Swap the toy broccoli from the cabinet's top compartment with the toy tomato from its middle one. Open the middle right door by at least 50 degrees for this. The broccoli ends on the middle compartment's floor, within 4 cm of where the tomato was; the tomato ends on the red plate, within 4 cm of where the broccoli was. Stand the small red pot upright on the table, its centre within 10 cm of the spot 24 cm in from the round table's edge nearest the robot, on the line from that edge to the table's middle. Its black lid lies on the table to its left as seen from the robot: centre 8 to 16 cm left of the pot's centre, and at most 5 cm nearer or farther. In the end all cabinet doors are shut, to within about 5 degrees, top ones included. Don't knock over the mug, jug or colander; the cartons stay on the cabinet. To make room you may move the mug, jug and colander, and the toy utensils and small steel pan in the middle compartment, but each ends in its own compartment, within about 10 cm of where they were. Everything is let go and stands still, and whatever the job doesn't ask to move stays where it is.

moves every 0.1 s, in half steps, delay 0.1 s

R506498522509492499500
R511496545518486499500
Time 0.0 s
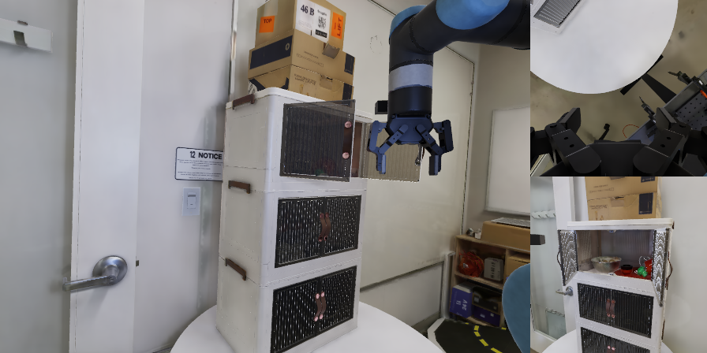C502 R568500372502600496599498484085

R519494586536472497500
R528492621550462498500
R533490653563452500500
R535488672571446502500
R531486684576442506495
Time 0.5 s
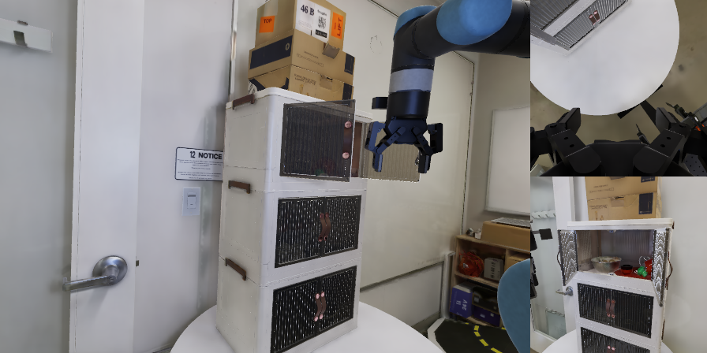C502 R570499386501599516600499499085

R526484692579442511495
R515482696579442516493
R505482700580442520490
R491482696575444525494
R481484691572446527500
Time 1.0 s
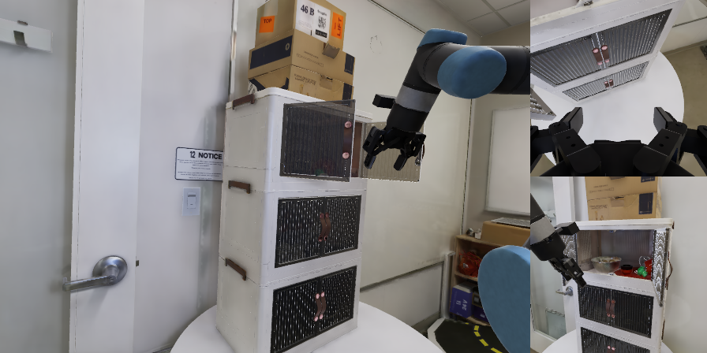C502 R573496416484584552596501529079

R478486662561454524500
R478490634551462523500
R483496589533474516500
R490500553521484511500
R496502528510492506500
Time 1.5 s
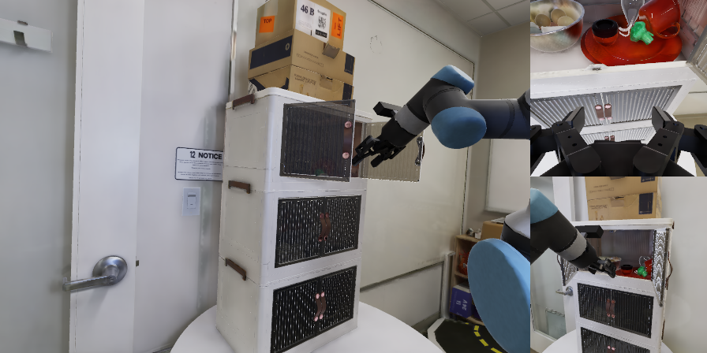C502 R570494439461562568587500550076

R498502513505496504500
R501502506
R502502503
hold
hold
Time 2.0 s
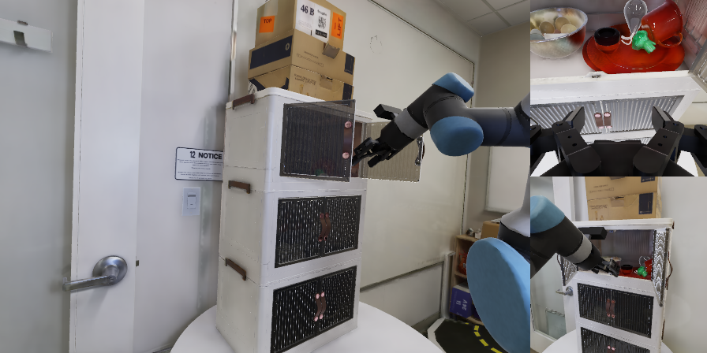C502 R569494442458559569585500552076

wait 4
R482502520502498499500
R465502542503496501500
R434502584507490503500
R406500619509486507500
R382500650511482507500
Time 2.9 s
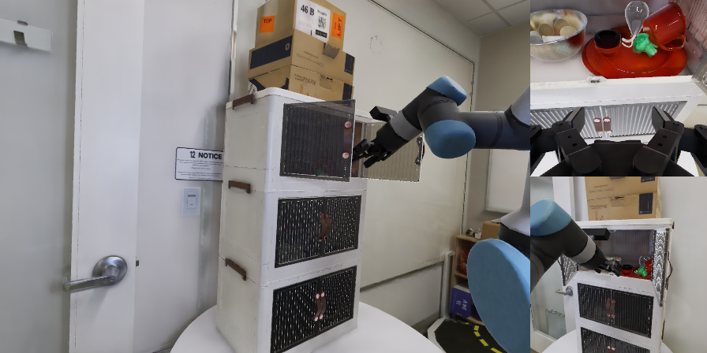C502 R566494447456558569585500553076

R366500669512478509500
R361498676512478509500
R359498677511476507500
R376496651509480507500
R394496626508482505500
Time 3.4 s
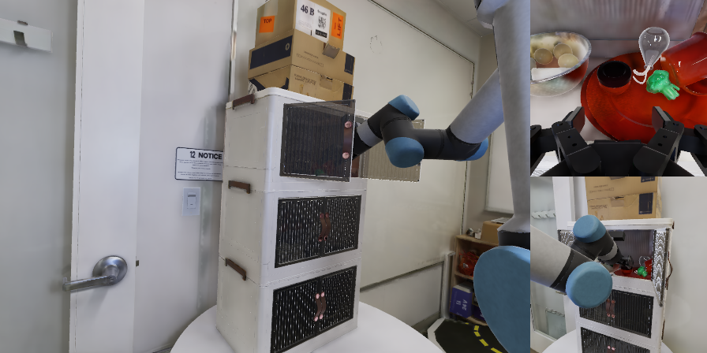C502 R548494471447552567579500562076

R425498585505488504500
R450498553504492502500
R470500527
R482500513
R489500504
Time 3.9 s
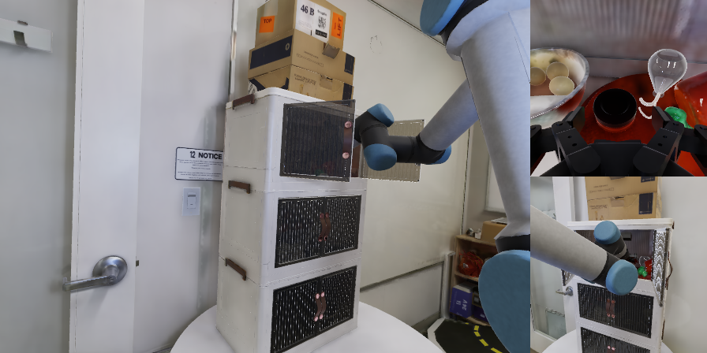C502 R538494484442549565575500566076

R492500502
R494498501
R496498500
hold
hold
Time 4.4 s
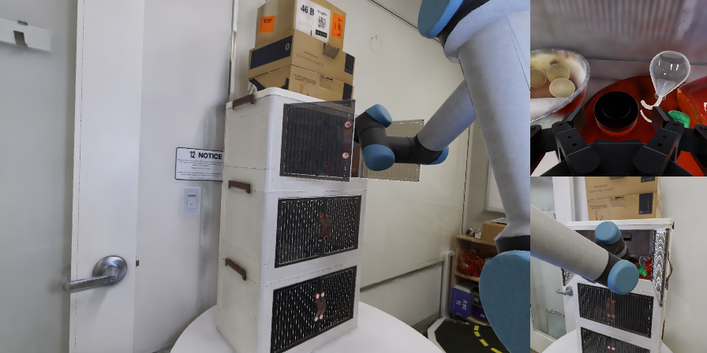C502 R537494485442549565574500567076

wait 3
R492510510
R483520519
R474530530497500499500
R467538538
R464540540496500498500
R462538541
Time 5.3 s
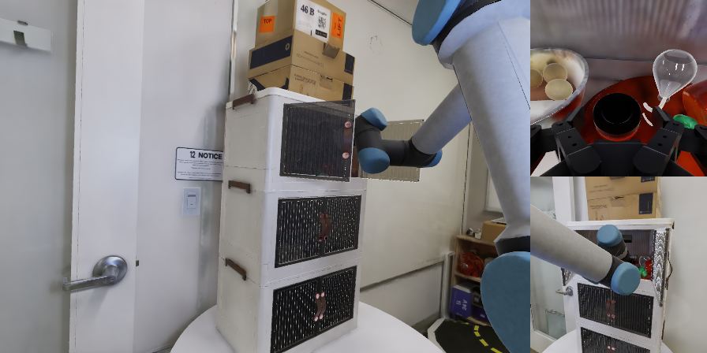C502 R534496487442550564574500567076

R470530532
R481520523
R489512513499500498460
R495506508499500498460
R498504504499500498460
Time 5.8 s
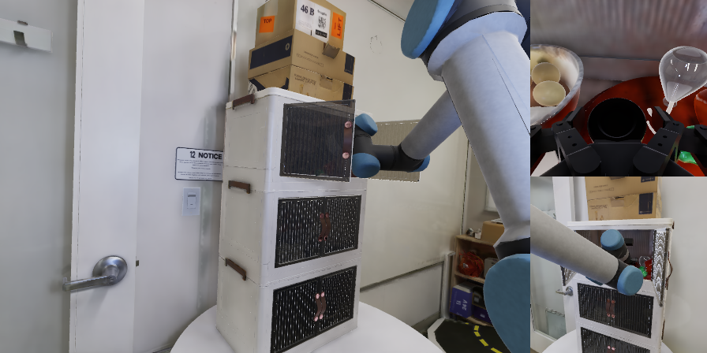C502 R530500492442550564574500567076

hold
R502490499500500500460
R504476495500500500460
R508464493500500500460
R510452489500502500460
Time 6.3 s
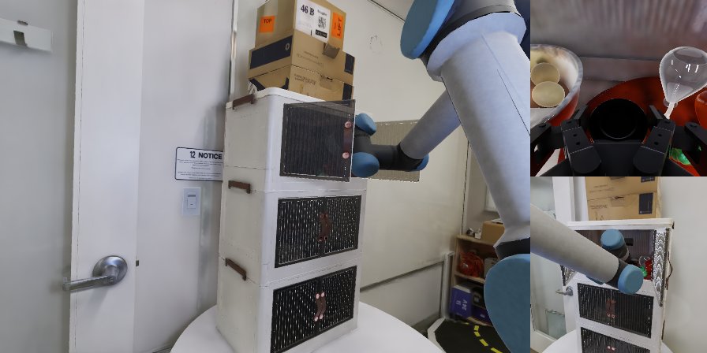C502 R530500492442551564574500567064

R509458492
R508466493
R507476496
R508482498
R506486499
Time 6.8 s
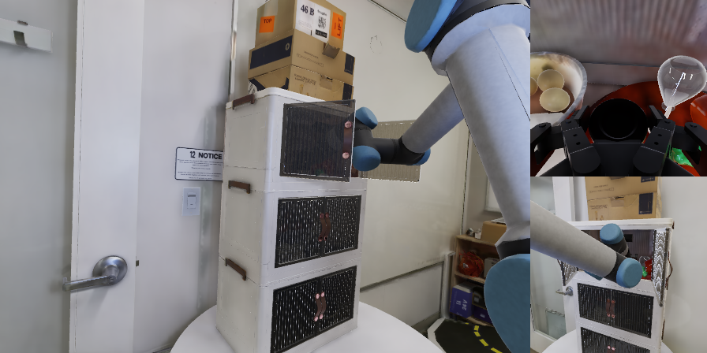C502 R530496491443552564574500567064

R506488499
R504492500
R503496501
hold
hold
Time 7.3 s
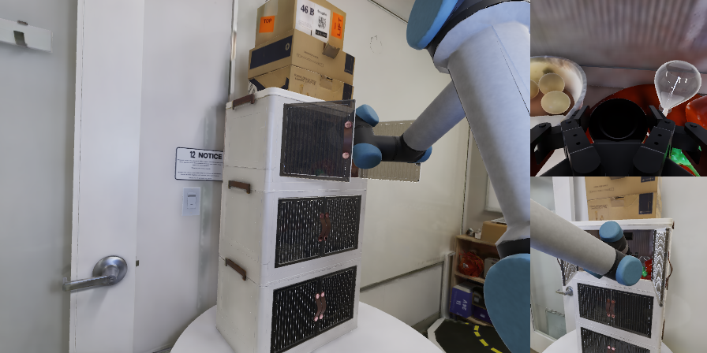C502 R531494491443551564575500566064

R500504500
R500504500
R499504498
R499504498
R499504498
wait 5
R518498483501502502490
R535494465504506502490
R563488434505512504490
R587482411508518505490
R611482382509524507490
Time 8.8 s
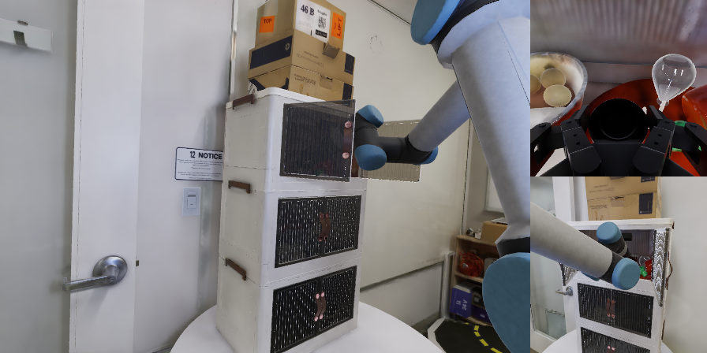C502 R534494487444550566576500565064

R630484362511528507490
R640498344511534507490
R644512332511538507490
R631544329508542505490
R619574329507546503490
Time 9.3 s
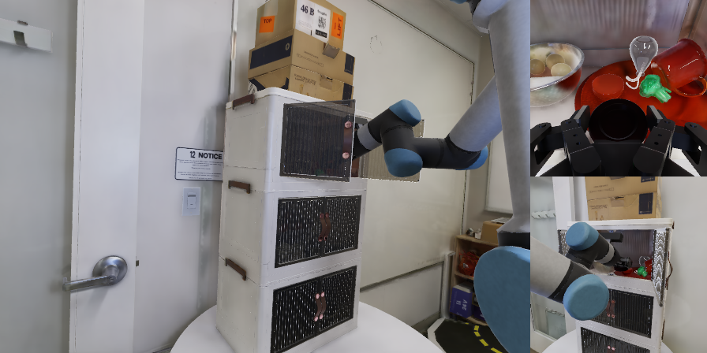C502 R553494467453545576585500553064

R590612339503548501490
R568640348500548500490
R537662359499546498490
R514678368497544499490
R490688378497542499490
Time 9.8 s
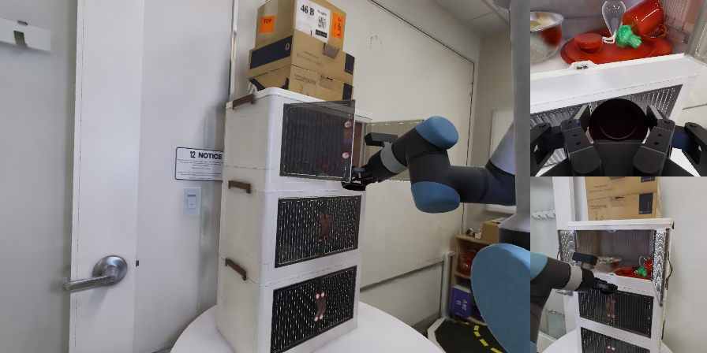C502 R566511443472543586595500531064

R472692384496542498490
R458694387496540498490
R448694389496538498490
R440694391495536499490
R436696394495534499490
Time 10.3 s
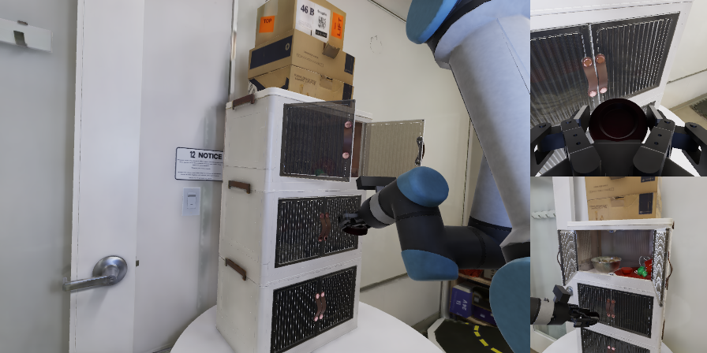C502 R562540426491546589599499510064

R434698397495532499490
R433700400496530500490
R435704403497526499490
R437706407497524499490
R443710413497520499490
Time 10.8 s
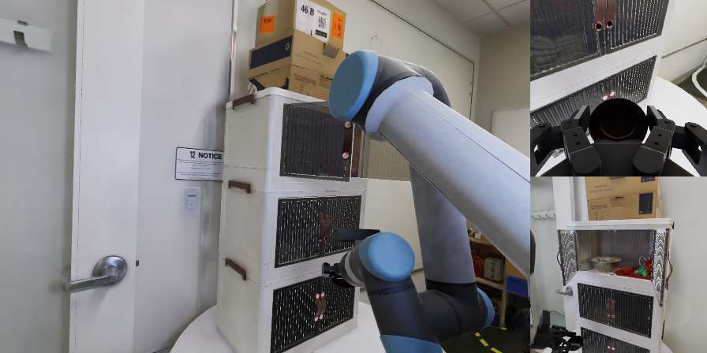C502 R552570412506548587600499494064

R447714415497518499490
R454716423498514501490
R459720427497510502490
R465722434497508502490
R470726439
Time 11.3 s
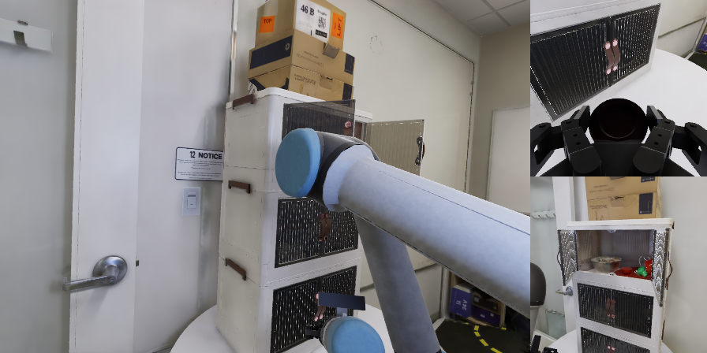C502 R544602400513550586599499485064

R477722451
R483720459
R489688474499500503490
R494660485
R498610492
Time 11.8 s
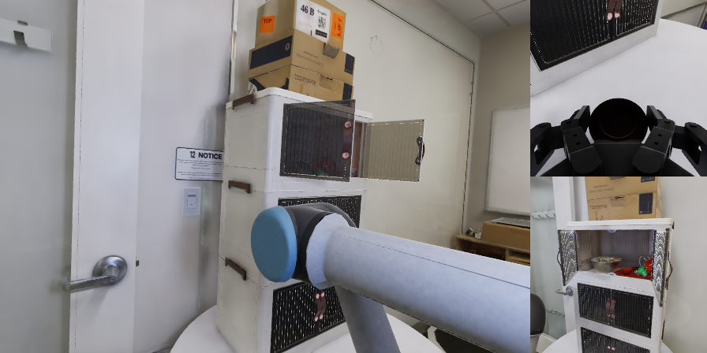C502 R541634393514551585599500484063

R498568497
R499538498500500500516
R499518498500500500516
R499510498500500500516
R499506498500500500516
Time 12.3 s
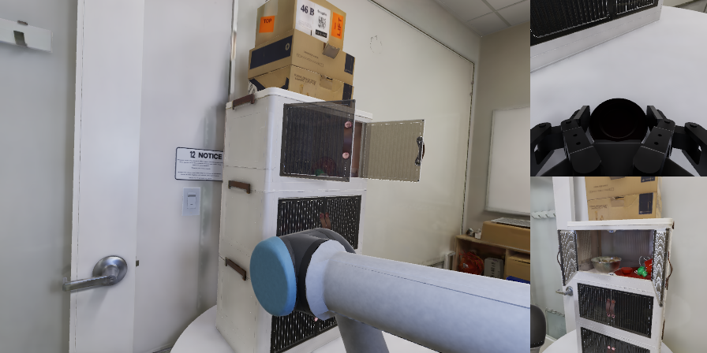C502 R541644393514551585599500484063

R499504498500500500516
R499502498500500500505
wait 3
R499474491
R497450483
R498398485
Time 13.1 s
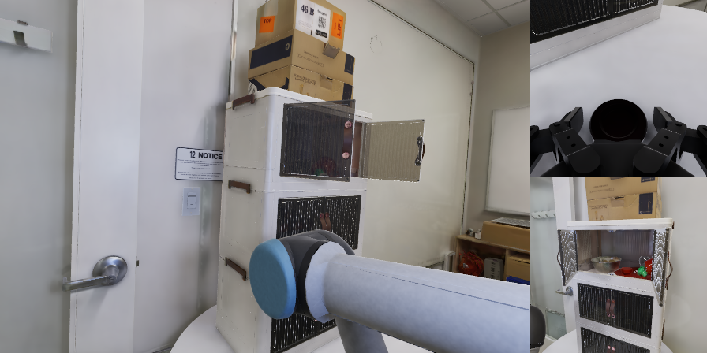C502 R540644392514551585599500484079

R499354491
R505318509500498500500
R510294524
R517282541500494500500
R525278553500492500500
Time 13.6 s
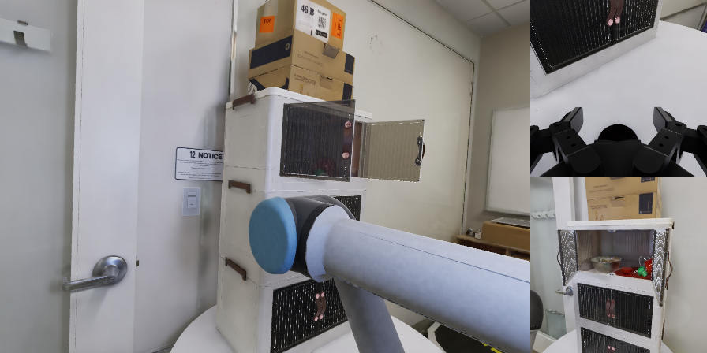C502 R541624392513551585599500484079

R533278564500490500500
R541280573501486502500
R550282580501482502500
R556286586502480503500
R562290591502476503500
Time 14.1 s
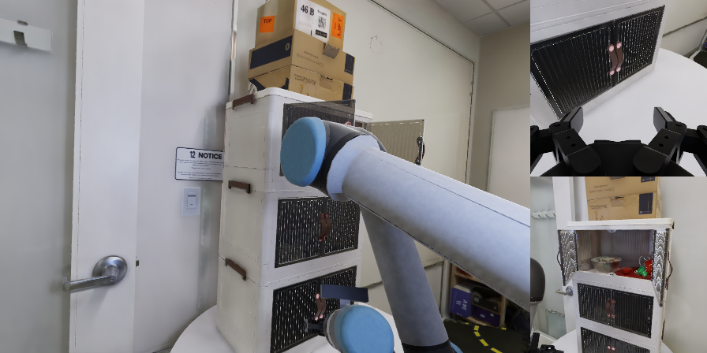C502 R545592401508552585600500490079

R565294594502472503500
R567300597504468502500
R568306599504466502500
R565308601504464502500
R563308602504464502500
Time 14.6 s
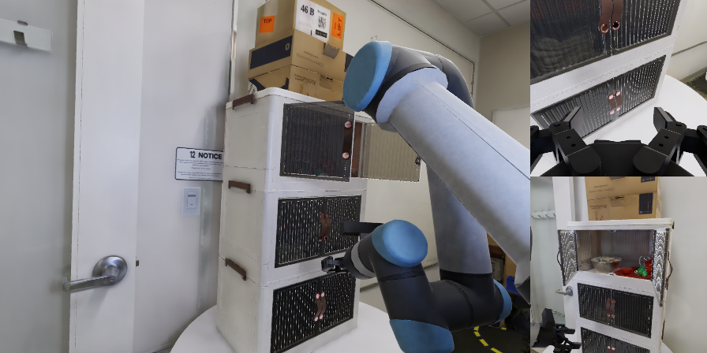C502 R554562416495552585600502505079

R556304606502462503500
R550302607502462503500
R538298610502462503500
R528296614502462503500
R510296618504462502500
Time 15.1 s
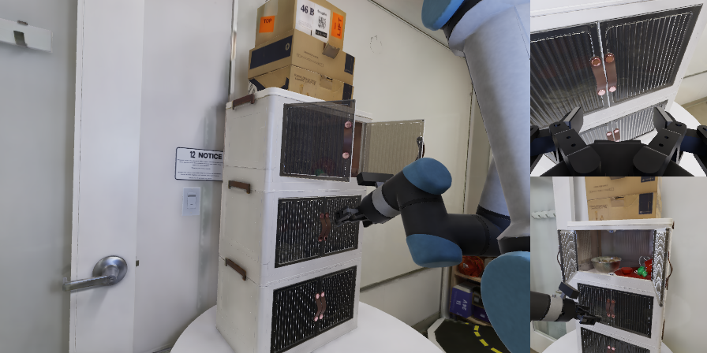C502 R561534432477551583597503525079

R495298620504462502500
R472308629503460501500
R453320635502460499500
R428356648502462499500
R409386659502462496500
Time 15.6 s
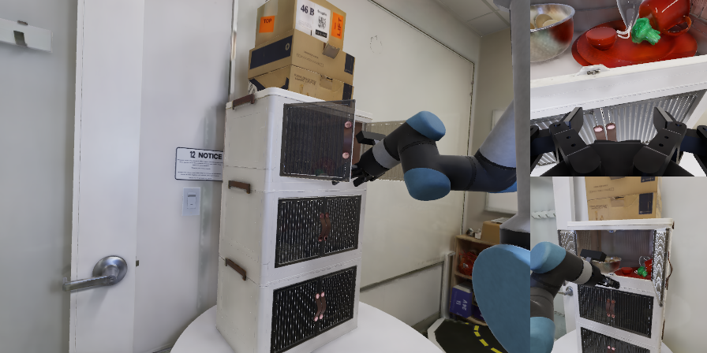C502 R559507452460551577590504544079

R392432662502464496500
R380470662504466495500
R392496639504472495500
R406512616504478495500
R435514578502486496500
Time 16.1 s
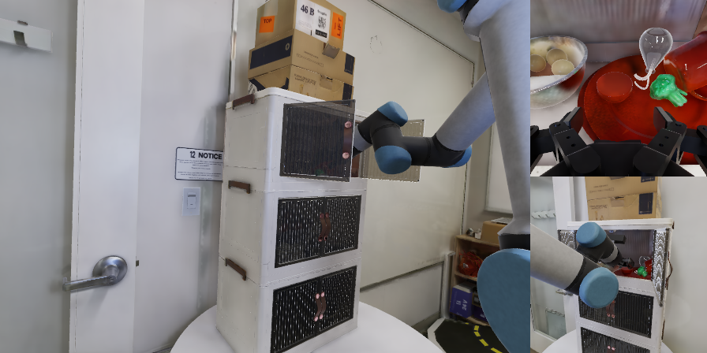C502 R544497475449551569581502559079

R459512548501490497500
R478506525
R489502513
R496500505
hold
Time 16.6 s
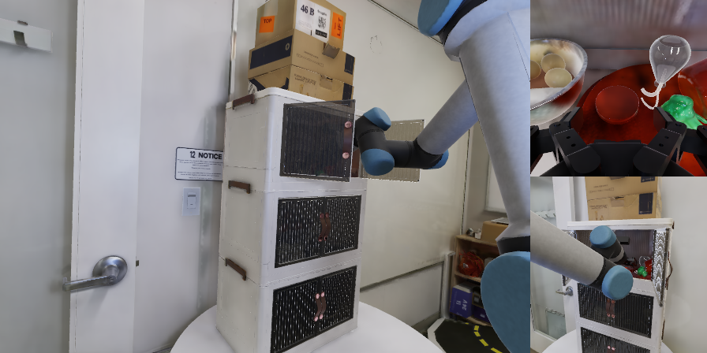C502 R538498483446551567578500563079

hold
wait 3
R493510511
R483522522
R474532534
R467538543
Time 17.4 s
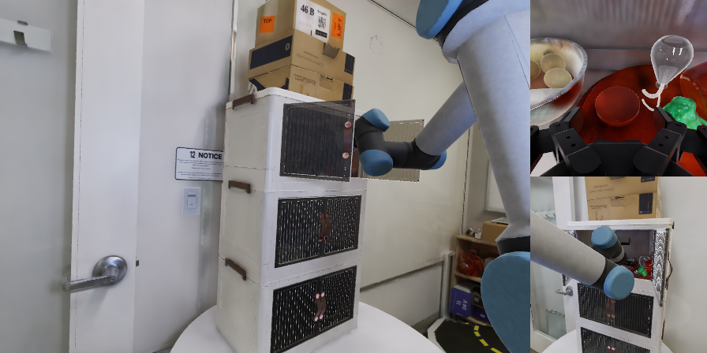C502 R536499484445551566577500564079

R464540545
R465540547501502502500
R472530535
R481520523
R489510513500502500460
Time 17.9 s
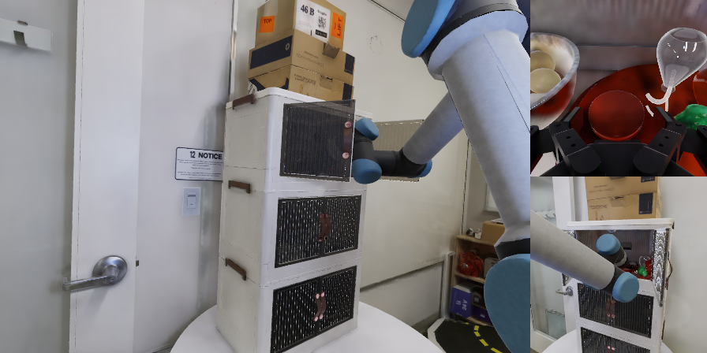C502 R532505490445551566577500563079

R494504506500502500460
R498502504502502499460
R499500503
R500486500500500500460
R502474496500500500460
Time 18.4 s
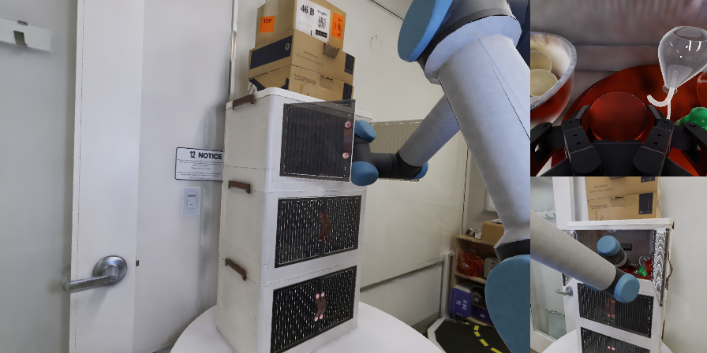C502 R531506491446551567578500563062

R505462492500500500460
R507450489500500500460
R508456490
R508466493
R507476496
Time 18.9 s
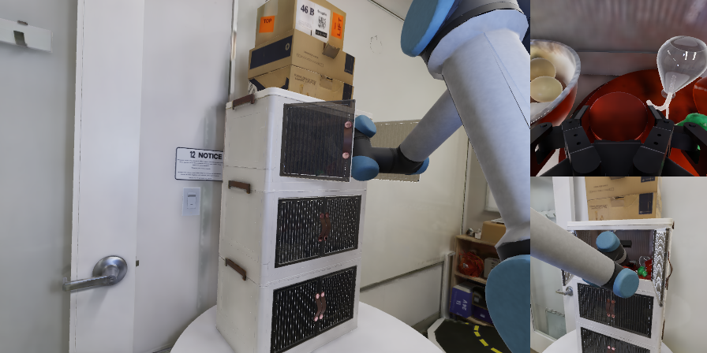C502 R531502490446551567578500563062

R506484499
R506488499
R504492500
hold
hold
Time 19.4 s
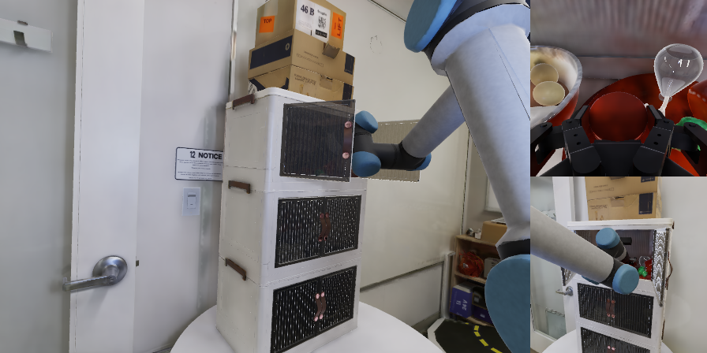C502 R532499490446551567578500563062

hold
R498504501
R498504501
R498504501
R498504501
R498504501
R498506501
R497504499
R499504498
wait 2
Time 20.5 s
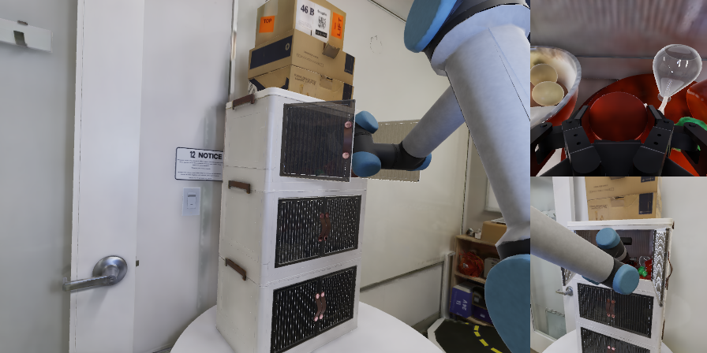C502 R532499490446551567578500563062

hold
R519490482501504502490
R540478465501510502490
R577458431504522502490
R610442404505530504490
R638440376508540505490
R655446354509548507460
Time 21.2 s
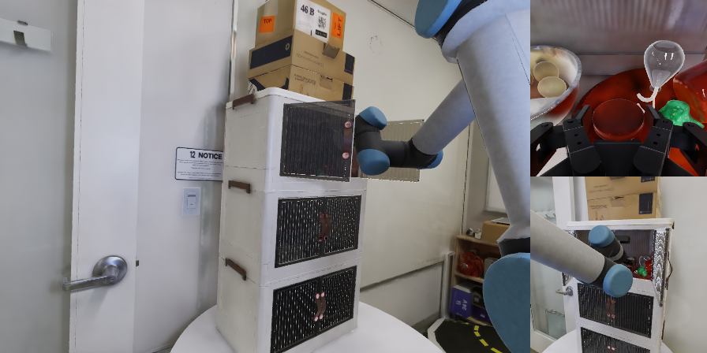C502 R539496483450550571582500557057

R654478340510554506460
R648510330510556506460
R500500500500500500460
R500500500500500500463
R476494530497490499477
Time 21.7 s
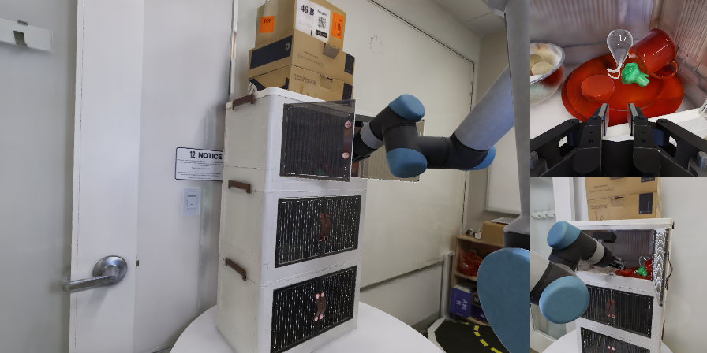C502 R557493465466546582592501538017

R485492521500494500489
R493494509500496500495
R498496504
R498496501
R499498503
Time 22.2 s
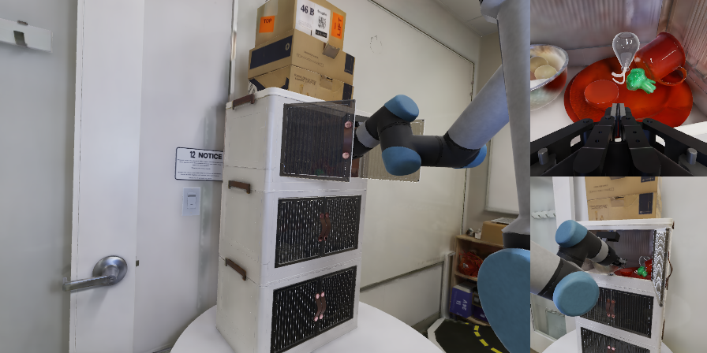C502 R555493468463547580591501541001

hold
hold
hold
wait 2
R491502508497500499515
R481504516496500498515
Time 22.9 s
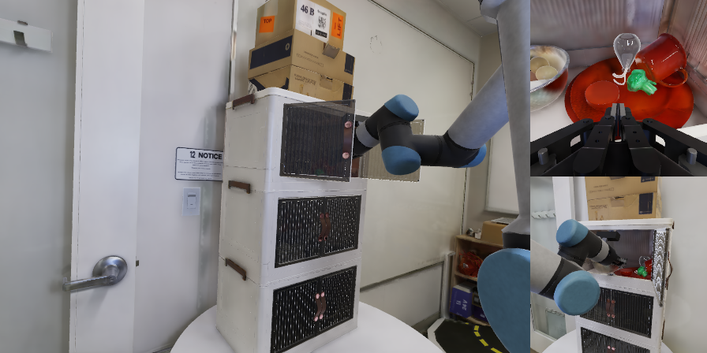C502 R554492468462547580591501542001

R470508525493498497531
R461510528492498495531
R454512532492496495540
R451514534492496495532
R447514536492496495540
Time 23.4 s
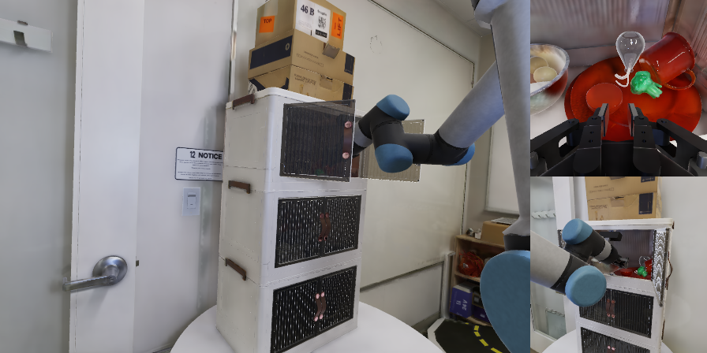C502 R551494472463550578590501543028

R445516537491496496532
R445518537490496494540
R445520537490496494531
R458516527492496495524
R471512517496496498515
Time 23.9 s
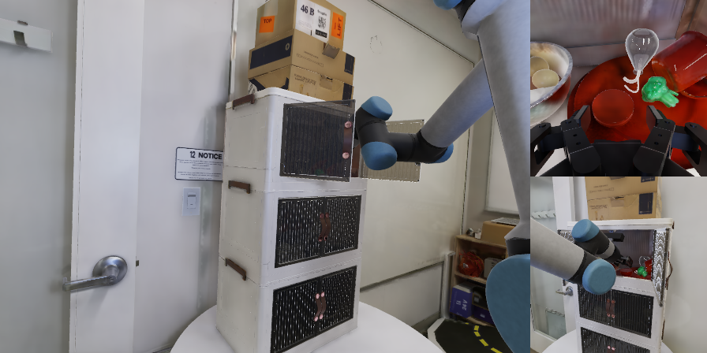C502 R543496477463554575590500544067

R482506509497498499508
R489504504
R491502501
R493502500
R495500499
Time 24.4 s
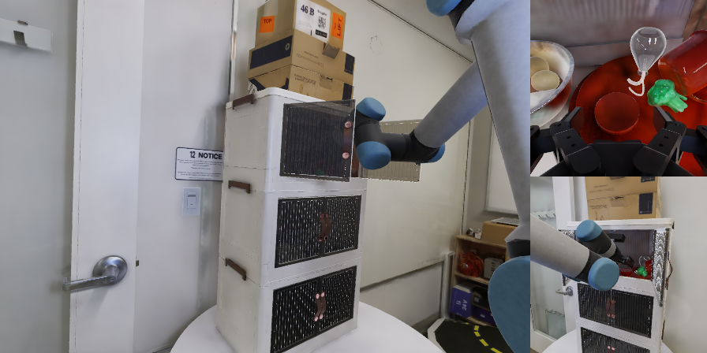C502 R541497479462556574589500545079

R496500498
hold
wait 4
R498512508
R492526519502502499500
R488538531
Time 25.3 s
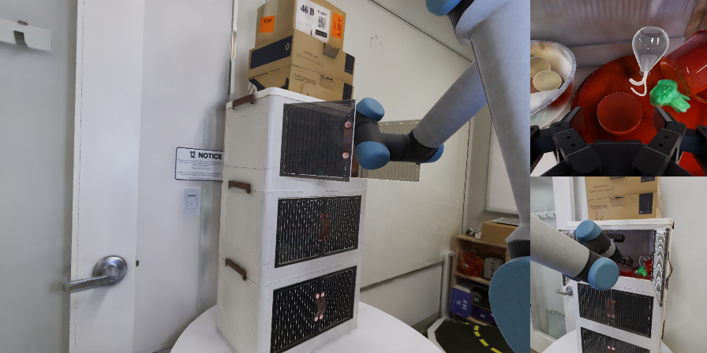C502 R540497479462556574589501545079

R482546541502504499500
R481546546
R479544547502506499500
R483534538
R488522526
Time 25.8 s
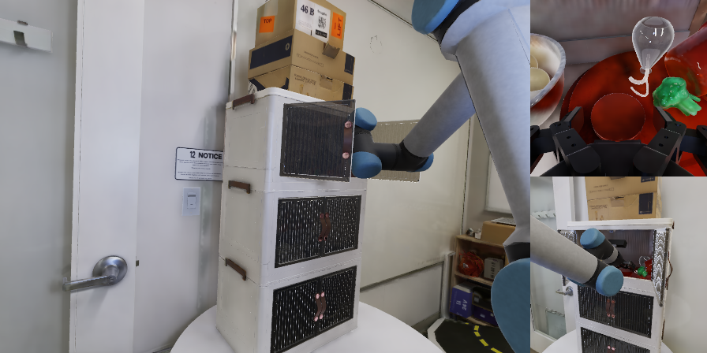C502 R538504485464556575590500544079

R493512516500502500460
R496506509500500500460
R499502505500500500460
hold
R500486500500500500460
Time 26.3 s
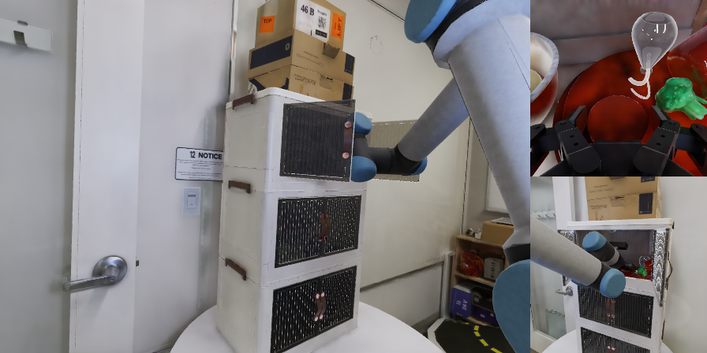C502 R537506487465556575590500543066

R502474496500500500460
R502462492500500500460
R504450488500500500460
R506456490
R504466491
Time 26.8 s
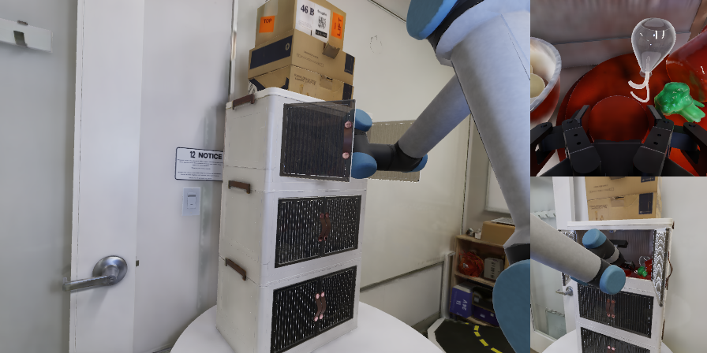C502 R537503487465556575590500543062

R503476493
R502484496
R503486498
R503488498
R503490498
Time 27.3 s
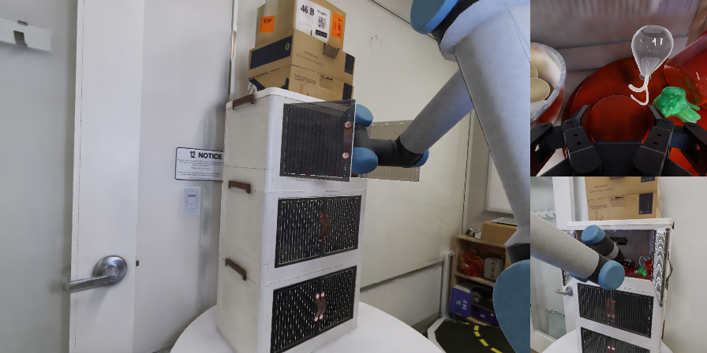C502 R537500486465556575590500543062

R504492500
R503496501
hold
hold
hold
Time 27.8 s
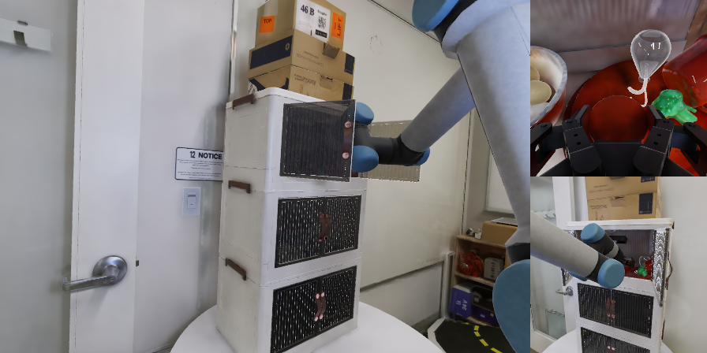C502 R537499486465556575590500543062

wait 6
R521490485503504501490
R542478473504508502490
R578462444508514502490
R611446420512522504490
R633452388515528505490
R648460365517534506490
R639498347517538506490
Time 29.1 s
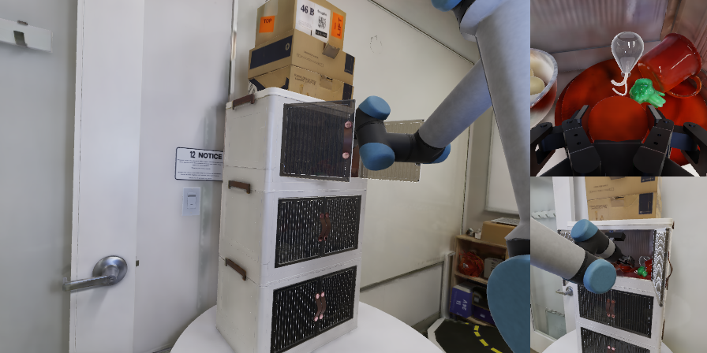C502 R549494477470552580594500535062

R625534335516540504490
R597580330514540503490
R572616329514540503490
R547644332511540503490
R528662336510538501490
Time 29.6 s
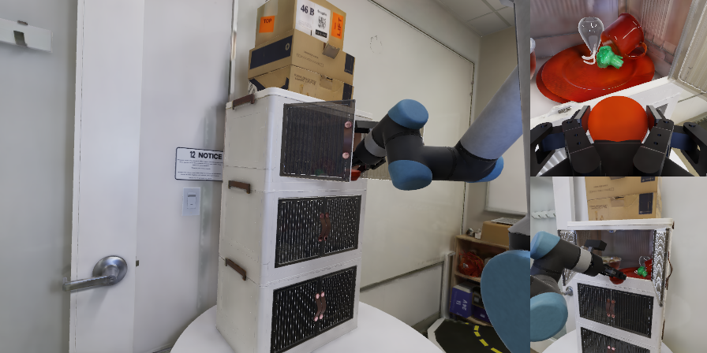C502 R567501454486545588599500516062

R509676343510536501490
R496686349507536500490
R482692357507534500490
R473696360504534500490
R467698366504532500490
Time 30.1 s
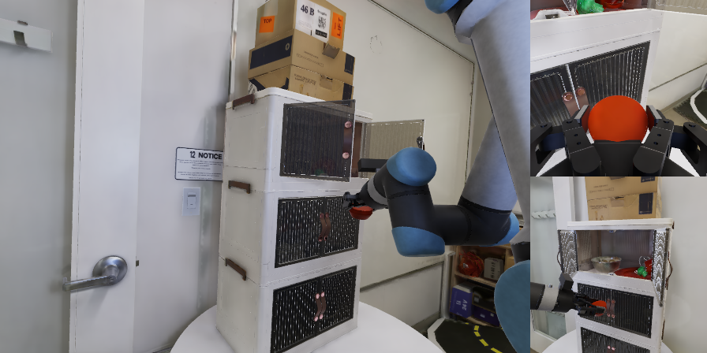C502 R568528432504541591600500496062

R462700369502532499490
R457704374502530499490
R456708380502530499490
R456712387502528499490
R460716394500526500490
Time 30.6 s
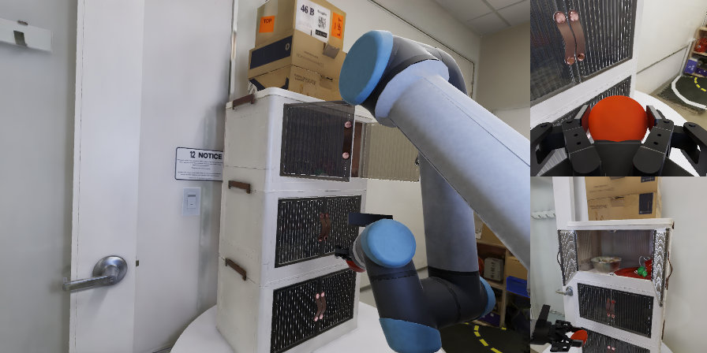C502 R562559414519540590598499480062

R466720404497524499490
R473724416496522500490
R488730437492520502490
R501734455489518504490
R523734488482514506490
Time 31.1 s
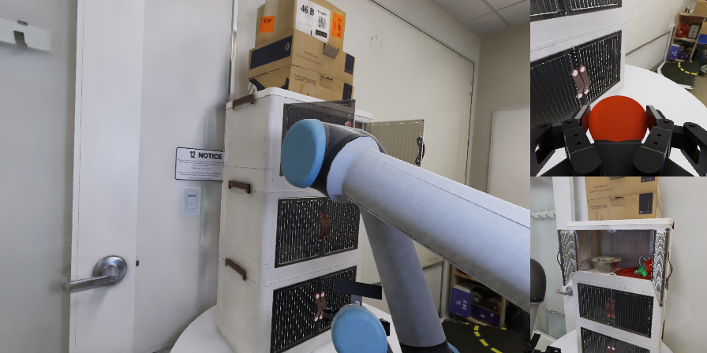C502 R557592401530542586595499467062

R543732514479510508490
R555724537477506509490
R564716553477504509490
R553684550482502509490
R541654541487500505490
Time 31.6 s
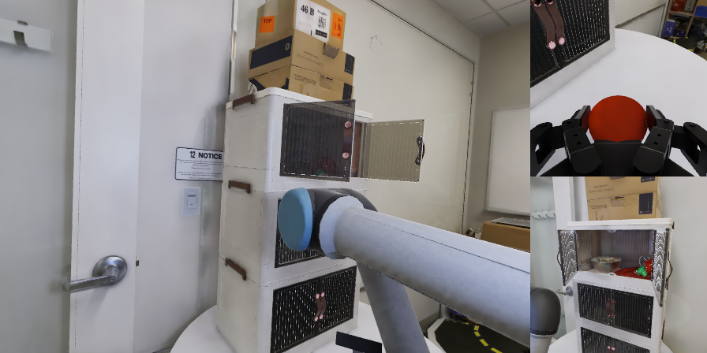C502 R563626403532551579593499463062

R527606526491500505490
R515566514
R509534507498500501516
R507514503498500501516
R504504502500500500516
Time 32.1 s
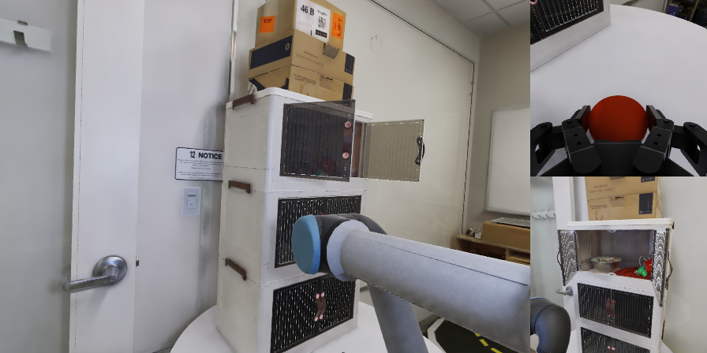C502 R567641408531556577593500463062

R503500501500500500516
R502498499500500500516
hold
hold
hold
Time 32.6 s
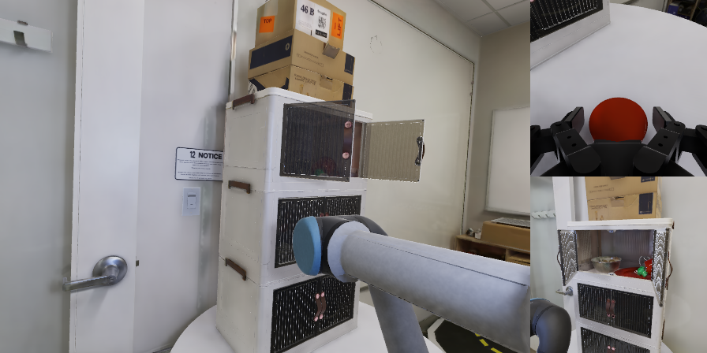C502 R567642408531556577593500463078

R497472490
R491448482
R485398483500498500500
R480354486500496500500
R481340495
R481340504502494499500
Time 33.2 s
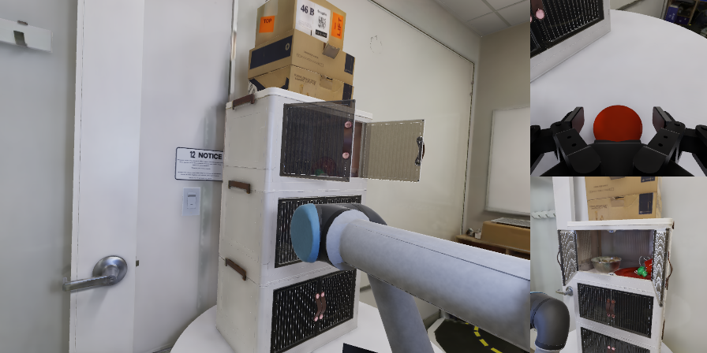C502 R566632406531556577593499463078

R486356511
R489372516502494499500
R489366525500494500500
R492354533500492500500
R495330547500492500500
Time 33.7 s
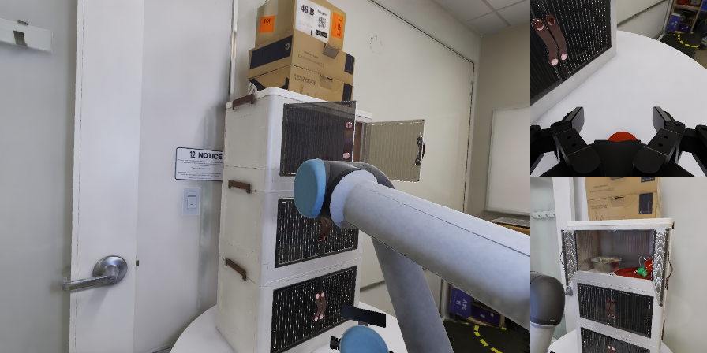C502 R564611407529556578594499466078

R498310559499490498500
R503294571499488498500
R505286579499486498500
R514282585500480500500
R519282591500478500500
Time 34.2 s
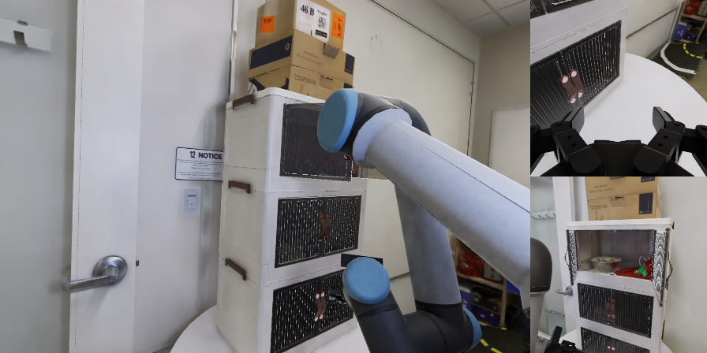C502 R564583417525556579596498471078

R529282592503472501500
R538284594503468501500
R543284595504462502500
R547286595504460502500
R543284595505458504500
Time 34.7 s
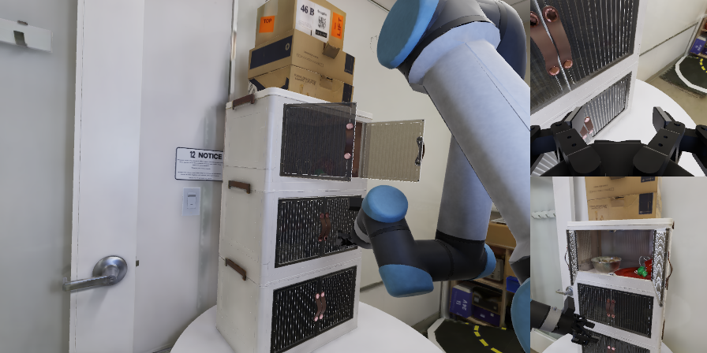C502 R568551431513556582599499485078

R536284595505458504500
R520284600505462504500
R506284604506466506500
R485294619504472507500
R467306632503478510500
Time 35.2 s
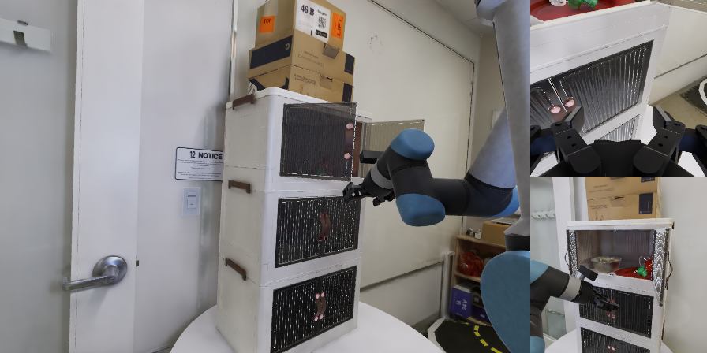C502 R572520446494554584600502506078

R441338651503486512500
R420366667502494515500
R404408674500502516500
R391444680500508519500
R400474656499510517500
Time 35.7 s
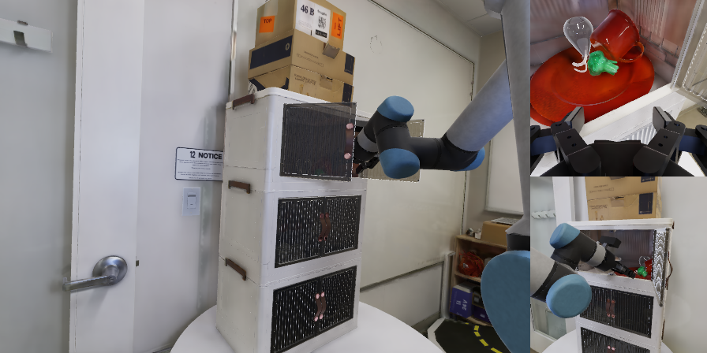C502 R564498469485552584599508512078

R410492630499512514500
R434500588499510510500
R457502553500506507500
R474502530
R485502514
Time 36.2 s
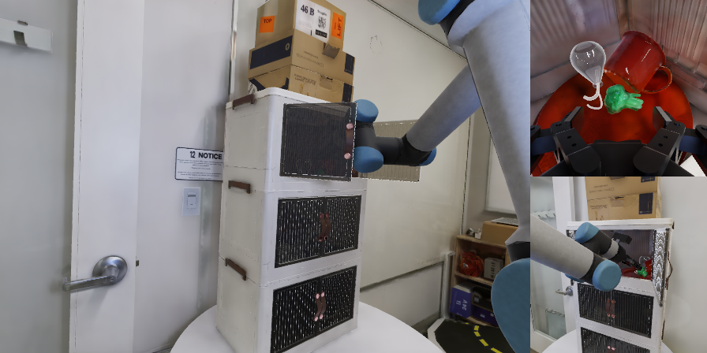C502 R553496487486552584599515507078

R490502506
R492500502
R496500500
hold
hold
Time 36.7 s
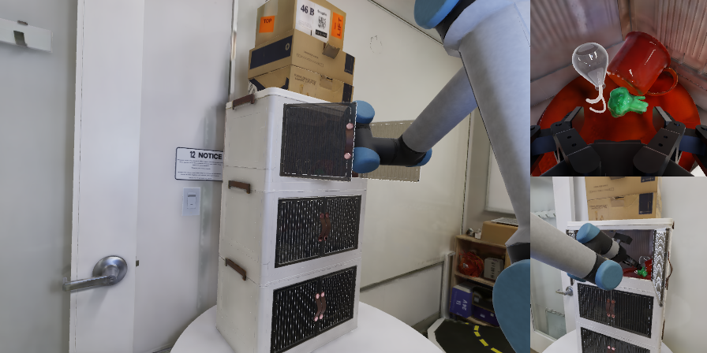C502 R552496489486552584599516507078

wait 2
R502504508499502498500
R504510519497506499500
R506516526497508499500
R507520531497512499500
R506524534497512499500
R504526535496514500500
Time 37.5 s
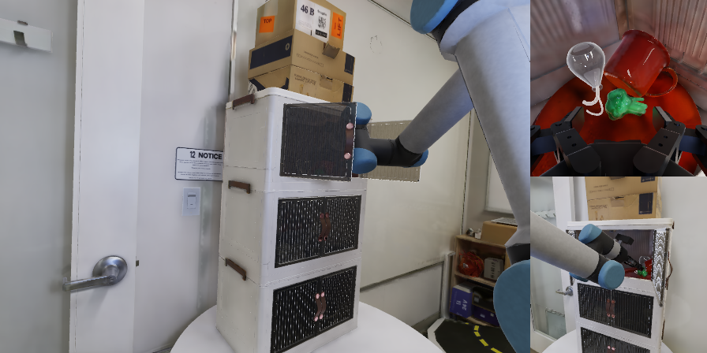C502 R552497491489553584599515504078

R504530537496516500500
R504532542497520502500
R505538548497522502500
R504542554494526501500
R504534542496520500500
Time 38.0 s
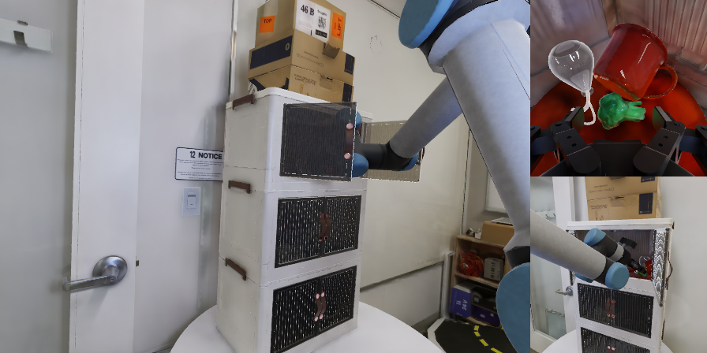C502 R553502497496554584599516495078

R502524531496514500500
R501514518498508501460
R501506509500504500460
R500502504500502500460
hold
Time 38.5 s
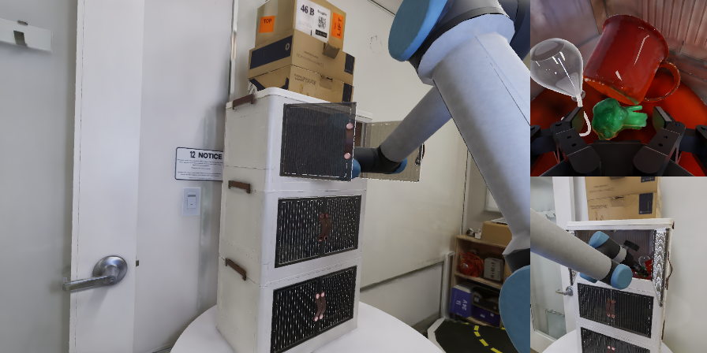C502 R553505501502556583598516487074

R499486491500496500460
R499472482502492499460
R498462473504486500460
R500456465504480500460
R501462471504482500490
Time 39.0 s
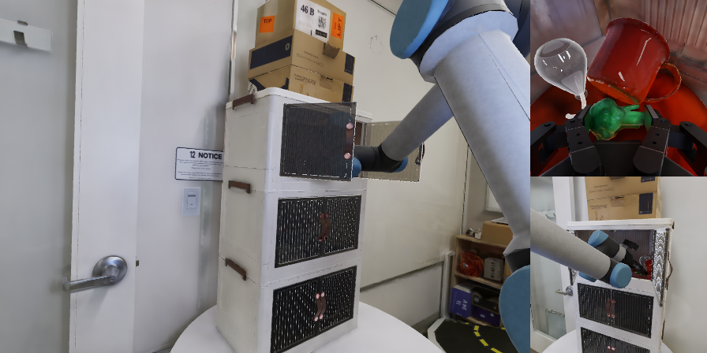C502 R552504500500555583598516490057

R504472479504486500490
R504480488503492501490
R505486492
R504488495
R505490497
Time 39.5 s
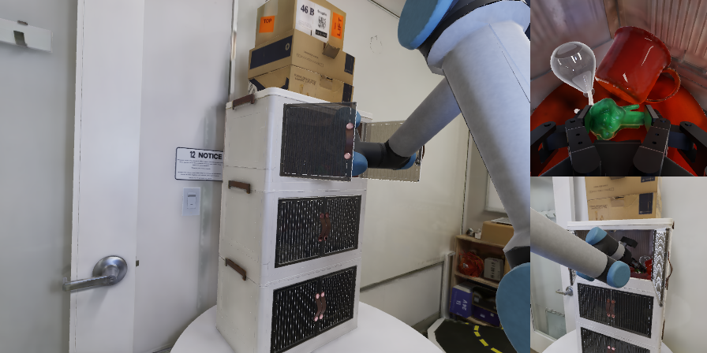C502 R552501497494554584599516496057

R505492497
R503494498
R502496499
R502500499
R500500500
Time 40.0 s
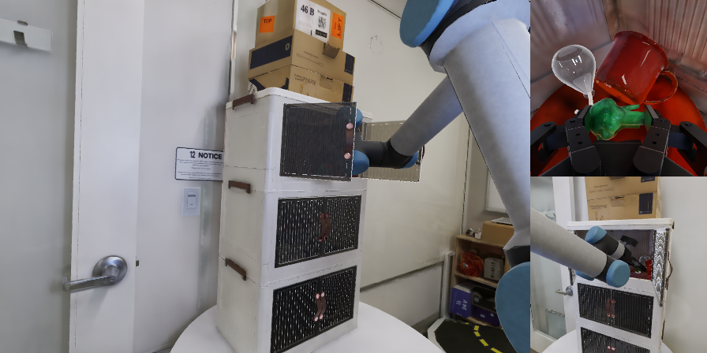C502 R553499497494554584599516497057

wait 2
R512496488
R523490477503500501490
R543480456504498502490
R559472439507498503490
R586464414508498505490
R604460394510498506490
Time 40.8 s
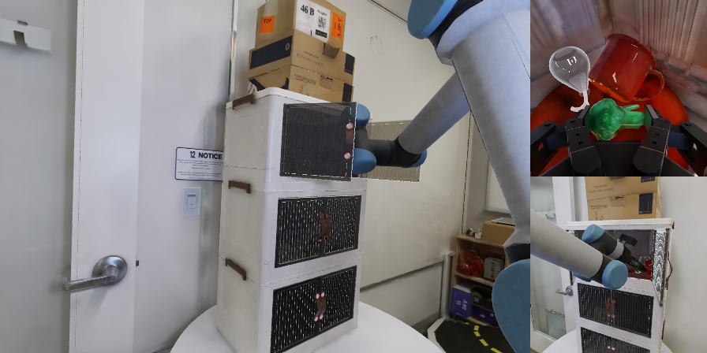C502 R557497492493553585599517497057

R625468374510500506490
R640478363510500506490
R636512372509504507490
R627542385508508505490
R613596409504512502490
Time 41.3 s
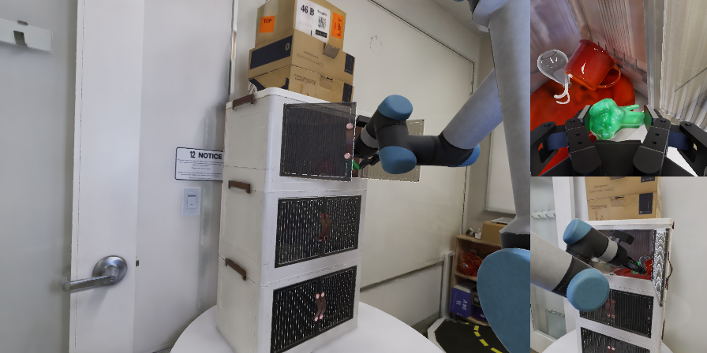C502 R576494475492548587598520498057

R601640431501516502490
R584678454498516501490
R571706471497518499490
R559722486495518499490
R551730495495518499490
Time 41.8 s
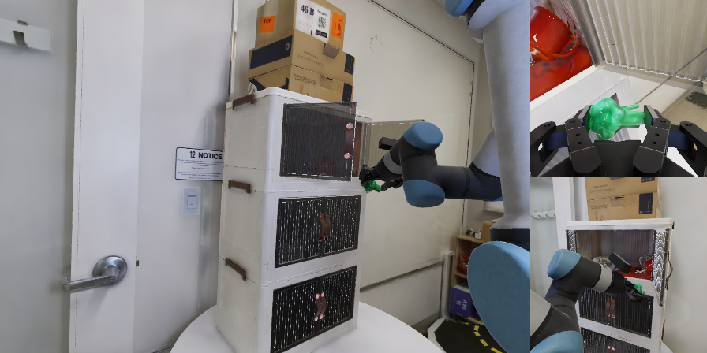C502 R590514465498547588597521491057

R544736504495518499490
R540738509493518500490
R538740512493518500490
R536740513493518500490
R534740517495516499490
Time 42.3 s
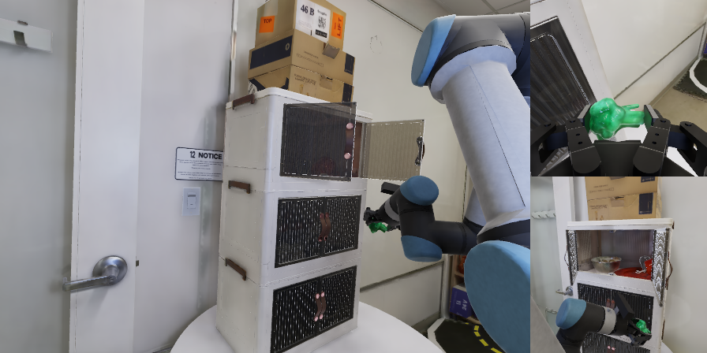C502 R597548466507550587596520481057

R531740517493516497490
R527740519493516497490
R526742520493516500490
R526742520493516500490
R524742521493514500490
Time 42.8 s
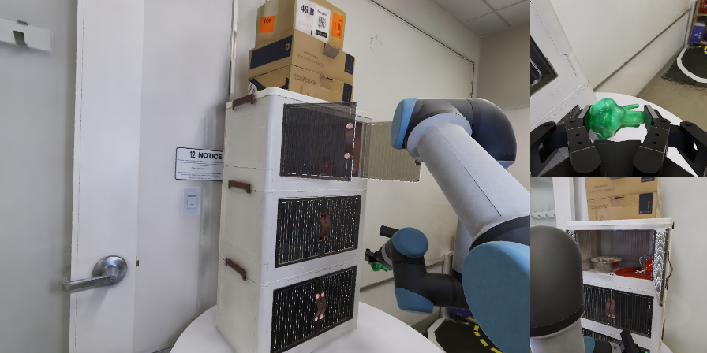C502 R603583469515552584594518472057

R524742521495514499490
R521742520495514499490
R520736521495512499490
R517732520496510500490
R512698516496508500490
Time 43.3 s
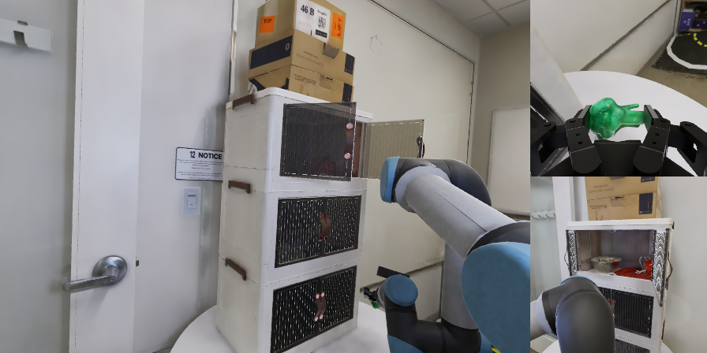C502 R607618473521554581592516465057

R508668514497506499490
R502616508
R499576503
R497544499498500501516
R497524495498500501516
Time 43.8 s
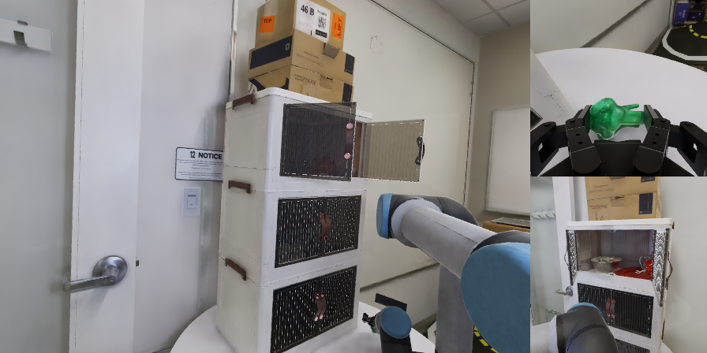C502 R609639476524555580591516462057

R497514495498500501516
R497508495498500501516
R498506497498500501516
R498504497
R498504497
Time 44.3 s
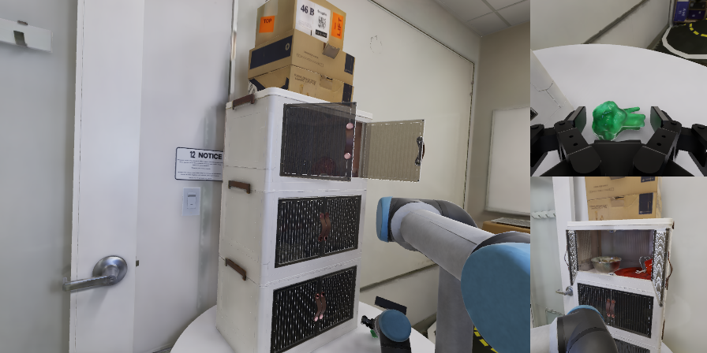C502 R609641476524555580591516462073

R498504497
R498502497
R498502497
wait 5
R494476490
R490452476502498499500
R476406452501496497500
R464366435502492496500
R448334421506490494493
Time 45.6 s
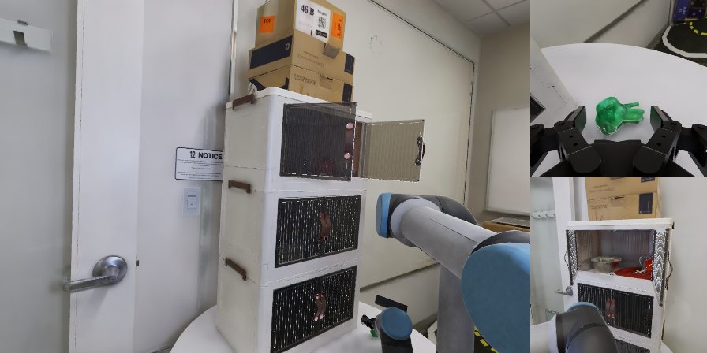C502 R607638472523556579591516462073

R438312411507488491493
R427302409508486490480
R419296407508486490480
R410296407510486489469
R403298409512488488473
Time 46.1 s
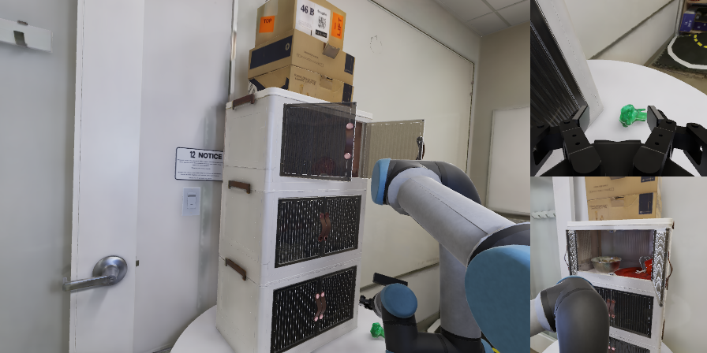C502 R597612459520554582594513468063

R392302413513492487470
R384306415515494486477
R372312425517498485481
R362314436519500484489
R350320455520504483492
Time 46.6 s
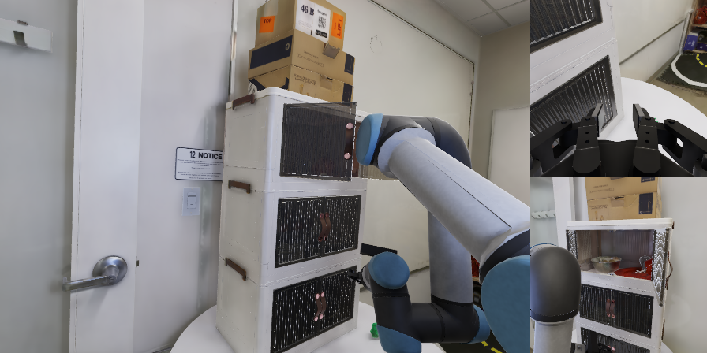C502 R580583446520547586596509473032

R340324470522508482500
R338332490522510482500
R334340503522512482500
R357362513519510484500
R378384517516510488500
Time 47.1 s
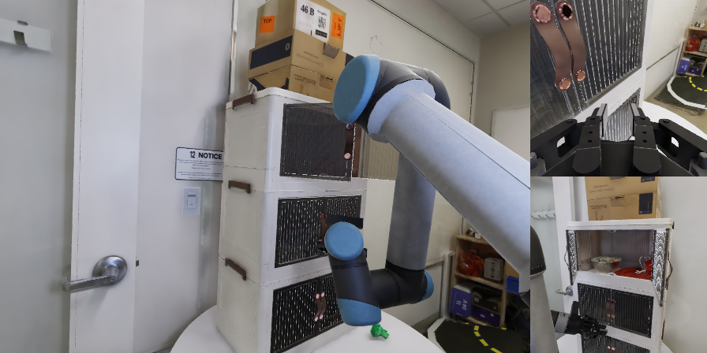C502 R557559442527536589596502471026

R417418513511506491500
R448446510509504495500
R473466505505502497500
R486480504
R495486503
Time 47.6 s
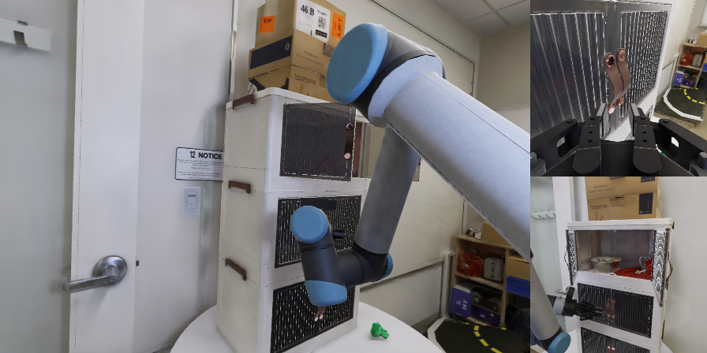C502 R545548444531530590595499468026

R497488502
R499490503
R501494502
hold
hold
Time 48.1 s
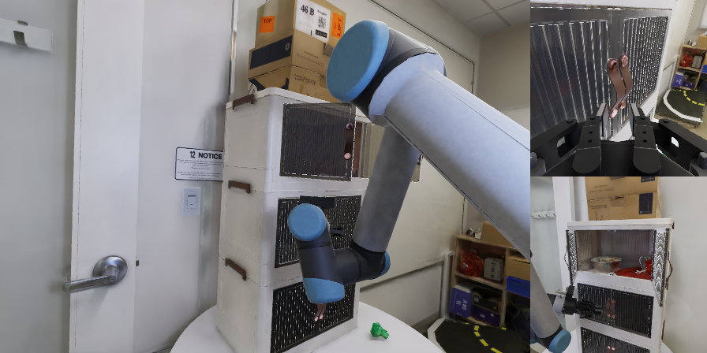C502 R544547444531529590595499468026

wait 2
R500500507
R499498514500502500500
R508498521
R517500525
R524500525
R529500525
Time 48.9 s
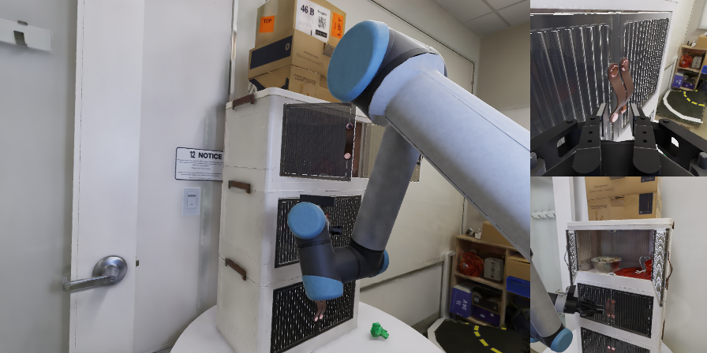C502 R545546446532529590594500467026

R524498521
R519494517
R513492511
R509492507
R505494504500502500474
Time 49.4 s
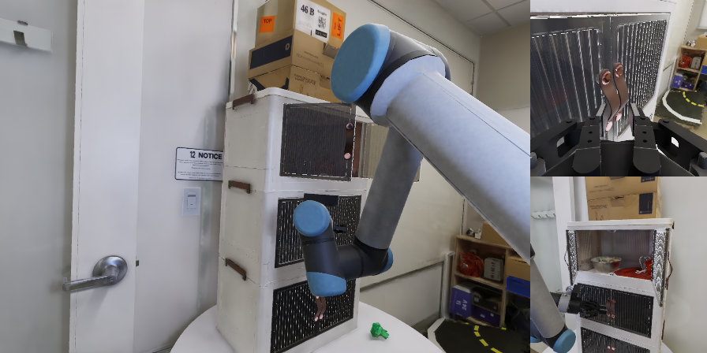C502 R548545449532529590594499467026

R504496502500502500474
R503498501500502500474
hold
R510498482497508502481
R521496464495516503493
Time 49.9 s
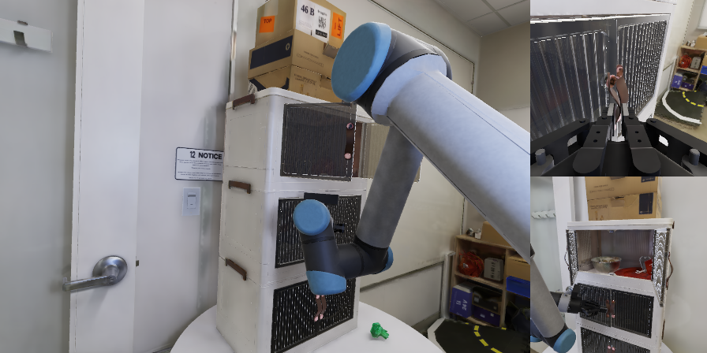C502 R548545449532529590594499467007

R530496440490526506493
R536496420488534507493
R534496405486542508493
R532496394486544508493
R527496389486548508493
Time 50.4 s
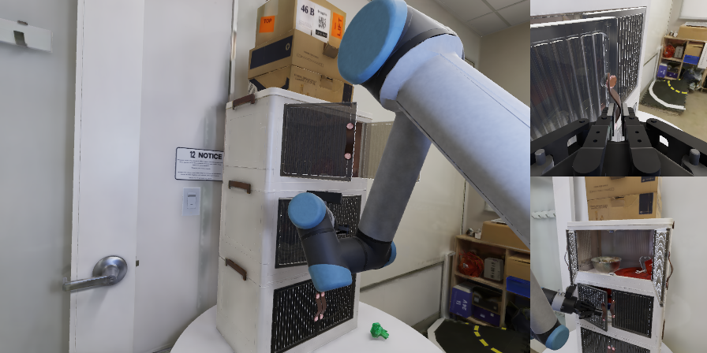C502 R551545440542536583589500455007

R520496385488548507493
R512494383488548507493
R504494381490548506493
R494494385491548508493
R486494387492546507493
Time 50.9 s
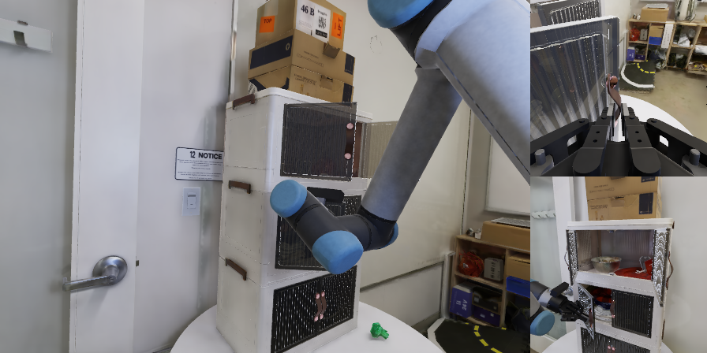C502 R553545424559544568576500435008

R480494400494542506493
R476496409496538505492
R474496425498534504492
R474498436498530504492
R481498456498520501492
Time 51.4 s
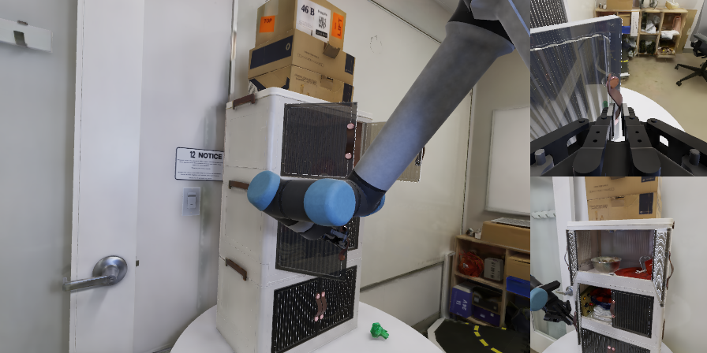C502 R549545409570549552560500420008

R487498470498514501492
R492498484500508500492
R498498492
R500498496
hold
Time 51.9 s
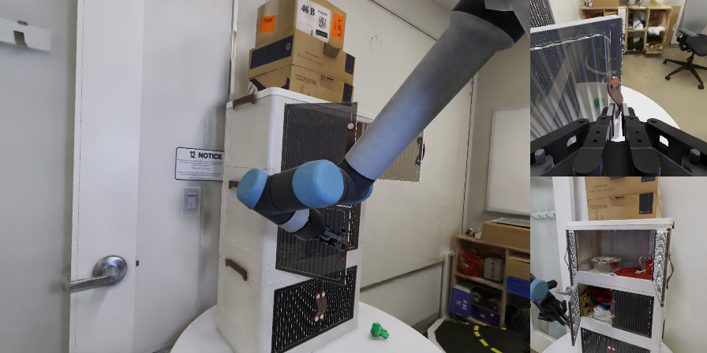C502 R547545405573550547554500416008

hold
R499496498500500500514
R496496498500500500514
R487490494500500500524
R476484491500500500524
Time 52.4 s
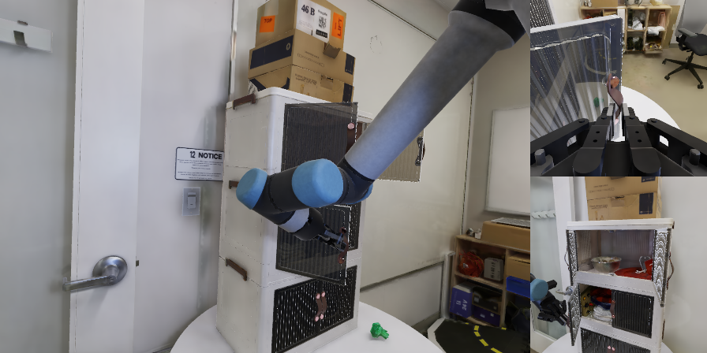C502 R547545405573550546554500416009

R466476486500500500522
R457472479500500500510
R488474468499492498505
R519478458499486498500
R570480453499470498500
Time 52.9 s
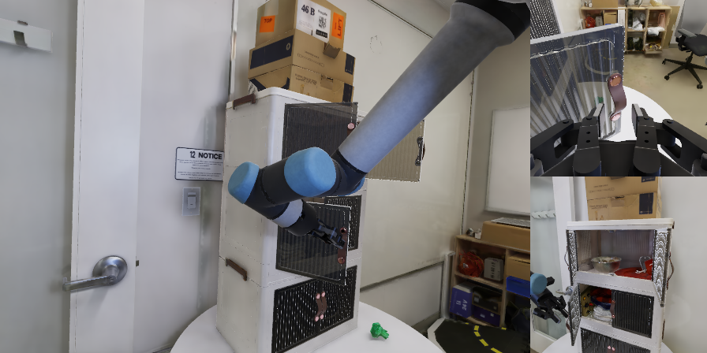C502 R543542402573550547554500416032

R611482452500458496500
R624488473500450496500
R618486488501452495500
R615488506501450495500
R605486512503452493500
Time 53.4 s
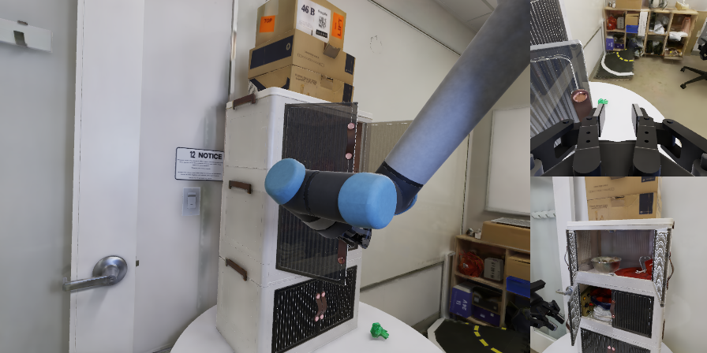C502 R556540398563550560570499428032

R602488535504446495500
R602490553506438494500
R590492569508436493500
R581492582508432493500
R568492590509432492500
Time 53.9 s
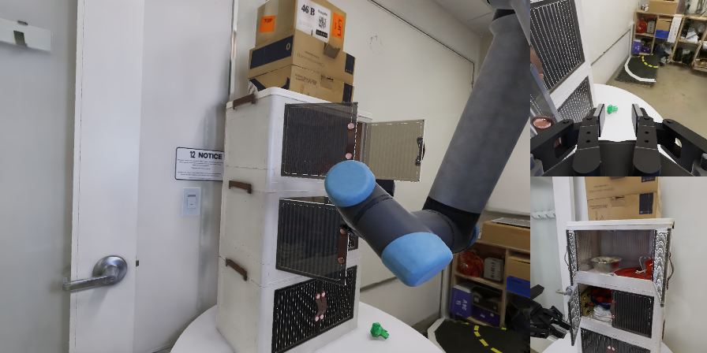C502 R569539403546549574585499447032

R554492594511434491500
R538492591512438493500
R525496588510442494500
R510500587510444497500
R501504588508444498500
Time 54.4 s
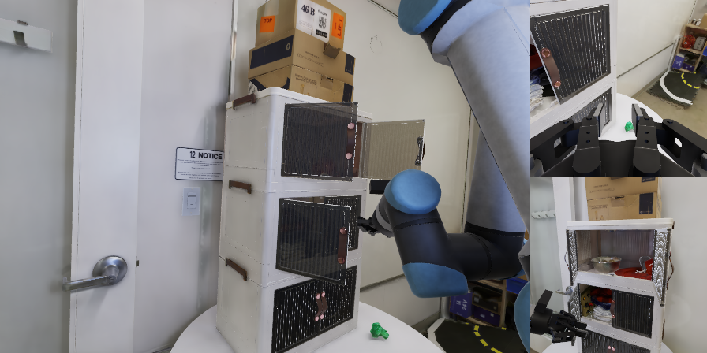C502 R577538417520544587598499478032

R488508589509444499500
R479508589509442499500
R462510593510438501500
R450510595508436502500
R429512596509430504500
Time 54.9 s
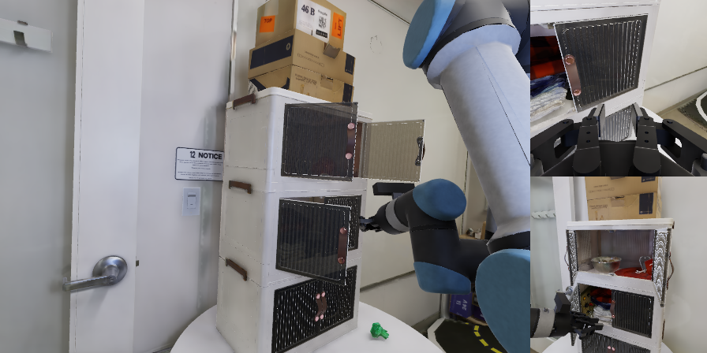C502 R574539430493540591600498508032

R411512597509426504500
R408514583508430505500
R408512569506438506500
R432512545503456505500
R455510527502472503500
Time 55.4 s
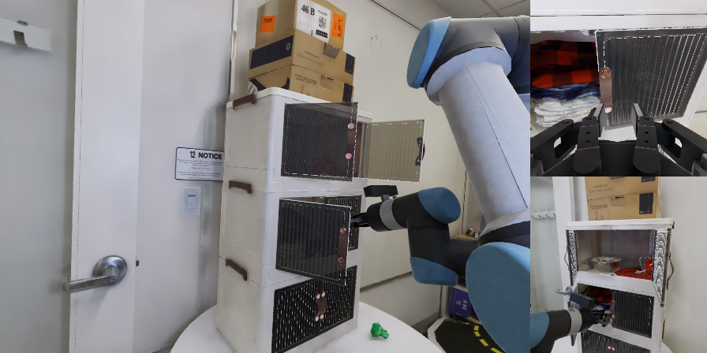C502 R562540444461535585591499542032

R476508514501486502500
R490508506498494501500
R498508504
R498508501
R500508500
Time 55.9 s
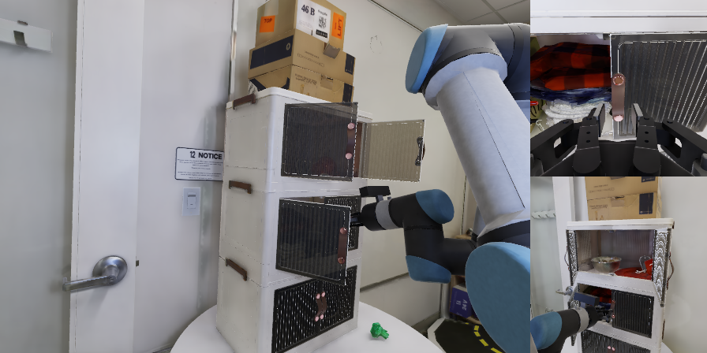C502 R557540446453534581586499550032

R500506500
hold
hold
hold
hold
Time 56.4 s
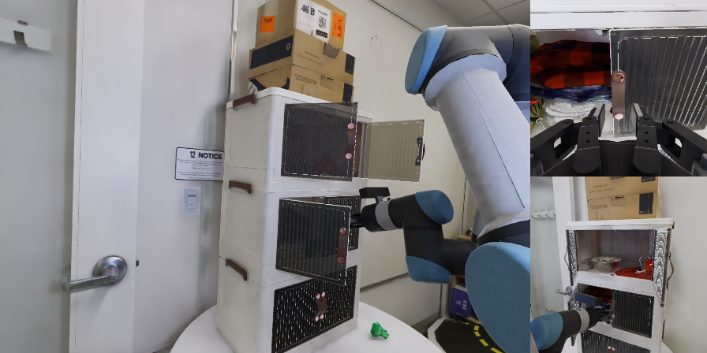C502 R557541446453535581586500550032

hold
R491506517502498499500
R483512534
R475520548
R468524556
R473520544
R481514530
R487508517500498500468
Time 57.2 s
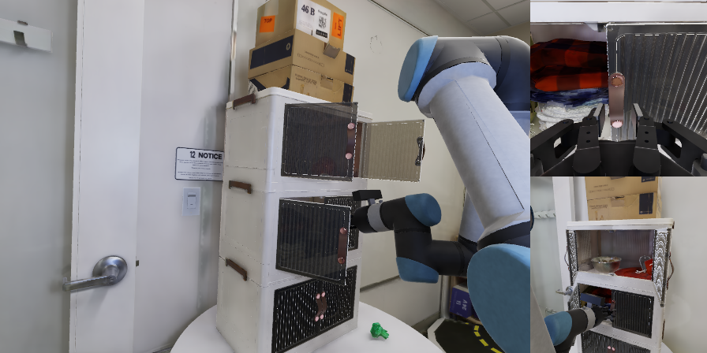C502 R554544453452534581586499551032

R493504509500498500468
R496502505500498500468
R497500502
R510498485497494499476
R524496470496488498481
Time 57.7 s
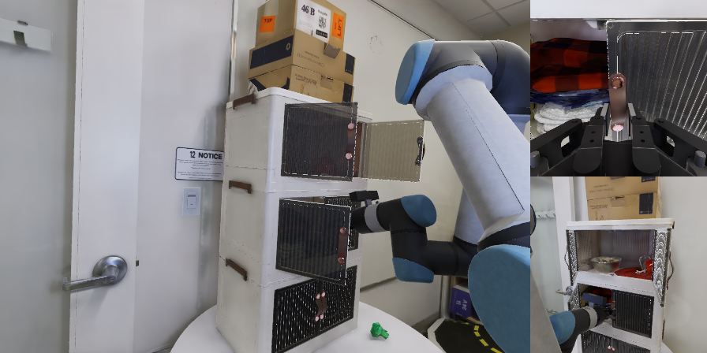C502 R553544454452534581586499552019

R545496450493480497481
R563494437492474495481
R577494431492470495490
R589494431492466495490
R598494437492466495490
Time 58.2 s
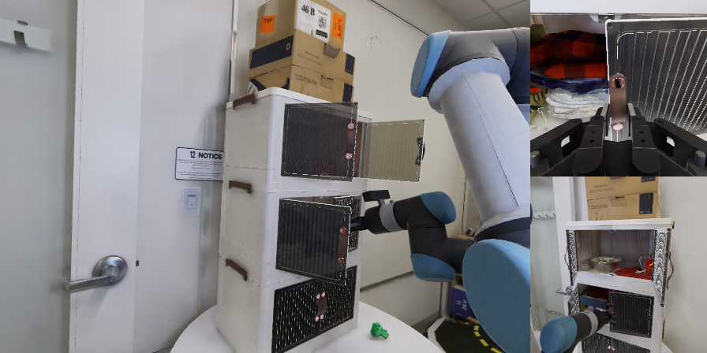C502 R560544448444538574580499560019

R603494443492464495490
R602494456492468495490
R597496468495470496490
R573496478496480498490
R550496486499488498490
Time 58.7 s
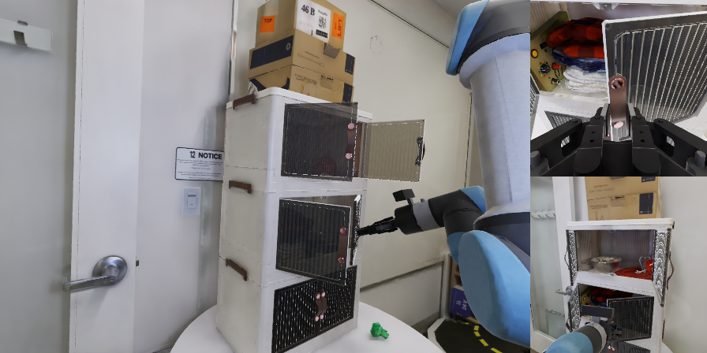C502 R574544440433543561567500574019

R531496493
R517496497
R509494499
R506494499
R504494500
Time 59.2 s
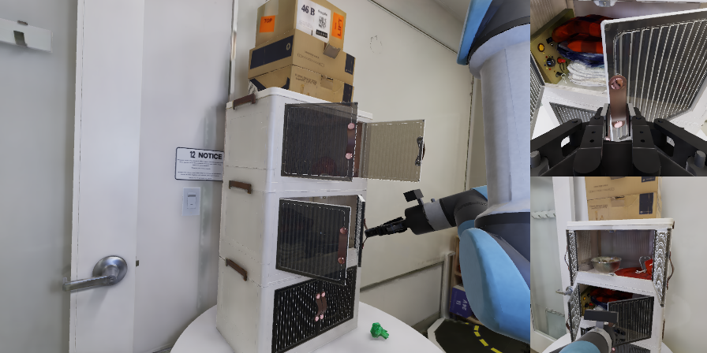C502 R579545439431544558564500577019

R503494501
R503494501
R500496500
R500496500
R498496501
R498496501
R498496501
R498496501
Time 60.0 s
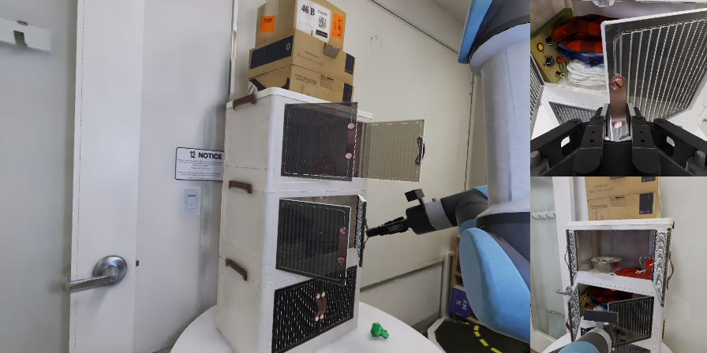C502 R579544439432544558565500576019

hold
hold
R500498500500498500514
R500498500500498500509
R514490489500500500509
R526484477500500500509
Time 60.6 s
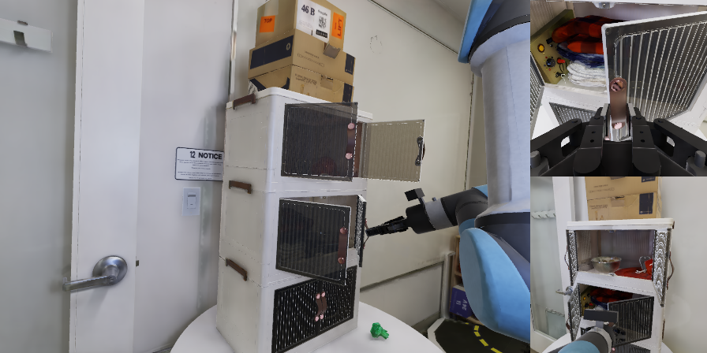C502 R579544439431544558564500576019

R512486462501506502494
R495496449499512503483
R474510445500526504477
R471514452500528504477
R461522451501540506484
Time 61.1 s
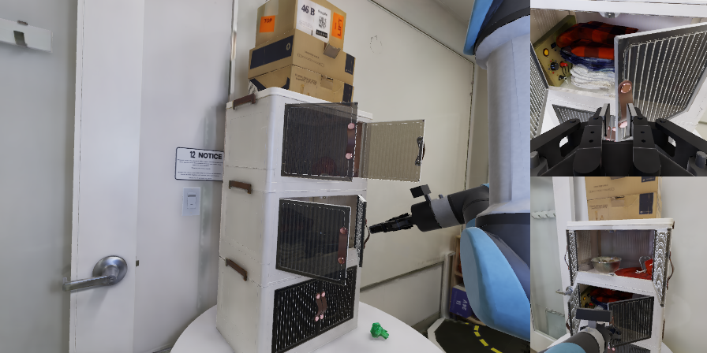C502 R580541434433542562567498574017

R457524463504550507489
R452528475505558509493
R453526491506560510500
R456522505508560509500
R462520518508556509500
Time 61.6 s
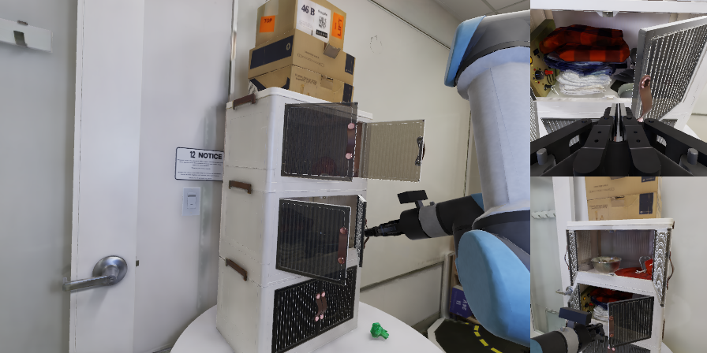C502 R573543430449538577583498556003

R466518529507552508500
R468518545506548506500
R470520555506546506500
R475524564503540505498
R480528568502534503498
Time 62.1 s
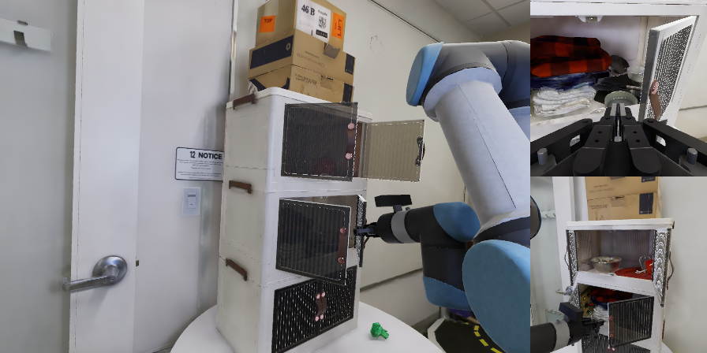C502 R567544436469532590594498533002

R506526545499526503498
R531524521496518500498
R562522495493514500498
R586520481492512498498
R621518477490512499498
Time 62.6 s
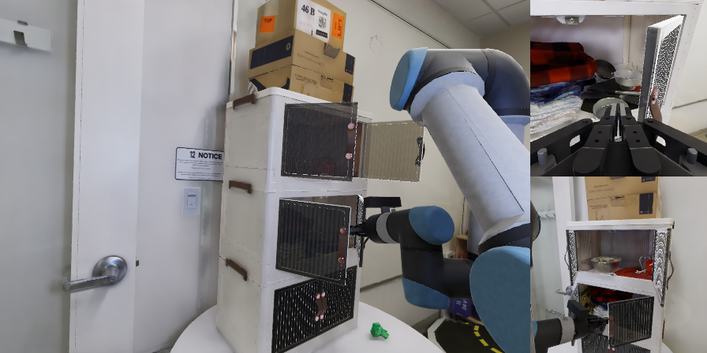C502 R568545442479530593598499522002

R648516479490514499498
R668512493487516498498
R681512506487518498498
R684510527486518499498
R683512545486518499498
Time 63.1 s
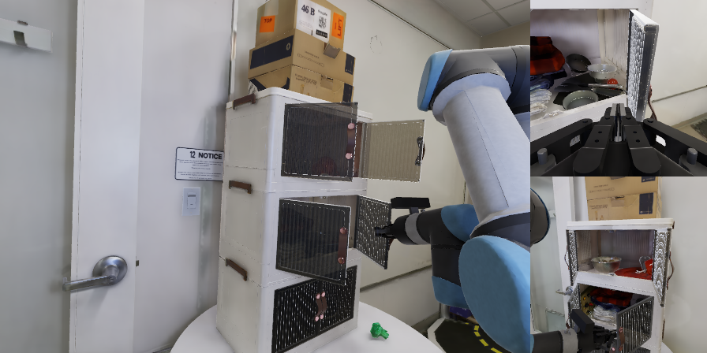C502 R589545441485534593599499516002

R659512552488516500498
R636512556488514500498
R584512536491512501498
R539512514493508500498
R484518508493506500498
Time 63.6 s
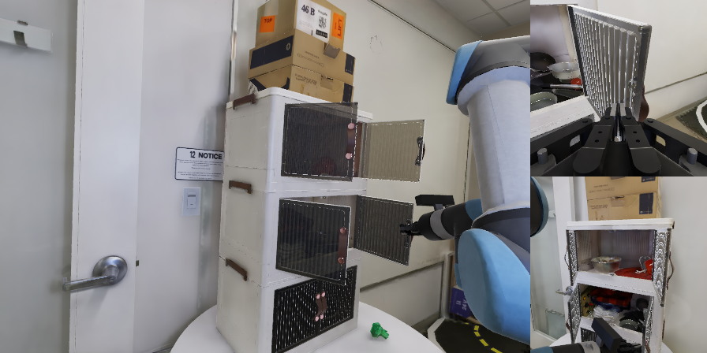C502 R610545448491538592600499510002

R440522505493506500498
R399532537493504500498
R372542567493504500498
R352550600491504501498
R341558623491506501498
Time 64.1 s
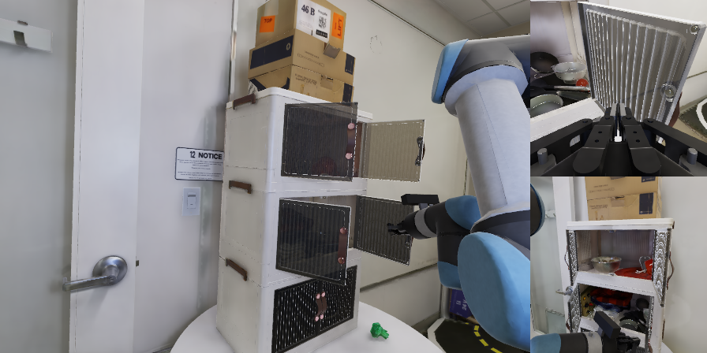C502 R600547453493539592600499508002

R339560636491506501498
R342562641491506501498
R364556623491506501498
R387552603490504499498
R423542567493504500498
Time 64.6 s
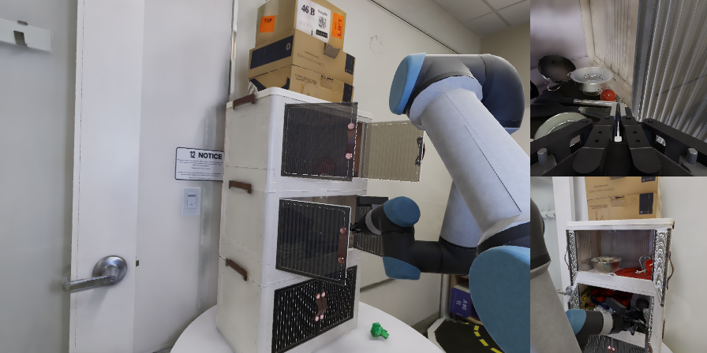C502 R577552473494541591600500507002

R454536539493504500498
R478530518495504499498
R491526505495502499498
R500526500495502499498
R502524496495502499498
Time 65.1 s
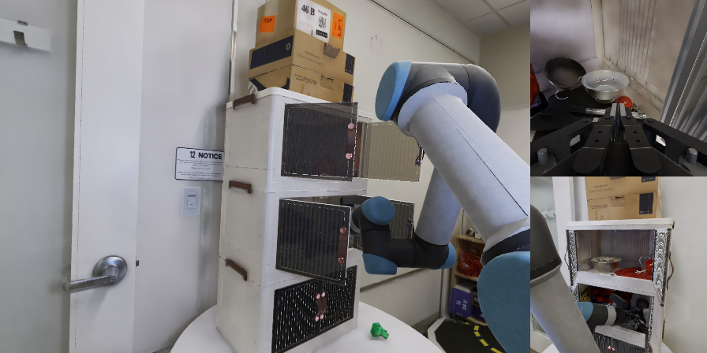C502 R569554480494542591600500507002

R504522495
R504518495
R502510496
R503504498
R502500499
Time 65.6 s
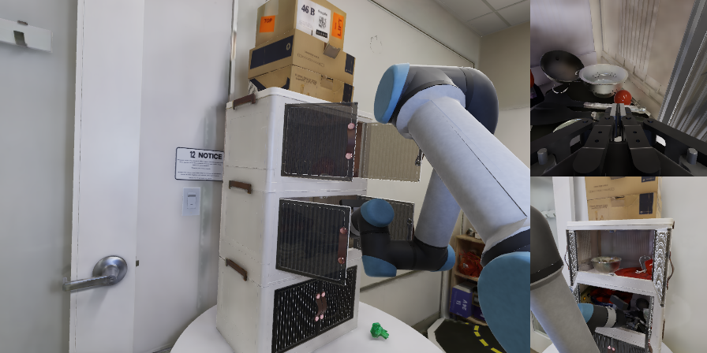C502 R570557480495544590600500506002

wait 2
R500496500
R500496500
R501496502
R501496502
R501496502
R501496502
R498504524497508499498
R494512545495514499498
R489528583490522499498
R483546612487528501498
R479552617487526501498
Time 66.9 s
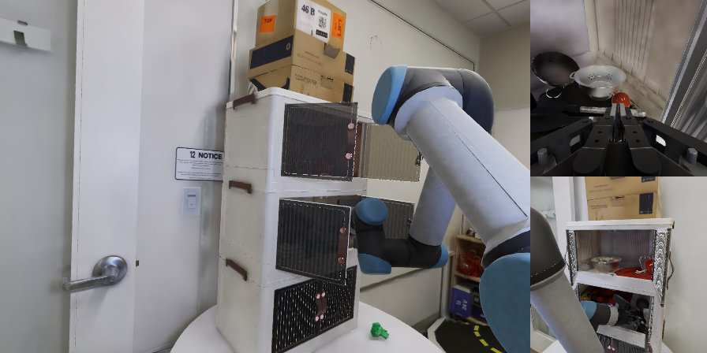C502 R570558485500546589600500501002

R477552614489520502498
R472542598493514500498
R469530584496508500498
R466522572
R464516564
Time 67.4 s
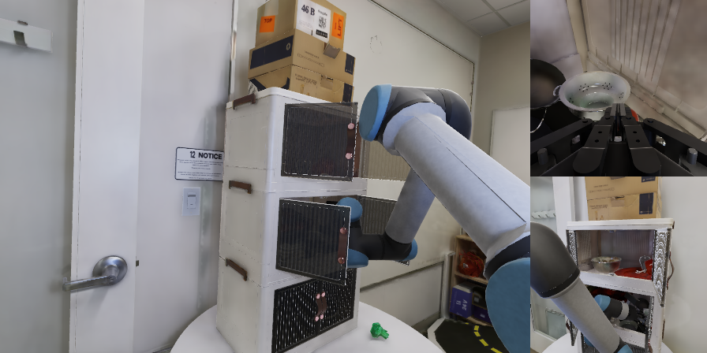C502 R567564501508549587600500491002

R469514537491494505498
R474512511485488509498
R478518490479482512498
R481524476476478514498
R487532478480482514498
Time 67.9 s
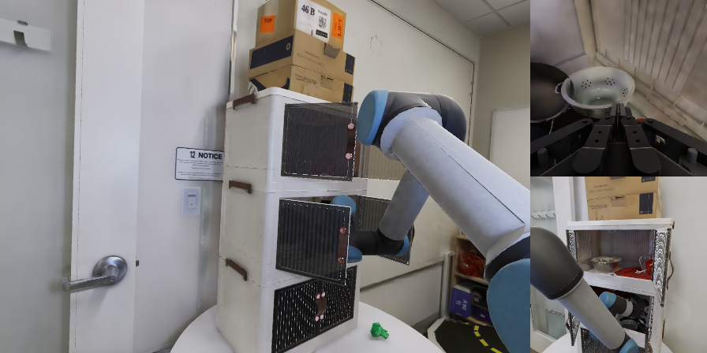C502 R563565506504554584600503494002

R490540480483484510498
R495532487490490506498
R498524492493494504498
R492514484494496506498
R491510473493496509498
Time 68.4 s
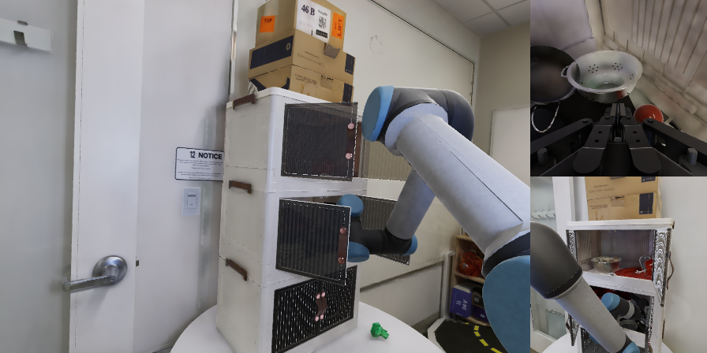C502 R561569504495560580600508501002

R487508463493496511498
R485502455493494516498
R487500463496496512498
R491498473496496509498
R500486484498500501498
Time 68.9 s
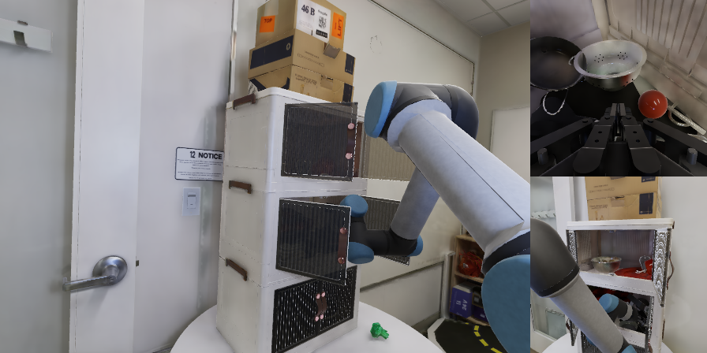C502 R560570499489562578599513503002

R508474490500504496498
R516470492503510489514
R524468493504514484508
R528474493506516478517
R530478491506518475517
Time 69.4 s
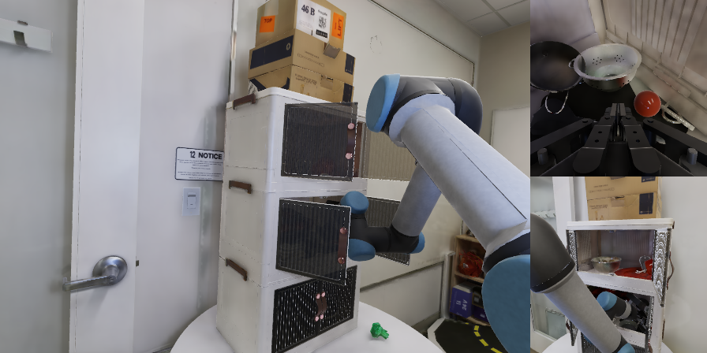C502 R561567498493561579599511500005

R530484491507520473523
R532488490507520473518
R527492491505518474533
R523498491505516476528
R515502494501510483522
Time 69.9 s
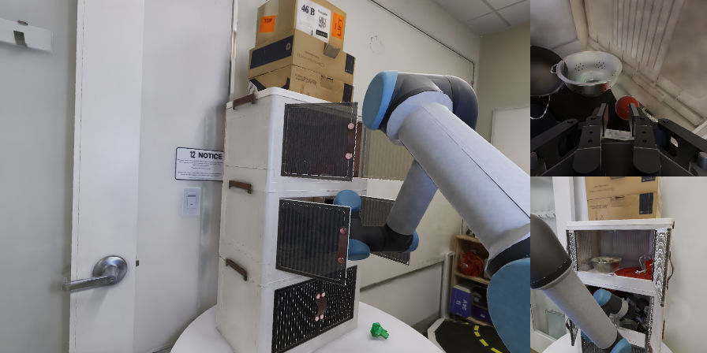C502 R567564497509558581600498490028

R507504496501506490516
R502506496499502494509
R498506497
R496506498
R495506499
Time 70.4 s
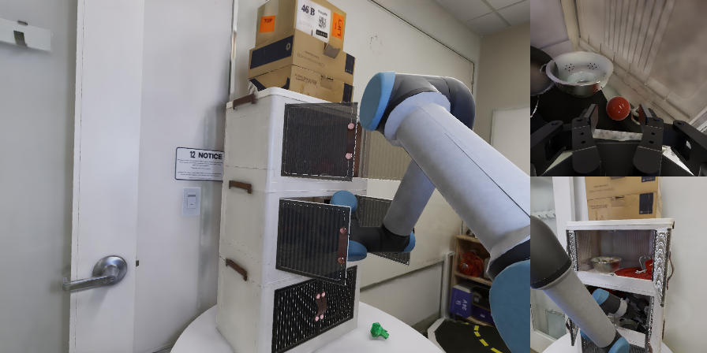C502 R569564496515557581599492487047

R495506499
R496506498
R497504499
hold
hold
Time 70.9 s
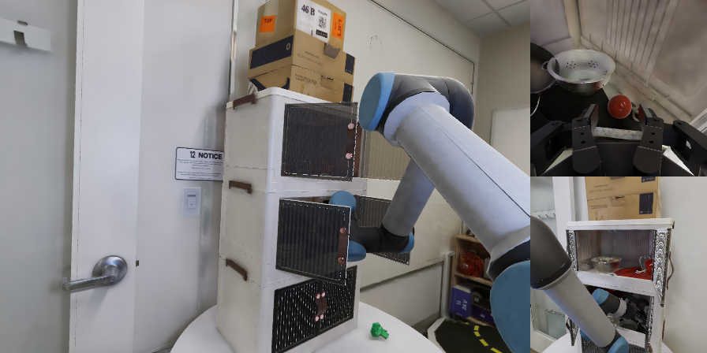C502 R568565496515558580599492487047

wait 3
R505506513499498494500
R508512525496494486500
R510520536493490481500
R512526544489486478500
R514530543487486482500
R515534540483486487500
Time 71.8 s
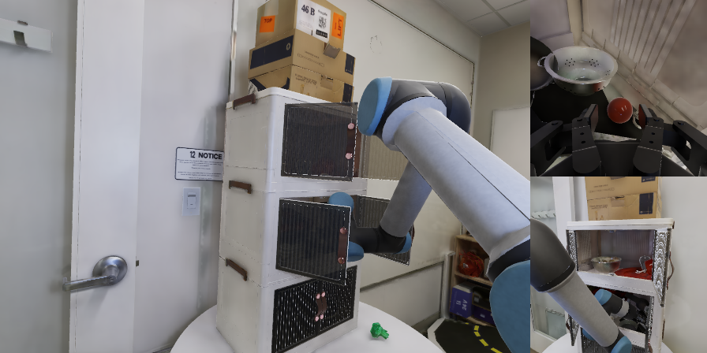C502 R568567499516559579598485491047

R512532532483488491500
R512532528484488496500
R511528522484490500500
R509524518485492502500
R507518512489494502500
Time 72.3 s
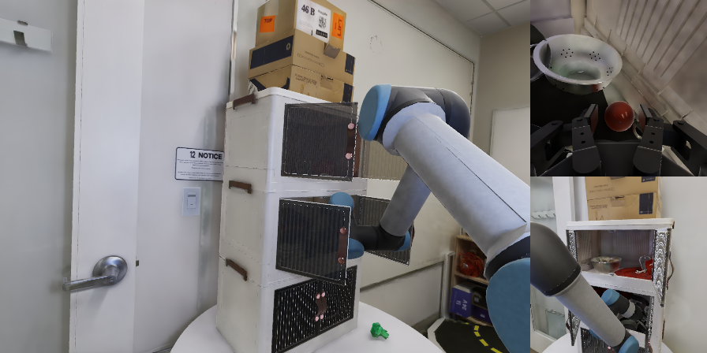C502 R569571504514564575598480499047

R507512508494496501500
R505506504
R507504503
R505502501
R505502501
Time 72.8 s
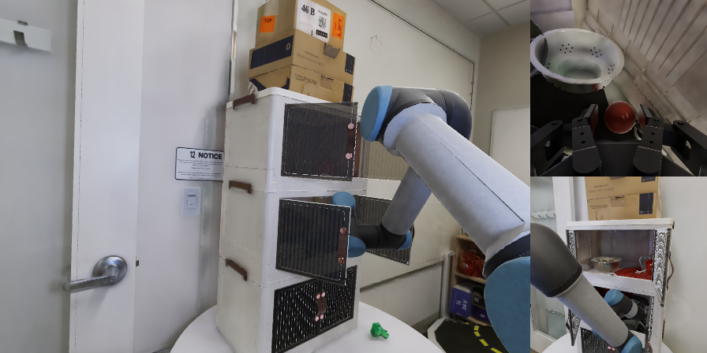C502 R570573505511567573598481502047

R505500501
hold
hold
hold
hold
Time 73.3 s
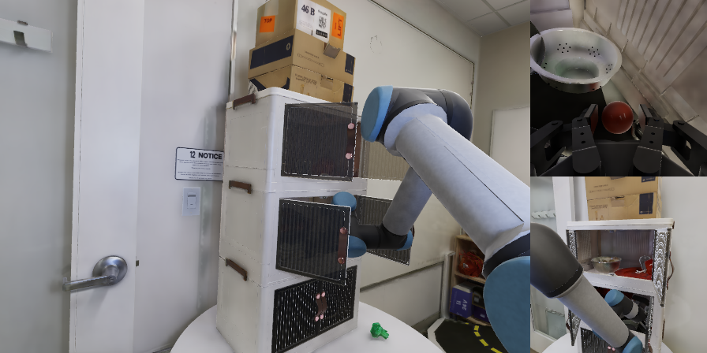C502 R570573505511567573598481502047

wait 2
R498500501
R497502502
R497502502500500500460
R498502501500500500460
R498502501500500500460
hold
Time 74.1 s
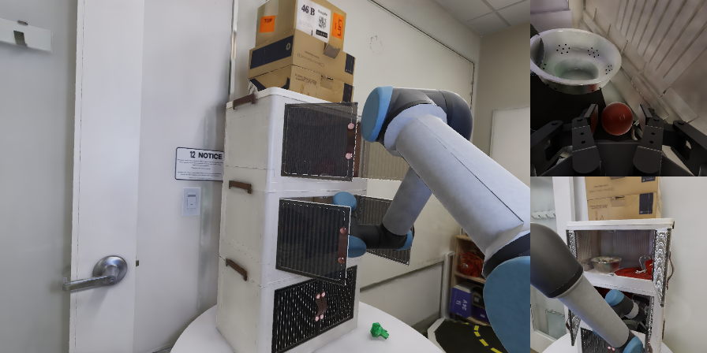C502 R571573506512567573598481502043

R497488495506502499460
R497478490512504497469
R494464485521506497469
R494454482527508495469
R493448481530508496490
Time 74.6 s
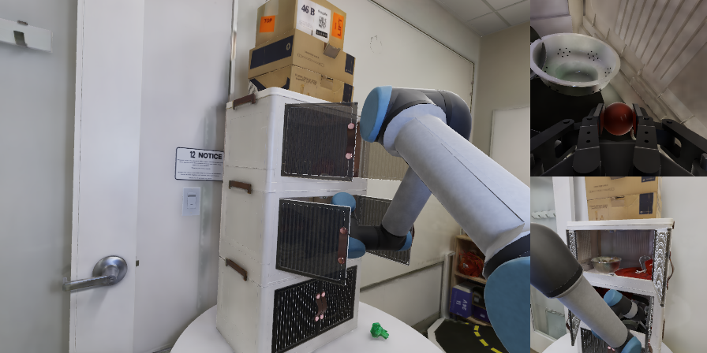C502 R570571505513564576598480500031

R493446481532508495490
R493446481532506495490
R494446482532506495490
R496460486523504496490
R496474489517502497490
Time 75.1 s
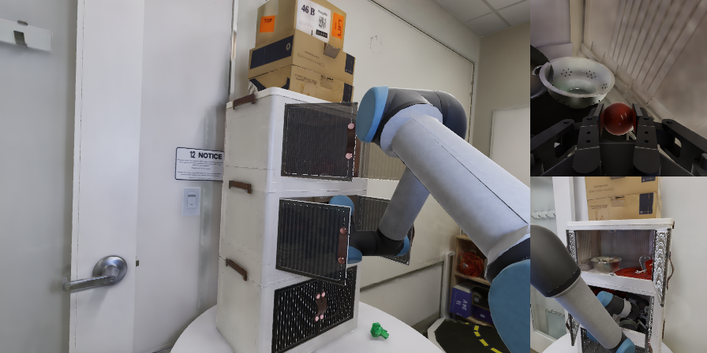C502 R570563503518550585597478493031

R498486492508500498490
R499494494
R498498497
R498498497
hold
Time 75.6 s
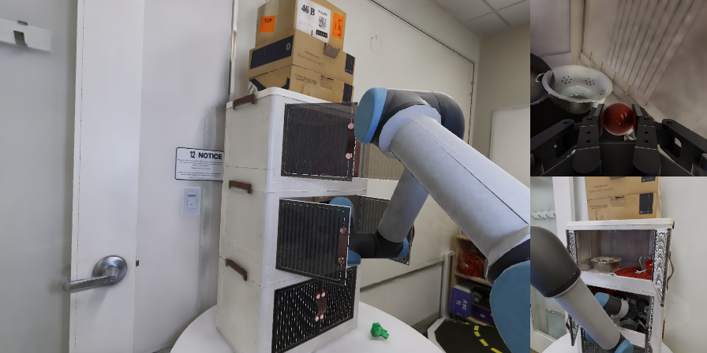C502 R569561502519546587597477491031

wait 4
R501496502
R500494477503492501490
R499492452505482501490
R501478408507466503490
R504466374508454505490
R511436351508448505490
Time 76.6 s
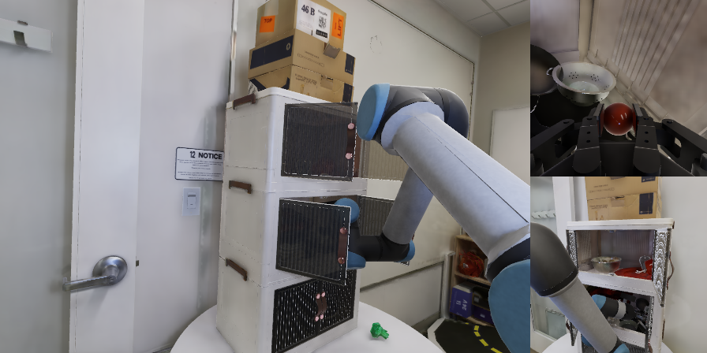C502 R569560496512545589597478498031

R519410340506446506490
R528374348503452505490
R534346361500458504490
R537322382499468503490
R539306402497474502490
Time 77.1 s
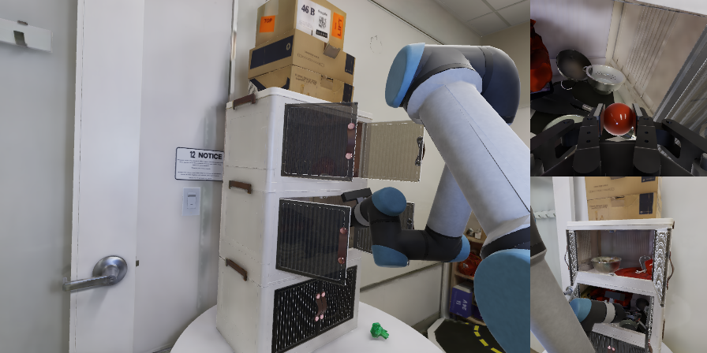C502 R571545475488543590595480523031

R537296425494478501490
R533288443491482501490
R520290472490484499490
R510292494488486500490
R490318527487488498490
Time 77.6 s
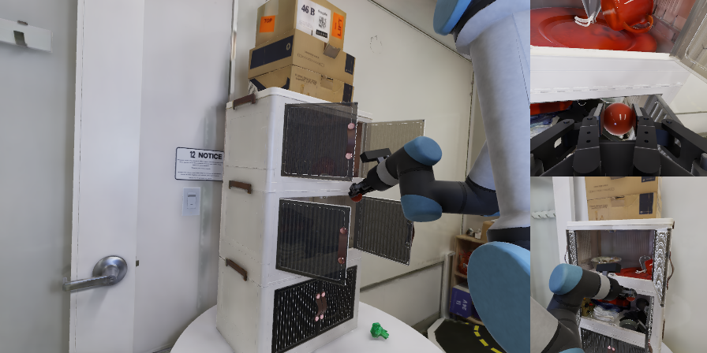C502 R576515464477545586592482535031

R473344553487490498490
R455390581486492497490
R438432600485494495490
R417486619480498491490
R402532633477504488490
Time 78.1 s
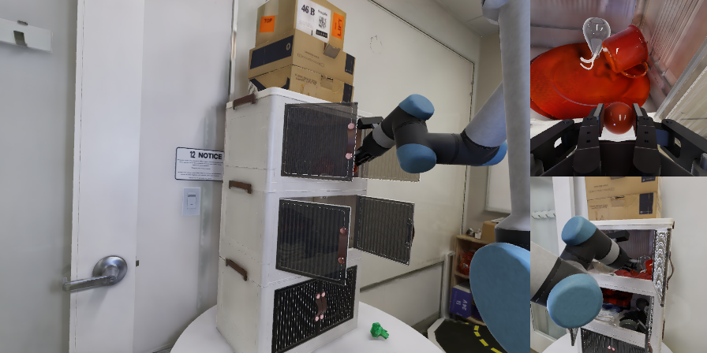C502 R571493473473551581590483541031

R391556630472512484490
R387568623468518482490
R409574597474516483490
R429576573478514487490
R456560547486510492490
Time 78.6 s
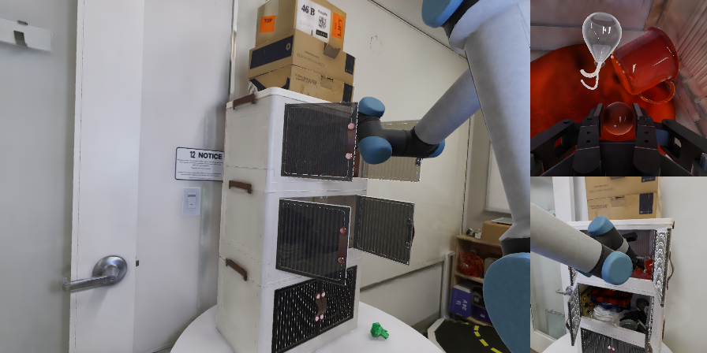C502 R556500491481563575590481538031

R475544529492506495490
R489528516496504498524
R494518510497502499524
R499512505497500499524
R500510504497500499524
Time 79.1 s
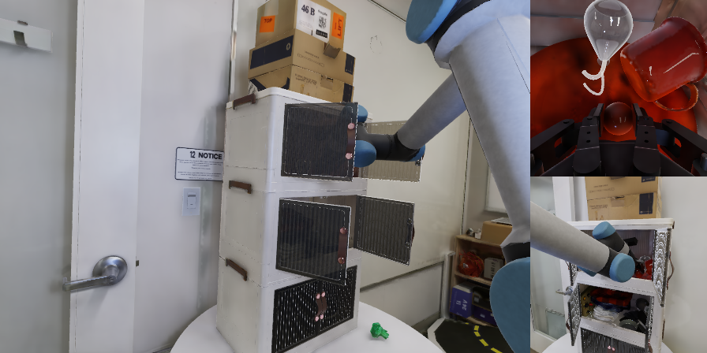C502 R552505495485567573591480536031

R499508503498500501524
R501506502500500500510
hold
hold
hold
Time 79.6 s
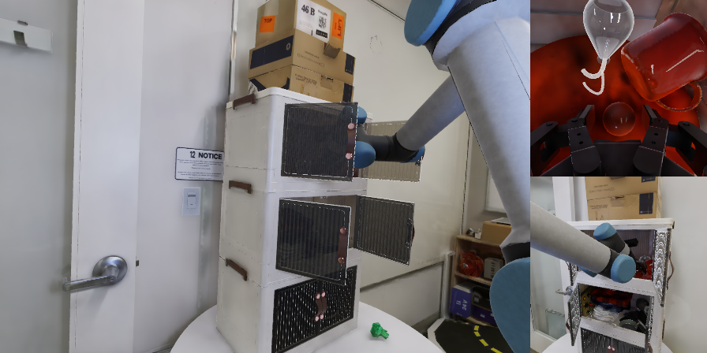C502 R552506495485567572591481536055

hold
hold
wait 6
R509480480
R520464463501498502500
R546448428503492505500
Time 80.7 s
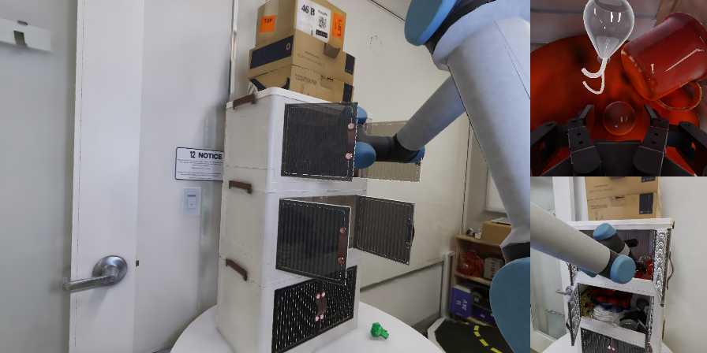C502 R552506495485567573591480536055

R570438402504486507500
R598432376506480510493
R620430358508476514493
R638428348509472515482
R649430344509470515482
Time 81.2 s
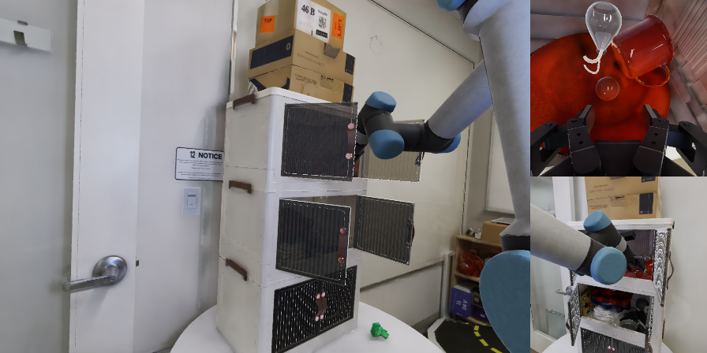C502 R564497480477565573589483543053

R654430345509470515470
R656430351508470514474
R657430362506472515466
R657428373505472513472
R665426390505470513471
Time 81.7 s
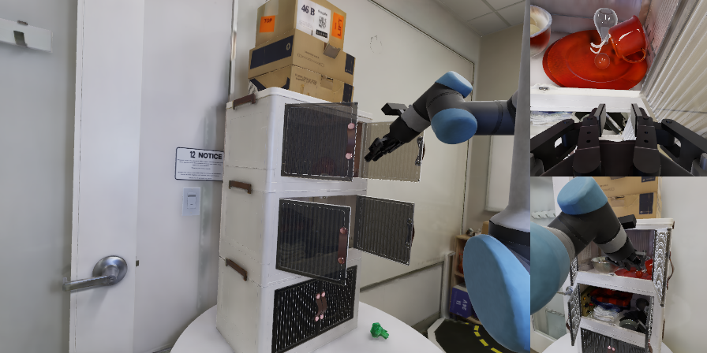C502 R587486458461560570582488556026

R672424402504468514480
R685418427505462516484
R696412446503458517491
R692406486504454519495
R688402518505450520500
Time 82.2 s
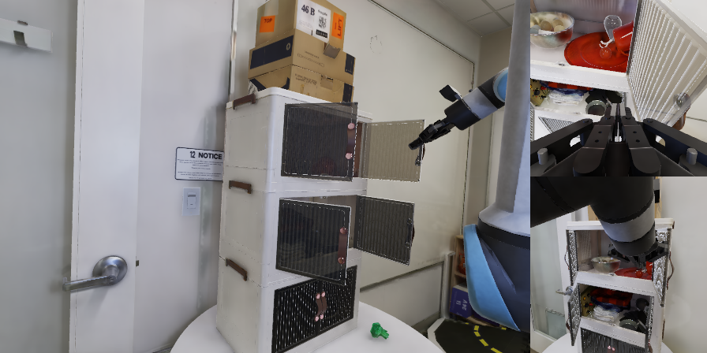C502 R613476445445557562571493570002

R657402556504450523500
R628404586505448525500
R575414609505452525499
R523430621505458525499
R479460608505468520499
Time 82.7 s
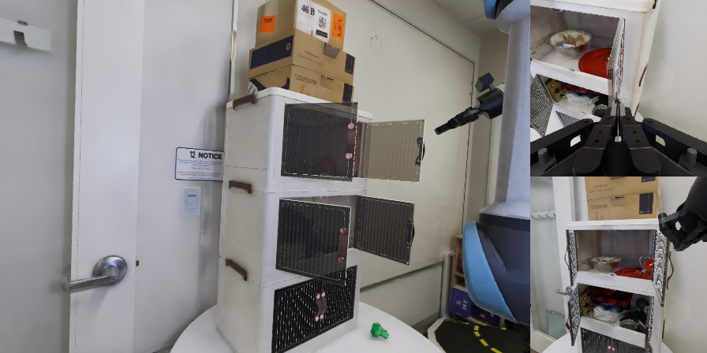C502 R633463453427549547553497585001

R448486592502478515499
R441500549501488509499
R446504511500496504499
R449504477498502501499
R452504454
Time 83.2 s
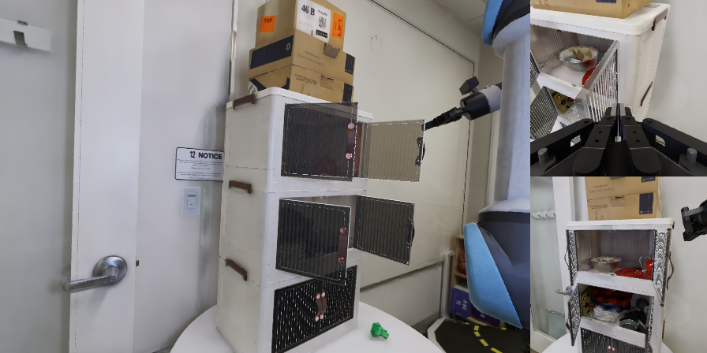C502 R628459464419543540544499590001

R445502440499506498499
R441500433499508498499
R428500426499510498499
R418500421499512498499
R394500416498514497499
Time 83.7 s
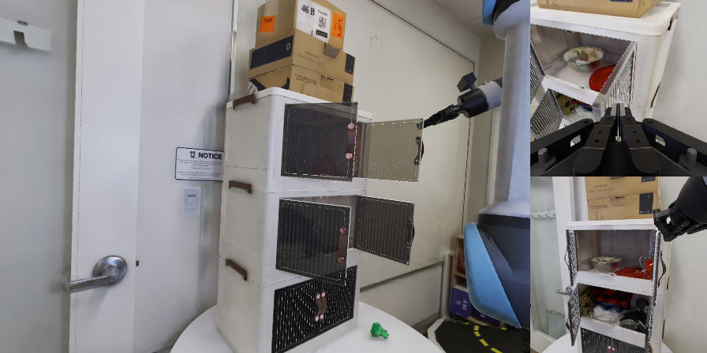C502 R620460455421543542547500588001

R373500415498516497499
R350500424498516497499
R334500433498518497499
R322500455498518497499
R316500473498518497499
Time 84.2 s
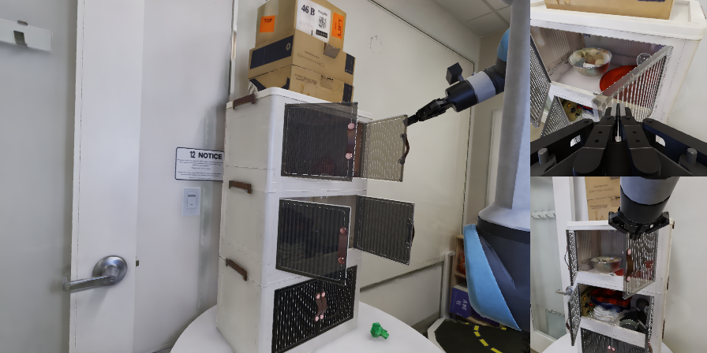C502 R601460444425546548554500584001

R314498497498518497499
R314498516498518497499
R324496537498518497499
R335496552498518497499
R359498561497516499499
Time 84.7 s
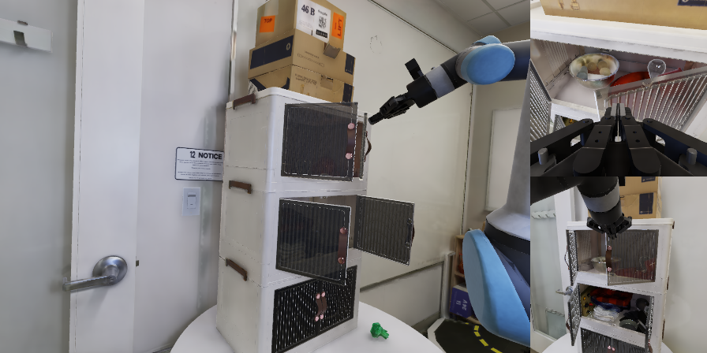C502 R575460444431548554562499579001

R380500565497514499499
R406500561497512499499
R426500556497510499499
R450500541499508498499
R468500528
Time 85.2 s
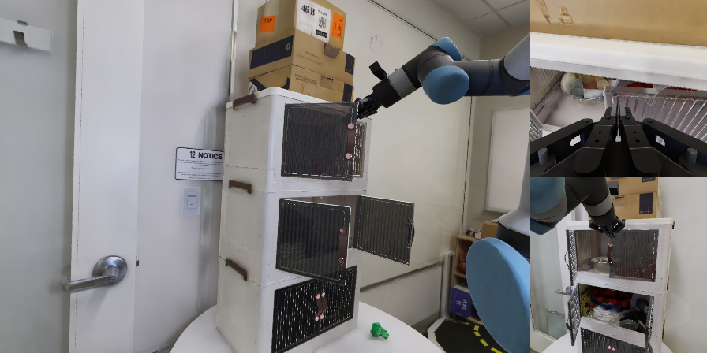C502 R558460453436550559567500574001

R481500516
R489500509
R494500506
R495500503
hold
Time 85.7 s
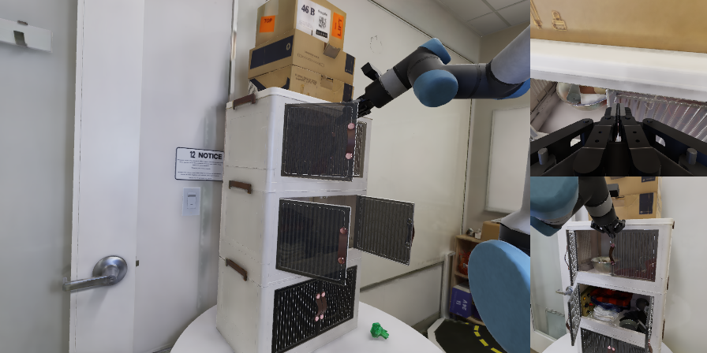C502 R555459455437550560569499573001

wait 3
R515500475500502500499
R528498449500504500499
R546494398498516501499
R560492355498528501499
R562488316497542499499
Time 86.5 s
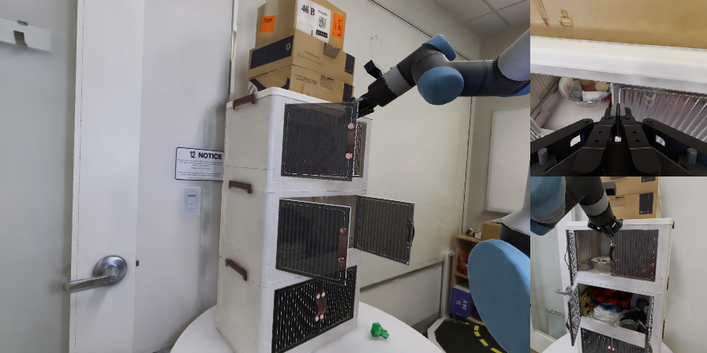C502 R557459450439550561570499571001

R561488291497552499499
R546488284497560499499
R530490284497566499499
R508494314497562499499
R489496341497558499499
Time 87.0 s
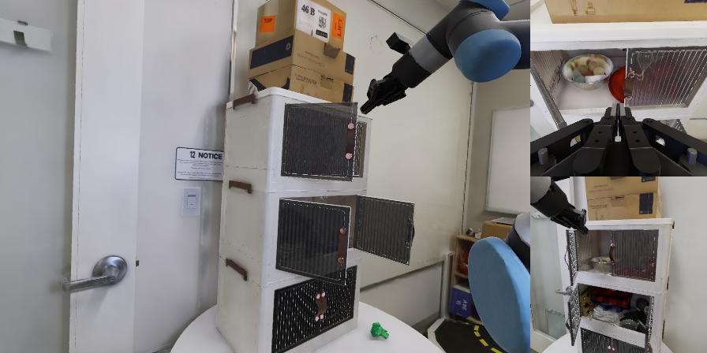C502 R564456421457551574587500550001

R474498378497550499499
R464498405500544500499
R455498429500538500499
R450500444500534500499
R444502457500532500499
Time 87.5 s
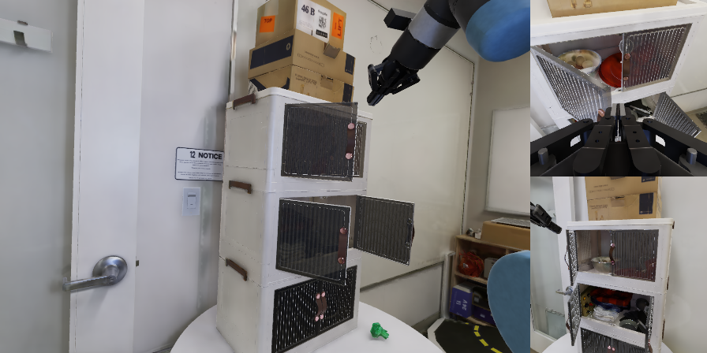C502 R560456403478552582597500526001

R438502467500530500499
R430508481500532500499
R422514495500532500499
R435520516500526500499
R451526534500520500499
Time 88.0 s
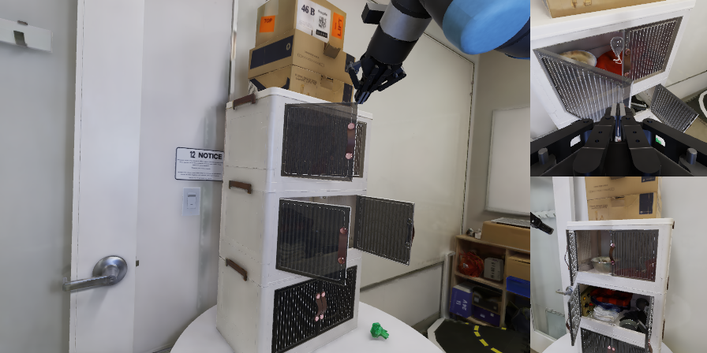C502 R551456399492553584600500510001

R480522549500506500499
R506516561502496499499
R525510576502486499499
R539506589504478500499
R543506614504470500499
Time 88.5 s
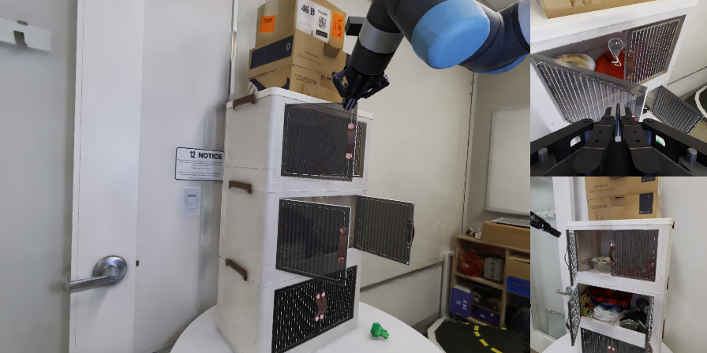C502 R547459407494552585600500507001

R543506635504466500499
R531506656505460501499
R519504673507458500499
R499502673507456500499
R483500671508456502499
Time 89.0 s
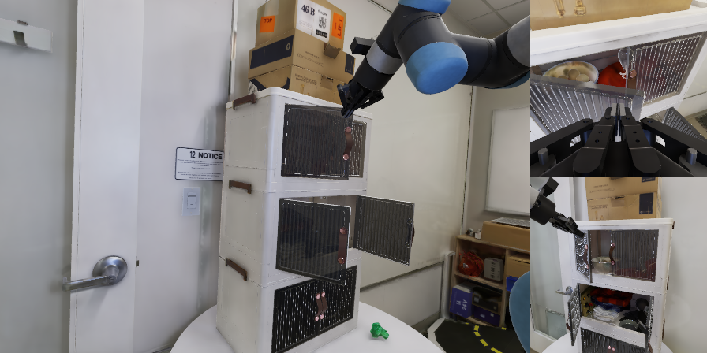C502 R551459427479550584597500525001

R476500643505462501499
R472502617505468501499
R480502580503478501499
R488502549503486501499
R495502526502494499499
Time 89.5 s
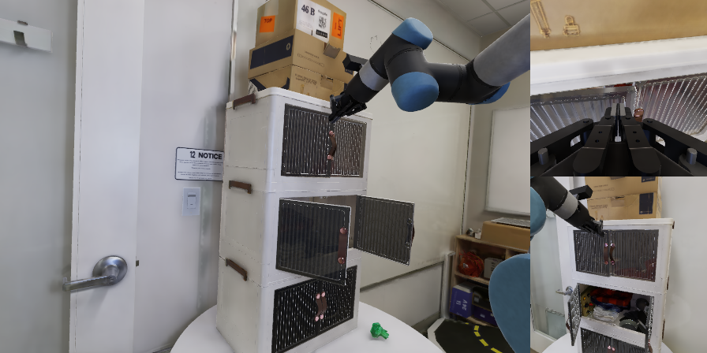C502 R547459447463548580591500542001

R501500513
R503500505
R504500502
R504500500
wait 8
R515520486
R527538472500498500499
R541588464500496500514
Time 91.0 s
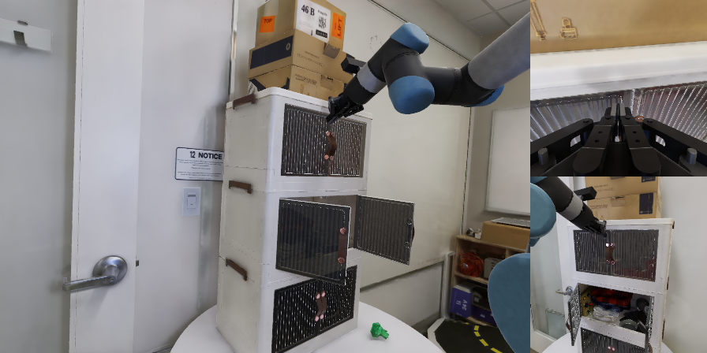C502 R547460450462547579590499544001

R549632457502494499507
R551674460501492497513
R549702466502490496513
R547722474502490496514
R544732481502490496510
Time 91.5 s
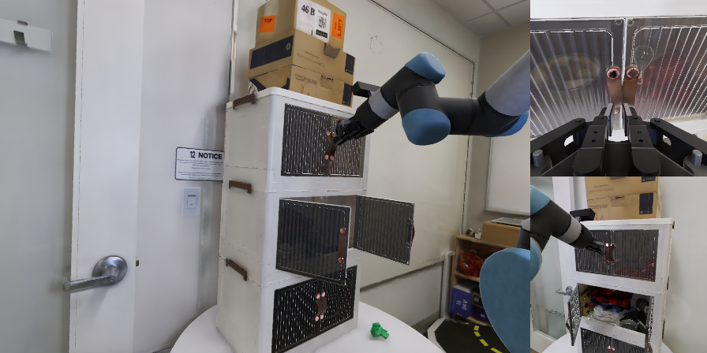C502 R553480445459547578588498547011

R541736487502488496518
R540738493502488496515
R540738497502488496520
R539738500502488496516
R541738506502488496520
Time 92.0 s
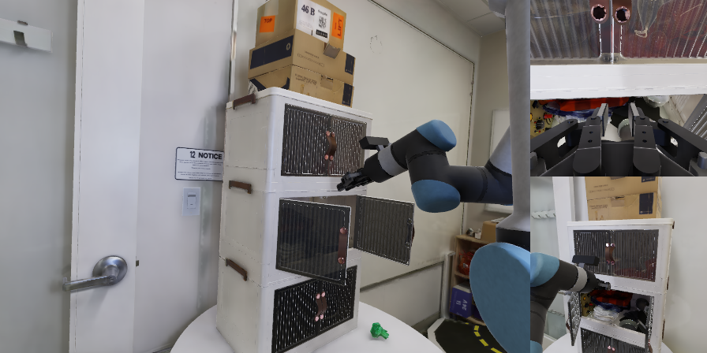C502 R559515445456547577585496552027

R540738509502488496516
R543738514501488495518
R544738516501486495513
R551736519500486496514
R553734519501486497510
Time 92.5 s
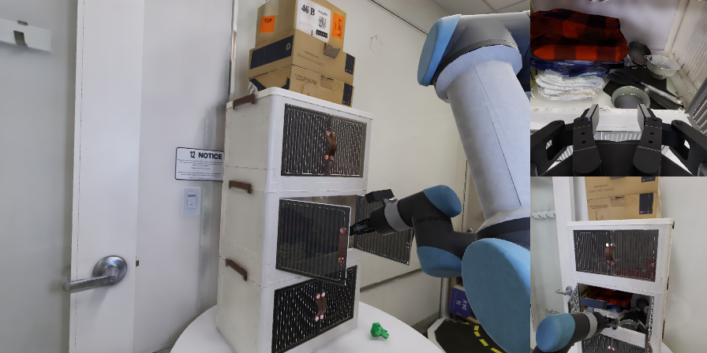C502 R565551447452547574581493558046

R562732521501484497510
R570730523501482497507
R582724528500480496506
R594718532499476494500
R610708539497474495500
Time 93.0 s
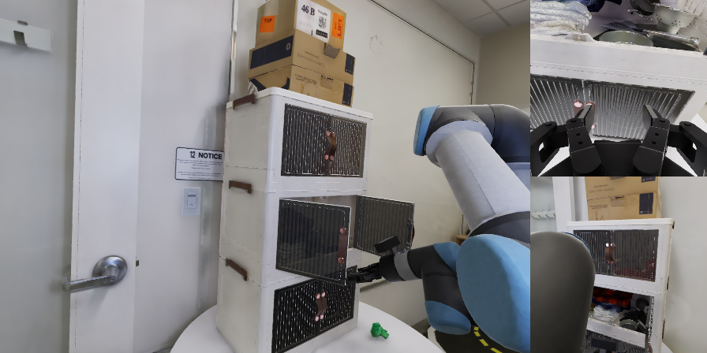C502 R574585451446548569576491565057

R622700544497470495500
R640684551494466494500
R653672558494464494500
R663652563493462492500
R669636564493460492500
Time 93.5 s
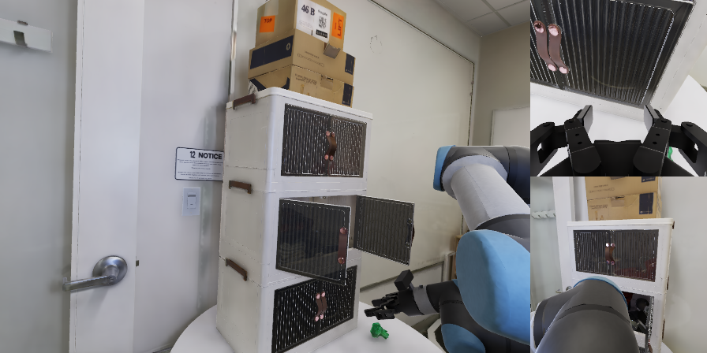C502 R593615459438552559564490576059

R650608557494464494500
R629582549493468497500
R589552533496478498500
R558530519497486499500
R533514508498494501500
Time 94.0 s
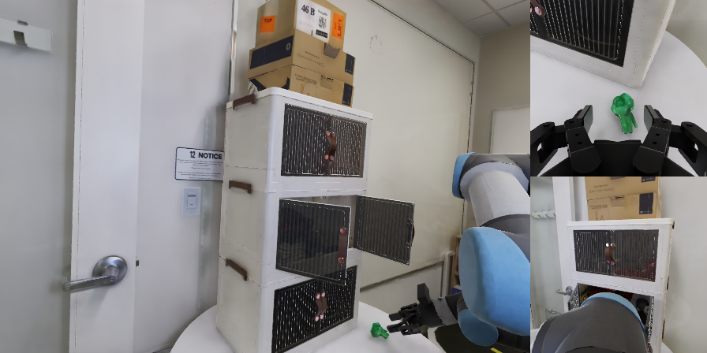C502 R613631467430556545549490587059

R517506501
R509504499
R505502497
R503500498
hold
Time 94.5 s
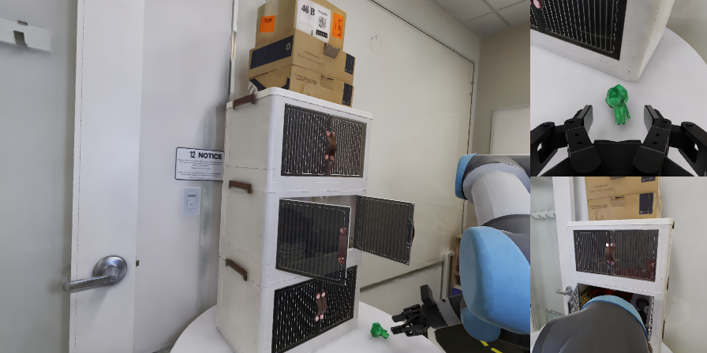C502 R616633468429556544547491588059

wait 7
R488508507501498497500
R476520514
R464530522500494496500
R454540528500494496500
R448544531498492497500
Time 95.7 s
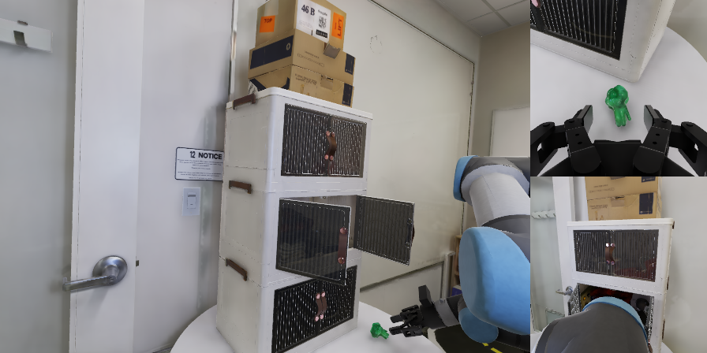C502 R614634469429556543547491588059

R444548531498492497500
R446546530498492497500
R446546527499492494500
R458536520500494496500
R472526515
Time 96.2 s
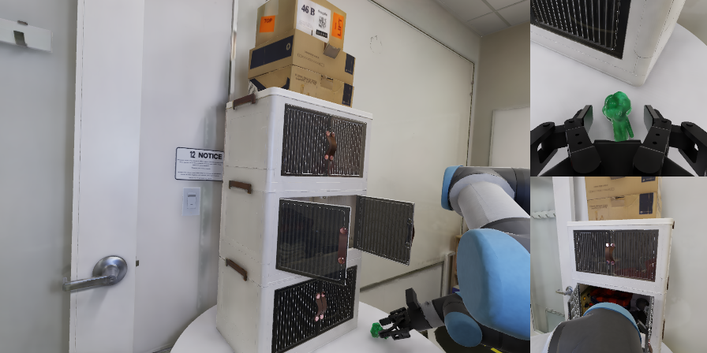C502 R607640474429558540543490590059

R484516508499498498460
R490510503499498498460
R494506501499498498460
R496504500
R497488499500500500460
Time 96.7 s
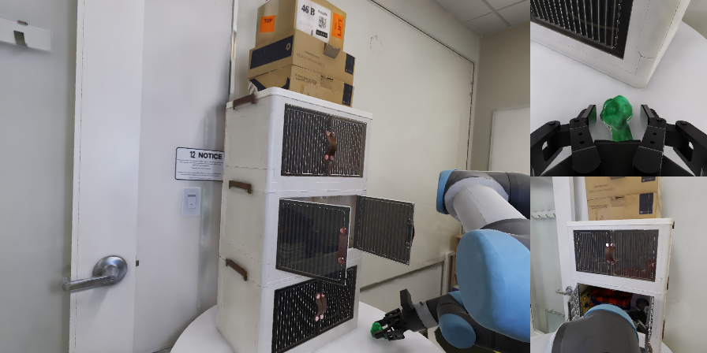C502 R605642475429559539542490590044

R501470497500500500463
R504454495500500500464
R507440496500500500464
R508448498500500500464
R509460499
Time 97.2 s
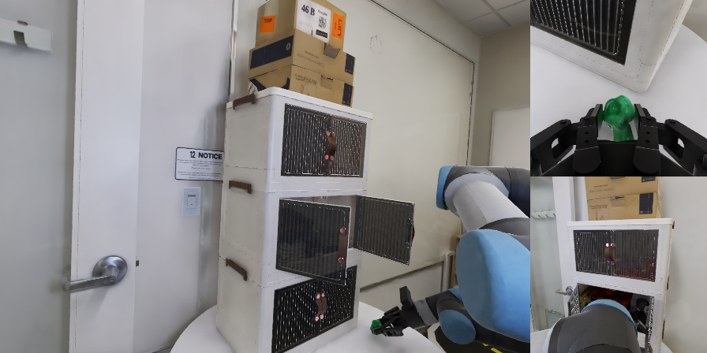C502 R604639475429559539542490590035

R507474500
R508482502
R508488502
R507490503
R505494501
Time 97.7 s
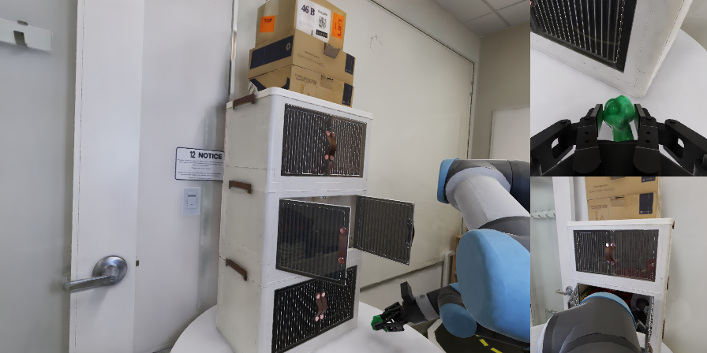C502 R604635475429559539541490590035

R503498501
hold
hold
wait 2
R483486487502506503490
R465472472503514505490
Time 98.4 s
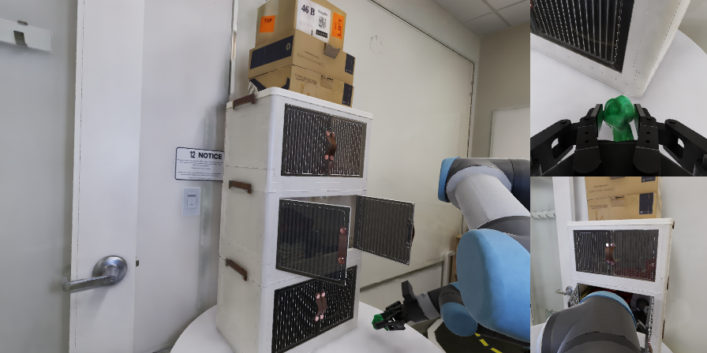C502 R605634475429559539542490590035

R434438448508526509490
R409410429510536513490
R391376416513542513490
R382352407514546515490
R385328413516546516490
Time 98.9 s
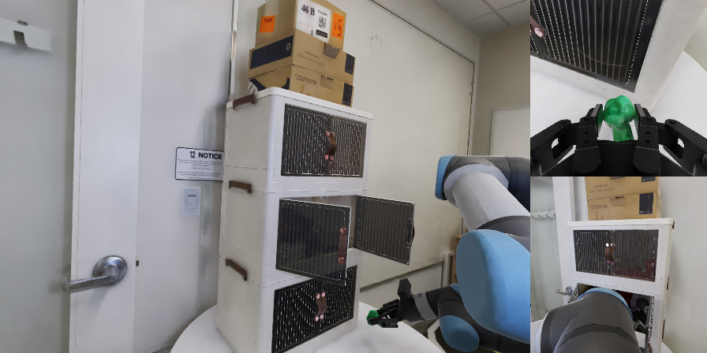C502 R596625467433554551555489583035

R391312418516546516490
R401298431516544516490
R410288442515544514490
R418280460514542515490
R424276473513542513490
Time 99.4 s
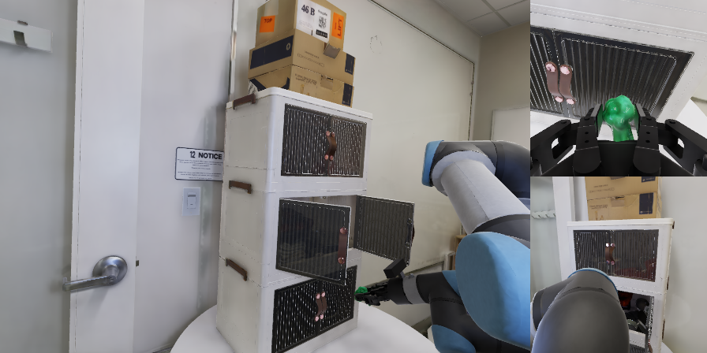C502 R581598456444545570573488567035

R429286498512546512490
R431298518512548512490
R439336546510550508490
R444368566509552507490
R455408592506554506490
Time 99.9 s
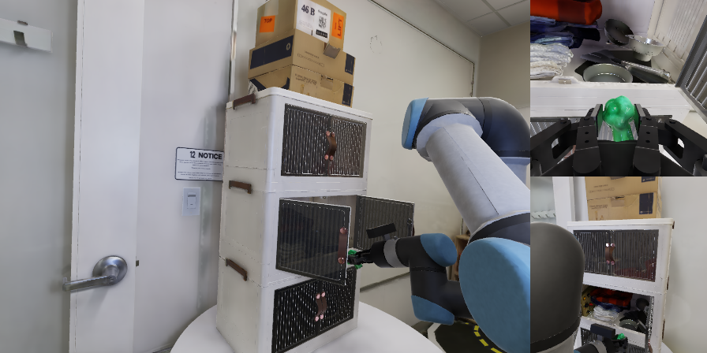C502 R571568457461538584588489546035

R464438612502556503490
R479464636499558503490
R490480655496562500490
R504496675493564500490
R512508688488568500490
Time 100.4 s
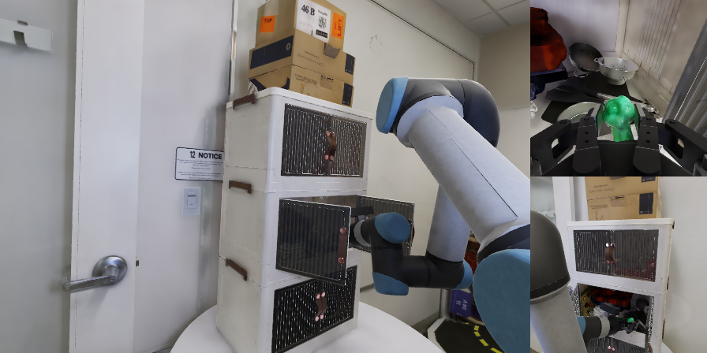C502 R567559475486537592598490519035

R518524678484564500490
R520536663479562501490
R518548627475550501490
R515558596472540503490
R510562564472528503490
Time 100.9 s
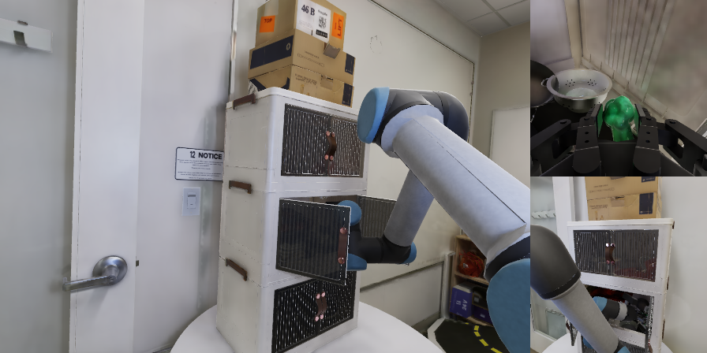C502 R570562501516545588599490487035

R506564538473520505490
R503556521475512505490
R502550511479508503490
R498536504485504502490
R498526501491502501490
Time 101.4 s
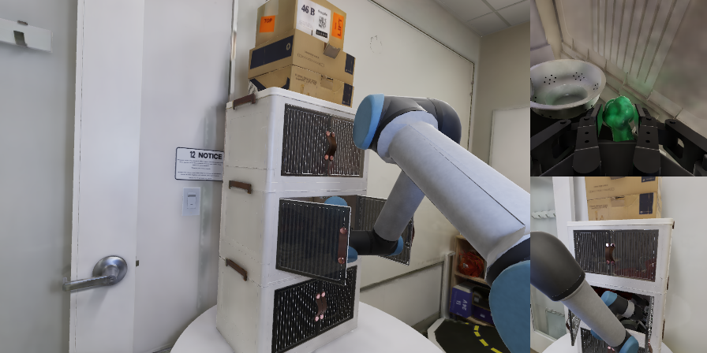C502 R572569507523556579597490478035

R500516500496502500514
R500510500497502499513
R499508498498500501513
R499506498498500501513
R499506498498500501513
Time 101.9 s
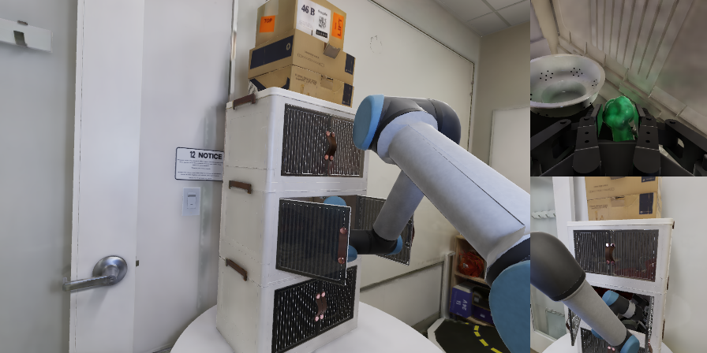C502 R572571507524558578597490478041

R499506498
R499506498
R501504497
hold
hold
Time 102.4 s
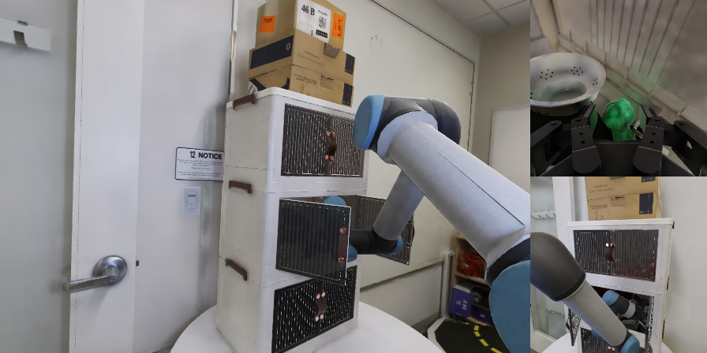C502 R572571507524559577597490478049

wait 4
R496478493510498497500
R492456486519496496500
R487440475525490495500
R484430465527486495500
R476432437528472497500
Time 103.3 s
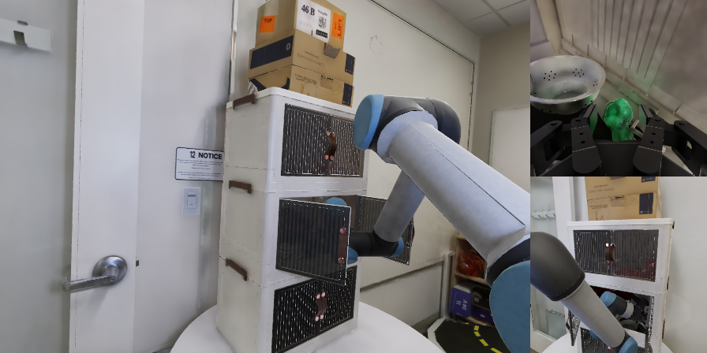C502 R571569505523554581597490479049

R468438412528460500500
R466454381523446503500
R469468358519438505500
R480482346513434506492
R492490339509434507492
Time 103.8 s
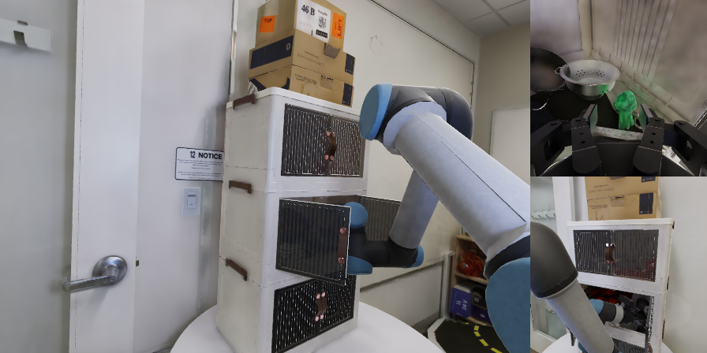C502 R567562492504544590600492499049

R515492342503436505482
R533492345500440504482
R558490351498444504473
R580488357497446502478
R603488364494450501472
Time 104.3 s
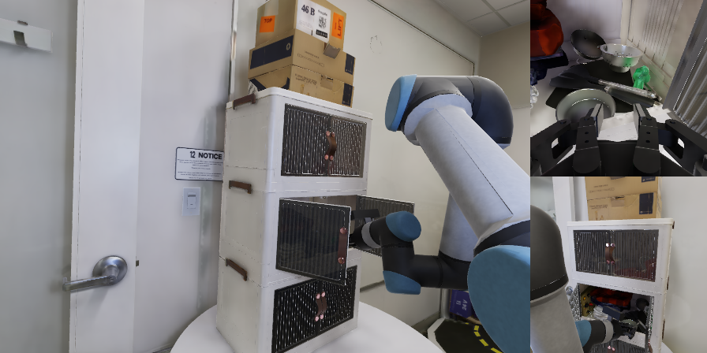C502 R570563468474544586595495531033

R619488368493452500477
R637488379493454500477
R650490385493456500484
R668492395493456500487
R678496408493458500492
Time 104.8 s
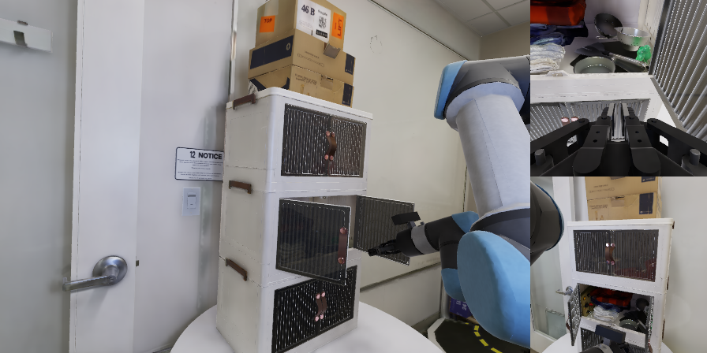C502 R589563449454549574584497554006

R645494430496466500495
R649496453497466499500
R620494470500474500500
R637496483500470500500
R611494492500476500499
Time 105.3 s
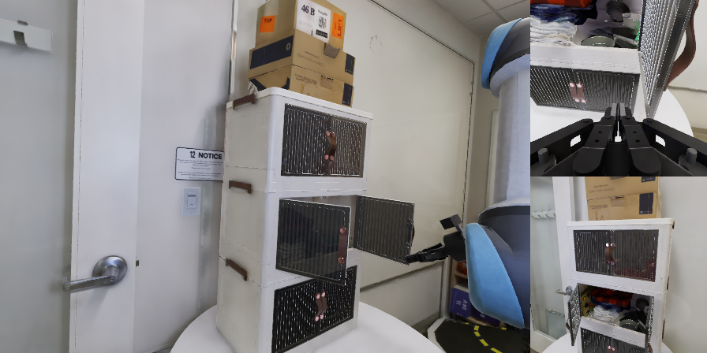C502 R611564439441551562572499569001

R612492519502472503499
R610486544503468505499
R582480579507466508499
R556474606509466511499
R511482617509470511499
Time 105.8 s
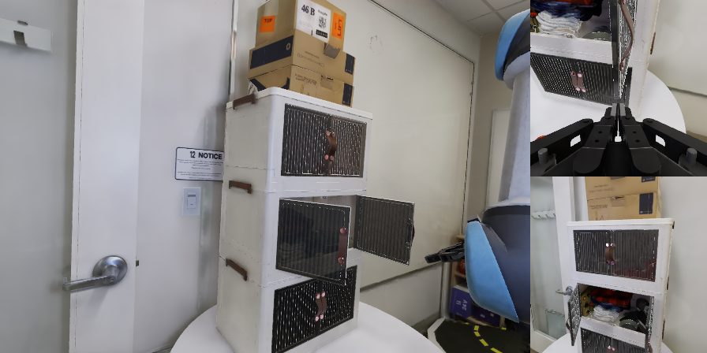C502 R627563443431550553561500579001

R471492620509476511499
R454500583507484508499
R447504548503492505499
R445504505
R442502474500502500499
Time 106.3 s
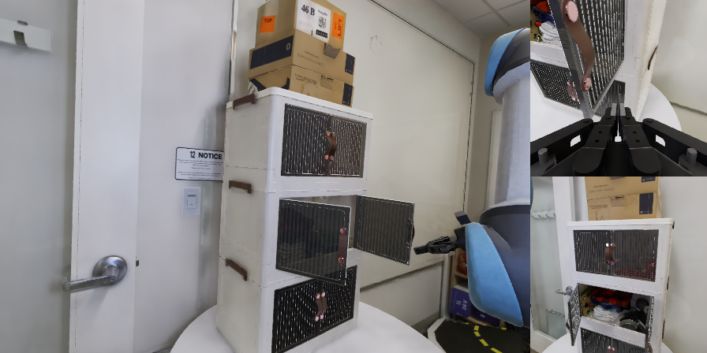C502 R625562457423544546552500586001

R437502454500504500499
R431498443501506497499
R415496436501508497499
R401494431501510497499
R373494431501512497499
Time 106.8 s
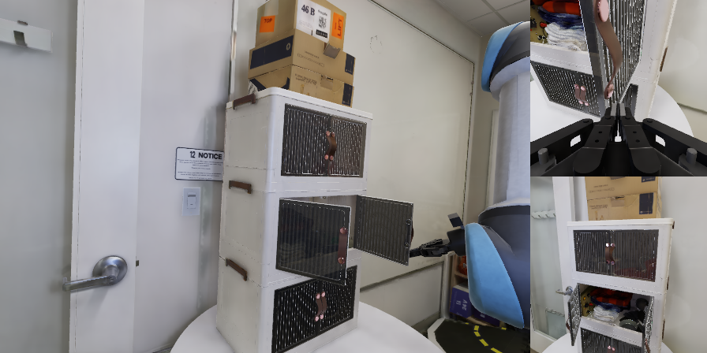C502 R616563451424545548554500584001

R351494433500512496499
R331494447500514496499
R318492460498514497499
R310492486498514497499
R307494504499514498499
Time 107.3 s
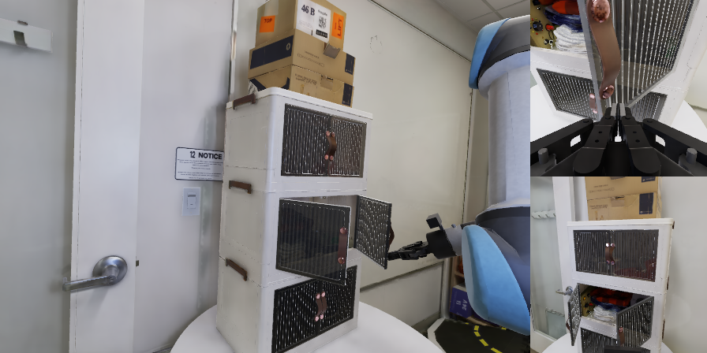C502 R594563442429547553559500580001

R313494530499514498499
R318496550499514498499
R342496564499514498499
R364496569499512498499
R393496566500510500499
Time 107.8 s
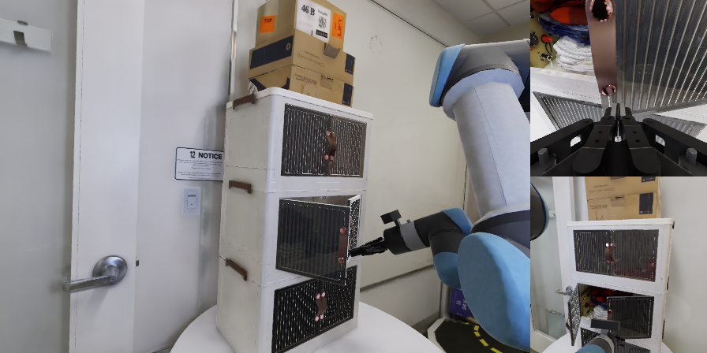C502 R567563447433548557565500576001

R418496561502508499499
R443496546
R465498530
R480498517
R489498509
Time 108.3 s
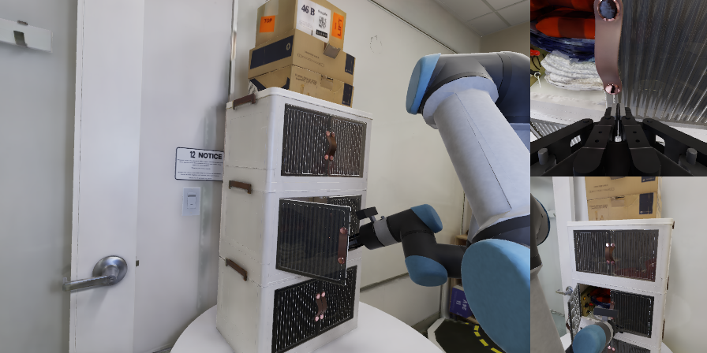C502 R556562455436549559568500573001

R493498504
R495498503
hold
hold
hold
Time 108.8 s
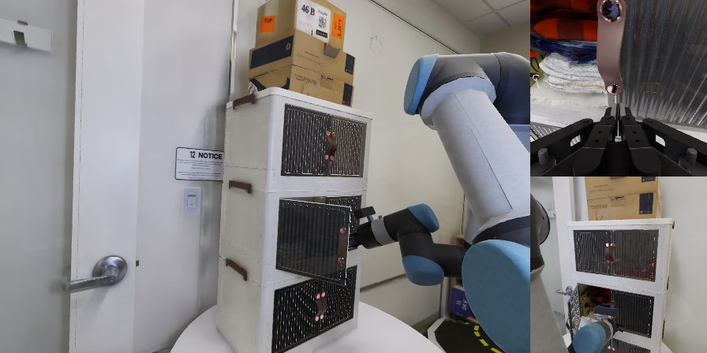C502 R555562455436549560568499573001

hold
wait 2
R517502478500508500499
R534502456499514498499
R558506418501536497499
R579506390502558496499
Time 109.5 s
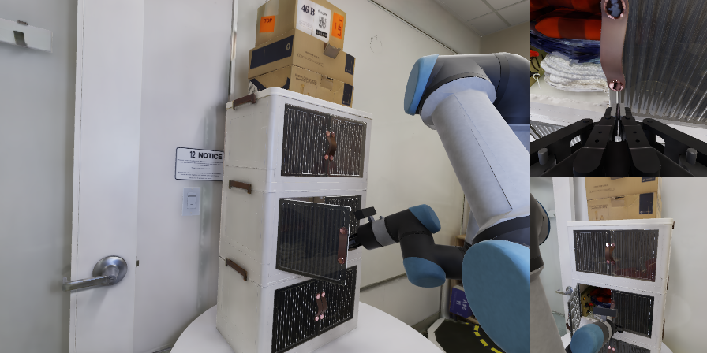C502 R556562453438549561570499572001

R583506374504572495499
R583506366504582495499
R571506369504580495499
R557506373502578496499
R539508379502570496499
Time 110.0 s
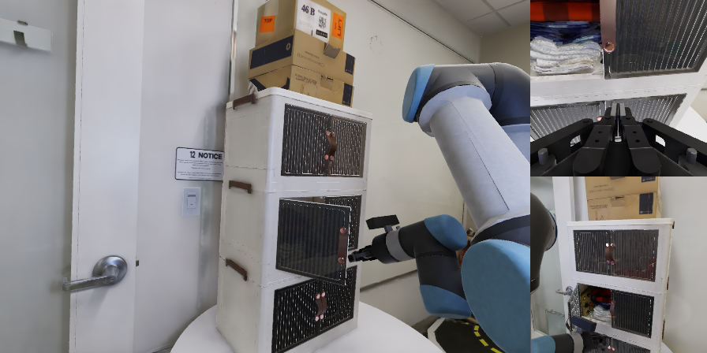C502 R567564436464549579590496543001

R528510383502564496499
R512512388503558498499
R501512392503552498499
R486510394502546499499
R475510396502542499499
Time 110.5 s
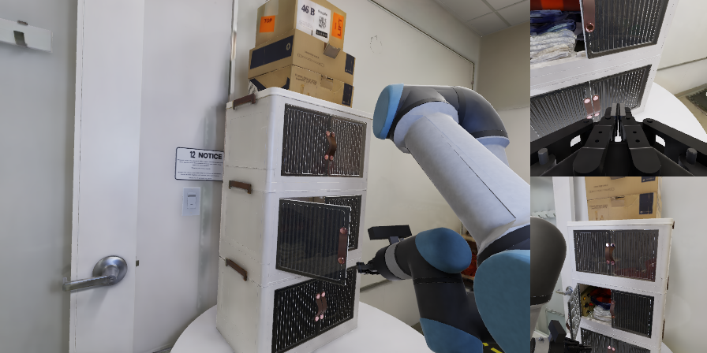C502 R570566419493549587599494512001

R457504397501536502499
R445500400501530502499
R419486404500520504499
R398474407499512505499
R381462429497500507499
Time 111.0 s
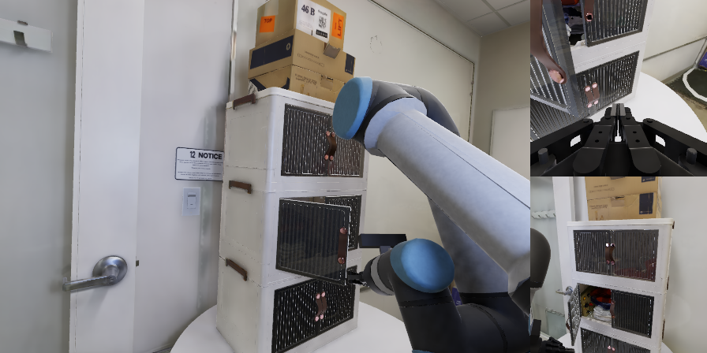C502 R563567404508549587600495494001

R369454448496492509499
R388466483496488509499
R409480512495486508499
R452490533499486505499
R487496548499484503499
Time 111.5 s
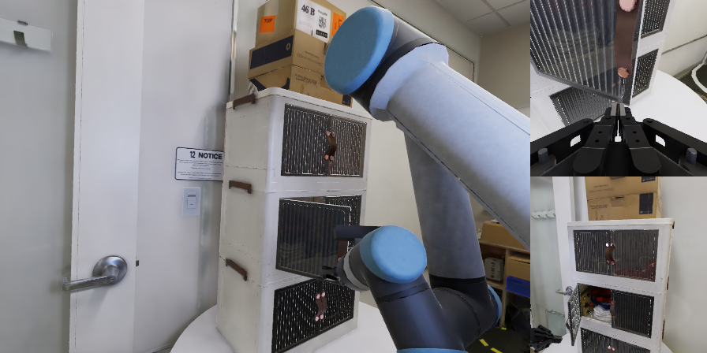C502 R546562398503551586600499497001

R514496562501482502499
R533496571503480501499
R542498589503476501499
R548498604503472501499
R545500627503466501499
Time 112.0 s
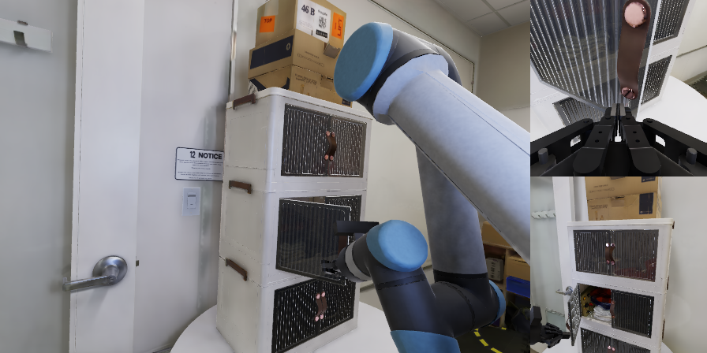C502 R547562407494550586600500507001

R542498645504462500499
R526498661504460500499
R514498671505458501499
R495498666505458501499
R480496661505460501499
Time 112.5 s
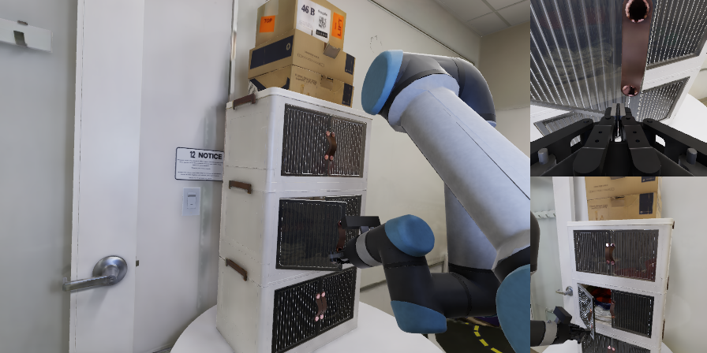C502 R552563429477549584597500526001

R473494635505466501499
R470494609503472501499
R479496573503480501499
R487498545500488500499
R494500525500494500499
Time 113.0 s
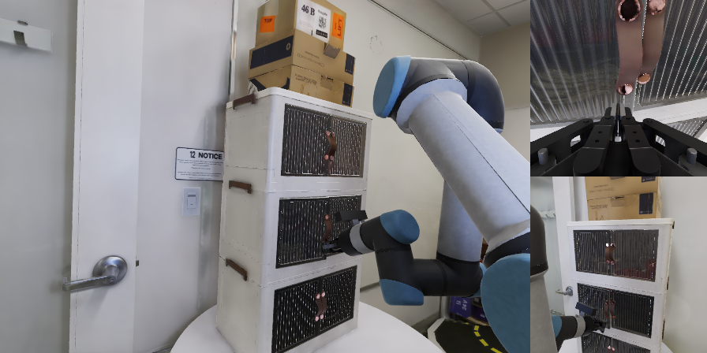C502 R548562448463547580591500542001

R498500513
R501500506
R502502503
hold
hold
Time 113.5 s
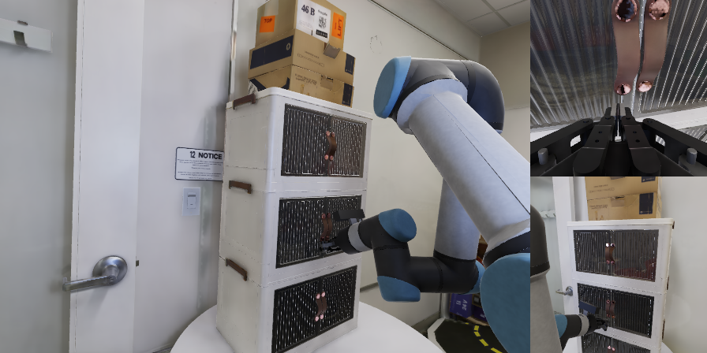C502 R547562450461547579590500544001

hold
hold
R517492481500500500514
R532482464500500500505
R548466448500500500522
R560448441500500500522
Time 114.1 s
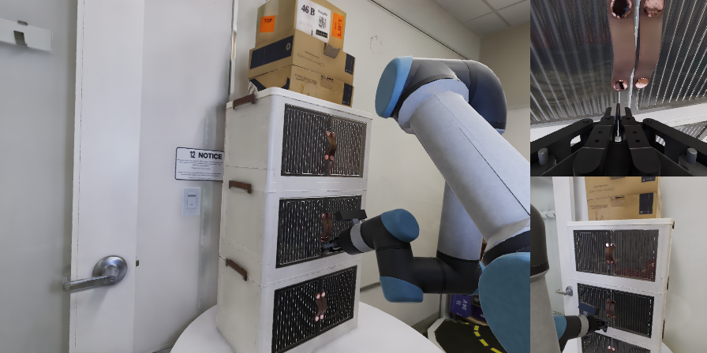C502 R549562448462547579590500544004

R562436440503500501533
R562428444503500501529
R560422448503500501540
R559418451502500499533
R557414452500500500540
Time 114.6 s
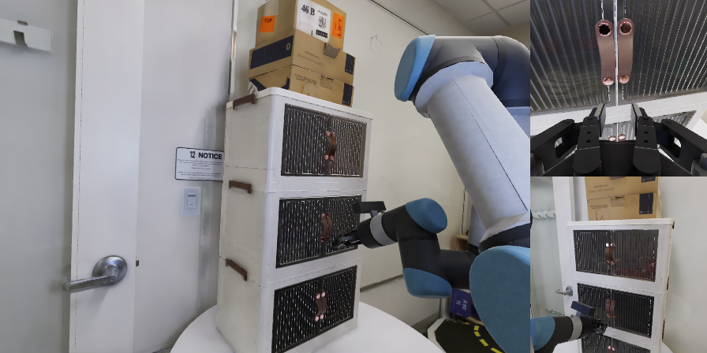C502 R558553440462547579590500544035

R556412453500500500534
R552414455500500500539
R547418458502500499530
R534438468502500499522
R523458479502500499513
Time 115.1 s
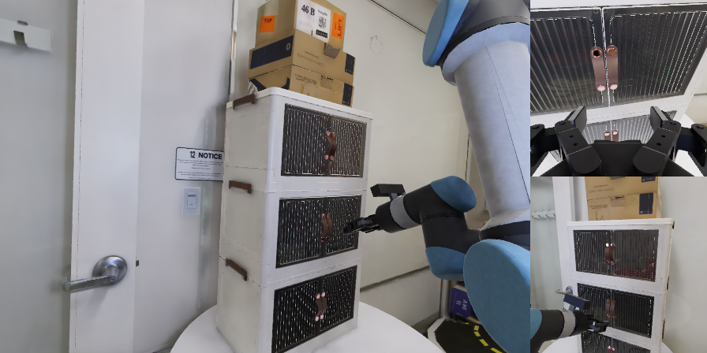C502 R566541433462547579590500544076

R512474488500500500506
R505486492
R502492496
R501494497
R499496498
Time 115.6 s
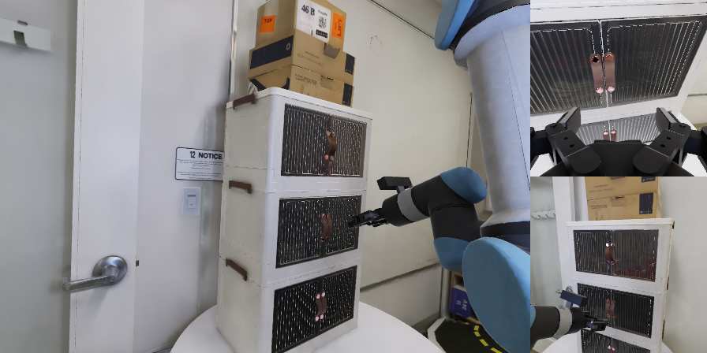C502 R568538432462548579590500544085

hold
hold
hold
hold
hold
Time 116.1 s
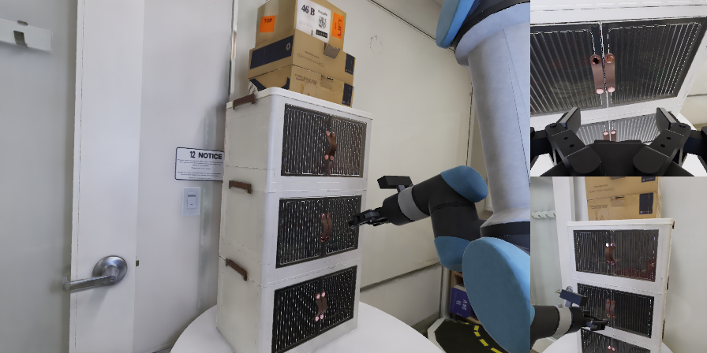C502 R569537431462547579590500544085

hold
hold
hold
hold
hold
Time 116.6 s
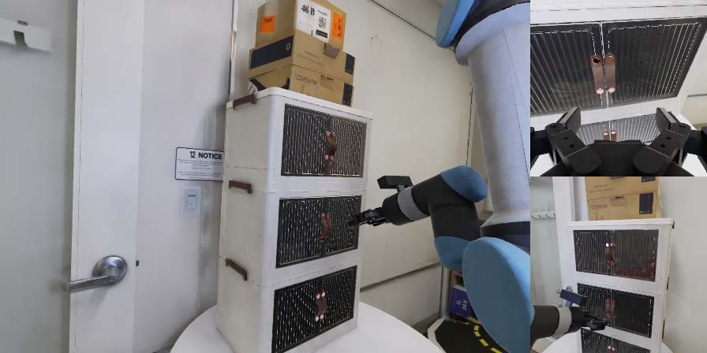C502 R568537431462547579590500544085

hold
hold
hold
hold
hold
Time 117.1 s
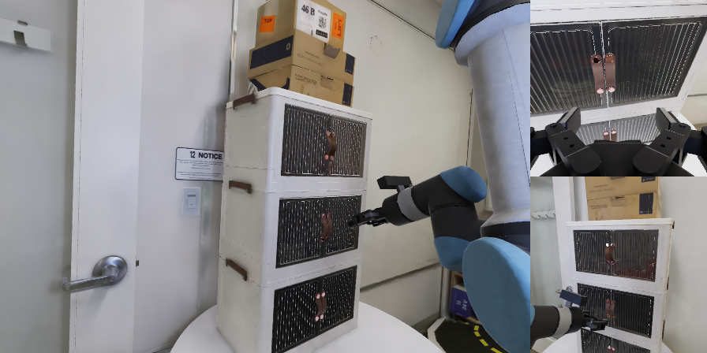C502 R568537431462547579590500544085

done
